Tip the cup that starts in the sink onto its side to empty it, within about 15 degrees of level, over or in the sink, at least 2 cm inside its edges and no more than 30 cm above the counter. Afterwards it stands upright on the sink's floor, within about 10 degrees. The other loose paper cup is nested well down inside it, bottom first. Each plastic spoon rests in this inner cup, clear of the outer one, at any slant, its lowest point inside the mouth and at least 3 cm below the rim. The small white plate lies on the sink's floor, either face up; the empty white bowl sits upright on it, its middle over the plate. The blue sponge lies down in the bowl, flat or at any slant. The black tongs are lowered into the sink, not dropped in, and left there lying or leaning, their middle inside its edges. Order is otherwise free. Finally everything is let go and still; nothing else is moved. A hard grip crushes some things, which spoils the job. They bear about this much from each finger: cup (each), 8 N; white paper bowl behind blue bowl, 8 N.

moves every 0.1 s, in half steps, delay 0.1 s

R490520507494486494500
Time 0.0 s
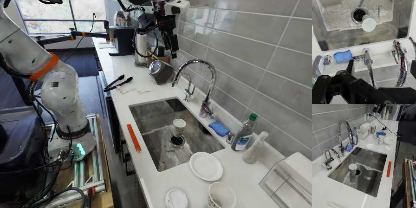C535 R521553425524595519474488596088e393494370

R482540513488474489500
R469568523480454481500
R458586529473442474500
R453598535467432468500
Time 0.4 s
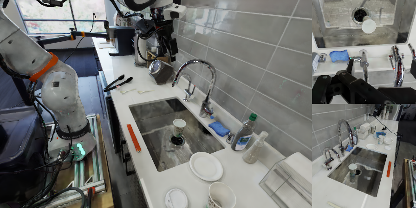C535 R519560428525595517461494592088e393494369

R450602538465428467500
R453604541461424468500
R460604542461424471500
R471606544460422473500
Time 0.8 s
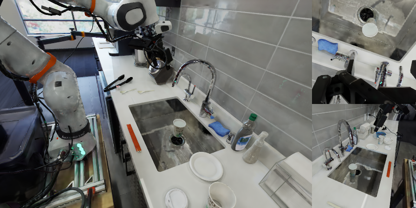C535 R513576435534594510432517572088e391495368

R483608547457422475500
R498614548456424477500
R508618552454424481500
R521620548453426483500
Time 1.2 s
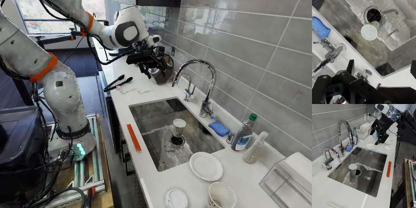C535 R509592442543590504415539536088e394493372

R531622543450426483500
R539624537450428483500
R543626539452432484500
R548624543453436485500
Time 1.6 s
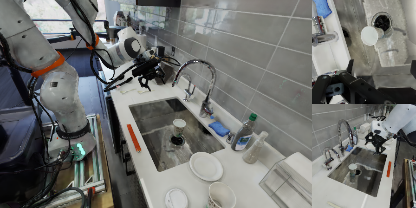C535 R511610446552585497415552489088e407491384

R552622547453436485500
R558622547450438485500
R562624545449442484500
R562626545447444483500
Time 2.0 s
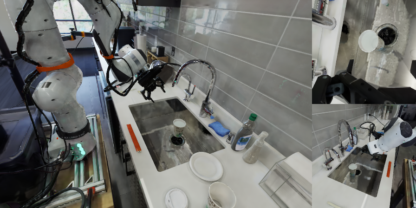C535 R515628447562578492431549447088e429492392

R559628546446446484500
R556634543443448484500
R555640539440448484500
R557646530439452486500
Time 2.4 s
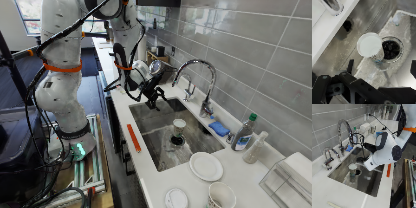C535 R522645450572569489454534418088e454502398

R561652523439456488500
R558640517445464491500
R556626517452468492500
R543584516469478495500
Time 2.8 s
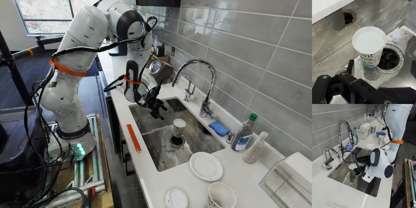C535 R528664451578561486475510404088e471518407

R534546516482486496500
R526516514491492497500
R521498512496496496500
R517492511497496494500
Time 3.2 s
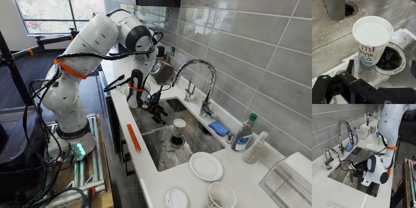C535 R531673452579559485481501402088e477527412

R514492508499496496500
R510496507
R507498504
R504498501
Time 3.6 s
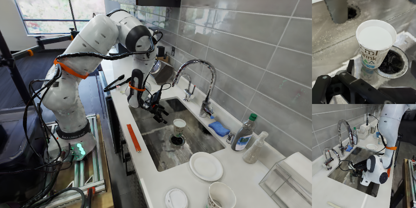C535 R532673453580558485482500402088e476527412

hold
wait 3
R506518497
R511534497
R520560494
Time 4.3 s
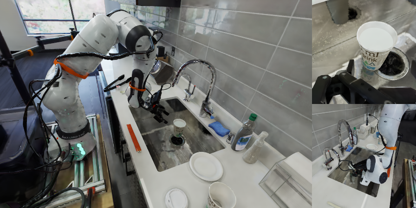C535 R533673453581557486483500401088e477528413

R525580497
R531586497
R535584498
R541566498
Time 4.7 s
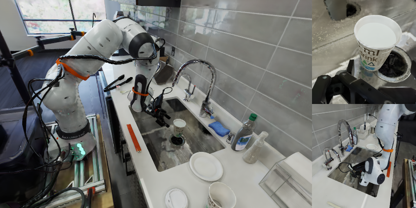C535 R537681452581557486484498401088e480534414

R545546499506504500500
R548528499507504501500
R550516500506504503500
R548510499506502503500
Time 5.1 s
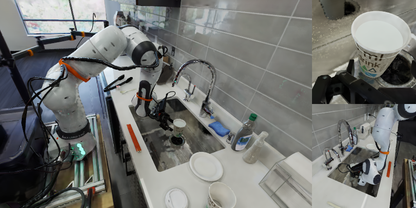C535 R544687450582556485483498401088e483541414

R547508498504502504500
R540510496503500506500
R534512494503502506500
R521514495503502506500
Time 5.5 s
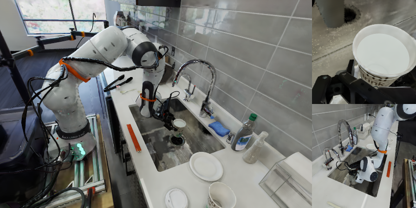C535 R551686450582555485483499401088e484542414

R510516498503502506500
R500516500503500506500
R497514500503500506500
R497514500503500506500
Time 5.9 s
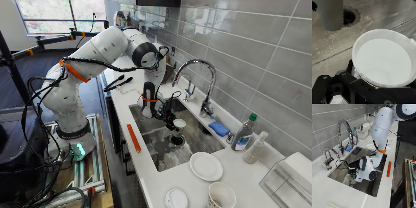C535 R554686450582555485483499402088e484542413

R499512499503502506500
R499510499
R500508500
R499504501
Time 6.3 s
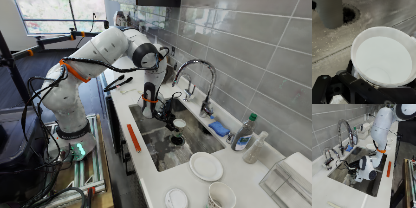C535 R553687449581557485482500402088e485543413

R499502504
R499500504
hold
hold
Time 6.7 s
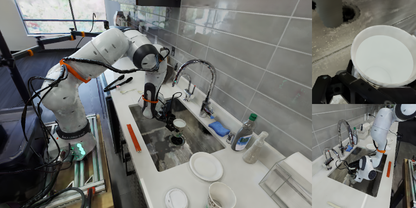C535 R553688450581557485482500402088e485543412

hold
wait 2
R499498499500500500492
R499498499500500500492
R499498499500500500495
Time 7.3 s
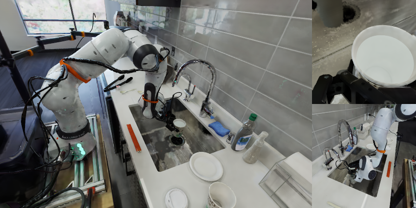C535 R553688450581557485482500402083e485543412

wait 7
R499486499
R499474499
R498462493494500500500
R497452486489502503500
R491456466475508506500
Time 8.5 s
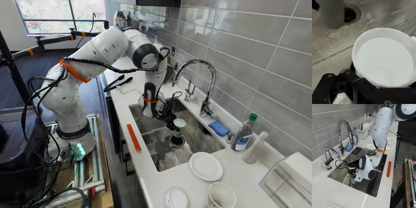C535 R554686450581557485483499402080e485542412

R486462451465512508500
R482472435451514511500
R479480424441516512500
R479482418434518514500
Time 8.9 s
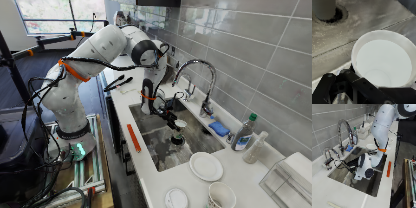C535 R553683443576558471478481404080e484540412

R483480420431518514500
R493480421431516517500
R498484421432518518500
R507486421431518520500
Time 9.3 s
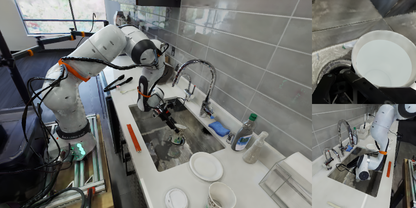C535 R550679430568551447474448418080e483541415

R511488422433518521500
R517488425433518524500
R521488426433520524500
R528486430433520527500
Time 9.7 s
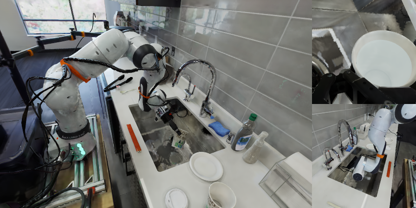C535 R551677418557537427477421442080e483547418

R533486434433520527500
R541486437434520528500
R547486440437520528500
R548488447444518524500
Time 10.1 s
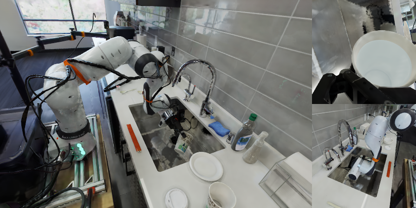C535 R556674406546520413488405472080e485557420

R547488454451516519500
R532490475466512512500
R518490495479508505500
R506490511487504499500
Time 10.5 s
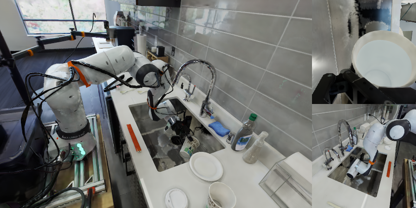C535 R562674397539506408499400493080e486568421

R500486517491502497500
R499484516491502497500
R497484511493504496500
R500488508493502496500
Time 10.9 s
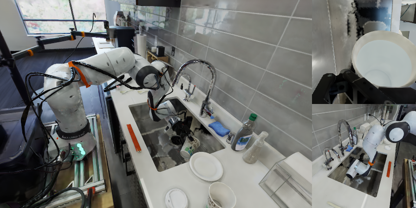C535 R562673398539504408499400495080e486570422

R501494504
hold
R501502496
R500500494
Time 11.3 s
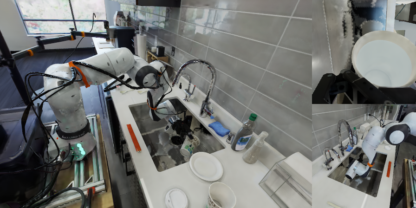C535 R562672399538501408498400498080e484572424

hold
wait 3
R501502493514502494500
R504504487525502485500
R507506481543504472500
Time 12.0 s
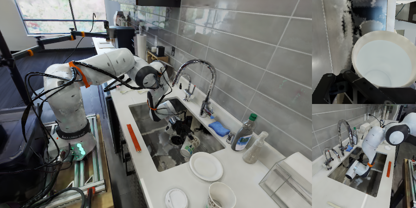C535 R563673399538501407496400497080e485571423

R508508474557504466500
R502504472566506461500
R497502472571506458500
R494498477573506456500
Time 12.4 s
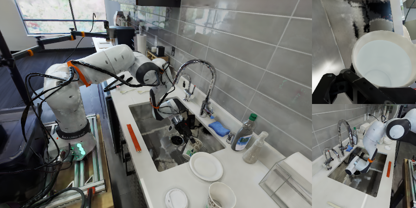C535 R567675396537517409479406474080e487565419

R494496483571504455500
R497496492570502453500
R499496496568500452500
R500498500568500452500
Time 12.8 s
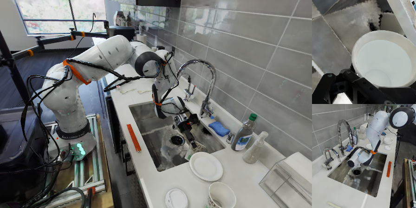C535 R569676393540537416458426447080e488552411

R500498503568500452500
R501498504570502451500
R502498507570502451500
R502500507564502453500
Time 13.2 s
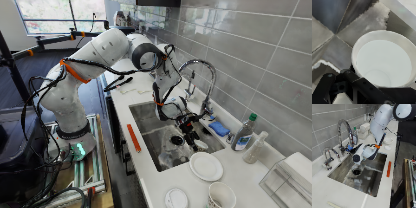C535 R574676393550550430442459430080e488543404

R502506507559502459500
R497516509546500469500
R495528509535500478500
R489538509524498487500
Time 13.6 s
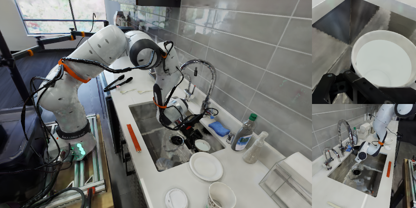C535 R577678393560555442435490425080e488540400

R487548510517498494500
R485550510513496498500
R490550510510496498500
R496538510510496498500
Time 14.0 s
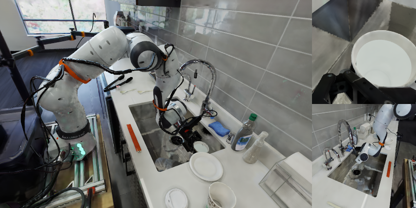C535 R576682393561556444434496425080e489542400

R500528511510496498500
R500518511508496497500
R500514511508496497500
R499514510507496498500
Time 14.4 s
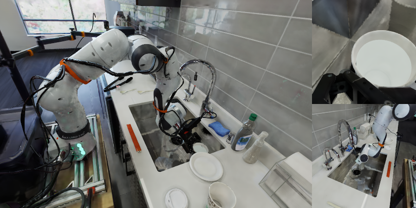C535 R576684393561556444434497425080e490544400

R497514511507496498500
R496512507507496498500
R496510504506498500500
R497504500
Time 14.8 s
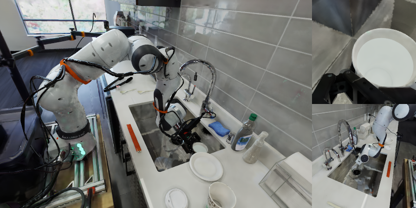C535 R576686394562557446435499424080e490544400

hold
hold
hold
R500498500500500500509
R500496500500500500509
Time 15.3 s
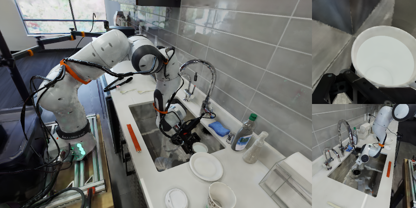C535 R575686394562557447435500424082e490544400

R499496499500500500505
R499498499
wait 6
R487498510
R478498517
R461490532
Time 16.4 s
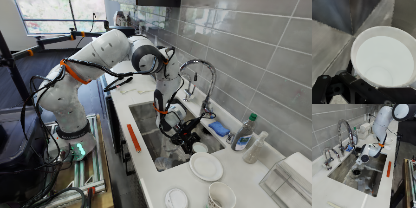C535 R575687394562557447435500424088e490544400

R448480542
R441454535503504500500
R438432521507508498500
R439406483523520500500
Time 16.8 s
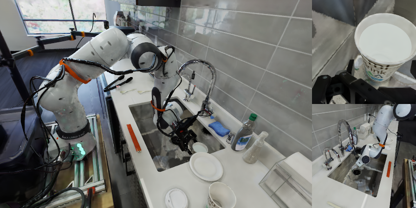C535 R570686400563560450436502423088e488541401

R440388447535530504500
R442380411551542507500
R444378382560548510500
R445380367564554511500
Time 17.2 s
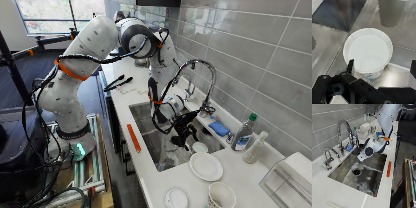C535 R564673395556569454427515434088e482527393

R446384365562558513500
R449388371558560512500
R457392381554560510500
R464396385548560508500
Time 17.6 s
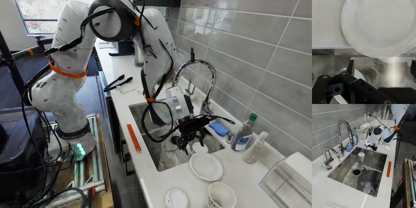C535 R559657373539586466410528467088e471511377

R467398385543560505500
R468402383535560504500
R469404385533558504500
R474406386531558505500
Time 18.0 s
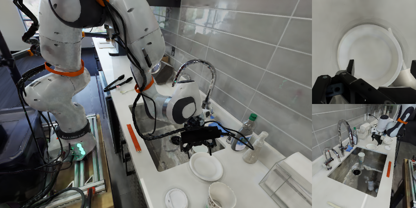C535 R557641353529593476405531506088e459503368

R474408383530560506500
R475412387530560509500
R481414393530558512500
R490426413529550514500
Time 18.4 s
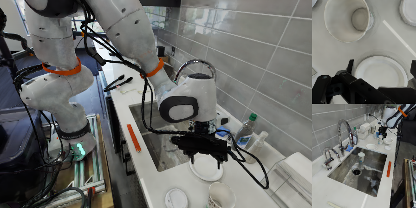C535 R553627332521596481414527542088e449498365

R497438431527542512500
R504464467520524511500
R507486496514510508500
R509502514511500505500
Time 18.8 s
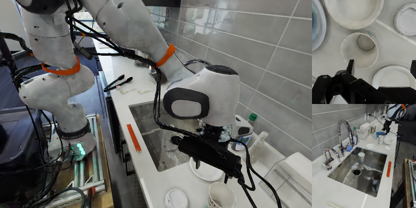C535 R551617319514598485425520563088e446497364

R509508522511498505500
R509510522510498504500
R507508521510498504500
R510508515507496504500
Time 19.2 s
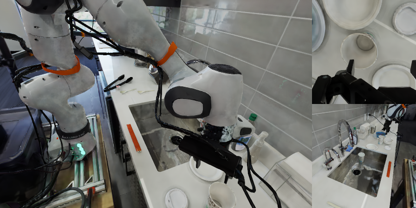C535 R551617319513598487426518564088e446497364

R509506508506496503500
R507504501
R504502499
hold
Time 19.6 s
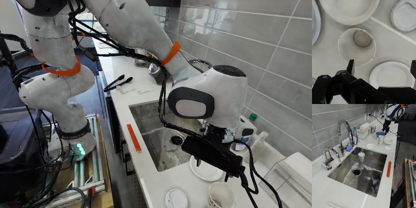C535 R553617321511599491424515564088e447498363

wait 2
R497498500
R497498500
R497498500
R497498500
R497498500
R497498500
R500518497500500500460
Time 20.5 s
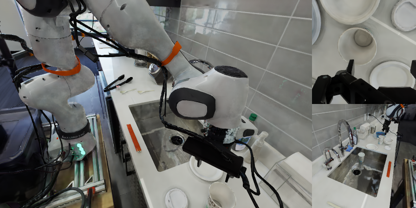C535 R553618321511599491424515563088e448498363

R503538494500500500460
R507564493500500500460
R512586487499500499460
R515592484497500497464
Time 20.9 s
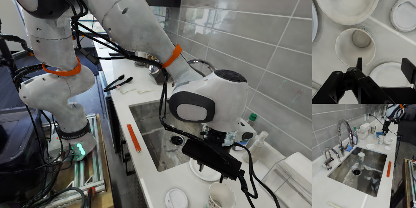C535 R553621321511599492424513564059e450499362

R517590483496500499474
R517578486494500497484
R520566488494502497494
R521552490494502497500
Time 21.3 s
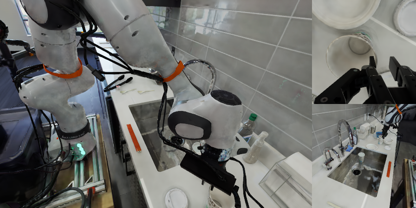C535 R553634320510599493424512563028e455503357

R521542490494502497500
R520528491494502497500
R517516491494502497500
R515510493494502497500
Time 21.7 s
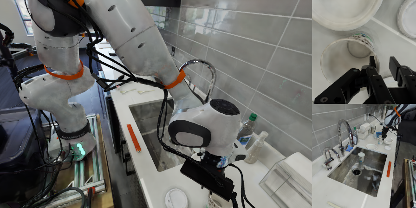C535 R554639319510599493423512563028e458506355

R514506491494502497500
R513506493493502499500
R511508494493502499500
R510508496494502497500
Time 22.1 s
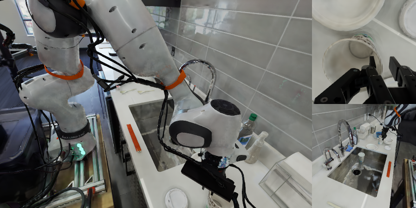C535 R555639319511599492424513563028e459506355

R507508498
R503504497
hold
hold
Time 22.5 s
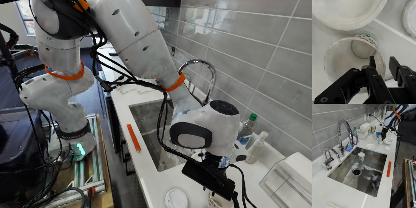C535 R556640319511599490424515564028e460507355

hold
hold
hold
hold
R499498501500500500482
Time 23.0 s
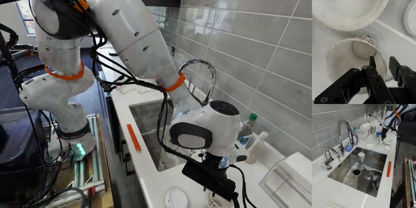C535 R556640318512599490424515564028e460507355

R499498501500500500482
R499498501500500500486
hold
hold
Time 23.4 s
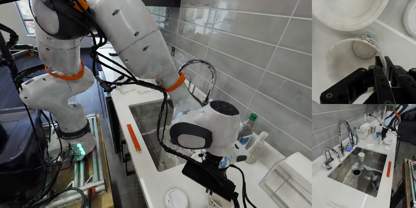C535 R556640318512599490424515564010e460507355

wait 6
R500498500493500493500
R500498500487500485500
R497498500480500475500
R490500502474500469500
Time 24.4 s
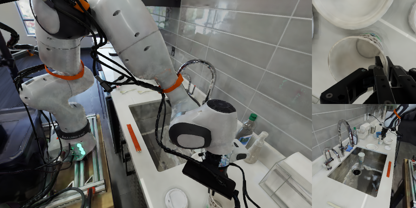C535 R558640318517598486425522563010e460507356

R485492505474500469500
R482482507478500471500
R489466523485502480500
R498452531493502487500
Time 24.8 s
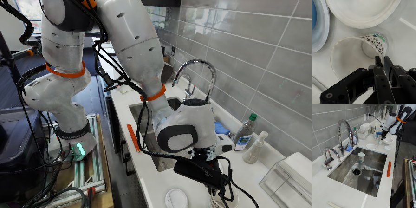C535 R558639317532591473430542557010e461506362

R511442558499502496500
R520438577
R522440596501502504500
R522444613504504507500
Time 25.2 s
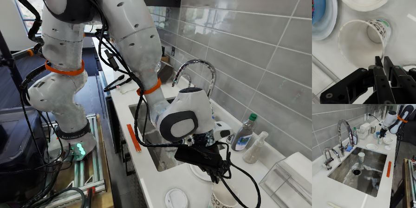C535 R562632326536589471432547556010e459503369

R521448623506504508500
R521448625506504508500
R518452626504504510500
R515456626504504510500
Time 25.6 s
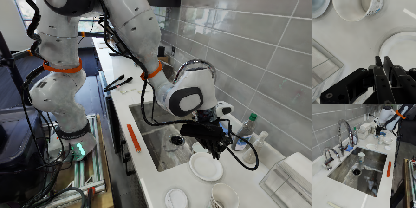C535 R567623345535590473430544557010e454499374

R508466627504504510500
R504474629506504508500
R497496627506504508500
R493514626506504508500
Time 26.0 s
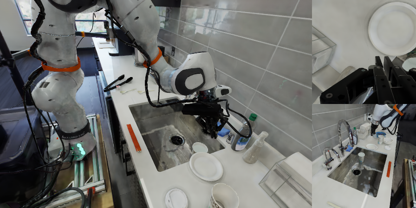C535 R569618366533591474429542557010e451497379

R490542620504504510500
R488564613504504510500
R493592599504504510500
R499614588503504508500
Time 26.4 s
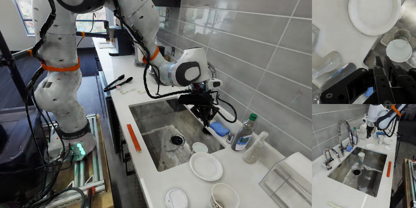C535 R566621386531592477429538559010e452498383

R507626573502502507500
R517632566
R521620553
R522606541
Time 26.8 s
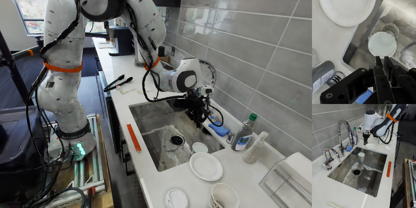C535 R564637398527594478428535560010e460503388

R524570521
R524540507
R521518498
R517508494
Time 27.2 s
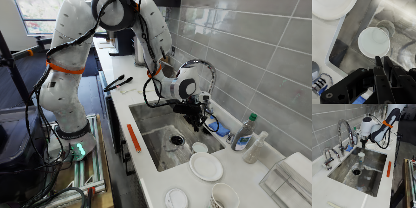C535 R565647403526594478428534560010e467509391

R514506494
R508510497
R506510500
R501510501
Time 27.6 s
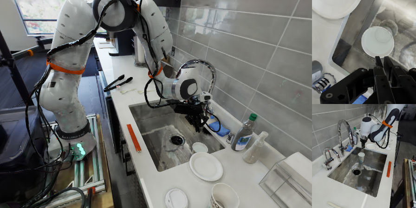C535 R567648402527594478428535560010e468510391

R501506501
hold
hold
R499496499
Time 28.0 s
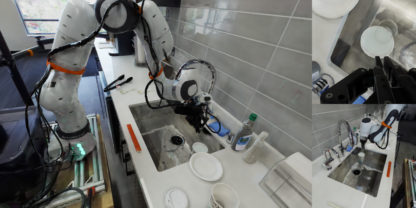C535 R567649402527594478428535560010e469511392

R499496499
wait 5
R497496500500500500518
R497496500500500500518
R497496500500500500514
R497496500500500500505
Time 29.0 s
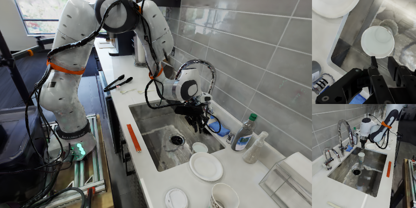C535 R567649402527594478428535560026e469511392

hold
hold
hold
R496502499
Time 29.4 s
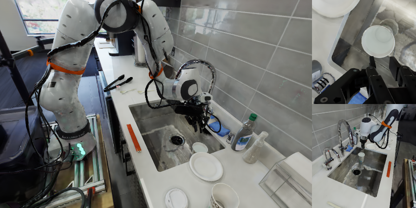C535 R567648402527594478428535560028e469510392

R496502499
R496502499
R496502499
R492492473500502503500
R489480445503506503500
R485464406506508506500
R482450374507510507500
R477442359510512510500
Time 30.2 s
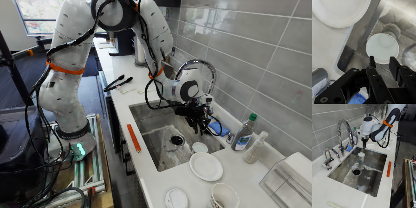C535 R567646394526594477430535563028e467508389

R472438356513512510500
R468436361513510510500
R466438365512510511500
R466438368513510512500
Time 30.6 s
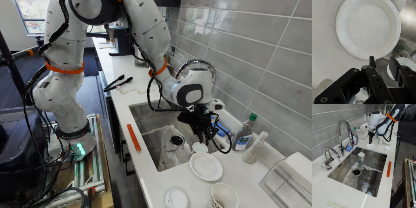C535 R565637369522595479435530569028e461503379

R469438370513510512500
R473440372514510511500
R478440370513510510500
R485442374513508510500
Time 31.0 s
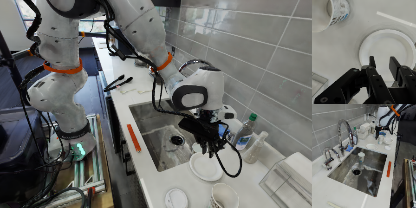C535 R560628347515597481439524576028e455500373

R490442377513508510500
R495450395511506508500
R501458409511506508500
R506476448509502505500
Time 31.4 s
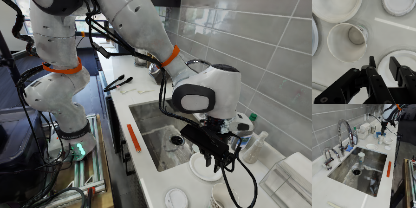C535 R556620327510598484443519580028e451498369

R511488477509500503500
R514500500509498503500
R514504508509496503500
R516504507507496501500
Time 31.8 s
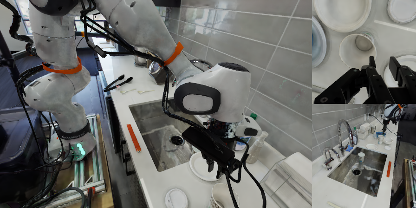C535 R555617321509598484445518581028e451498368

R517504505507496501500
R516504504506496500500
R514506503
R508506500
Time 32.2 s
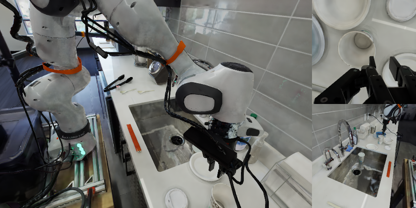C535 R556617322509599487444516581028e451499367

R504504499
hold
hold
R496498499
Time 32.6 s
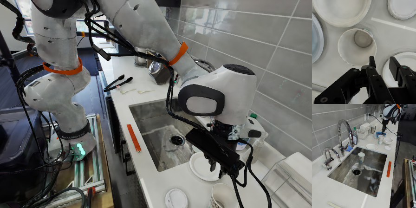C535 R557618322509599488443515581028e453499367

R497498500
R496498501
R497498503
R497498503
R497498500
R497498500
R500518497
R503538494
R507564493
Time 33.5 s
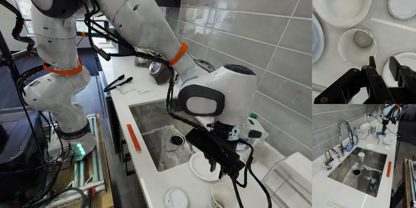C535 R557618322509599488443515581028e453500367

R511586488
R515594487
R515592487
R515578487
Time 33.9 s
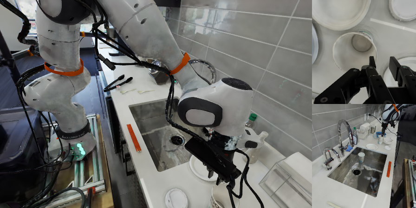C535 R557628321508599488443514581028e458503365

R517566486
R517550486
R518540487
R517526488
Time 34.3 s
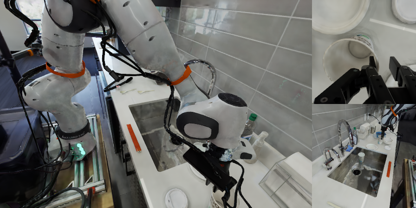C535 R558637321507599489443514581028e463506363

R517516491
R515510493
R514506491
R514506491
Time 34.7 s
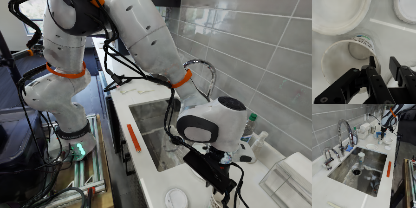C535 R558639320507599489443514581028e464507362

R513506493
R510508493
R506506494
R504504496
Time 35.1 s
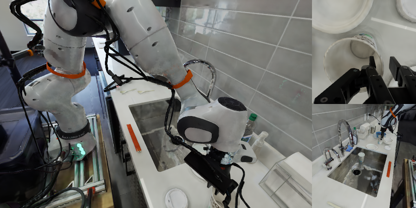C535 R559640320509599488443515581028e465508362

hold
hold
hold
hold
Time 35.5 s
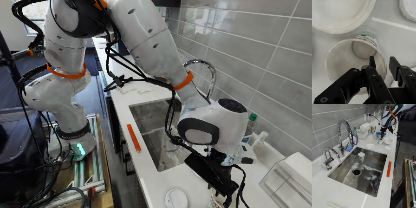C535 R560640319509599488443515581028e465508362

hold
hold
hold
hold
hold
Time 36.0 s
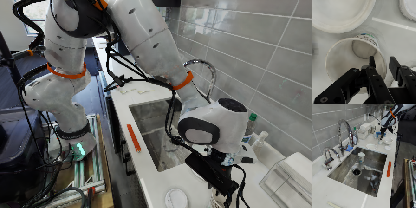C535 R560640319509599488443515581028e465508362

hold
hold
R497500500501502501481
R497500500501502501481
R497500500501502501486
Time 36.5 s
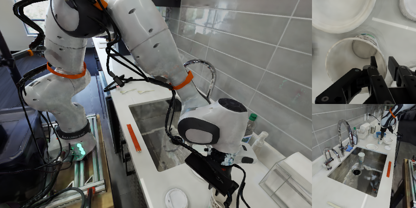C535 R560640319509599488443515581020e465508362

hold
hold
hold
hold
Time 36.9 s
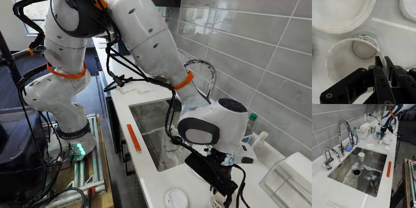C535 R560640319509599488443515581010e465508362

hold
hold
hold
hold
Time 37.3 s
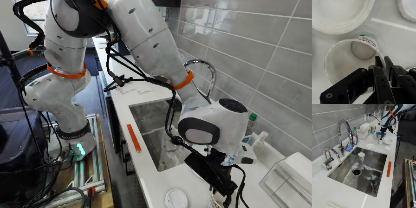C535 R560640319508599488443515581010e465508362

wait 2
R500500500491500495500
R501498499484500490500
R501498499473498482500
R497500500464496477500
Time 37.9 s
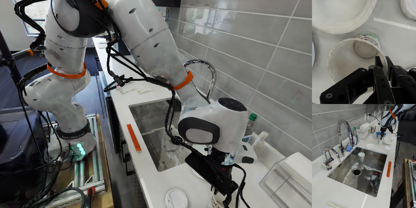C535 R561640318510598485445519581010e466508363

R492496506463496475500
R488490513467496477500
R488480516476496479500
R489472514483496483500
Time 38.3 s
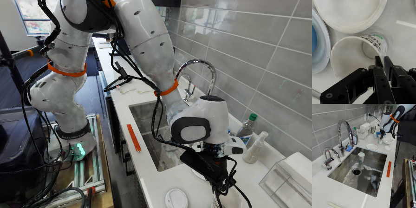C535 R562639317520592467448539576010e467508370

R488468513491496489500
R489464512496496493500
R488472513499494496500
R486480512500494497500
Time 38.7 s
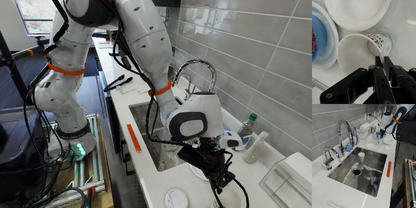C535 R562636317525589461450546574010e466507374

R483490514
R483496514
R483498514
R485498513
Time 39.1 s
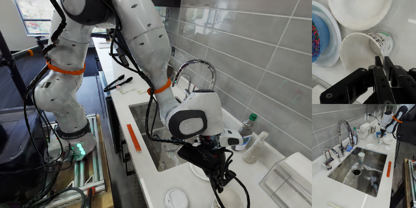C535 R562634317525589461450546574010e465506374

R488498513
R493496510
R497498506
hold
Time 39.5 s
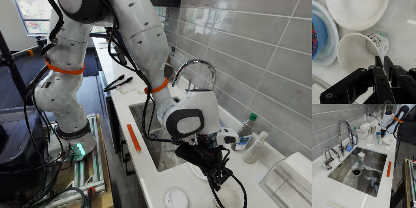C535 R560634318526589462449546572010e463505374

hold
hold
hold
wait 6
R503502497500500500514
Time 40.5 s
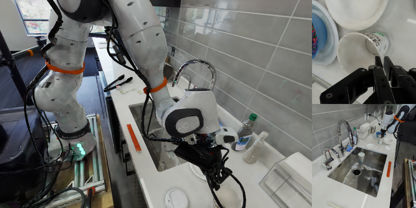C535 R560634319527589462449546572010e463505374

R503502497500500500514
R503502497500500500510
hold
hold
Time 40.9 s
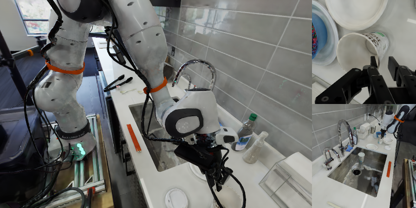C535 R560634319527589462449546572025e463505374

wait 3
R504500499
hold
hold
R501504499506500503500
R501510496511500508500
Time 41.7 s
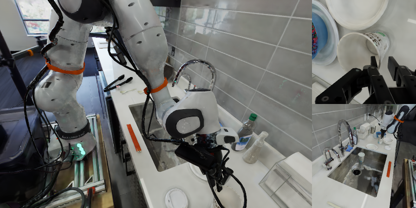C535 R560634318527589462449546572024e463505374

R501516496517500514500
R501518493522498518500
R503518497522498518500
R504518499522496518500
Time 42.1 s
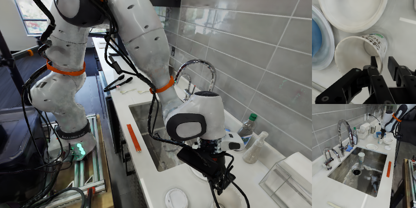C535 R561636317522592469449538577024e464506370

R501514504514496514500
R503508508510496510500
R500506511504496507500
R497502514504496507500
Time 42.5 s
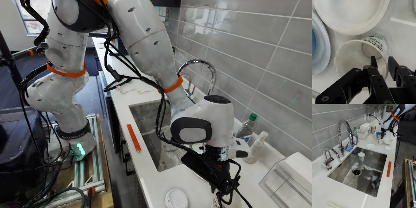C535 R561638315518595474447531579024e465507366

R497500514503496506500
R496500513503496506500
R496498510
R497498506
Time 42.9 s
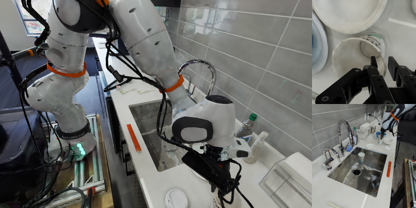C535 R561638316517595476446530579024e465507366

R497498503
R497496500
R497498500
R497498500
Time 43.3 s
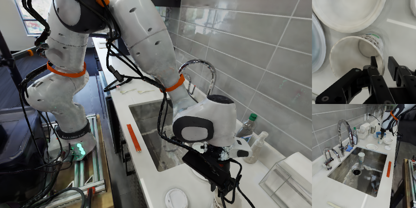C535 R561638317516596476445529578024e465507366

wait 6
R499498501501500499486
R499498501501500499486
R497498500500500500490
hold
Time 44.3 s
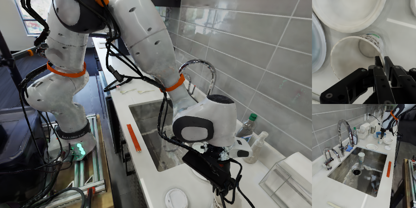C535 R561638317516596476445529578010e465507366

hold
R496500501
R496500501
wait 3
R500500500493500496500
R501500499486500489500
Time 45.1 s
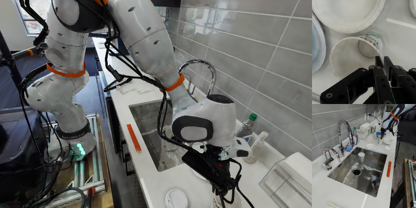C535 R561638317516596476445528578010e465507366

R503498500476500482500
R500500503468502475500
R499500510461502471500
R497506514464502471500
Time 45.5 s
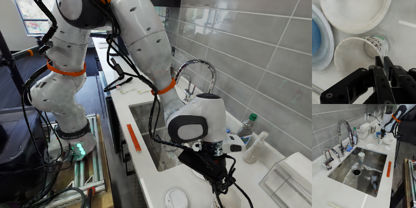C535 R560637316523591465447542574010e465507372

R504504513471502475500
R510502513470500474500
R516496507464500471500
R516484504463498472500
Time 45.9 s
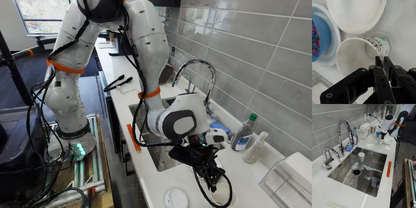C535 R557637319532582453454557568010e469511390

R520476505461496474500
R524464504466496478500
R525458499473498482500
R524462498481498485500
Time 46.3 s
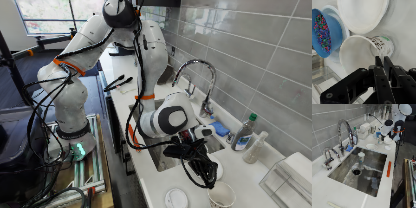C535 R556636320539571442459570558010e473524414

R523470497488498489500
R520478497494496492500
R520482500497496492500
R520484502497496492500
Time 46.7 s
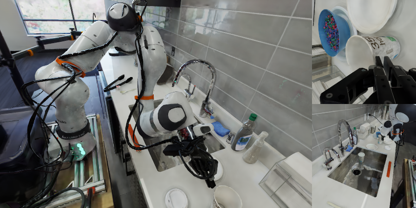C535 R557633320541567438461574554010e473529420

R520486502498498493500
R517490502497498494500
R516494504
R513496504
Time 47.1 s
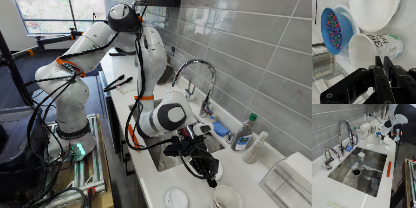C535 R558632320543566438462575554010e473530421

R510498501
R506498500
R503498497
hold
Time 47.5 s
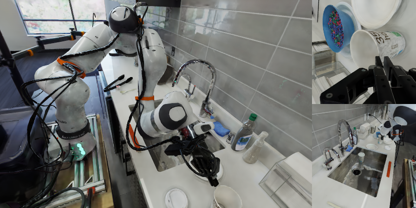C535 R559632320544565437463576553010e473532423

hold
hold
hold
hold
R499502501501500501540
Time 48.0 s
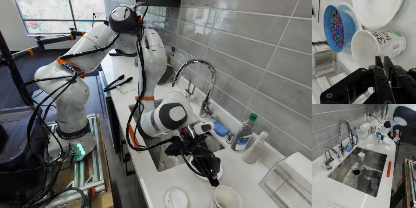C535 R559631320544564437463577552010e473532423

R499502501501500501540
R499502501501500501540
R499502501501500501540
R499502501501500501540
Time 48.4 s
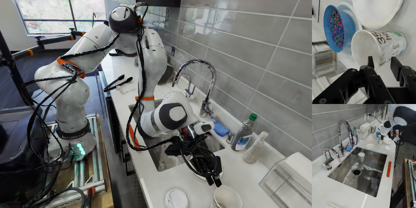C535 R559631320544564437463577552037e473532423

R499502501501500501540
R499502501501500501537
R499502501501500501528
R499502501501500501518
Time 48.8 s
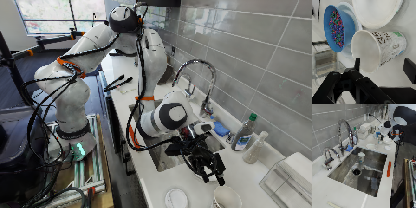C535 R559631320544564437463577553075e473532423

R499502501501500501509
hold
R497504500
R497504500
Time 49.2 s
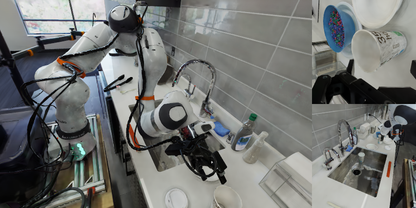C535 R559631320544565438463576553088e473532422

hold
hold
hold
hold
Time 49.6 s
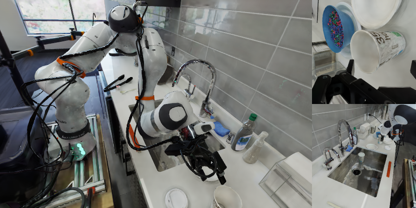C535 R559632320544565438463576553088e473531422

R500496503497498503500
R497490506496498507500
R500492506495494520500
R506494508492492531500
R517500508495484548500
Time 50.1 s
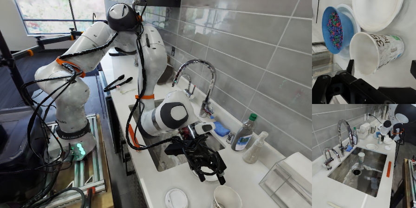C535 R558632319540566436457575550088e472528419

R527506507498480559500
R536502509501476565500
R540490511501472568500
R534486516491472567500
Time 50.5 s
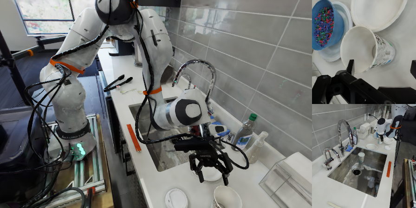C535 R561634320523573435430559541088e470516403

R525498526483472567500
R515518536470476566500
R509536542460478567500
R509546537456482566500
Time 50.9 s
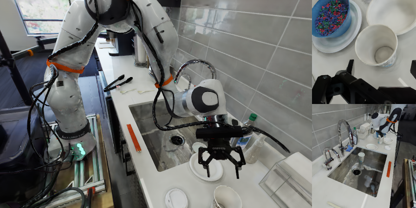C535 R565627322510571431410536524088e469511393

R515550528453484563500
R516552518459488555500
R516552512464490549500
R511550505477494533500
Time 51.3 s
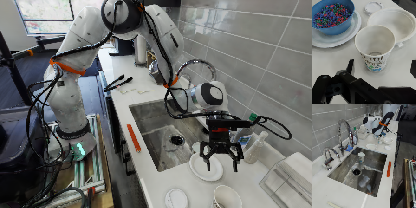C535 R567627326497558418401510511088e475518400

R507546501485498519500
R501542501492500509500
R497540503494502506500
R493538504497502506500
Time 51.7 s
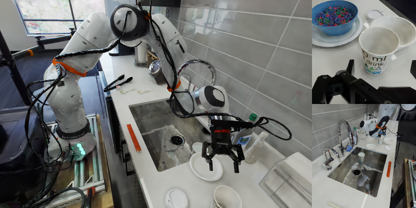C535 R569628327494551414400502508088e478524402

R492540503496504504500
R492540503
R493532504
R497520503
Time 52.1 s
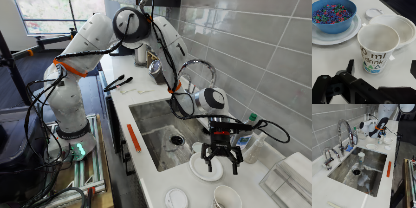C535 R568631327492550414400500509088e480526403

R500506503
R500494500
R500490497
R497490497
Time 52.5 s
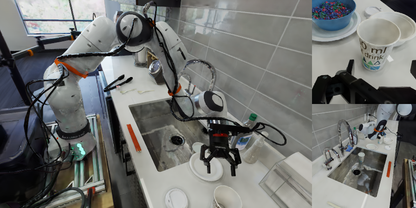C535 R568634327492549413400499509088e481529405

R496494499
R494498503
R494500503
R494500503
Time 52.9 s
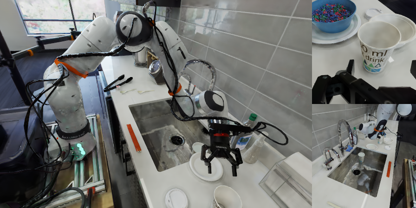C535 R569633327492549413400500509088e481529405

R494500503
R494500503
R491512492
R490526479
R489542465
R492556451
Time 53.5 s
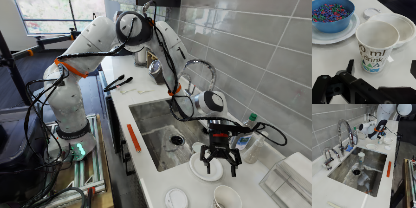C535 R567634326491549413401500510088e481529405

R497560439
R502560435
R506548436
R510538440500494500500
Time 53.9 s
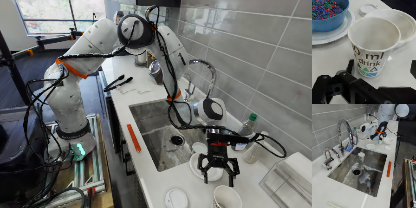C535 R564640319489550414401499512088e483531402

R514526445499492499500
R516520446497492500500
R517516450497492500500
R516516454497492500500
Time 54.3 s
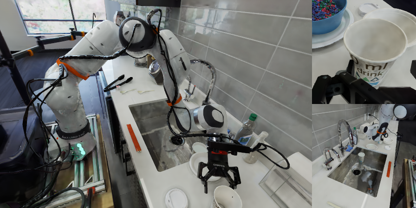C535 R563643313489551415401500513088e485533400

R518514467497492500500
R518512476497492500500
R519512483496492501500
R520512485496490501500
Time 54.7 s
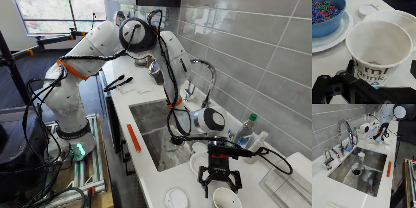C535 R563643310489551415401500513088e486533398

R520512485496492501500
R520512485496492501500
R517510486497494500500
R514508488
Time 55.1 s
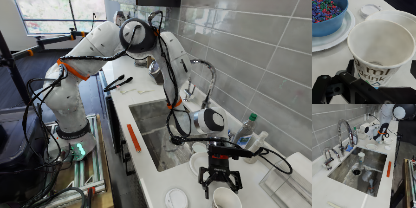C535 R564644309491551414401499510088e486534398

R510504493
R506500497
R504498501
R500498503
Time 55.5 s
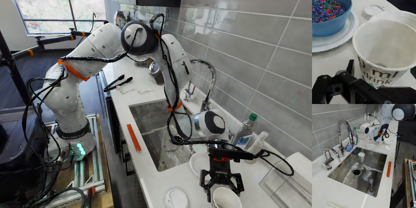C535 R565645307492550414400500509088e487536398

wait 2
R496500501
R496500501
R496500501
R496500501
R496500501
R496500501
R494498497
R491498495
R489498492
R488498489
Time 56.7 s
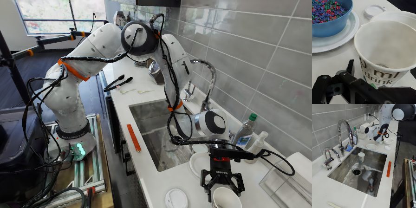C535 R566645307492550414400500509088e487536398

R490498493
R493496496
R496496499
R496496499
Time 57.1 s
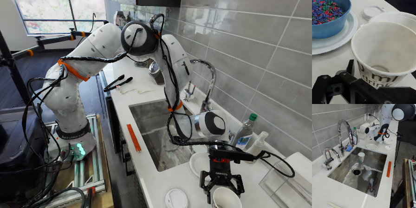C535 R565645306492549413400500509088e487536397

R496496499
R496496499
R496496499
R496496501
R497496503
R499498504
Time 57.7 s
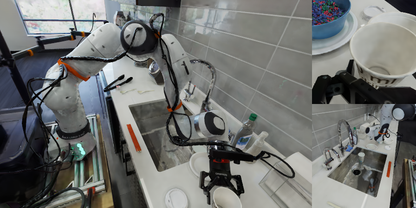C535 R564645306492550414400500509088e487535397

hold
hold
hold
hold
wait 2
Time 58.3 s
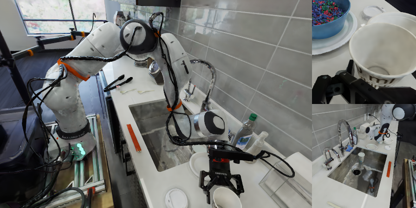C535 R564645306492550414400500509088e487535397

hold
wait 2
R500500497499500501491
R500500497499500501491
R500500497499500501494
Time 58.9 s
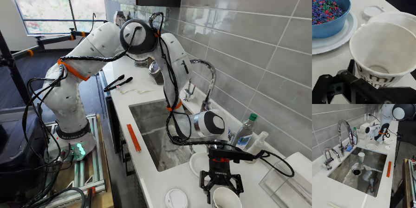C535 R564645306492550414400500509082e487535397

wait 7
R501492499
R501482499
R501464501
R503448503
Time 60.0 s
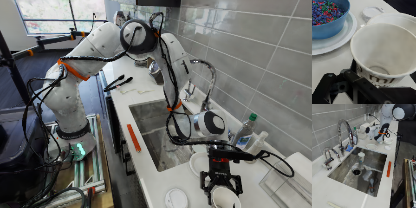C535 R564644306492549413400499509079e487534397

R503440508
R502438513
R497454511
R493470510
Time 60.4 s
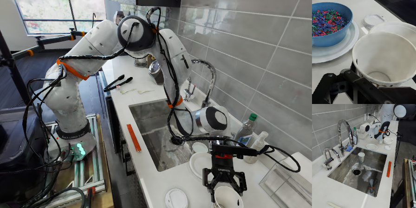C535 R565638306492548413400501509079e485532397

R490484507
R490490507
R490492507
R493492507
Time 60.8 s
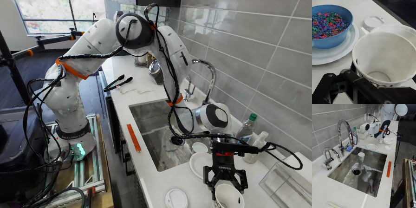C535 R565636306492549413400500509079e484530397

R496492504
R497494503
hold
hold
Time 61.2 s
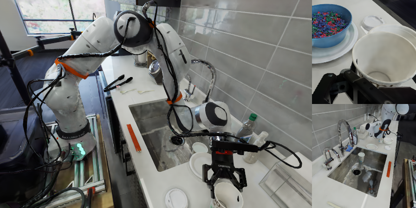C535 R564635307492550414400499509079e483529397

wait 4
R502490513
R501478525
R498462551
R493450574
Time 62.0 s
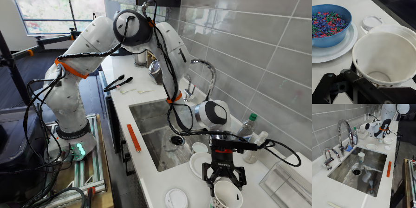C535 R564633309492549413400499509079e482527398

R491446596501496499500
R489446612504494499500
R491452619504484499500
R494456622504474499500
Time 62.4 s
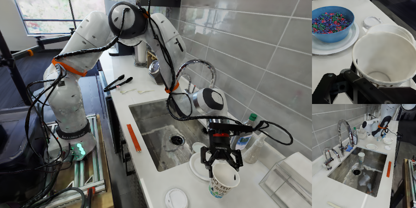C535 R565626323495549413400499506079e476522402

R498464623503460497500
R501472623503452497500
R504486626506446497500
R507496626508442497500
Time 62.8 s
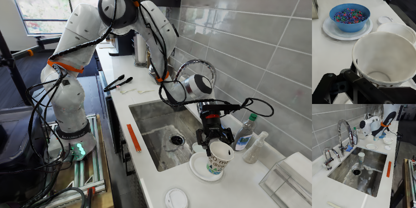C535 R567620342513547413401497484079e467514406

R508508624510440496500
R510516623510440496500
R509528620508440497500
R512538617508440497500
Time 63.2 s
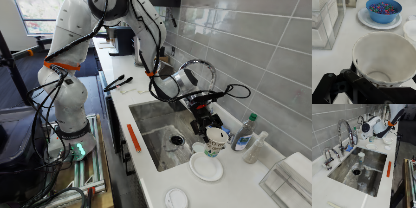C535 R570620361541548422412497452079e460508407

R514554613507442498500
R515566606507444498500
R515580597507448498500
R517596592506452500500
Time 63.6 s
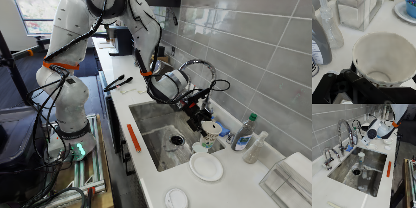C535 R572627378563549440432498426079e457507408

R519610582506464500500
R520618575506474500500
R525612563506486500500
R529606553506494500500
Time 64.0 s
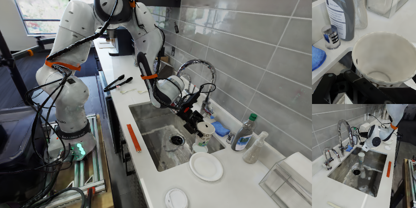C535 R571639390574549454448498414079e461513414

R529576533
R527552515507500498500
R524530504507502498500
R520520500507504498500
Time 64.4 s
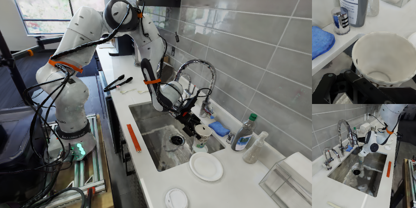C535 R573648395575549456451497413079e464520420

R518516501507502498500
R516516501506502500500
R513516501
R509516503
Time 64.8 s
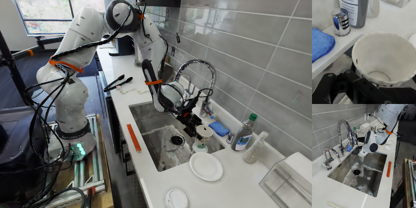C535 R574649395575549456450499413079e466521420

R504512504
R501506504
hold
hold
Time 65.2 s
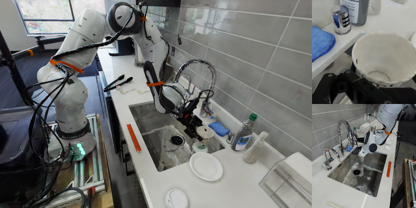C535 R575651395575550456450499413079e467522420

R499496499
R499496499
R499496499
R499496499
R499496499
R499496499
R499496499
R497510497
R497524497500500497500
R499546496
R499566496497502494500
R503574497497502494500
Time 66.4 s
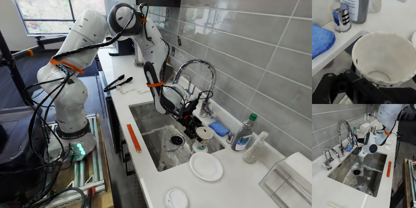C535 R575653395575550457450500413079e468524421

R508576500496500493500
R511570500496500493500
R514562500497500494500
R514554500
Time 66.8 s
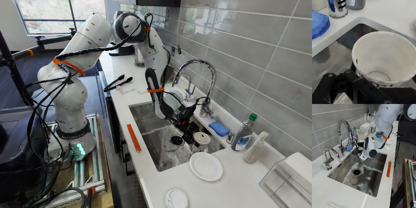C535 R574663395575549456450499414079e471531424

R514548500
R511542500
R511536500
R508526500
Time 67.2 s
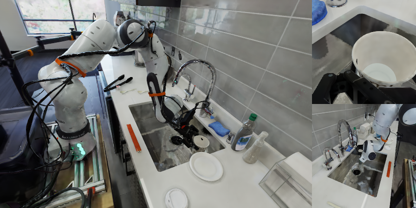C535 R574670395575549456450499414079e474536425

R508516500
R508510500
R508506500
R507504498
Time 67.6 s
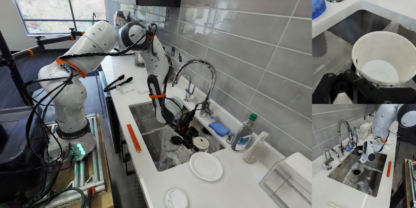C535 R574672395575549456450499414079e474538426

R504506499
R501506499
R501504499
hold
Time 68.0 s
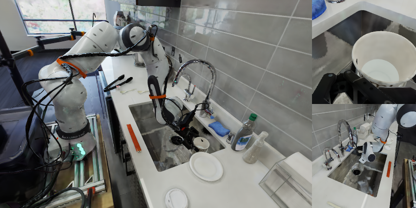C535 R575672395576547456450500414079e475539425

hold
hold
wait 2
R500498500500500500509
R500498500500500500509
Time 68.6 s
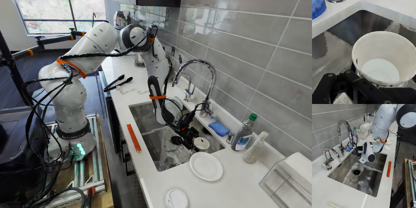C535 R575672395576547456450500414081e475539425

R500498500500500500506
hold
hold
hold
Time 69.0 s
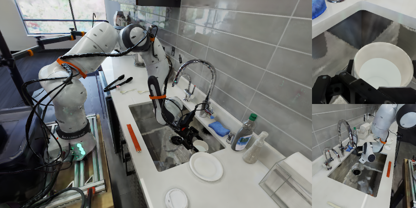C535 R575673395576547456450500414088e475539426

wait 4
R493498504
R487498507
R475498515
R461500521
R454498522
R449494521
R459490514
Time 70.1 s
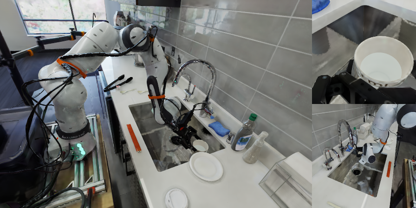C535 R573674398577547457451500413088e474539426

R469488506
R476488499
R479488496
R480490495
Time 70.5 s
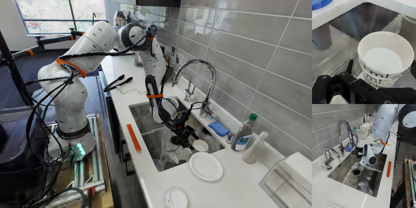C535 R571674399577547457451500413088e473538427

R483490498
R487492499
R493496502
hold
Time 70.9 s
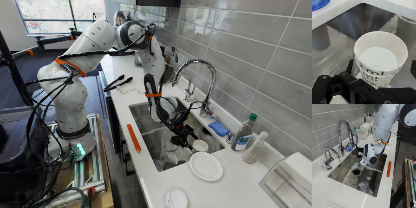C535 R568673399576547456450500413088e472537427

hold
R503502497
R503502497
R503502497
R504502499
R504502499
R504502499
R504502499
R504502499
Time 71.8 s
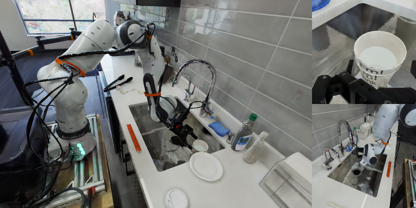C535 R568672399576547456450500414088e472536428

R504502499
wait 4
R494490500506502500500
R487476502508504500500
R477462492524514498500
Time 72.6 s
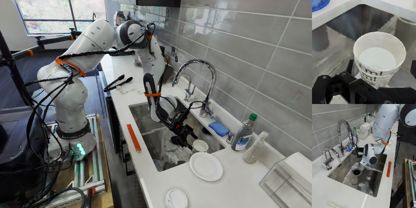C535 R568672399576547455450500414088e472536427

R469450484537522496500
R461444468554534496500
R458442454565542496500
R457442447573548496500
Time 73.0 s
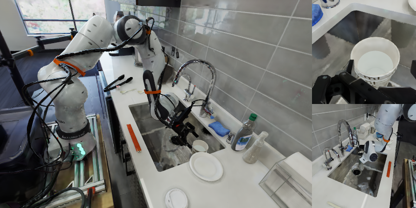C535 R567667397573552455441514420088e471530423

R458440446575550494500
R457438450572552494500
R457438456572554494500
R455440460569558494500
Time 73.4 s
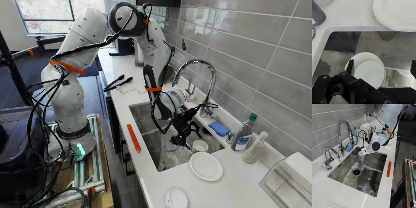C535 R564660388563565458424539448088e471520411

R455442460566562494500
R454442461564564497500
R454444461561566497500
R454444461558568497500
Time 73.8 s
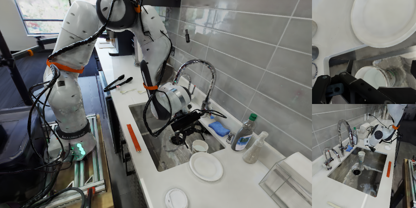C535 R561653381552577462415552489088e468511399

R454444461555568500500
R451444461551566502500
R451444461545562502500
R450448468538552503500
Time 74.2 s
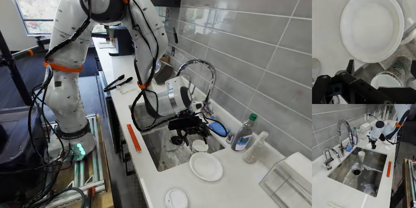C535 R559645373540585467421550534088e463506391

R450454477530542504500
R455468490518524504500
R459482499510512504500
R465492508504504504500
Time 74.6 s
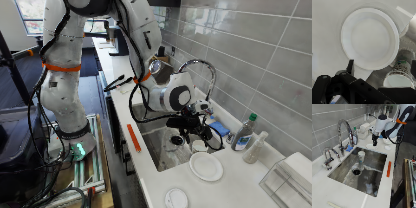C535 R557639368534590472431544557088e457501384

R471498510
R473500510
R476500508
R480498506
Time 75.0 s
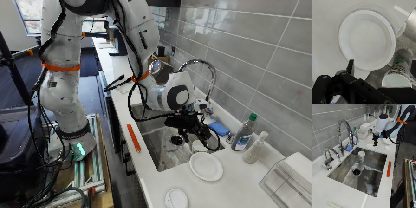C535 R555639368533591473431543558088e456500383

R487496502
R494496500
hold
hold
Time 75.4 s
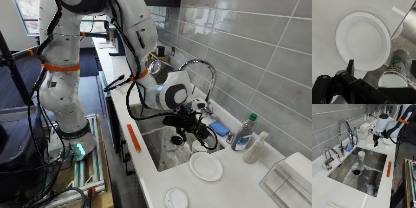C535 R552638369532591473430542558088e454499383

hold
hold
hold
R504520499500500500460
R507540496500500500460
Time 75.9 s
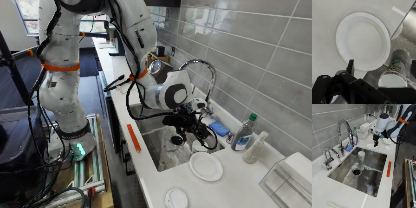C535 R552638369532591473430542558086e454499383

R511566494500500500460
R518588493500500500460
R527596490500500497470
R532596489499500496480
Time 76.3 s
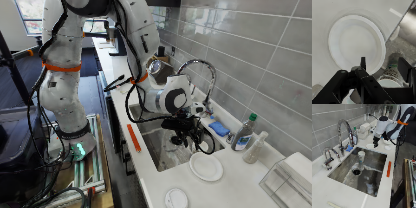C535 R551645369530592474430540559049e458502384

R534582491499500496490
R534568496
R531548499498498493500
R528534499498498493500
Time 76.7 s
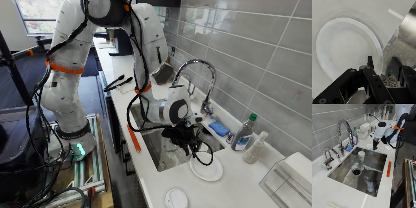C535 R552656367529592473430539559034e468508387

R524522501498498493500
R521514501
R518508501
R518506501
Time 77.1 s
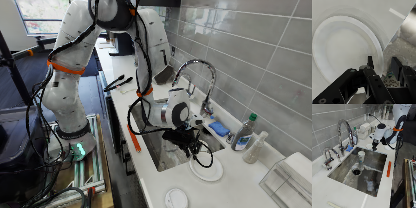C535 R553658367530592473430540559034e470511390

R517506500
R517506500
R514508500
R510508501
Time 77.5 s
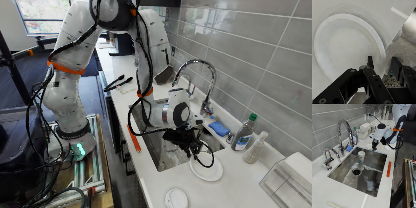C535 R554658367531591473430541558034e471512390

R506506503
hold
hold
R499496499
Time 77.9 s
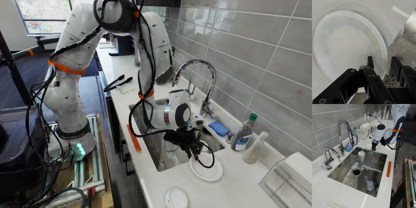C535 R555660367532591473430542558034e472514392

R499496499
R499496499
R497496500
R497496500
R497496500
R497496500
R497496500
R497498500501500501466
R497498500501500501466
R497500500501500501470
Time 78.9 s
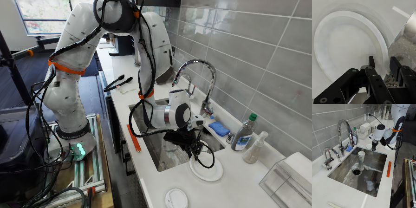C535 R555660367532591473431542558025e472514392

R496504501501500501480
R496504501499498501489
R494506503500498503489
R494496503499498501489
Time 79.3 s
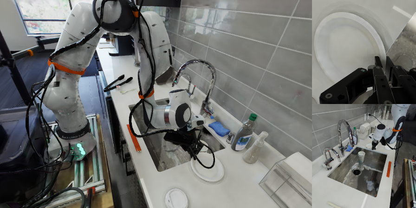C535 R556659367533591473431542559012e472513391

R494486503
R494466503494498497490
R493448502491498495490
R489440500490500493490
R486438500489502492491
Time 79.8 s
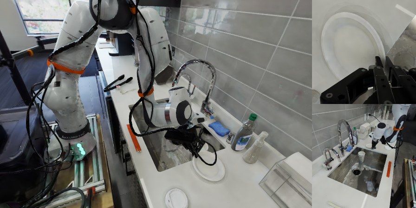C535 R557654367535589473431545557009e470511392

R483458500491504495492
R483476500493504496493
R484492499494504500493
R487498496496504501494
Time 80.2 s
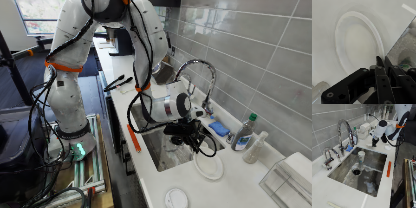C535 R556648367539587470433549556007e465508393

R490500496
R491498497
R493498499
R496498501
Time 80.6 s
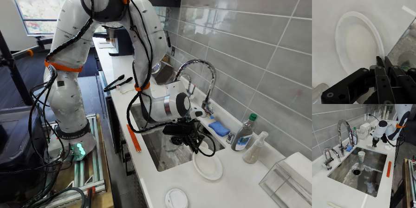C535 R556648367538587469433549555007e465507393

hold
hold
hold
hold
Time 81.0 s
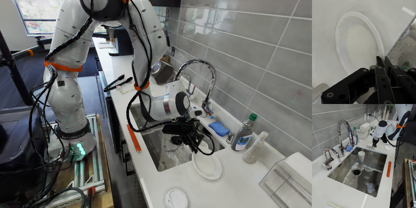C535 R555648367538587468433549556007e464507394

hold
hold
hold
R488482519
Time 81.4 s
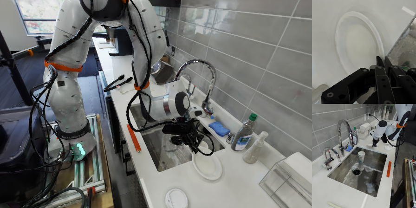C535 R555648367537587468434549557007e464507394

R475464537
R456438566
R439418586
R423412603
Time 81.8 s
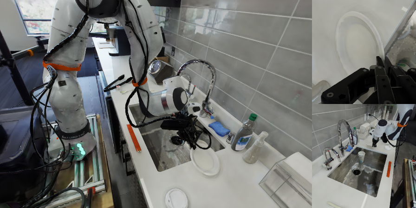C535 R553644372537587467434550557007e458503393

R409412612
R402446608501500499494
R400476601500504497494
R410532582497514494494
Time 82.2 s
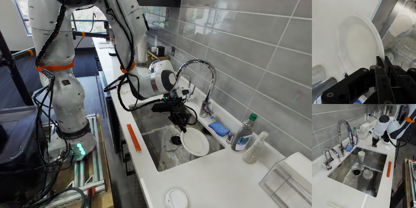C535 R541634389537587467434550556007e444495388

R425574567494522492494
R449612545490528490494
R468640530487534488494
R488662519484536488494
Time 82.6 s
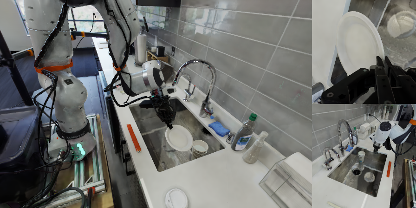C535 R526643399534586462442551563007e443496392

R503674514483536486494
R516682512481534485494
R519688512483536486494
R520684511483534489494
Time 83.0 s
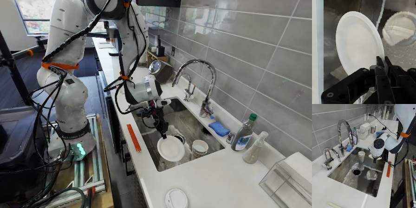C535 R521664400529581449458559569007e455508411

R519676510484532490494
R520654508489524492494
R520634505493518493494
R518608501497510494494
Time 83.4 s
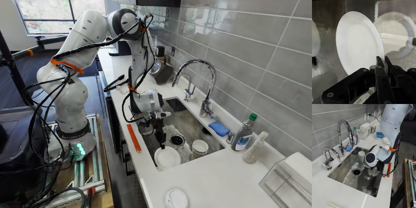C535 R520685400523576439470565570007e466527426

R517586500499506496494
R514570500
R510560504
R507548507
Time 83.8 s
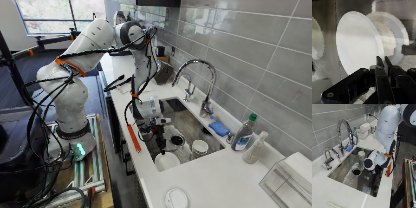C535 R522694398523573436473568568007e470537430

R506540508506502500494
R506534511506502500494
R503532511508502500494
R503530511507502501494
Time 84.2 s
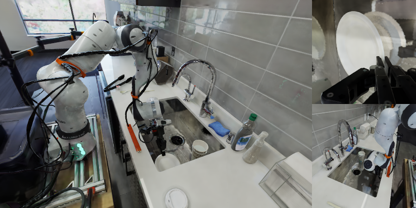C535 R522696398523573435474569568007e470539431

R502530510507502501494
R502528507
R503522506
R503514503
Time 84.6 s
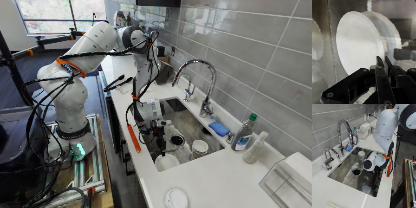C535 R522698399522574437475567570007e471540430

R501508501
R500506503
R500506503
R500504503
R500504503
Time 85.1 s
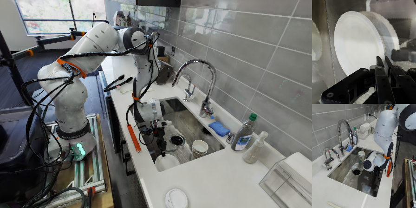C535 R523699399522574437475567570007e472541430

hold
hold
hold
R501500501501500499515
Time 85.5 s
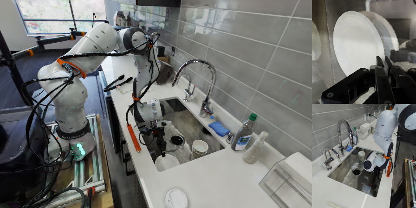C535 R523700399522574437474567570007e472542430

R501500501501500499515
R501500501500500500515
R501492493
R501490493
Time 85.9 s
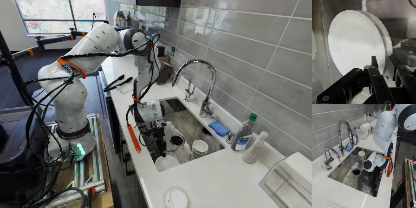C535 R523701400522576439474565571022e473542430

R501490493
R501490493
R501490493
R501490496
R499492499
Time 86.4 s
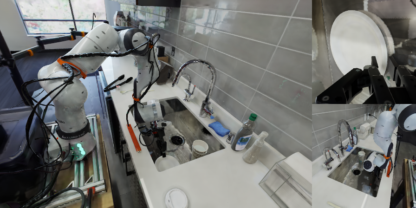C535 R523701399522575438474566571023e473542430

R499494501
R495480509
R492468517
R492442509507502501500
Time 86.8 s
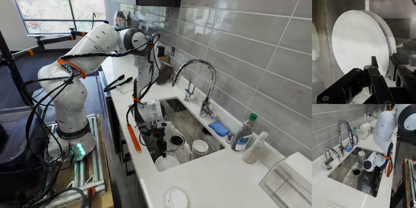C535 R523700399523575437475567570023e473541430

R489418500513504504500
R491392466521506509500
R496376435531508514500
R500366408541510518500
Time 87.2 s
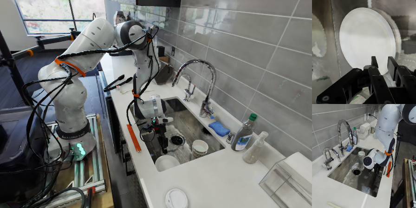C535 R525691399522577440476564573023e471533425

R501364395547512517500
R499364391548512516500
R498368395547512515500
R497374400536510509500
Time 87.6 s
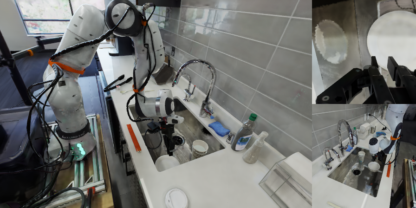C535 R529673381512588454478547585023e470515403

R500382405526508505500
R504392407510508501500
R507400404497508500500
R511408397487508499500
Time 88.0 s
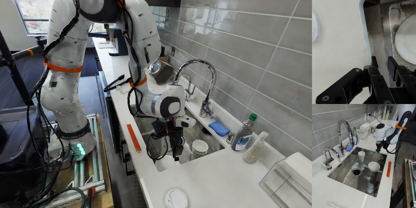C535 R533656362508592462484539591023e461504386

R516416388480508498500
R526424375477508498500
R536430365477508498500
R541438359482506499500
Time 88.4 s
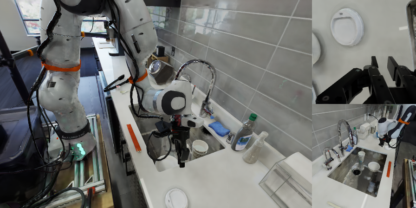C535 R535644345506588453490548587023e455500381

R545446355486502500500
R549454356492500500500
R551462358
R550472379
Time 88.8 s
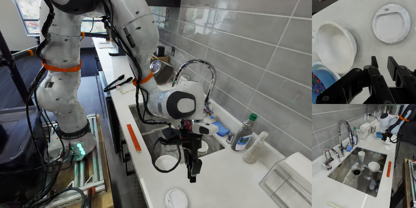C535 R541634323505584446495554584023e455500377

R549482403
R540496444
R532506475503494500500
R524512495503494500500
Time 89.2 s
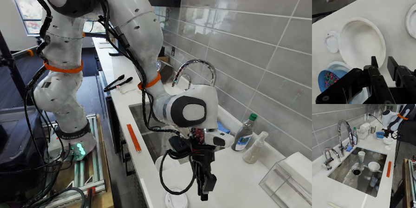C535 R545629308503583445495555583023e457501374

R520514502504494501500
R516512504504496501500
R516510504504496499500
R514508503
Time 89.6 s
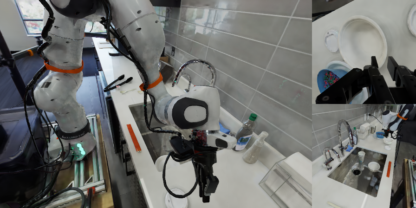C535 R546630308503584445494555583023e459502374

R510506501
R504504499
hold
hold
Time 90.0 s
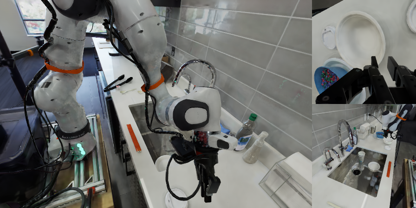C535 R548631308505584446493554584023e460503374

R499498499
hold
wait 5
R497518497500500500506
R498538493500500500506
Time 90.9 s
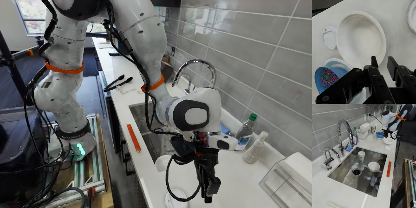C535 R548631308505584446493554584024e461503374

R498566484
R498590476
R501598467
R505598460
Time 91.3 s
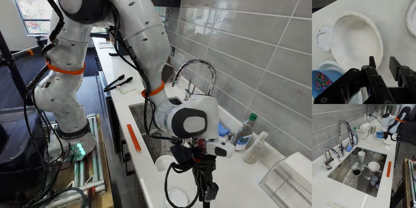C535 R547639307505585447491553584029e465506374

R509584456
R512572456
R512554462
R511540469
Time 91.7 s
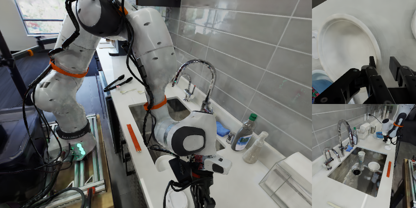C535 R547651302504585447491553584029e473514373

R508524480
R507514487
R506508494
R504506496
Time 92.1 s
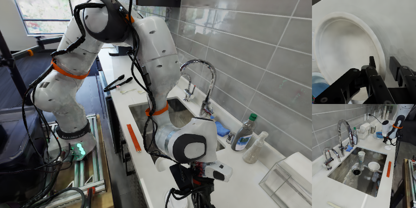C535 R548654299504585447491553584029e477517372

R501506496
R501506496
R500506497
R500506497
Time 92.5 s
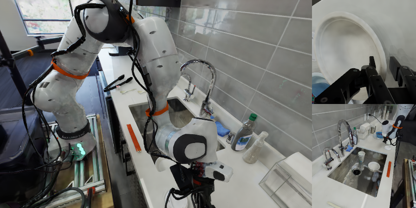C535 R548654299504584446492554584029e477517372

R501504499
hold
R503500503
R501500504
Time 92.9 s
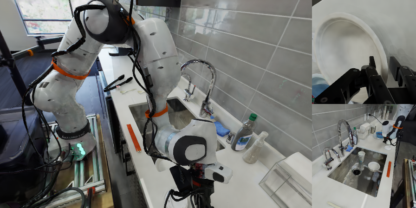C535 R548655298505584446493554584029e477518371

hold
hold
hold
hold
R497498500499500501485
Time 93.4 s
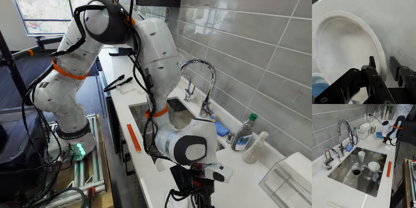C535 R548655299505584446493554584029e477518371

R497498500499500501485
R497498500499500501489
hold
hold
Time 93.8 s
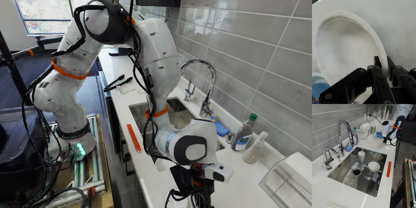C535 R548655299505584446493554584013e477518371

hold
hold
hold
hold
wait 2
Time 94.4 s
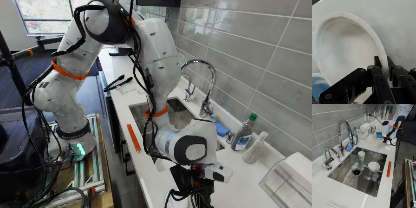C535 R548655298505584446492554584013e477518372

R500498500490500499500
R501496499480500498500
R500492497472500498500
R499492499466500498500
R497480497469500498500
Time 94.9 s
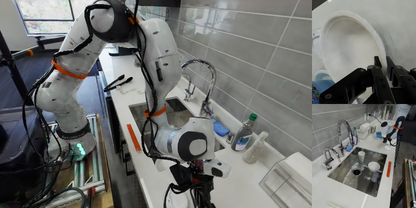C535 R548653298506578438493562578013e478519377

R496466496476500499500
R496452493486500500500
R491444492494502500500
R489456492
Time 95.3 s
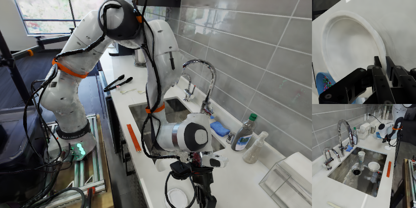C535 R550649298506570429493572569013e479520385

R486470497
R484482502
R483492506
R483496506
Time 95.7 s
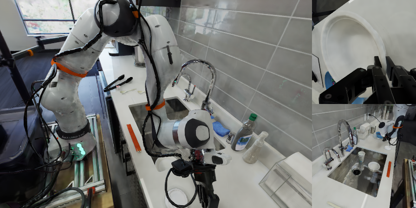C535 R550645297506569428496573569013e478518385

R485496505
R487496504
R492494503
R494496503
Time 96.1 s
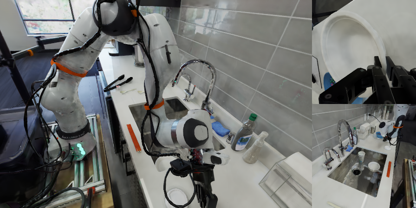C535 R548644297506570428494572569013e477517385

hold
hold
R503502500
R504504499
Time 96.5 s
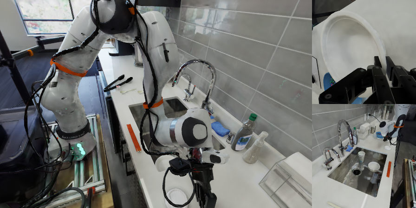C535 R548644298506570429494571570013e475516385

R504502499
R504502499
R504502499
R504502499
R504502499
R504502499
R496490516
R489478531501498499500
R472464564
R452452593
R434446620503498500500
R423444634
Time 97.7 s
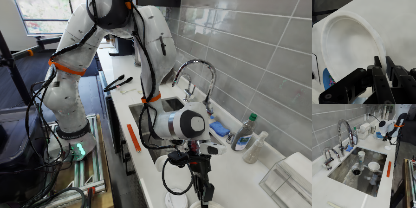C535 R546640306507570429492571570013e471512388

R418446640504498499500
R416446639506498497500
R418450637506498497500
R421452637506498497500
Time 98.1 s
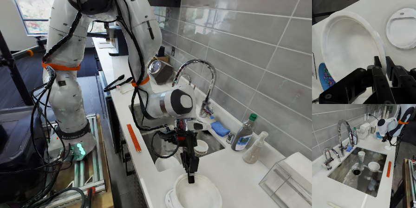C535 R537634326507571430490570570013e457502389

R426456640504496496500
R431460641504496496500
R435468640503498494500
R436474638504500496500
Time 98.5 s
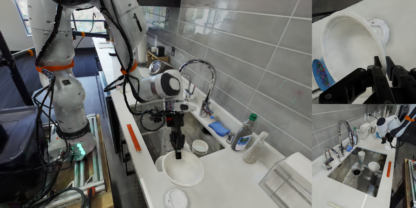C535 R528630348509573432487569572013e443495385

R439488638504500496500
R445498638
R453518632
R461534627499502496500
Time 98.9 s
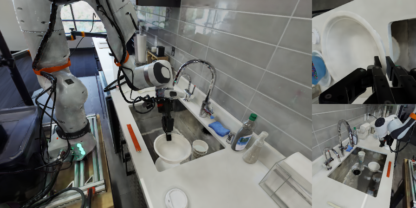C535 R520629370511575435485566574013e437493385

R475560612
R488582599496504496500
R507610582496506496500
R524628570494506494500
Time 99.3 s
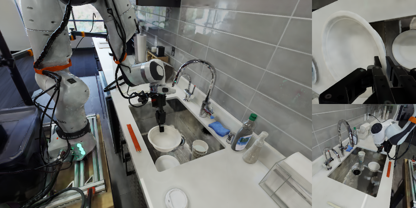C535 R514637388511577437484564575013e440495394

R538646553493504496500
R545656540493504496500
R549664527493504496500
R551668516494504494500
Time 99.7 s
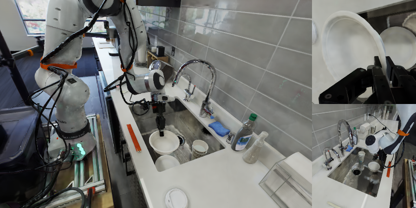C535 R517655396511576436484565575013e451505411

R551666507496506496500
R550662500499506496500
R542644499500506497500
R535630501503504497500
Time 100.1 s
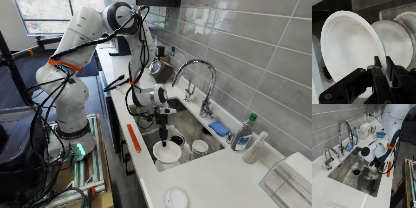C535 R522676397512575435484566573013e463522424

R526606505506504497500
R517586508508504497500
R509566508508506497500
R506552508507506498500
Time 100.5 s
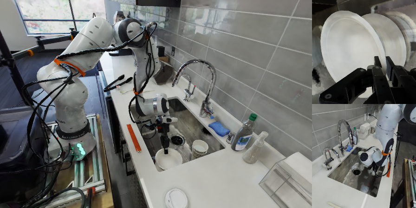C535 R525690396512576436484565574013e470534428

R503536508506506497500
R500526508504506499500
R499520507504506499500
R499518507504506499500
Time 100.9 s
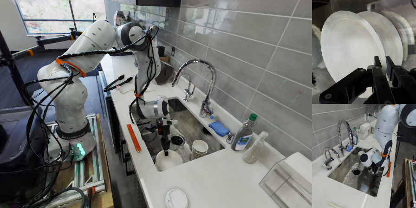C535 R526694396512577437484564575013e471537429

R499516507504506499500
R497516506504506499500
R499514504
R499512501
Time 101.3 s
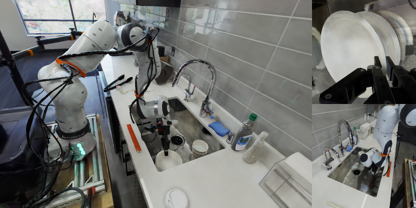C535 R526695397511578438485563576013e472538428

R500506500
hold
hold
hold
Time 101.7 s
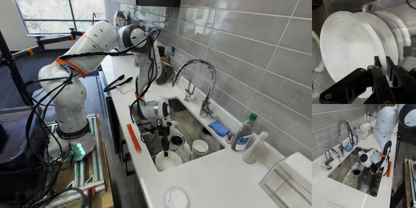C535 R526696397510578439487562577013e473539427

hold
R500498500499498499509
R500498500499498499509
R500498500497498500506
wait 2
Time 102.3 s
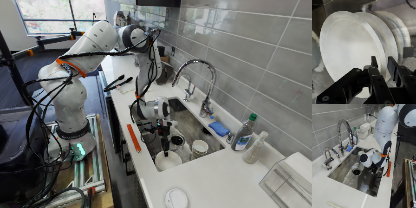C535 R526696397510578439487562577023e473539427

hold
hold
hold
R501498496
R501496496
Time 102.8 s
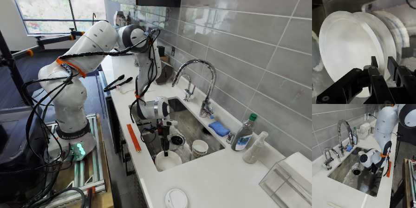C535 R526696398511578439486562577023e473539428

R500486506
R500474517
R496456533
R492436543
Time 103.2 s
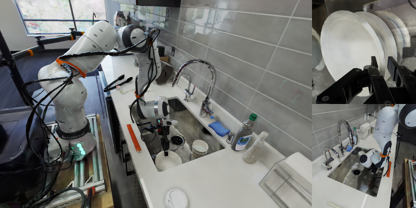C535 R526695398511577438486563576023e472538428

R490410545504498504500
R487392543507496507500
R493374524512482517500
R500362508515470525500
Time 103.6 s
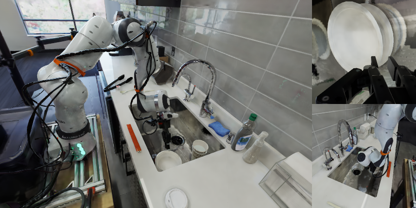C535 R528686405515577438484564575023e469531427

R521360495520452534500
R542364485523438536500
R566378486525428538500
R580396491526422536500
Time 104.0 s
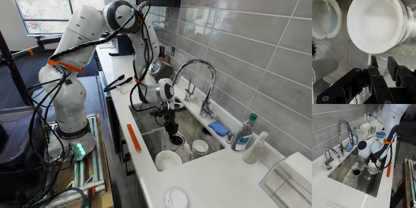C535 R536668406517582446458556572023e465517416

R593414504526416533500
R604430514525414529500
R614442523522414524500
R624452530522414518500
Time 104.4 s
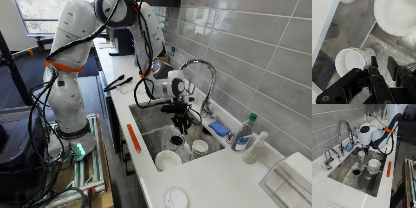C535 R551655404522590463424540551023e465510401

R632460536520412514500
R638464538519412510500
R644472541517410505500
R649478544516410501500
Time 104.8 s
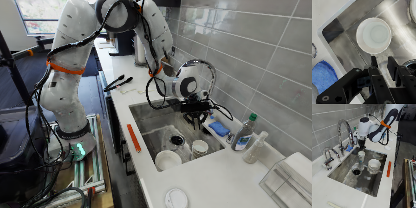C535 R569647408527594480406530515023e469511392

R649482547514412497500
R650484549515414493500
R632486547514426491500
R620486543515436490500
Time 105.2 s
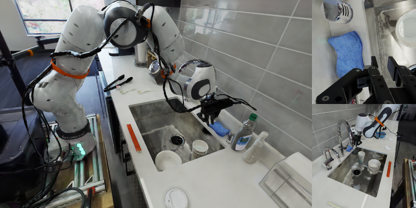C535 R588643413531595497408529474023e477518383

R584492531513460493500
R554496522510476496500
R530498515508488497500
R517494514507494498500
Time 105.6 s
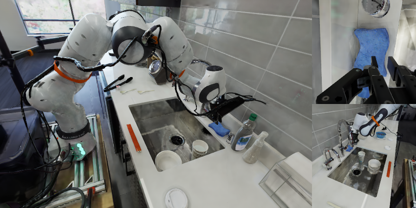C535 R598643416534594506416533457023e483525377

R512492511507496498500
R511490505507496498500
R509492503
R507496498
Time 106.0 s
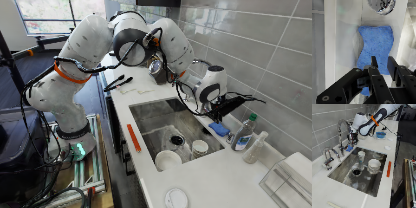C535 R600642418534594509417534456023e484526377

R503500500
hold
R501502504
R501500504
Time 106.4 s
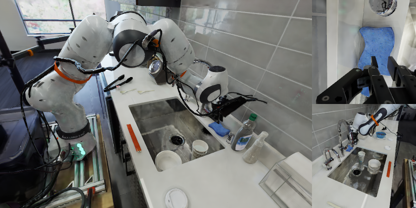C535 R600642417534594510417535456023e484526376

hold
hold
hold
hold
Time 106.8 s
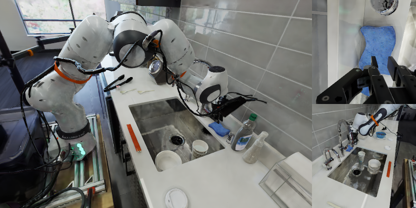C535 R600642418534593511417535456023e484526376

R500516500497500500540
R501534501497500500540
R504560501497500500540
R507580501499500499540
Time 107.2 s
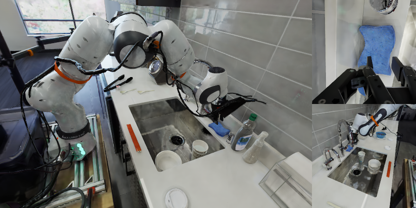C535 R600644418534593511417535456041e485527376

R510590498497500497540
R513592498496500499534
R514578497494500497524
R516564498494500497515
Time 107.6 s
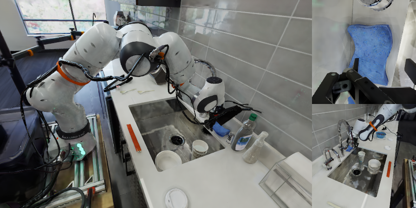C535 R599657418533594512417535457078e488534377

R514546497493500496505
R513532496493500496500
R511516494493500496500
R511508494493500496500
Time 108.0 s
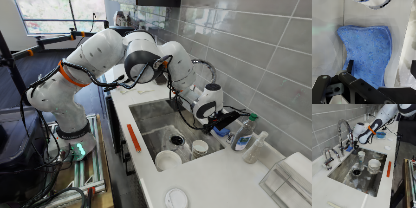C535 R600664419533594513417535457088e491539378

R508502494493500496500
R507502493494500497500
R504504493494502497500
R504504493494502497500
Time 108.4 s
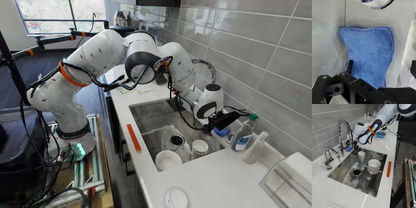C535 R601664419533594512417535456088e491540378

R503504494494502497500
hold
hold
hold
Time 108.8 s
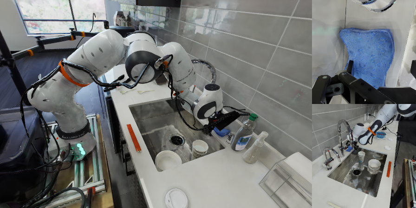C535 R601665418534593510418535456088e491540379

hold
hold
R491500495
R481500490
R467500485
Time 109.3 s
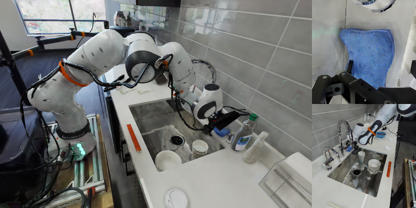C535 R601665418535593510417535456088e491540380

R453500480
R444498477
R439496474
R444496477499500507500
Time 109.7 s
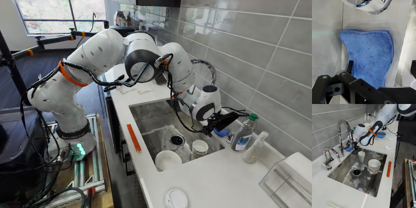C535 R600665417537592510418538456088e491539379

R450496480499500507500
R457496484499500507500
R462496488
R466496489
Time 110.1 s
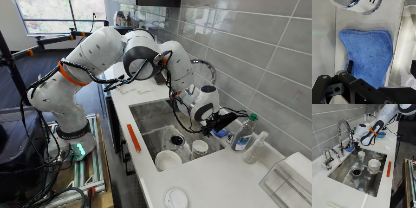C535 R598665416536593510418537456088e490537379

R466496489
R470496491
R474498495
R483500500
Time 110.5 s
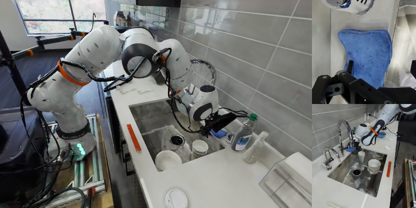C535 R595665414535593510417536456088e489536378

R492502503
R497502506
R503502506
R506500506
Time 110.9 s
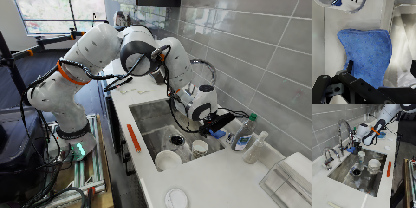C535 R593665414534594509417535456088e489534378

R507500504
R506500503
R507500501
R507502501
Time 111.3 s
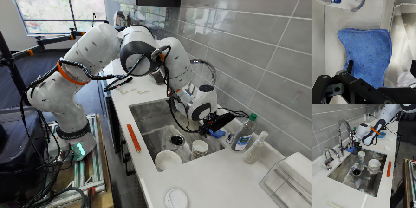C535 R593664414534594510417535456088e489534378

R507502501
R507502501
R506502500
R507488501
R507476501
R514468505500498500500
R520460508499498501500
R530468512496494504500
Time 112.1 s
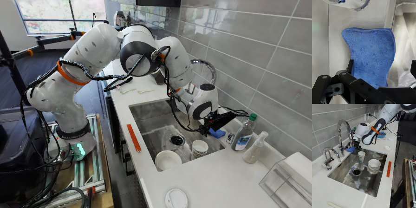C535 R594663415534594510417534457088e489534377

R539476518494494506500
R534492516495494509500
R529508516497496509500
R517528511497496511500
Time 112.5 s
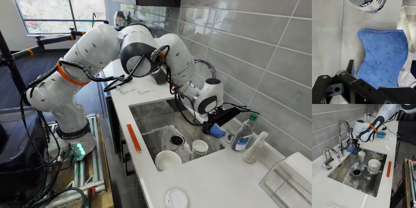C535 R598658416530595507416530454088e489534378

R507542507495498514500
R504544507495498514500
R504538510496498513500
R507526513499498507500
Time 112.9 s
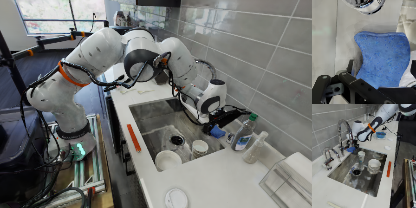C535 R598663415523597504415522453088e491538378

R507516513
R507508513
R507504510
R507502510
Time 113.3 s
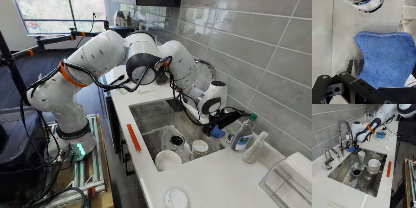C535 R598665416521598503414520453088e492541379

R506502511
R504502510
R504504504
R503504497
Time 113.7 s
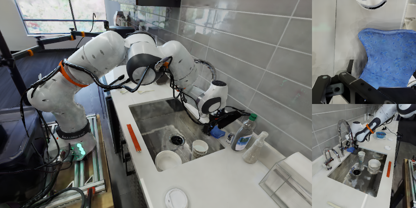C535 R598665418521598504414520452088e492541380

R503502494
R501500496
hold
hold
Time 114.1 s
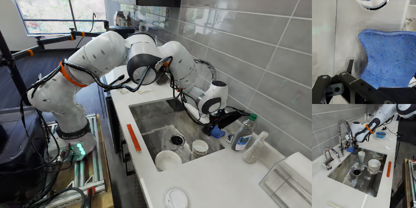C535 R599666417521598504415520452088e492542380

hold
hold
R499500499500500500460
R499500499500500500460
R499498499500500500460
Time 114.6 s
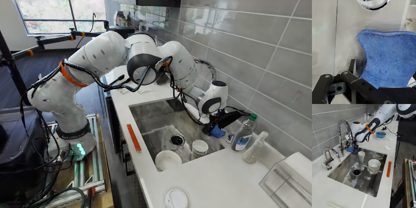C535 R599665417521598504415521452079e492542380

R490502496499500501460
R481494490500500503460
R473484485500500503460
R456472474
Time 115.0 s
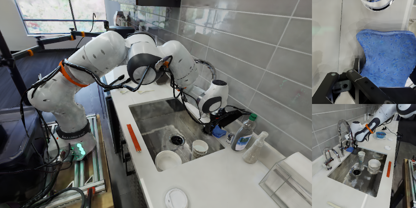C535 R600665418522598504415521452074e492541380

R441462463
R433456460
R430452460
R441460474
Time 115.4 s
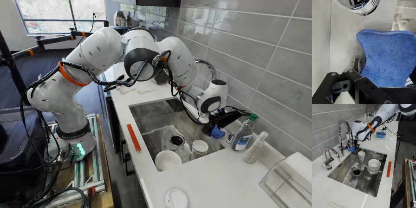C535 R595663413520598503414519452074e490537379

R453470488
R466478498
R475482503
R479484505
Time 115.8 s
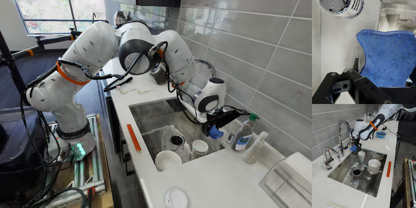C535 R591660411520598502414519452074e487532377

R483484503
R484486502
R487490502
R492494500
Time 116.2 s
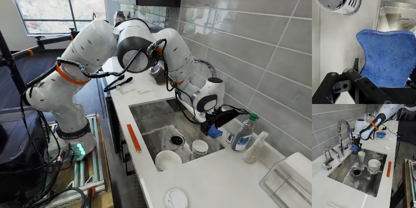C535 R590659411521598504414520452074e486530376

R496498501
hold
R503502503
R504504501
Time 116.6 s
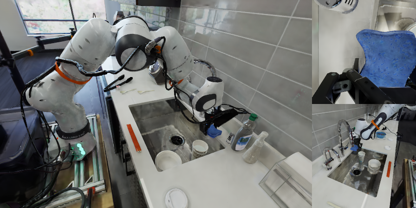C535 R588658411521598504414520452074e485528376

R506504500
R506504500
R506504500
R506504500
R506504500
R506502500
R479504488491500497490
R451504476484498496490
R413508455473496493490
R380504440464496491490
R354500429460496489490
R343496424459496488490
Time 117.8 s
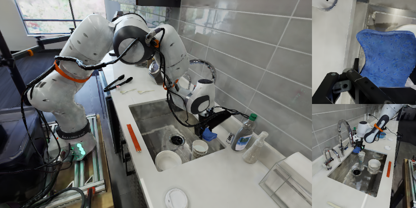C535 R579662405523597494417516446074e483525380

R340502421460498489490
R340512421463500489490
R350530425473502491490
R361544428480502492490
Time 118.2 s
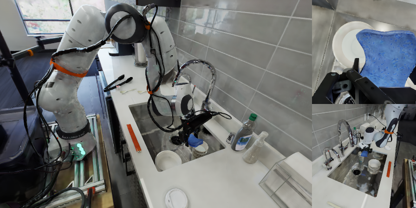C535 R557667394528593475420508440074e476518391

R378564430489504495490
R394582434494504494490
R418594444499504496490
R440602453
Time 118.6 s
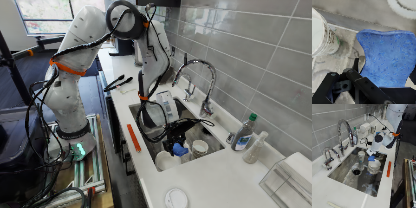C535 R538676384530590468421505439074e476519399

R470594468
R495584482501504496490
R513568490501504496490
R520558497501504493490
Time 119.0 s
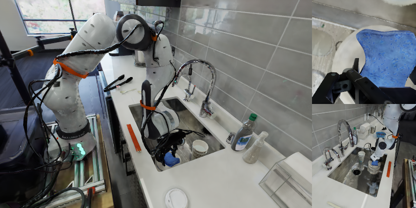C535 R529689379528590468420503439074e482528400

R521546498501502493490
R521538498501502493490
R520524497501502493490
R518514495501502493490
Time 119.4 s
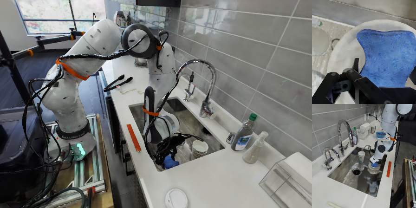C535 R529696379528590468420503440074e485533400

R518506495501502493490
R518502495500502494490
R517500494
R515500495
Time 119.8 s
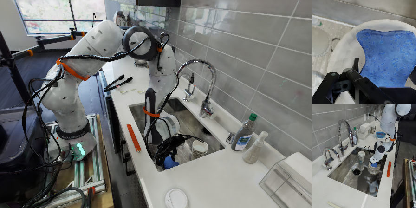C535 R530697379528590468420504440074e486535399

R513500496
R507502496
R504502499
hold
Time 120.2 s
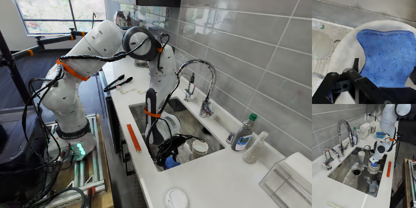C535 R532697379530590467420505441074e486535399

hold
hold
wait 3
R499498499500500500514
R499498499500500500513
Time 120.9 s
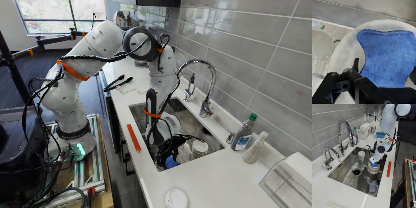C535 R532697379530590467420505441074e486535399

R499498499500500500513
R500498500500500500506
hold
hold
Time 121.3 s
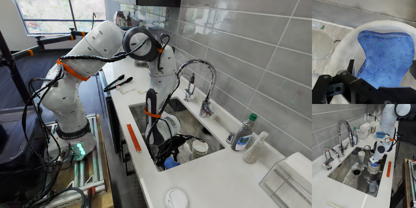C535 R532697379530590467420505441087e486535399

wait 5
R494484506
R489470512
R478448532504504499500
R467430549506508497500
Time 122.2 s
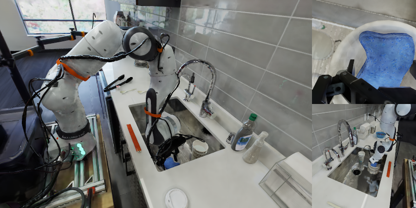C535 R532697379530590468420506441087e486534399

R453418580513520496500
R444412604517532494500
R436414627522540491500
R431416639525546491500
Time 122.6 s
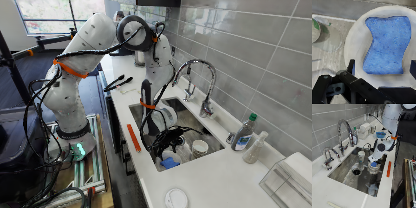C535 R528688391530591471415512449087e480526401

R428420641525550491500
R429422637525554491500
R430422633524554492500
R432424631524554492500
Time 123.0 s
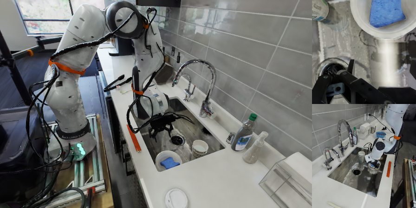C535 R521678415528593478406522474087e470516404

R433426630524556492500
R435428629523556494500
R435432629523556494500
R435434629521556495500
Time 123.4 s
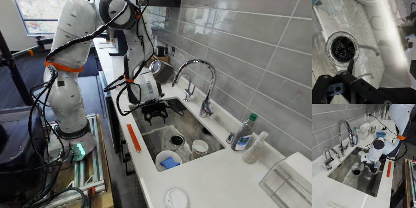C535 R513669438526595484404527503087e461509406

R436438630523556497500
R436440630521556498500
R439440633521556498500
R445442638521556498500
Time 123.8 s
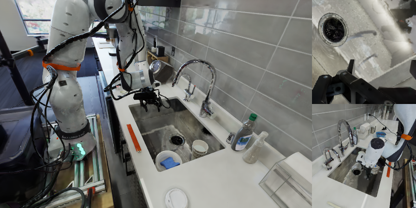C535 R504660460524596490409526533087e454505409

R448444641523556500500
R449446642521558501500
R449450642523558502500
R448450644521558504500
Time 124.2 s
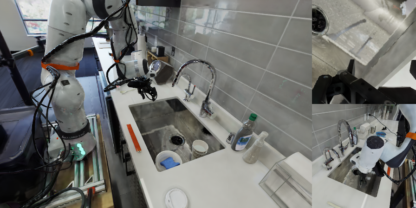C535 R496651482523597497422521560087e448504412

R448452647520558505500
R446456648521558507500
R446462648520556508500
R448468647519554510500
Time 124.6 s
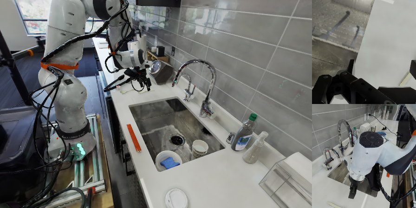C535 R489641504523597503442511581087e444504416

R453478630516548510500
R461486615514542511500
R475500575507528510500
R484510543503518508500
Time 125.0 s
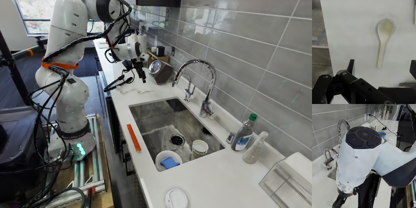C535 R482634522522597508462501592087e443506421

R492518520499510507500
R492518509497506506500
R490516507497504506500
R490514504497504506500
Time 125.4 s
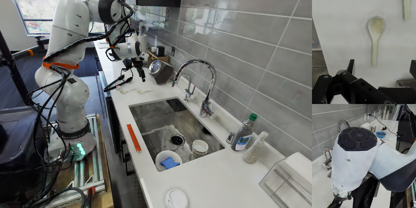C535 R482634525521597509466499594087e443508423

R492510506
R494508506
R499504501
hold
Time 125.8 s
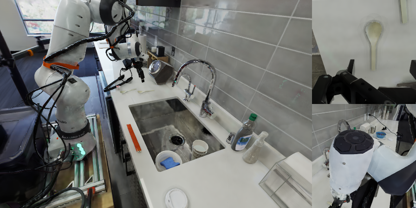C535 R481636526519598508468499595087e443509424

R503500497
R503498497
hold
hold
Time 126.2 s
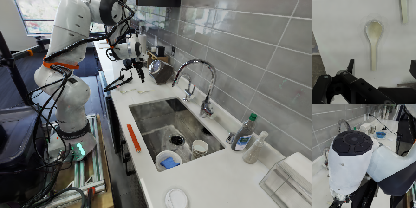C535 R481636526519598507468499595087e443509425

hold
hold
R497514497500498500472
R493530496500498500472
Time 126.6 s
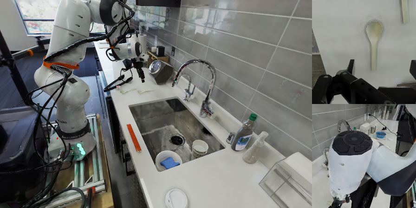C535 R481636526519598507467499595085e443509425

R490556493500498500476
R487578493501496499486
R486590495
R487594493503496497500
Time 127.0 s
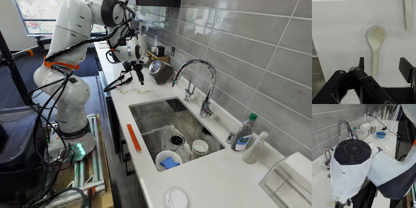C535 R480642525518598506466500594058e444512427

R490586496
R491574497
R496556501
R499544504506500497500
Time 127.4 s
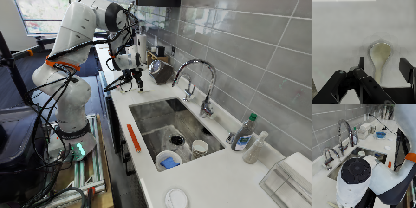C535 R478655524518598505464501593058e445517432

R500530506506500497500
R503522508506502497500
R503514508506502497500
R502508510506502497500
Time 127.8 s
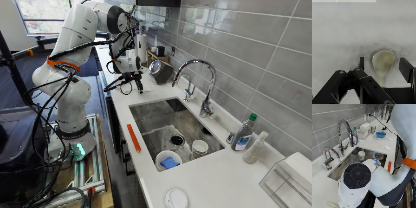C535 R478659523517598506463501593058e446519434

R502506510504502496500
R502506510504502496500
R500506508504502496500
R499506507506502497500
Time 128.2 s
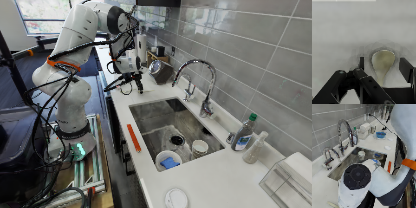C535 R478659524518598506464501593058e446519434

R499506504
hold
hold
hold
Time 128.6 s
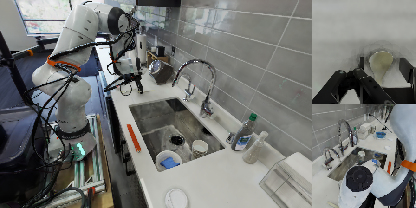C535 R478660524519598508464499593058e447520435

hold
R500496497
R500496497
R500496497
R500496497
R500496497
R500496497
R500496497500500500460
R500496497500500500460
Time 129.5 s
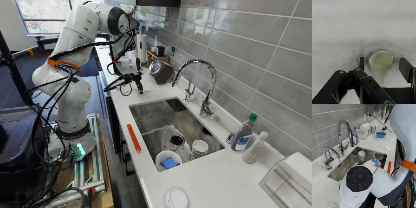C535 R478660525519598508464499593057e447520435

R500496497500500500460
R500496497500500500460
R500498497500500500465
R499500496499500501465
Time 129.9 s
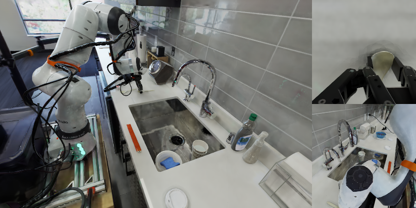C535 R478660525519598508464499593036e447520435

R499500496499500501465
R499500496
R499500496
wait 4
R499490499
R499482499
R499466499
R496454499
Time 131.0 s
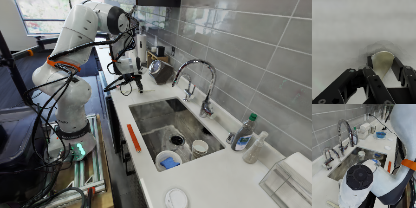C535 R478659524519598508465499594036e446519434

R493448499
R491446497
R493464496
R493480496
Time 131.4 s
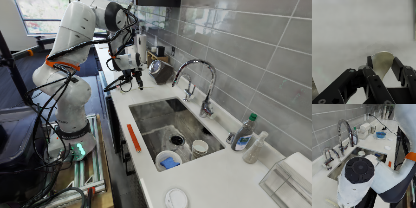C535 R479652525520598508465499594036e445516431

R493494496
R491502497
R493504499
R493504502
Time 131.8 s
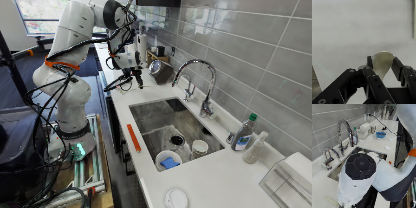C535 R479650524520598508465499594036e444514430

R496502501
hold
hold
hold
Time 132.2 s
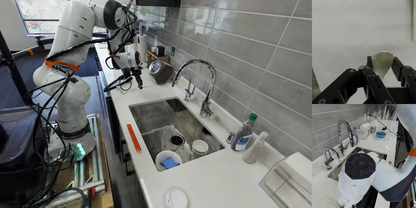C535 R478650524519598508464499593036e445514430

hold
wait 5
R509492476494492494490
R517482450489482492490
R532464409481470488490
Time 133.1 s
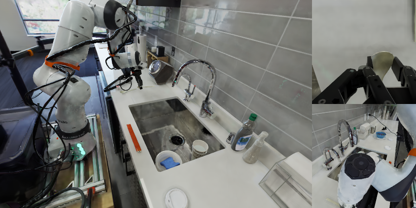C535 R478650523519598507463501593036e445513429

R543448375476462485490
R552434350471456481490
R556426338469452481490
R558424333467450479490
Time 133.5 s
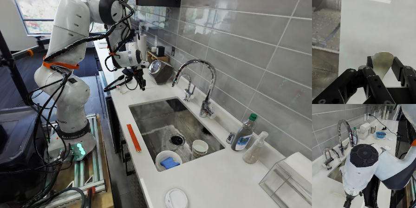C535 R484646508523597498447514584036e443508422

R558424333466450481490
R562426335466450484490
R566430339464452485490
R572432342463452487490
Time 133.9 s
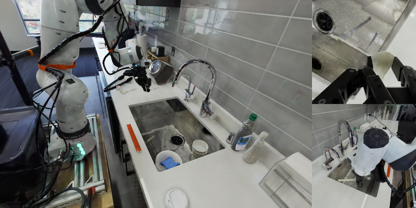C535 R493636486531594487430532564036e439500410

R575436344463452487490
R578440350463452489490
R579444351462452491490
R583448355460452492490
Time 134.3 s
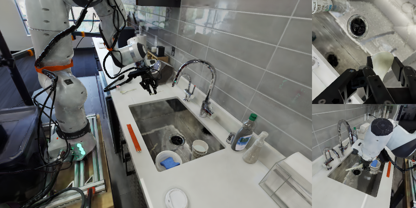C535 R505628463539589476419545538036e434495400

R586452358459454494490
R592458361457454495490
R596462365458456498490
R601470369458456498490
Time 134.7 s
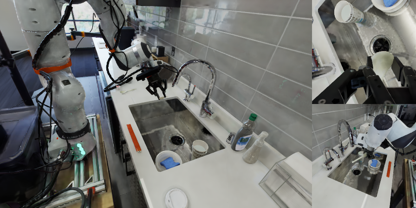C535 R519622442546582466415551509036e432493394

R602478373456458499490
R608488379455458501490
R611498385453460502490
R617514393452462504490
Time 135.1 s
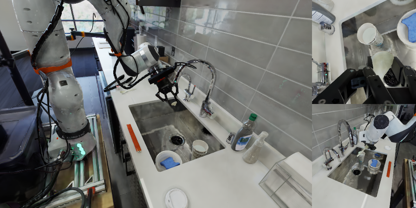C535 R534619421553574457415549479036e434493391

R628526401452462507490
R635542411452464507490
R643552418451464508490
R644568428451466508490
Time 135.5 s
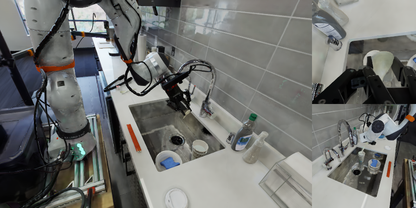C535 R550620403558564449419537454036e443496392

R644578433449468509490
R629590449456472508490
R614598462463476506490
R582602481476482505490
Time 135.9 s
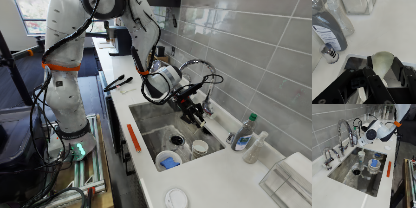C535 R567630391562554443425519437036e459504398

R558602495484486502490
R538598503493490499490
R527592507497492497490
R523586508500494494490
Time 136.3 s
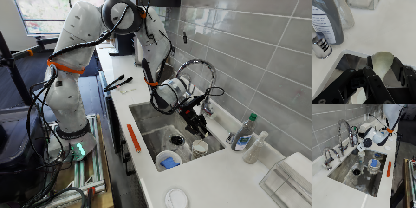C535 R573644388562551441427509432036e470515403

R519580510503494494490
R517576511504494493490
R516574512504494493490
R516564512504494493490
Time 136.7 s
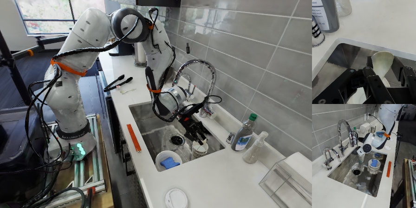C535 R573656388562551440428508431036e476522406

R514556514504494493490
R516538515504494493490
R516522515505496491490
R516512515505496491490
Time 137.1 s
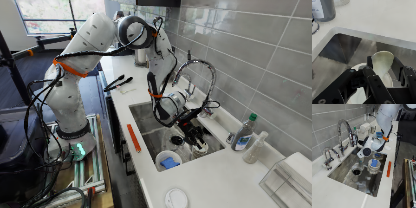C535 R573663388562550440428508431036e479527408

R514506514504494493490
R512506514506494494490
R512506514506494494490
R509506511504496496490
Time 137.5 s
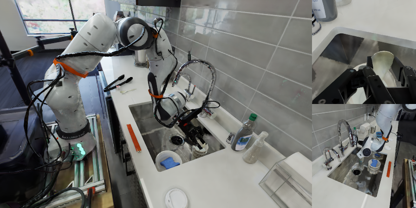C535 R574663388564550441428509431036e479528408

R506508508
R503506506
R501504504
hold
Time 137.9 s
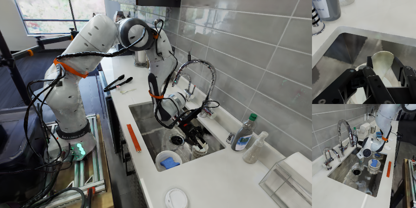C535 R575664389565549442429512430036e479529408

hold
hold
hold
R499498496
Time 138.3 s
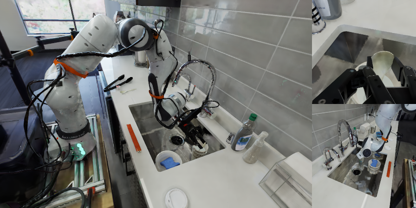C535 R575664390565550443430512430036e479529408

R499498496
hold
hold
hold
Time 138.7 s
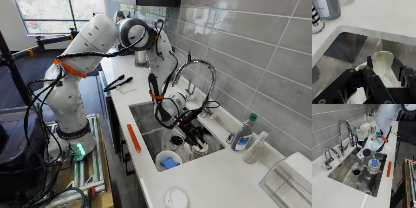C535 R575664389565550443430512430036e480529408

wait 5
R499498499500500500517
R497498500500500500517
R497500500500500500517
R497500500500500500509
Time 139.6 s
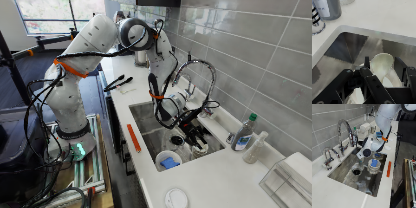C535 R575664389565550443430512430048e479529409

hold
hold
hold
hold
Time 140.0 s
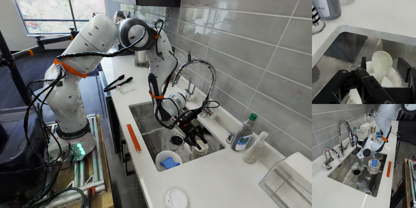C535 R575664390565550443430512430053e479529409

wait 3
R489488509
R476478519
R448466534500498506500
R424456544497498511500
R391454553495494523500
R365454556494492533500
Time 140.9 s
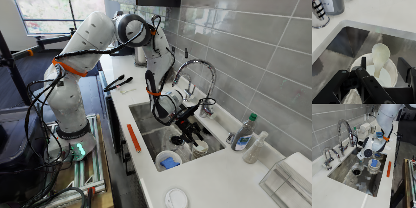C535 R569662395566552445432510428053e476525410

R347454558491488541500
R337456557491486547500
R334456560492484548500
R336456561492482548500
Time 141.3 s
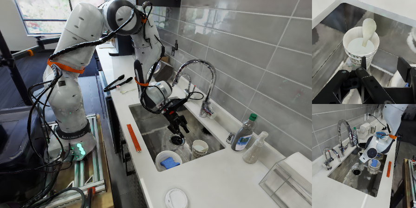C535 R549658405559561447436495423053e466514409

R339456564492480548500
R343458568494478547500
R349458574495478548500
R353458578497476547500
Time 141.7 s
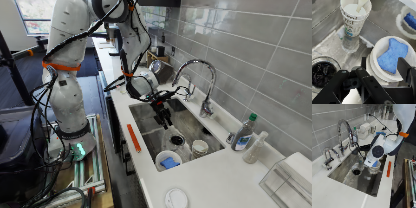C535 R526654416549572451447480417053e455505406

R359458586497474547500
R365458592498474545500
R372460602501472545500
R379462608501472545500
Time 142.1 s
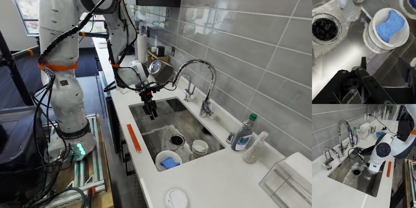C535 R505649430538581456464469412053e444499404

R391464617502470544500
R399466622502470544500
R412466632502468544500
R419468642502468544500
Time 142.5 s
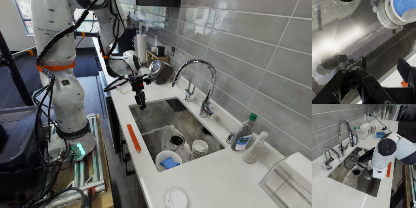C535 R487645448526589463484466407053e437496403

R428472650504468542500
R432478657505468544500
R435486663507468545500
R438492668505468547500
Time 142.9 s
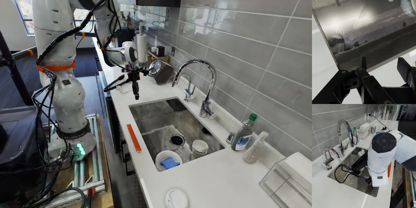C535 R477639468516594470505469405053e436497406

R443496672507466548500
R443498678509466548500
R446500681509466548500
R447500682512466548500
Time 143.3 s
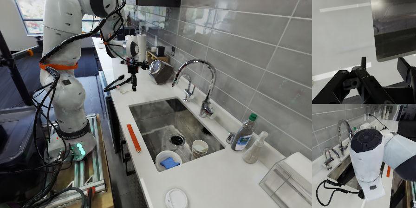C535 R469636491504597477526476406053e441502414

R450500682512466548500
R451500681514468546500
R457500661514472544500
R460500642512474539500
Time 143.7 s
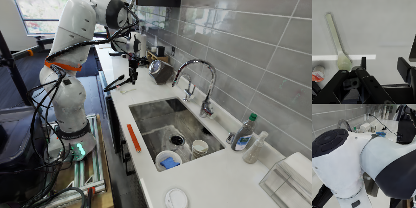C535 R463635515492598483544488411053e449511423

R471502600508482532500
R477502564505490524500
R482500539503494520500
R485496524500496517500
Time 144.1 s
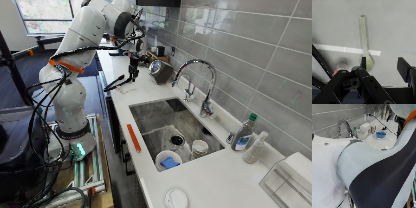C535 R461636527485598486551495414053e453519430

R485492519500496514500
R483490517500496514500
R486492517502496513500
R492496511500498508500
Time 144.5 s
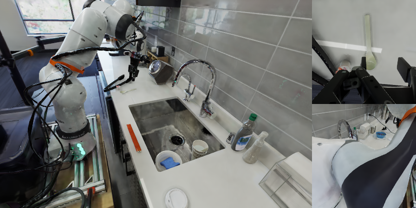C535 R460636529481597485552497415053e454521431

R497500506
hold
hold
hold
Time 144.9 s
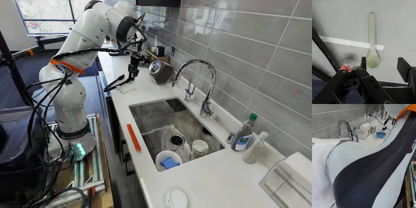C535 R459636530478596485553499415053e455523432

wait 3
R503498497
R503498497
R503498497
R503498497
R503514500501498499481
R506532503501496499481
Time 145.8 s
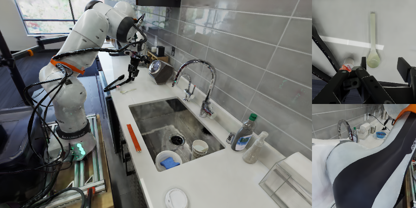C535 R459636530478596485553499415051e455523432

R509556508501494499485
R512580514501492499495
R517598519503490497500
R520606525501488496500
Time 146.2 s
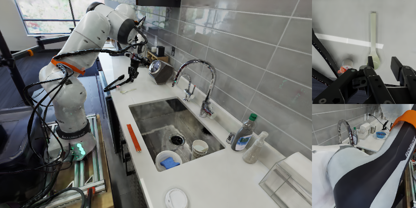C535 R459641530477596484554500416034e456525433

R519598527503490494500
R518588528503492494500
R515570525504494493500
R515558522504494493500
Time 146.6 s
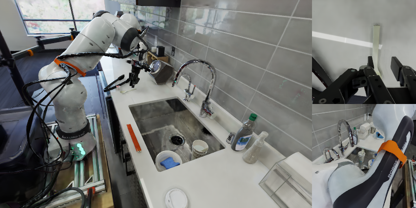C535 R459653530476596483557500418034e458533437

R515544520504494493500
R514536517504494493500
R513526515503496491500
R513522515503496491500
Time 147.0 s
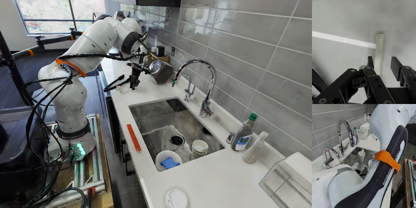C535 R460658531476595483557500418034e459536439

R512518514503496491500
R512518514503496491500
R513518512503496491500
R514518511503496491500
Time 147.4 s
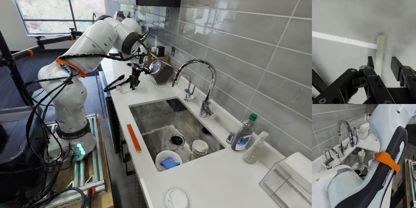C535 R460658532476596483558500418034e459537439

R510516510503498494500
R504512507
R501506504
hold
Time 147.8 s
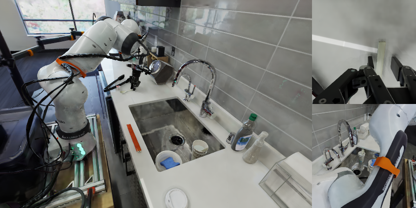C535 R461660533479596484559499419034e458538440

hold
hold
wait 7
R500500497500500500467
R500500497500500500467
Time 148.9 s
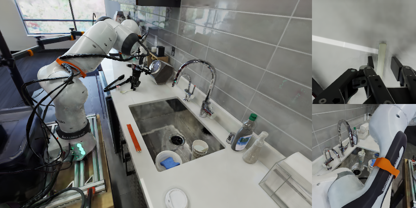C535 R461661533479597484559500419032e458538441

R500500497500500500470
R500500497500500500481
R500490497500500500491
R500482497500500500491
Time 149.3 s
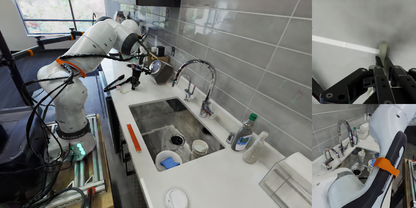C535 R461661533479597484559500419010e458538440

R500464497500500500491
R500448497
R497438494
R494434492
R490448487
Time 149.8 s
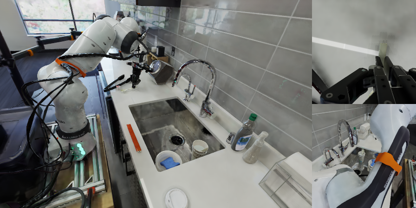C535 R463656535481597486559500419010e458536440

R488466486
R487480485496502504491
R486490483497502506491
R486492483497502506491
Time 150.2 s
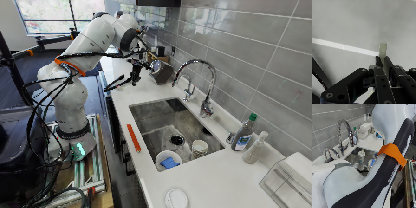C535 R463652535482597485560499420010e457534439

R487490485497502506491
R487488488497502506491
R491488492
R494492494
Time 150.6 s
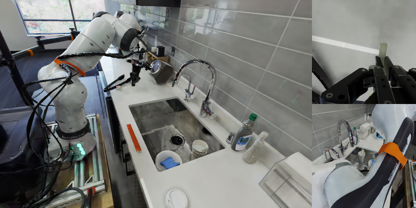C535 R462651533480597484559499419010e457533438

R497496497
hold
hold
hold
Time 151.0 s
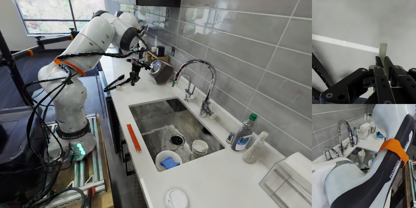C535 R461650533479597484559499419010e457532437

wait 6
R514498474497504494491
R524494446496508487491
R541488403491516478491
R554480372488520469491
R565474346488520461491
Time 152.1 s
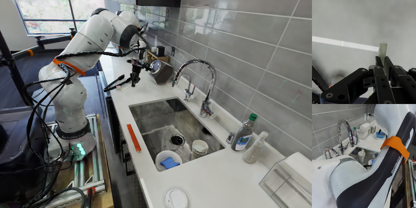C535 R463650526481596482554495416010e457528434

R569470333488522458491
R569468327491522455491
R567466326491522455491
R569466327492520453491
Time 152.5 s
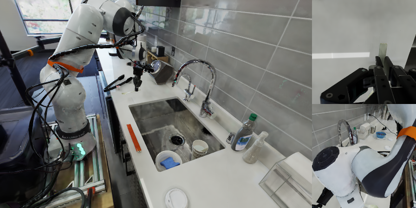C535 R473647503494597475542480411010e453515425

R566464330493520455491
R567464335495520453491
R569464339496520455491
R570464343499520455491
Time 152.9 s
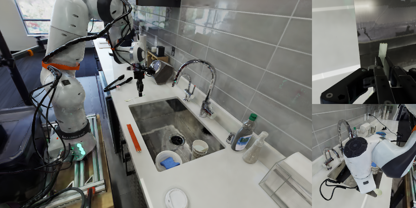C535 R483644478510594468525467409010e446504414

R573464346499518455491
R576464351502518455491
R581464356503518456491
R585466363503516456491
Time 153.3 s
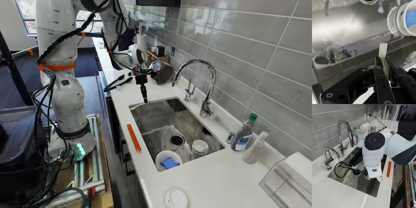C535 R494640454525589462507459409010e439497405

R591466368503516456491
R597470376506514456491
R604474383508514457491
R612478392508514457491
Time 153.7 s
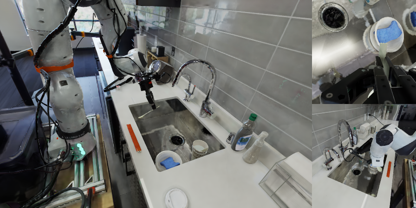C535 R508635432539581457488458410010e436494397

R620482399508514457491
R630488411508512457491
R637496424510512457491
R647506436512510459491
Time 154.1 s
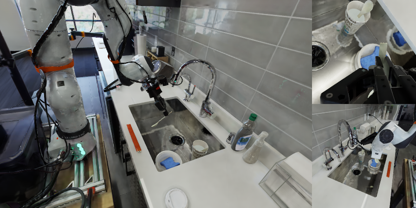C535 R525631413552572453471464412010e438494393

R659514447511510460491
R670522458511508460491
R679530464509508462491
R683536471509506464491
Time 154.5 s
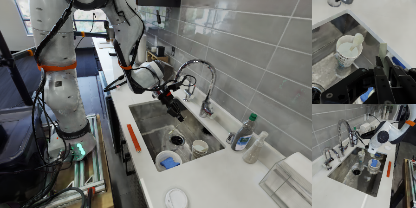C535 R545630401562561451458474413010e447497393

R685538475506506467491
R668550484505502474491
R651560493504500479491
R613578503504498484491
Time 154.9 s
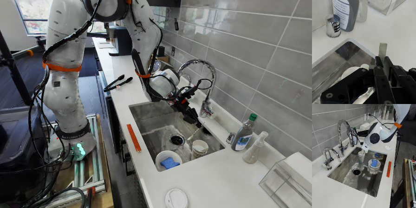C535 R567633394568553449450484415010e460505396

R584592514503496489491
R556600520501494493491
R540600522500494494491
R533594523500492494491
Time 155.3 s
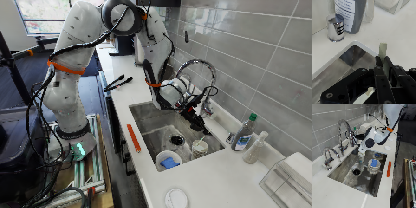C535 R576645393569551449448486416010e471515400

R529588525500492494491
R527582526500492494491
R526578528500492494491
R525568529501492493491
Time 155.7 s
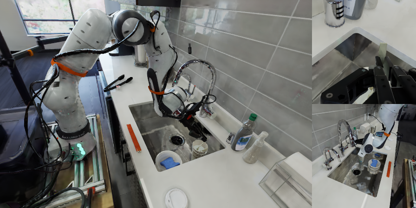C535 R577656393569551448448486416010e477523403

R525560529501492493491
R525542526500492494491
R523528525501492496491
R523516525501492496491
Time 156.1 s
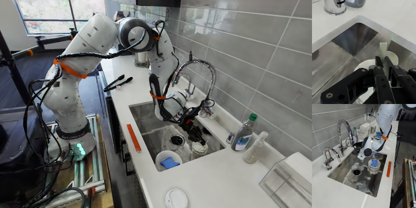C535 R577664393569551448447486416010e481528404

R522510524501492496491
R519508524501492496491
R517510522501492496491
R513510518501494496491
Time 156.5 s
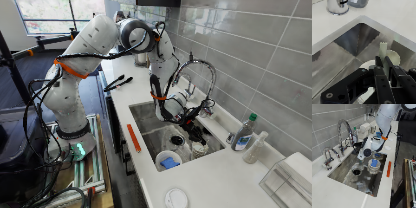C535 R578664394570550449448486415010e481529405

R509510514
R504506507
R503502503
hold
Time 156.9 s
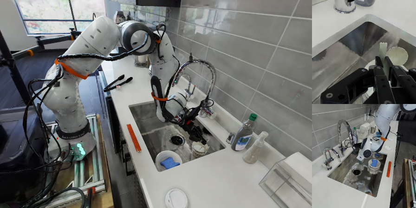C535 R580666397572550451450488414010e482531406

R500496497
R500496497
R499496496
R497496497
R497496497
R497498497
R497498497
R497498497
R497498497500500500517
R497498497500500500517
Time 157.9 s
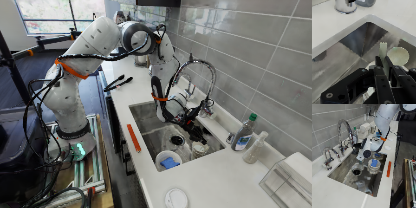C535 R580666397572549451450488414010e482531406

R499498499500500500516
R499498499500500500507
hold
hold
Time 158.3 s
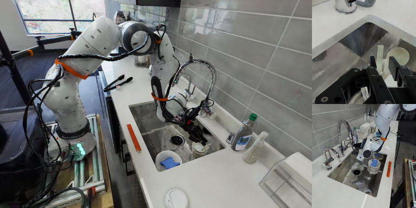C535 R580666397572549451450488414027e482531406

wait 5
R486488509
R473478516
R450466538509502503500
R429458557516504504500
R404456580530510506500
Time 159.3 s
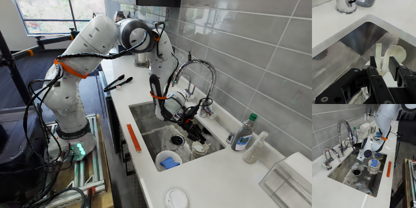C535 R577664399572550452450489414027e480528406

R384458594540514511500
R372462604550518515500
R365464606554520519500
R362466606557524524500
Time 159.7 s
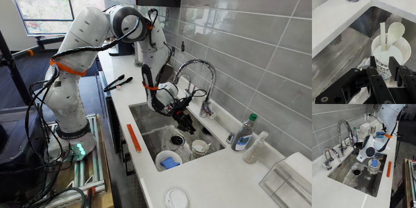C535 R562659413568561460446504416027e472518405

R363468605557526530500
R363468605557530533500
R365470603556530537500
R368470600550532537500
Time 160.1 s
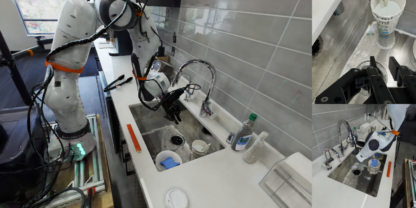C535 R542655430553580472434519427027e463509402

R370470600547530537500
R370470600542530535500
R370470600537530533500
R370472600533530529500
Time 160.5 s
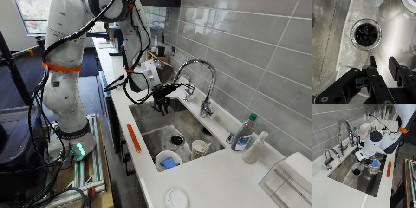C535 R521652446534593485419521446027e456503400

R372472602530530526500
R373472600526532519500
R375472599523532517500
R373472600520536508500
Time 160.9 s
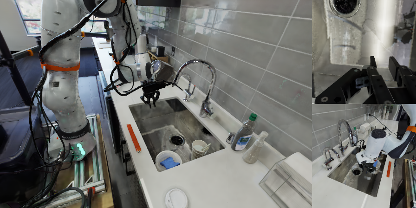C535 R501650460520598494409517463027e449500401

R369472602520536502500
R368472603520538497500
R365472603520538494500
R368472603524538490500
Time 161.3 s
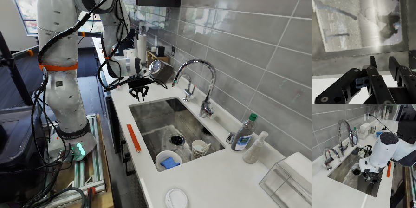C535 R480647474518598498403518481027e442498404

R370472600525538485500
R372472599528536482500
R373472597531536482500
R375470599534536482500
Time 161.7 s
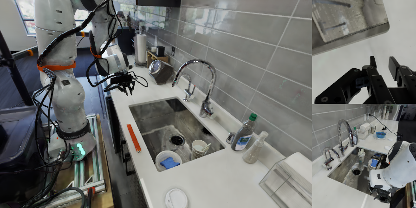C535 R458645488525596506403525502027e435497408

R378468604536536482500
R376466609542534485500
R372468613545532488500
R369470613547530495500
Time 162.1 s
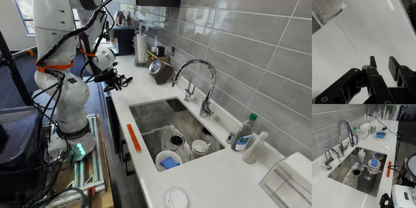C535 R438641499536591519408531524027e428497411

R367472616545530499500
R369472616544528506500
R369472616543528510500
R386474604537524513500
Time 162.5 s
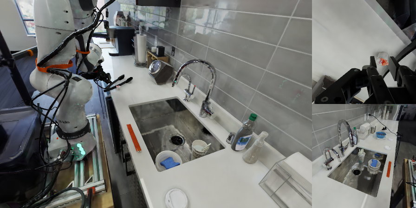C535 R418635512541584534414524544027e422498414

R403478592531520514500
R436490569519512510500
R464500549510506507500
R482506536504504504500
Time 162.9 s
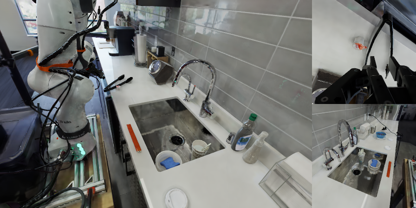C535 R406631522541580543417512555027e419499418

R489508529
R491506527
R491506524
R491506521
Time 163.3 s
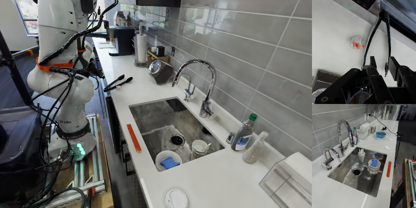C535 R405631523541580544418511556027e419500419

R492506514
R493504507
R497500503
hold
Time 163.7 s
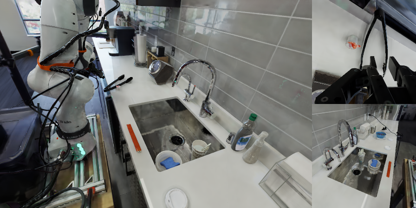C535 R404632526540580544418510557027e420502421

R501496499
R501496496
R501496496
R503496497
R503496497
R503496497
R503496497
R503496497
R509508505499500499540
R516522515499500499540
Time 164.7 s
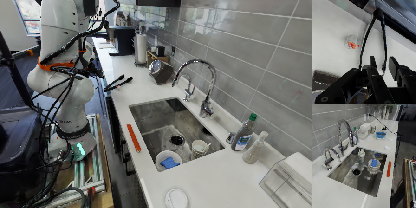C535 R404632526540580544418510556028e420502422

R525542529500502500540
R532562542499504501537
R535580553499508504528
R535592559500510506519
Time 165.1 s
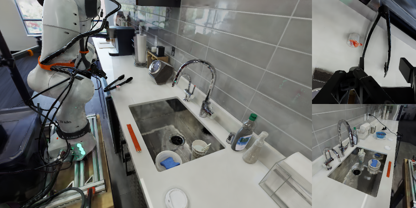C535 R408635528542579544418513556063e422504425

R529594559500510506509
R527592556500508506500
R518584548501508504500
R515574542501506504500
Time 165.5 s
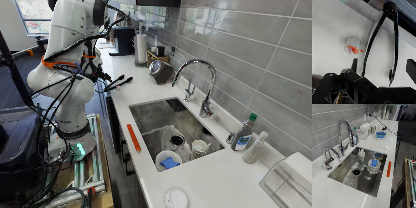C535 R413645535543580542419513558077e425511434

R509566534503506503500
R508560530503504503500
R505552524503504503500
R503546520503504503500
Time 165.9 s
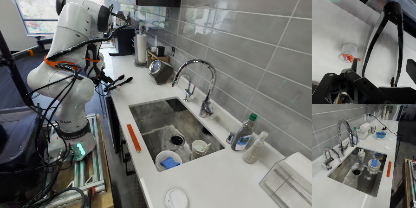C535 R416653538543580542419513558077e427517439

R500536517503504503500
R499526513503504503500
R497520511503504503500
R497516509503504503500
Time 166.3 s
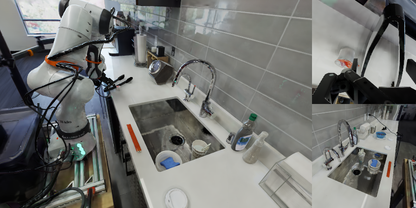C535 R416656539543580542419513558077e428520441

R499516507503504503500
R499516507503504503500
R497516506
R496512504
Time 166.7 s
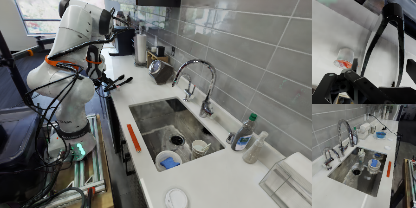C535 R416657540543580542420512559077e428521442

R497508503
hold
hold
hold
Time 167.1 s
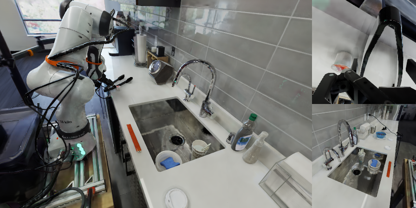C535 R416658540543580542421511560077e427522443

hold
hold
hold
hold
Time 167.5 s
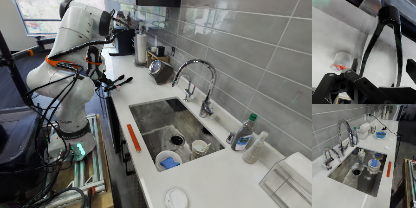C535 R416658541542580542420511560077e427522443

hold
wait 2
R501498499500500500460
R501498499500500500460
R501498499500500500460
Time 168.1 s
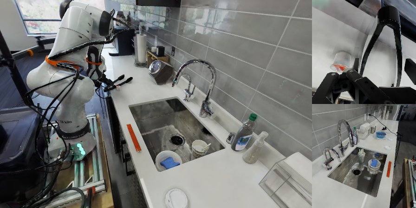C535 R416658541542580542420511560068e427522443

R501498499500500500460
R501500496500500500460
R501500496500500500460
R501500496500500500463
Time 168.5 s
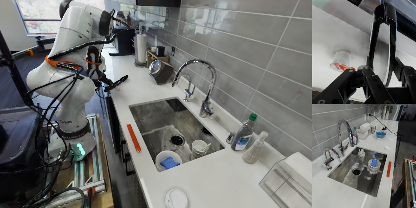C535 R416658541542580542420511559038e427522443

R501500496500500500463
R501500496500500500463
R501500496
R501500496
R501500496
R501500496
R501500496
hold
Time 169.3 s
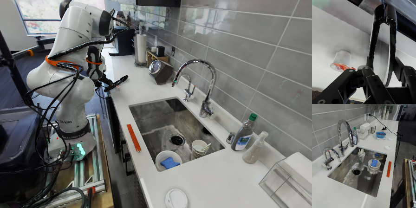C535 R416658541542580542420511559038e427522443

hold
hold
R499492499
R497484497
R487464490
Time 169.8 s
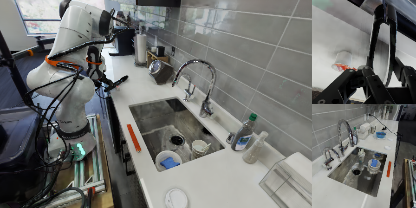C535 R416658540542580542420511559038e427521442

R481444485
R474432481
R470426474
R477442478
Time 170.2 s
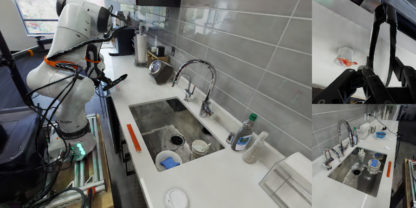C535 R414653539542580543420510559038e426518440

R486462483
R496478490
R497490494
R497492497
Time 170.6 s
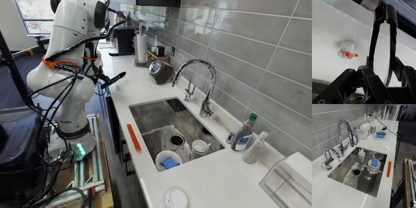C535 R412648536542580544420509559038e425513436

R497492500
R497490503
R499492504
R500494506
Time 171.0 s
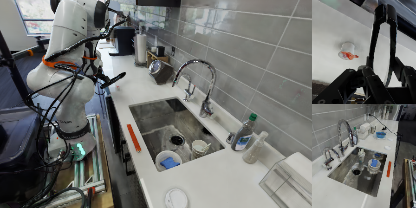C535 R412647536542580542420510559038e425513436

R501498504
R501500504
R501500504
R500502506
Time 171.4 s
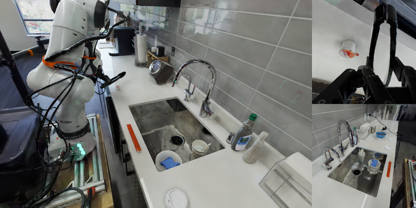C535 R412647536542580542420511559038e425513435

R499502504
R499502504
R497502503
R499504501
R499504501
R499504501
R524502484
R547500468
R585496443
R613490420500500500490
R631480404501504501490
R639474393503508503490
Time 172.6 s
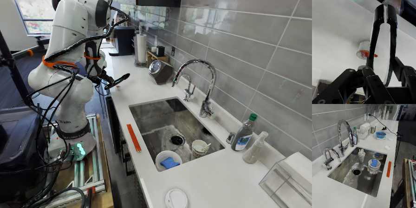C535 R423648531544581540422512561038e429511433

R636472387504520501490
R632472383507530501490
R626476383507544501490
R624478383507552501490
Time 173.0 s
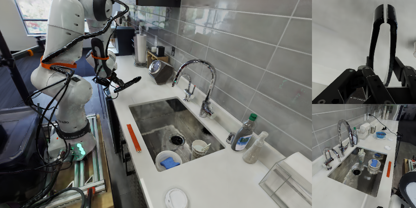C535 R446646517548581534429513569038e433505424

R624482383506560503490
R628486381504568501490
R628492381506570500490
R626496383506570500490
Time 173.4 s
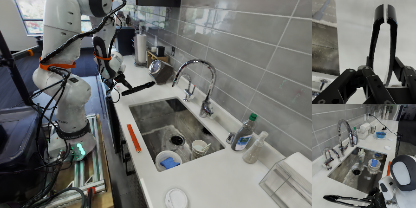C535 R466645502556581518453513587038e435502418

R624504383506572500490
R622508384506572500490
R619518384506572500490
R618526389506572497490
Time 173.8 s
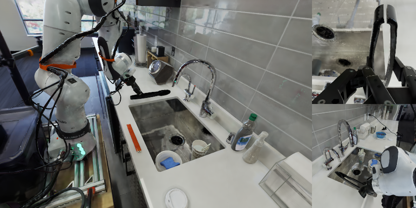C535 R487646486559581497486513598038e439502416

R615542392504572499490
R614556399504572499490
R607576406504566499490
R606590410506562497490
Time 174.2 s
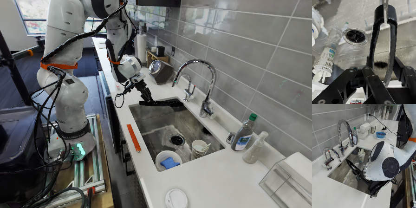C535 R504651468555580477521513597037e445505416

R592610416506550497490
R582624421503540497490
R564640434503526497490
R550650445506514497490
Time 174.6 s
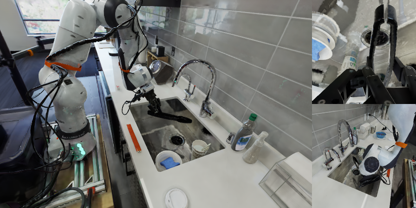C535 R517664453547580463545514588037e456514420

R537650461507506496490
R526644470507502496490
R520620485507502496490
R515600495507500496490
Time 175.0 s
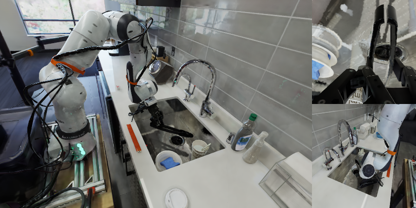C535 R521685445545580461549514586037e465527427

R516576504507500496490
R516562507507498496490
R514548508506498494490
R514540508506498494490
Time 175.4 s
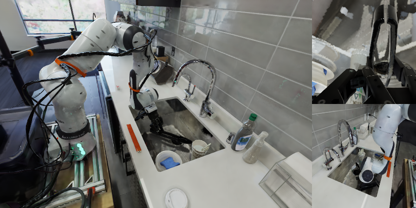C535 R521696445545580461549515586037e469537430

R513526507506498494490
R511516505506498494490
R511508505506498494490
R510504504507498496490
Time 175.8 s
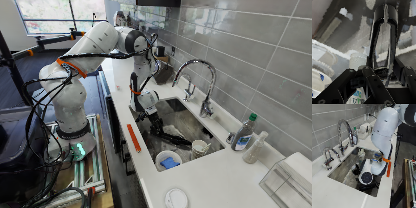C535 R522700445545580461550514586037e470540431

R509502503507498496490
R507504501506498494490
R506502500504498496490
hold
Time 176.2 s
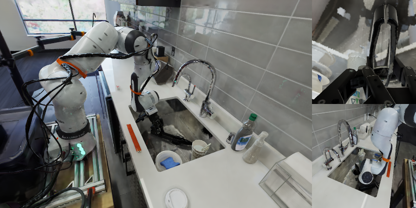C535 R523700445546580462549512586037e470540432

hold
R497502497
R497502497
R497502497
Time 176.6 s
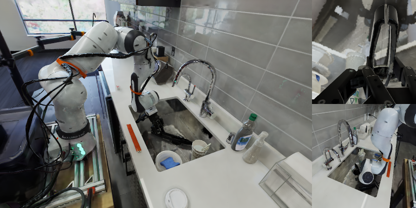C535 R523700446547580463549511587037e470541432

R497502497
R497502497
R497502497
R497502497
R497502497500500500540
R497502497500500500540
R497502497500500500540
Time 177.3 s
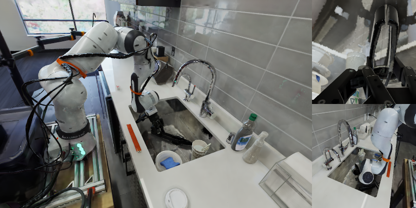C535 R523700445547580463549511587042e470541432

R500498500500500500540
R503496503500500500532
R504494504500500500523
R504494504500500500513
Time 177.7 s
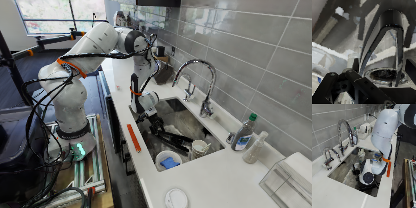C535 R522701445547580463549511586080e470541433

R504494504
R504494504
R504494504
R503494503
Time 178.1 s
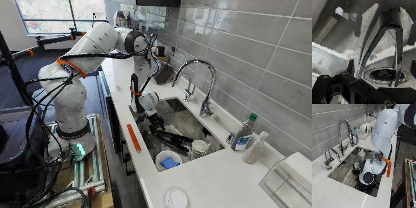C535 R523701445547580463549511587088e470541433

R501494501
hold
hold
R497500497
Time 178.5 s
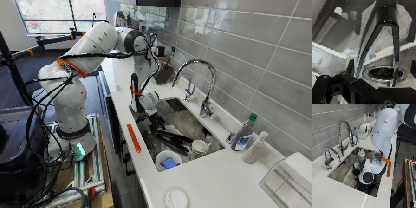C535 R523700446547580464549510587088e470541432

R497484497
R497468497
R496440496501500504500
R493418493503500506500
R490390490510502515500
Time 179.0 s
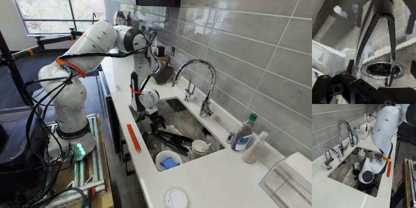C535 R524696447548580464548510587088e469537431

R486372489516502524500
R486352486516502524500
R484338485513502521500
R480338483503500506500
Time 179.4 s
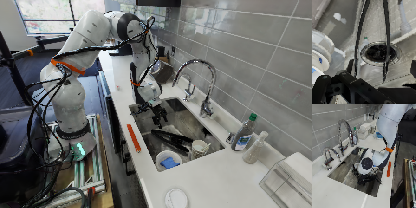C535 R526680447541586469548508587088e466523422

R474342486493500493500
R469366486484500485500
R469386486478502482500
R473428488483502486500
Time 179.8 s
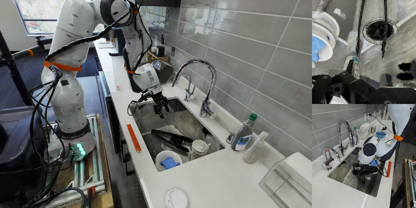C535 R526657447544584469548508587088e457509412

R480462489490502493500
R486486486494502497500
R491498486496504499500
R493500487
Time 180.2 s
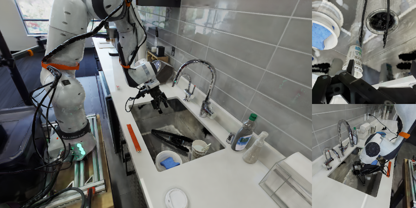C535 R524651447547581466547509588088e451505411

R496498490
R496498493
R496498499
R496498501
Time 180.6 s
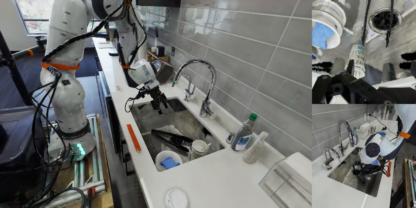C535 R523651445547580464548511587088e451505411

R496498501
hold
hold
hold
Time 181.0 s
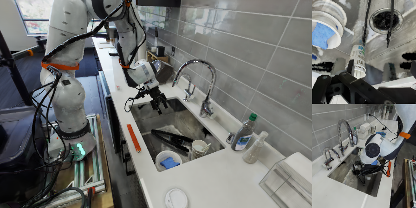C535 R523651445547580463549511587088e451505411

hold
hold
hold
hold
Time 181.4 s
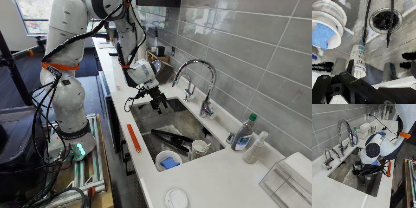C535 R523650445547580463549511587088e451505411

hold
hold
hold
hold
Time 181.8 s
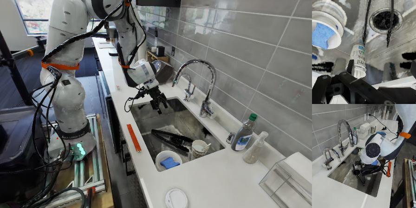C535 R523650445547580463549511587088e451505411

hold
hold
hold
hold
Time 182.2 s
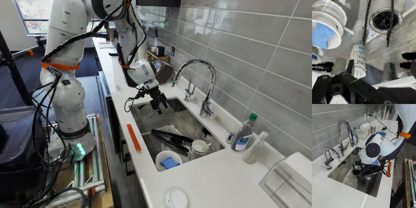C535 R523650445547580463549511587088e451505411

done
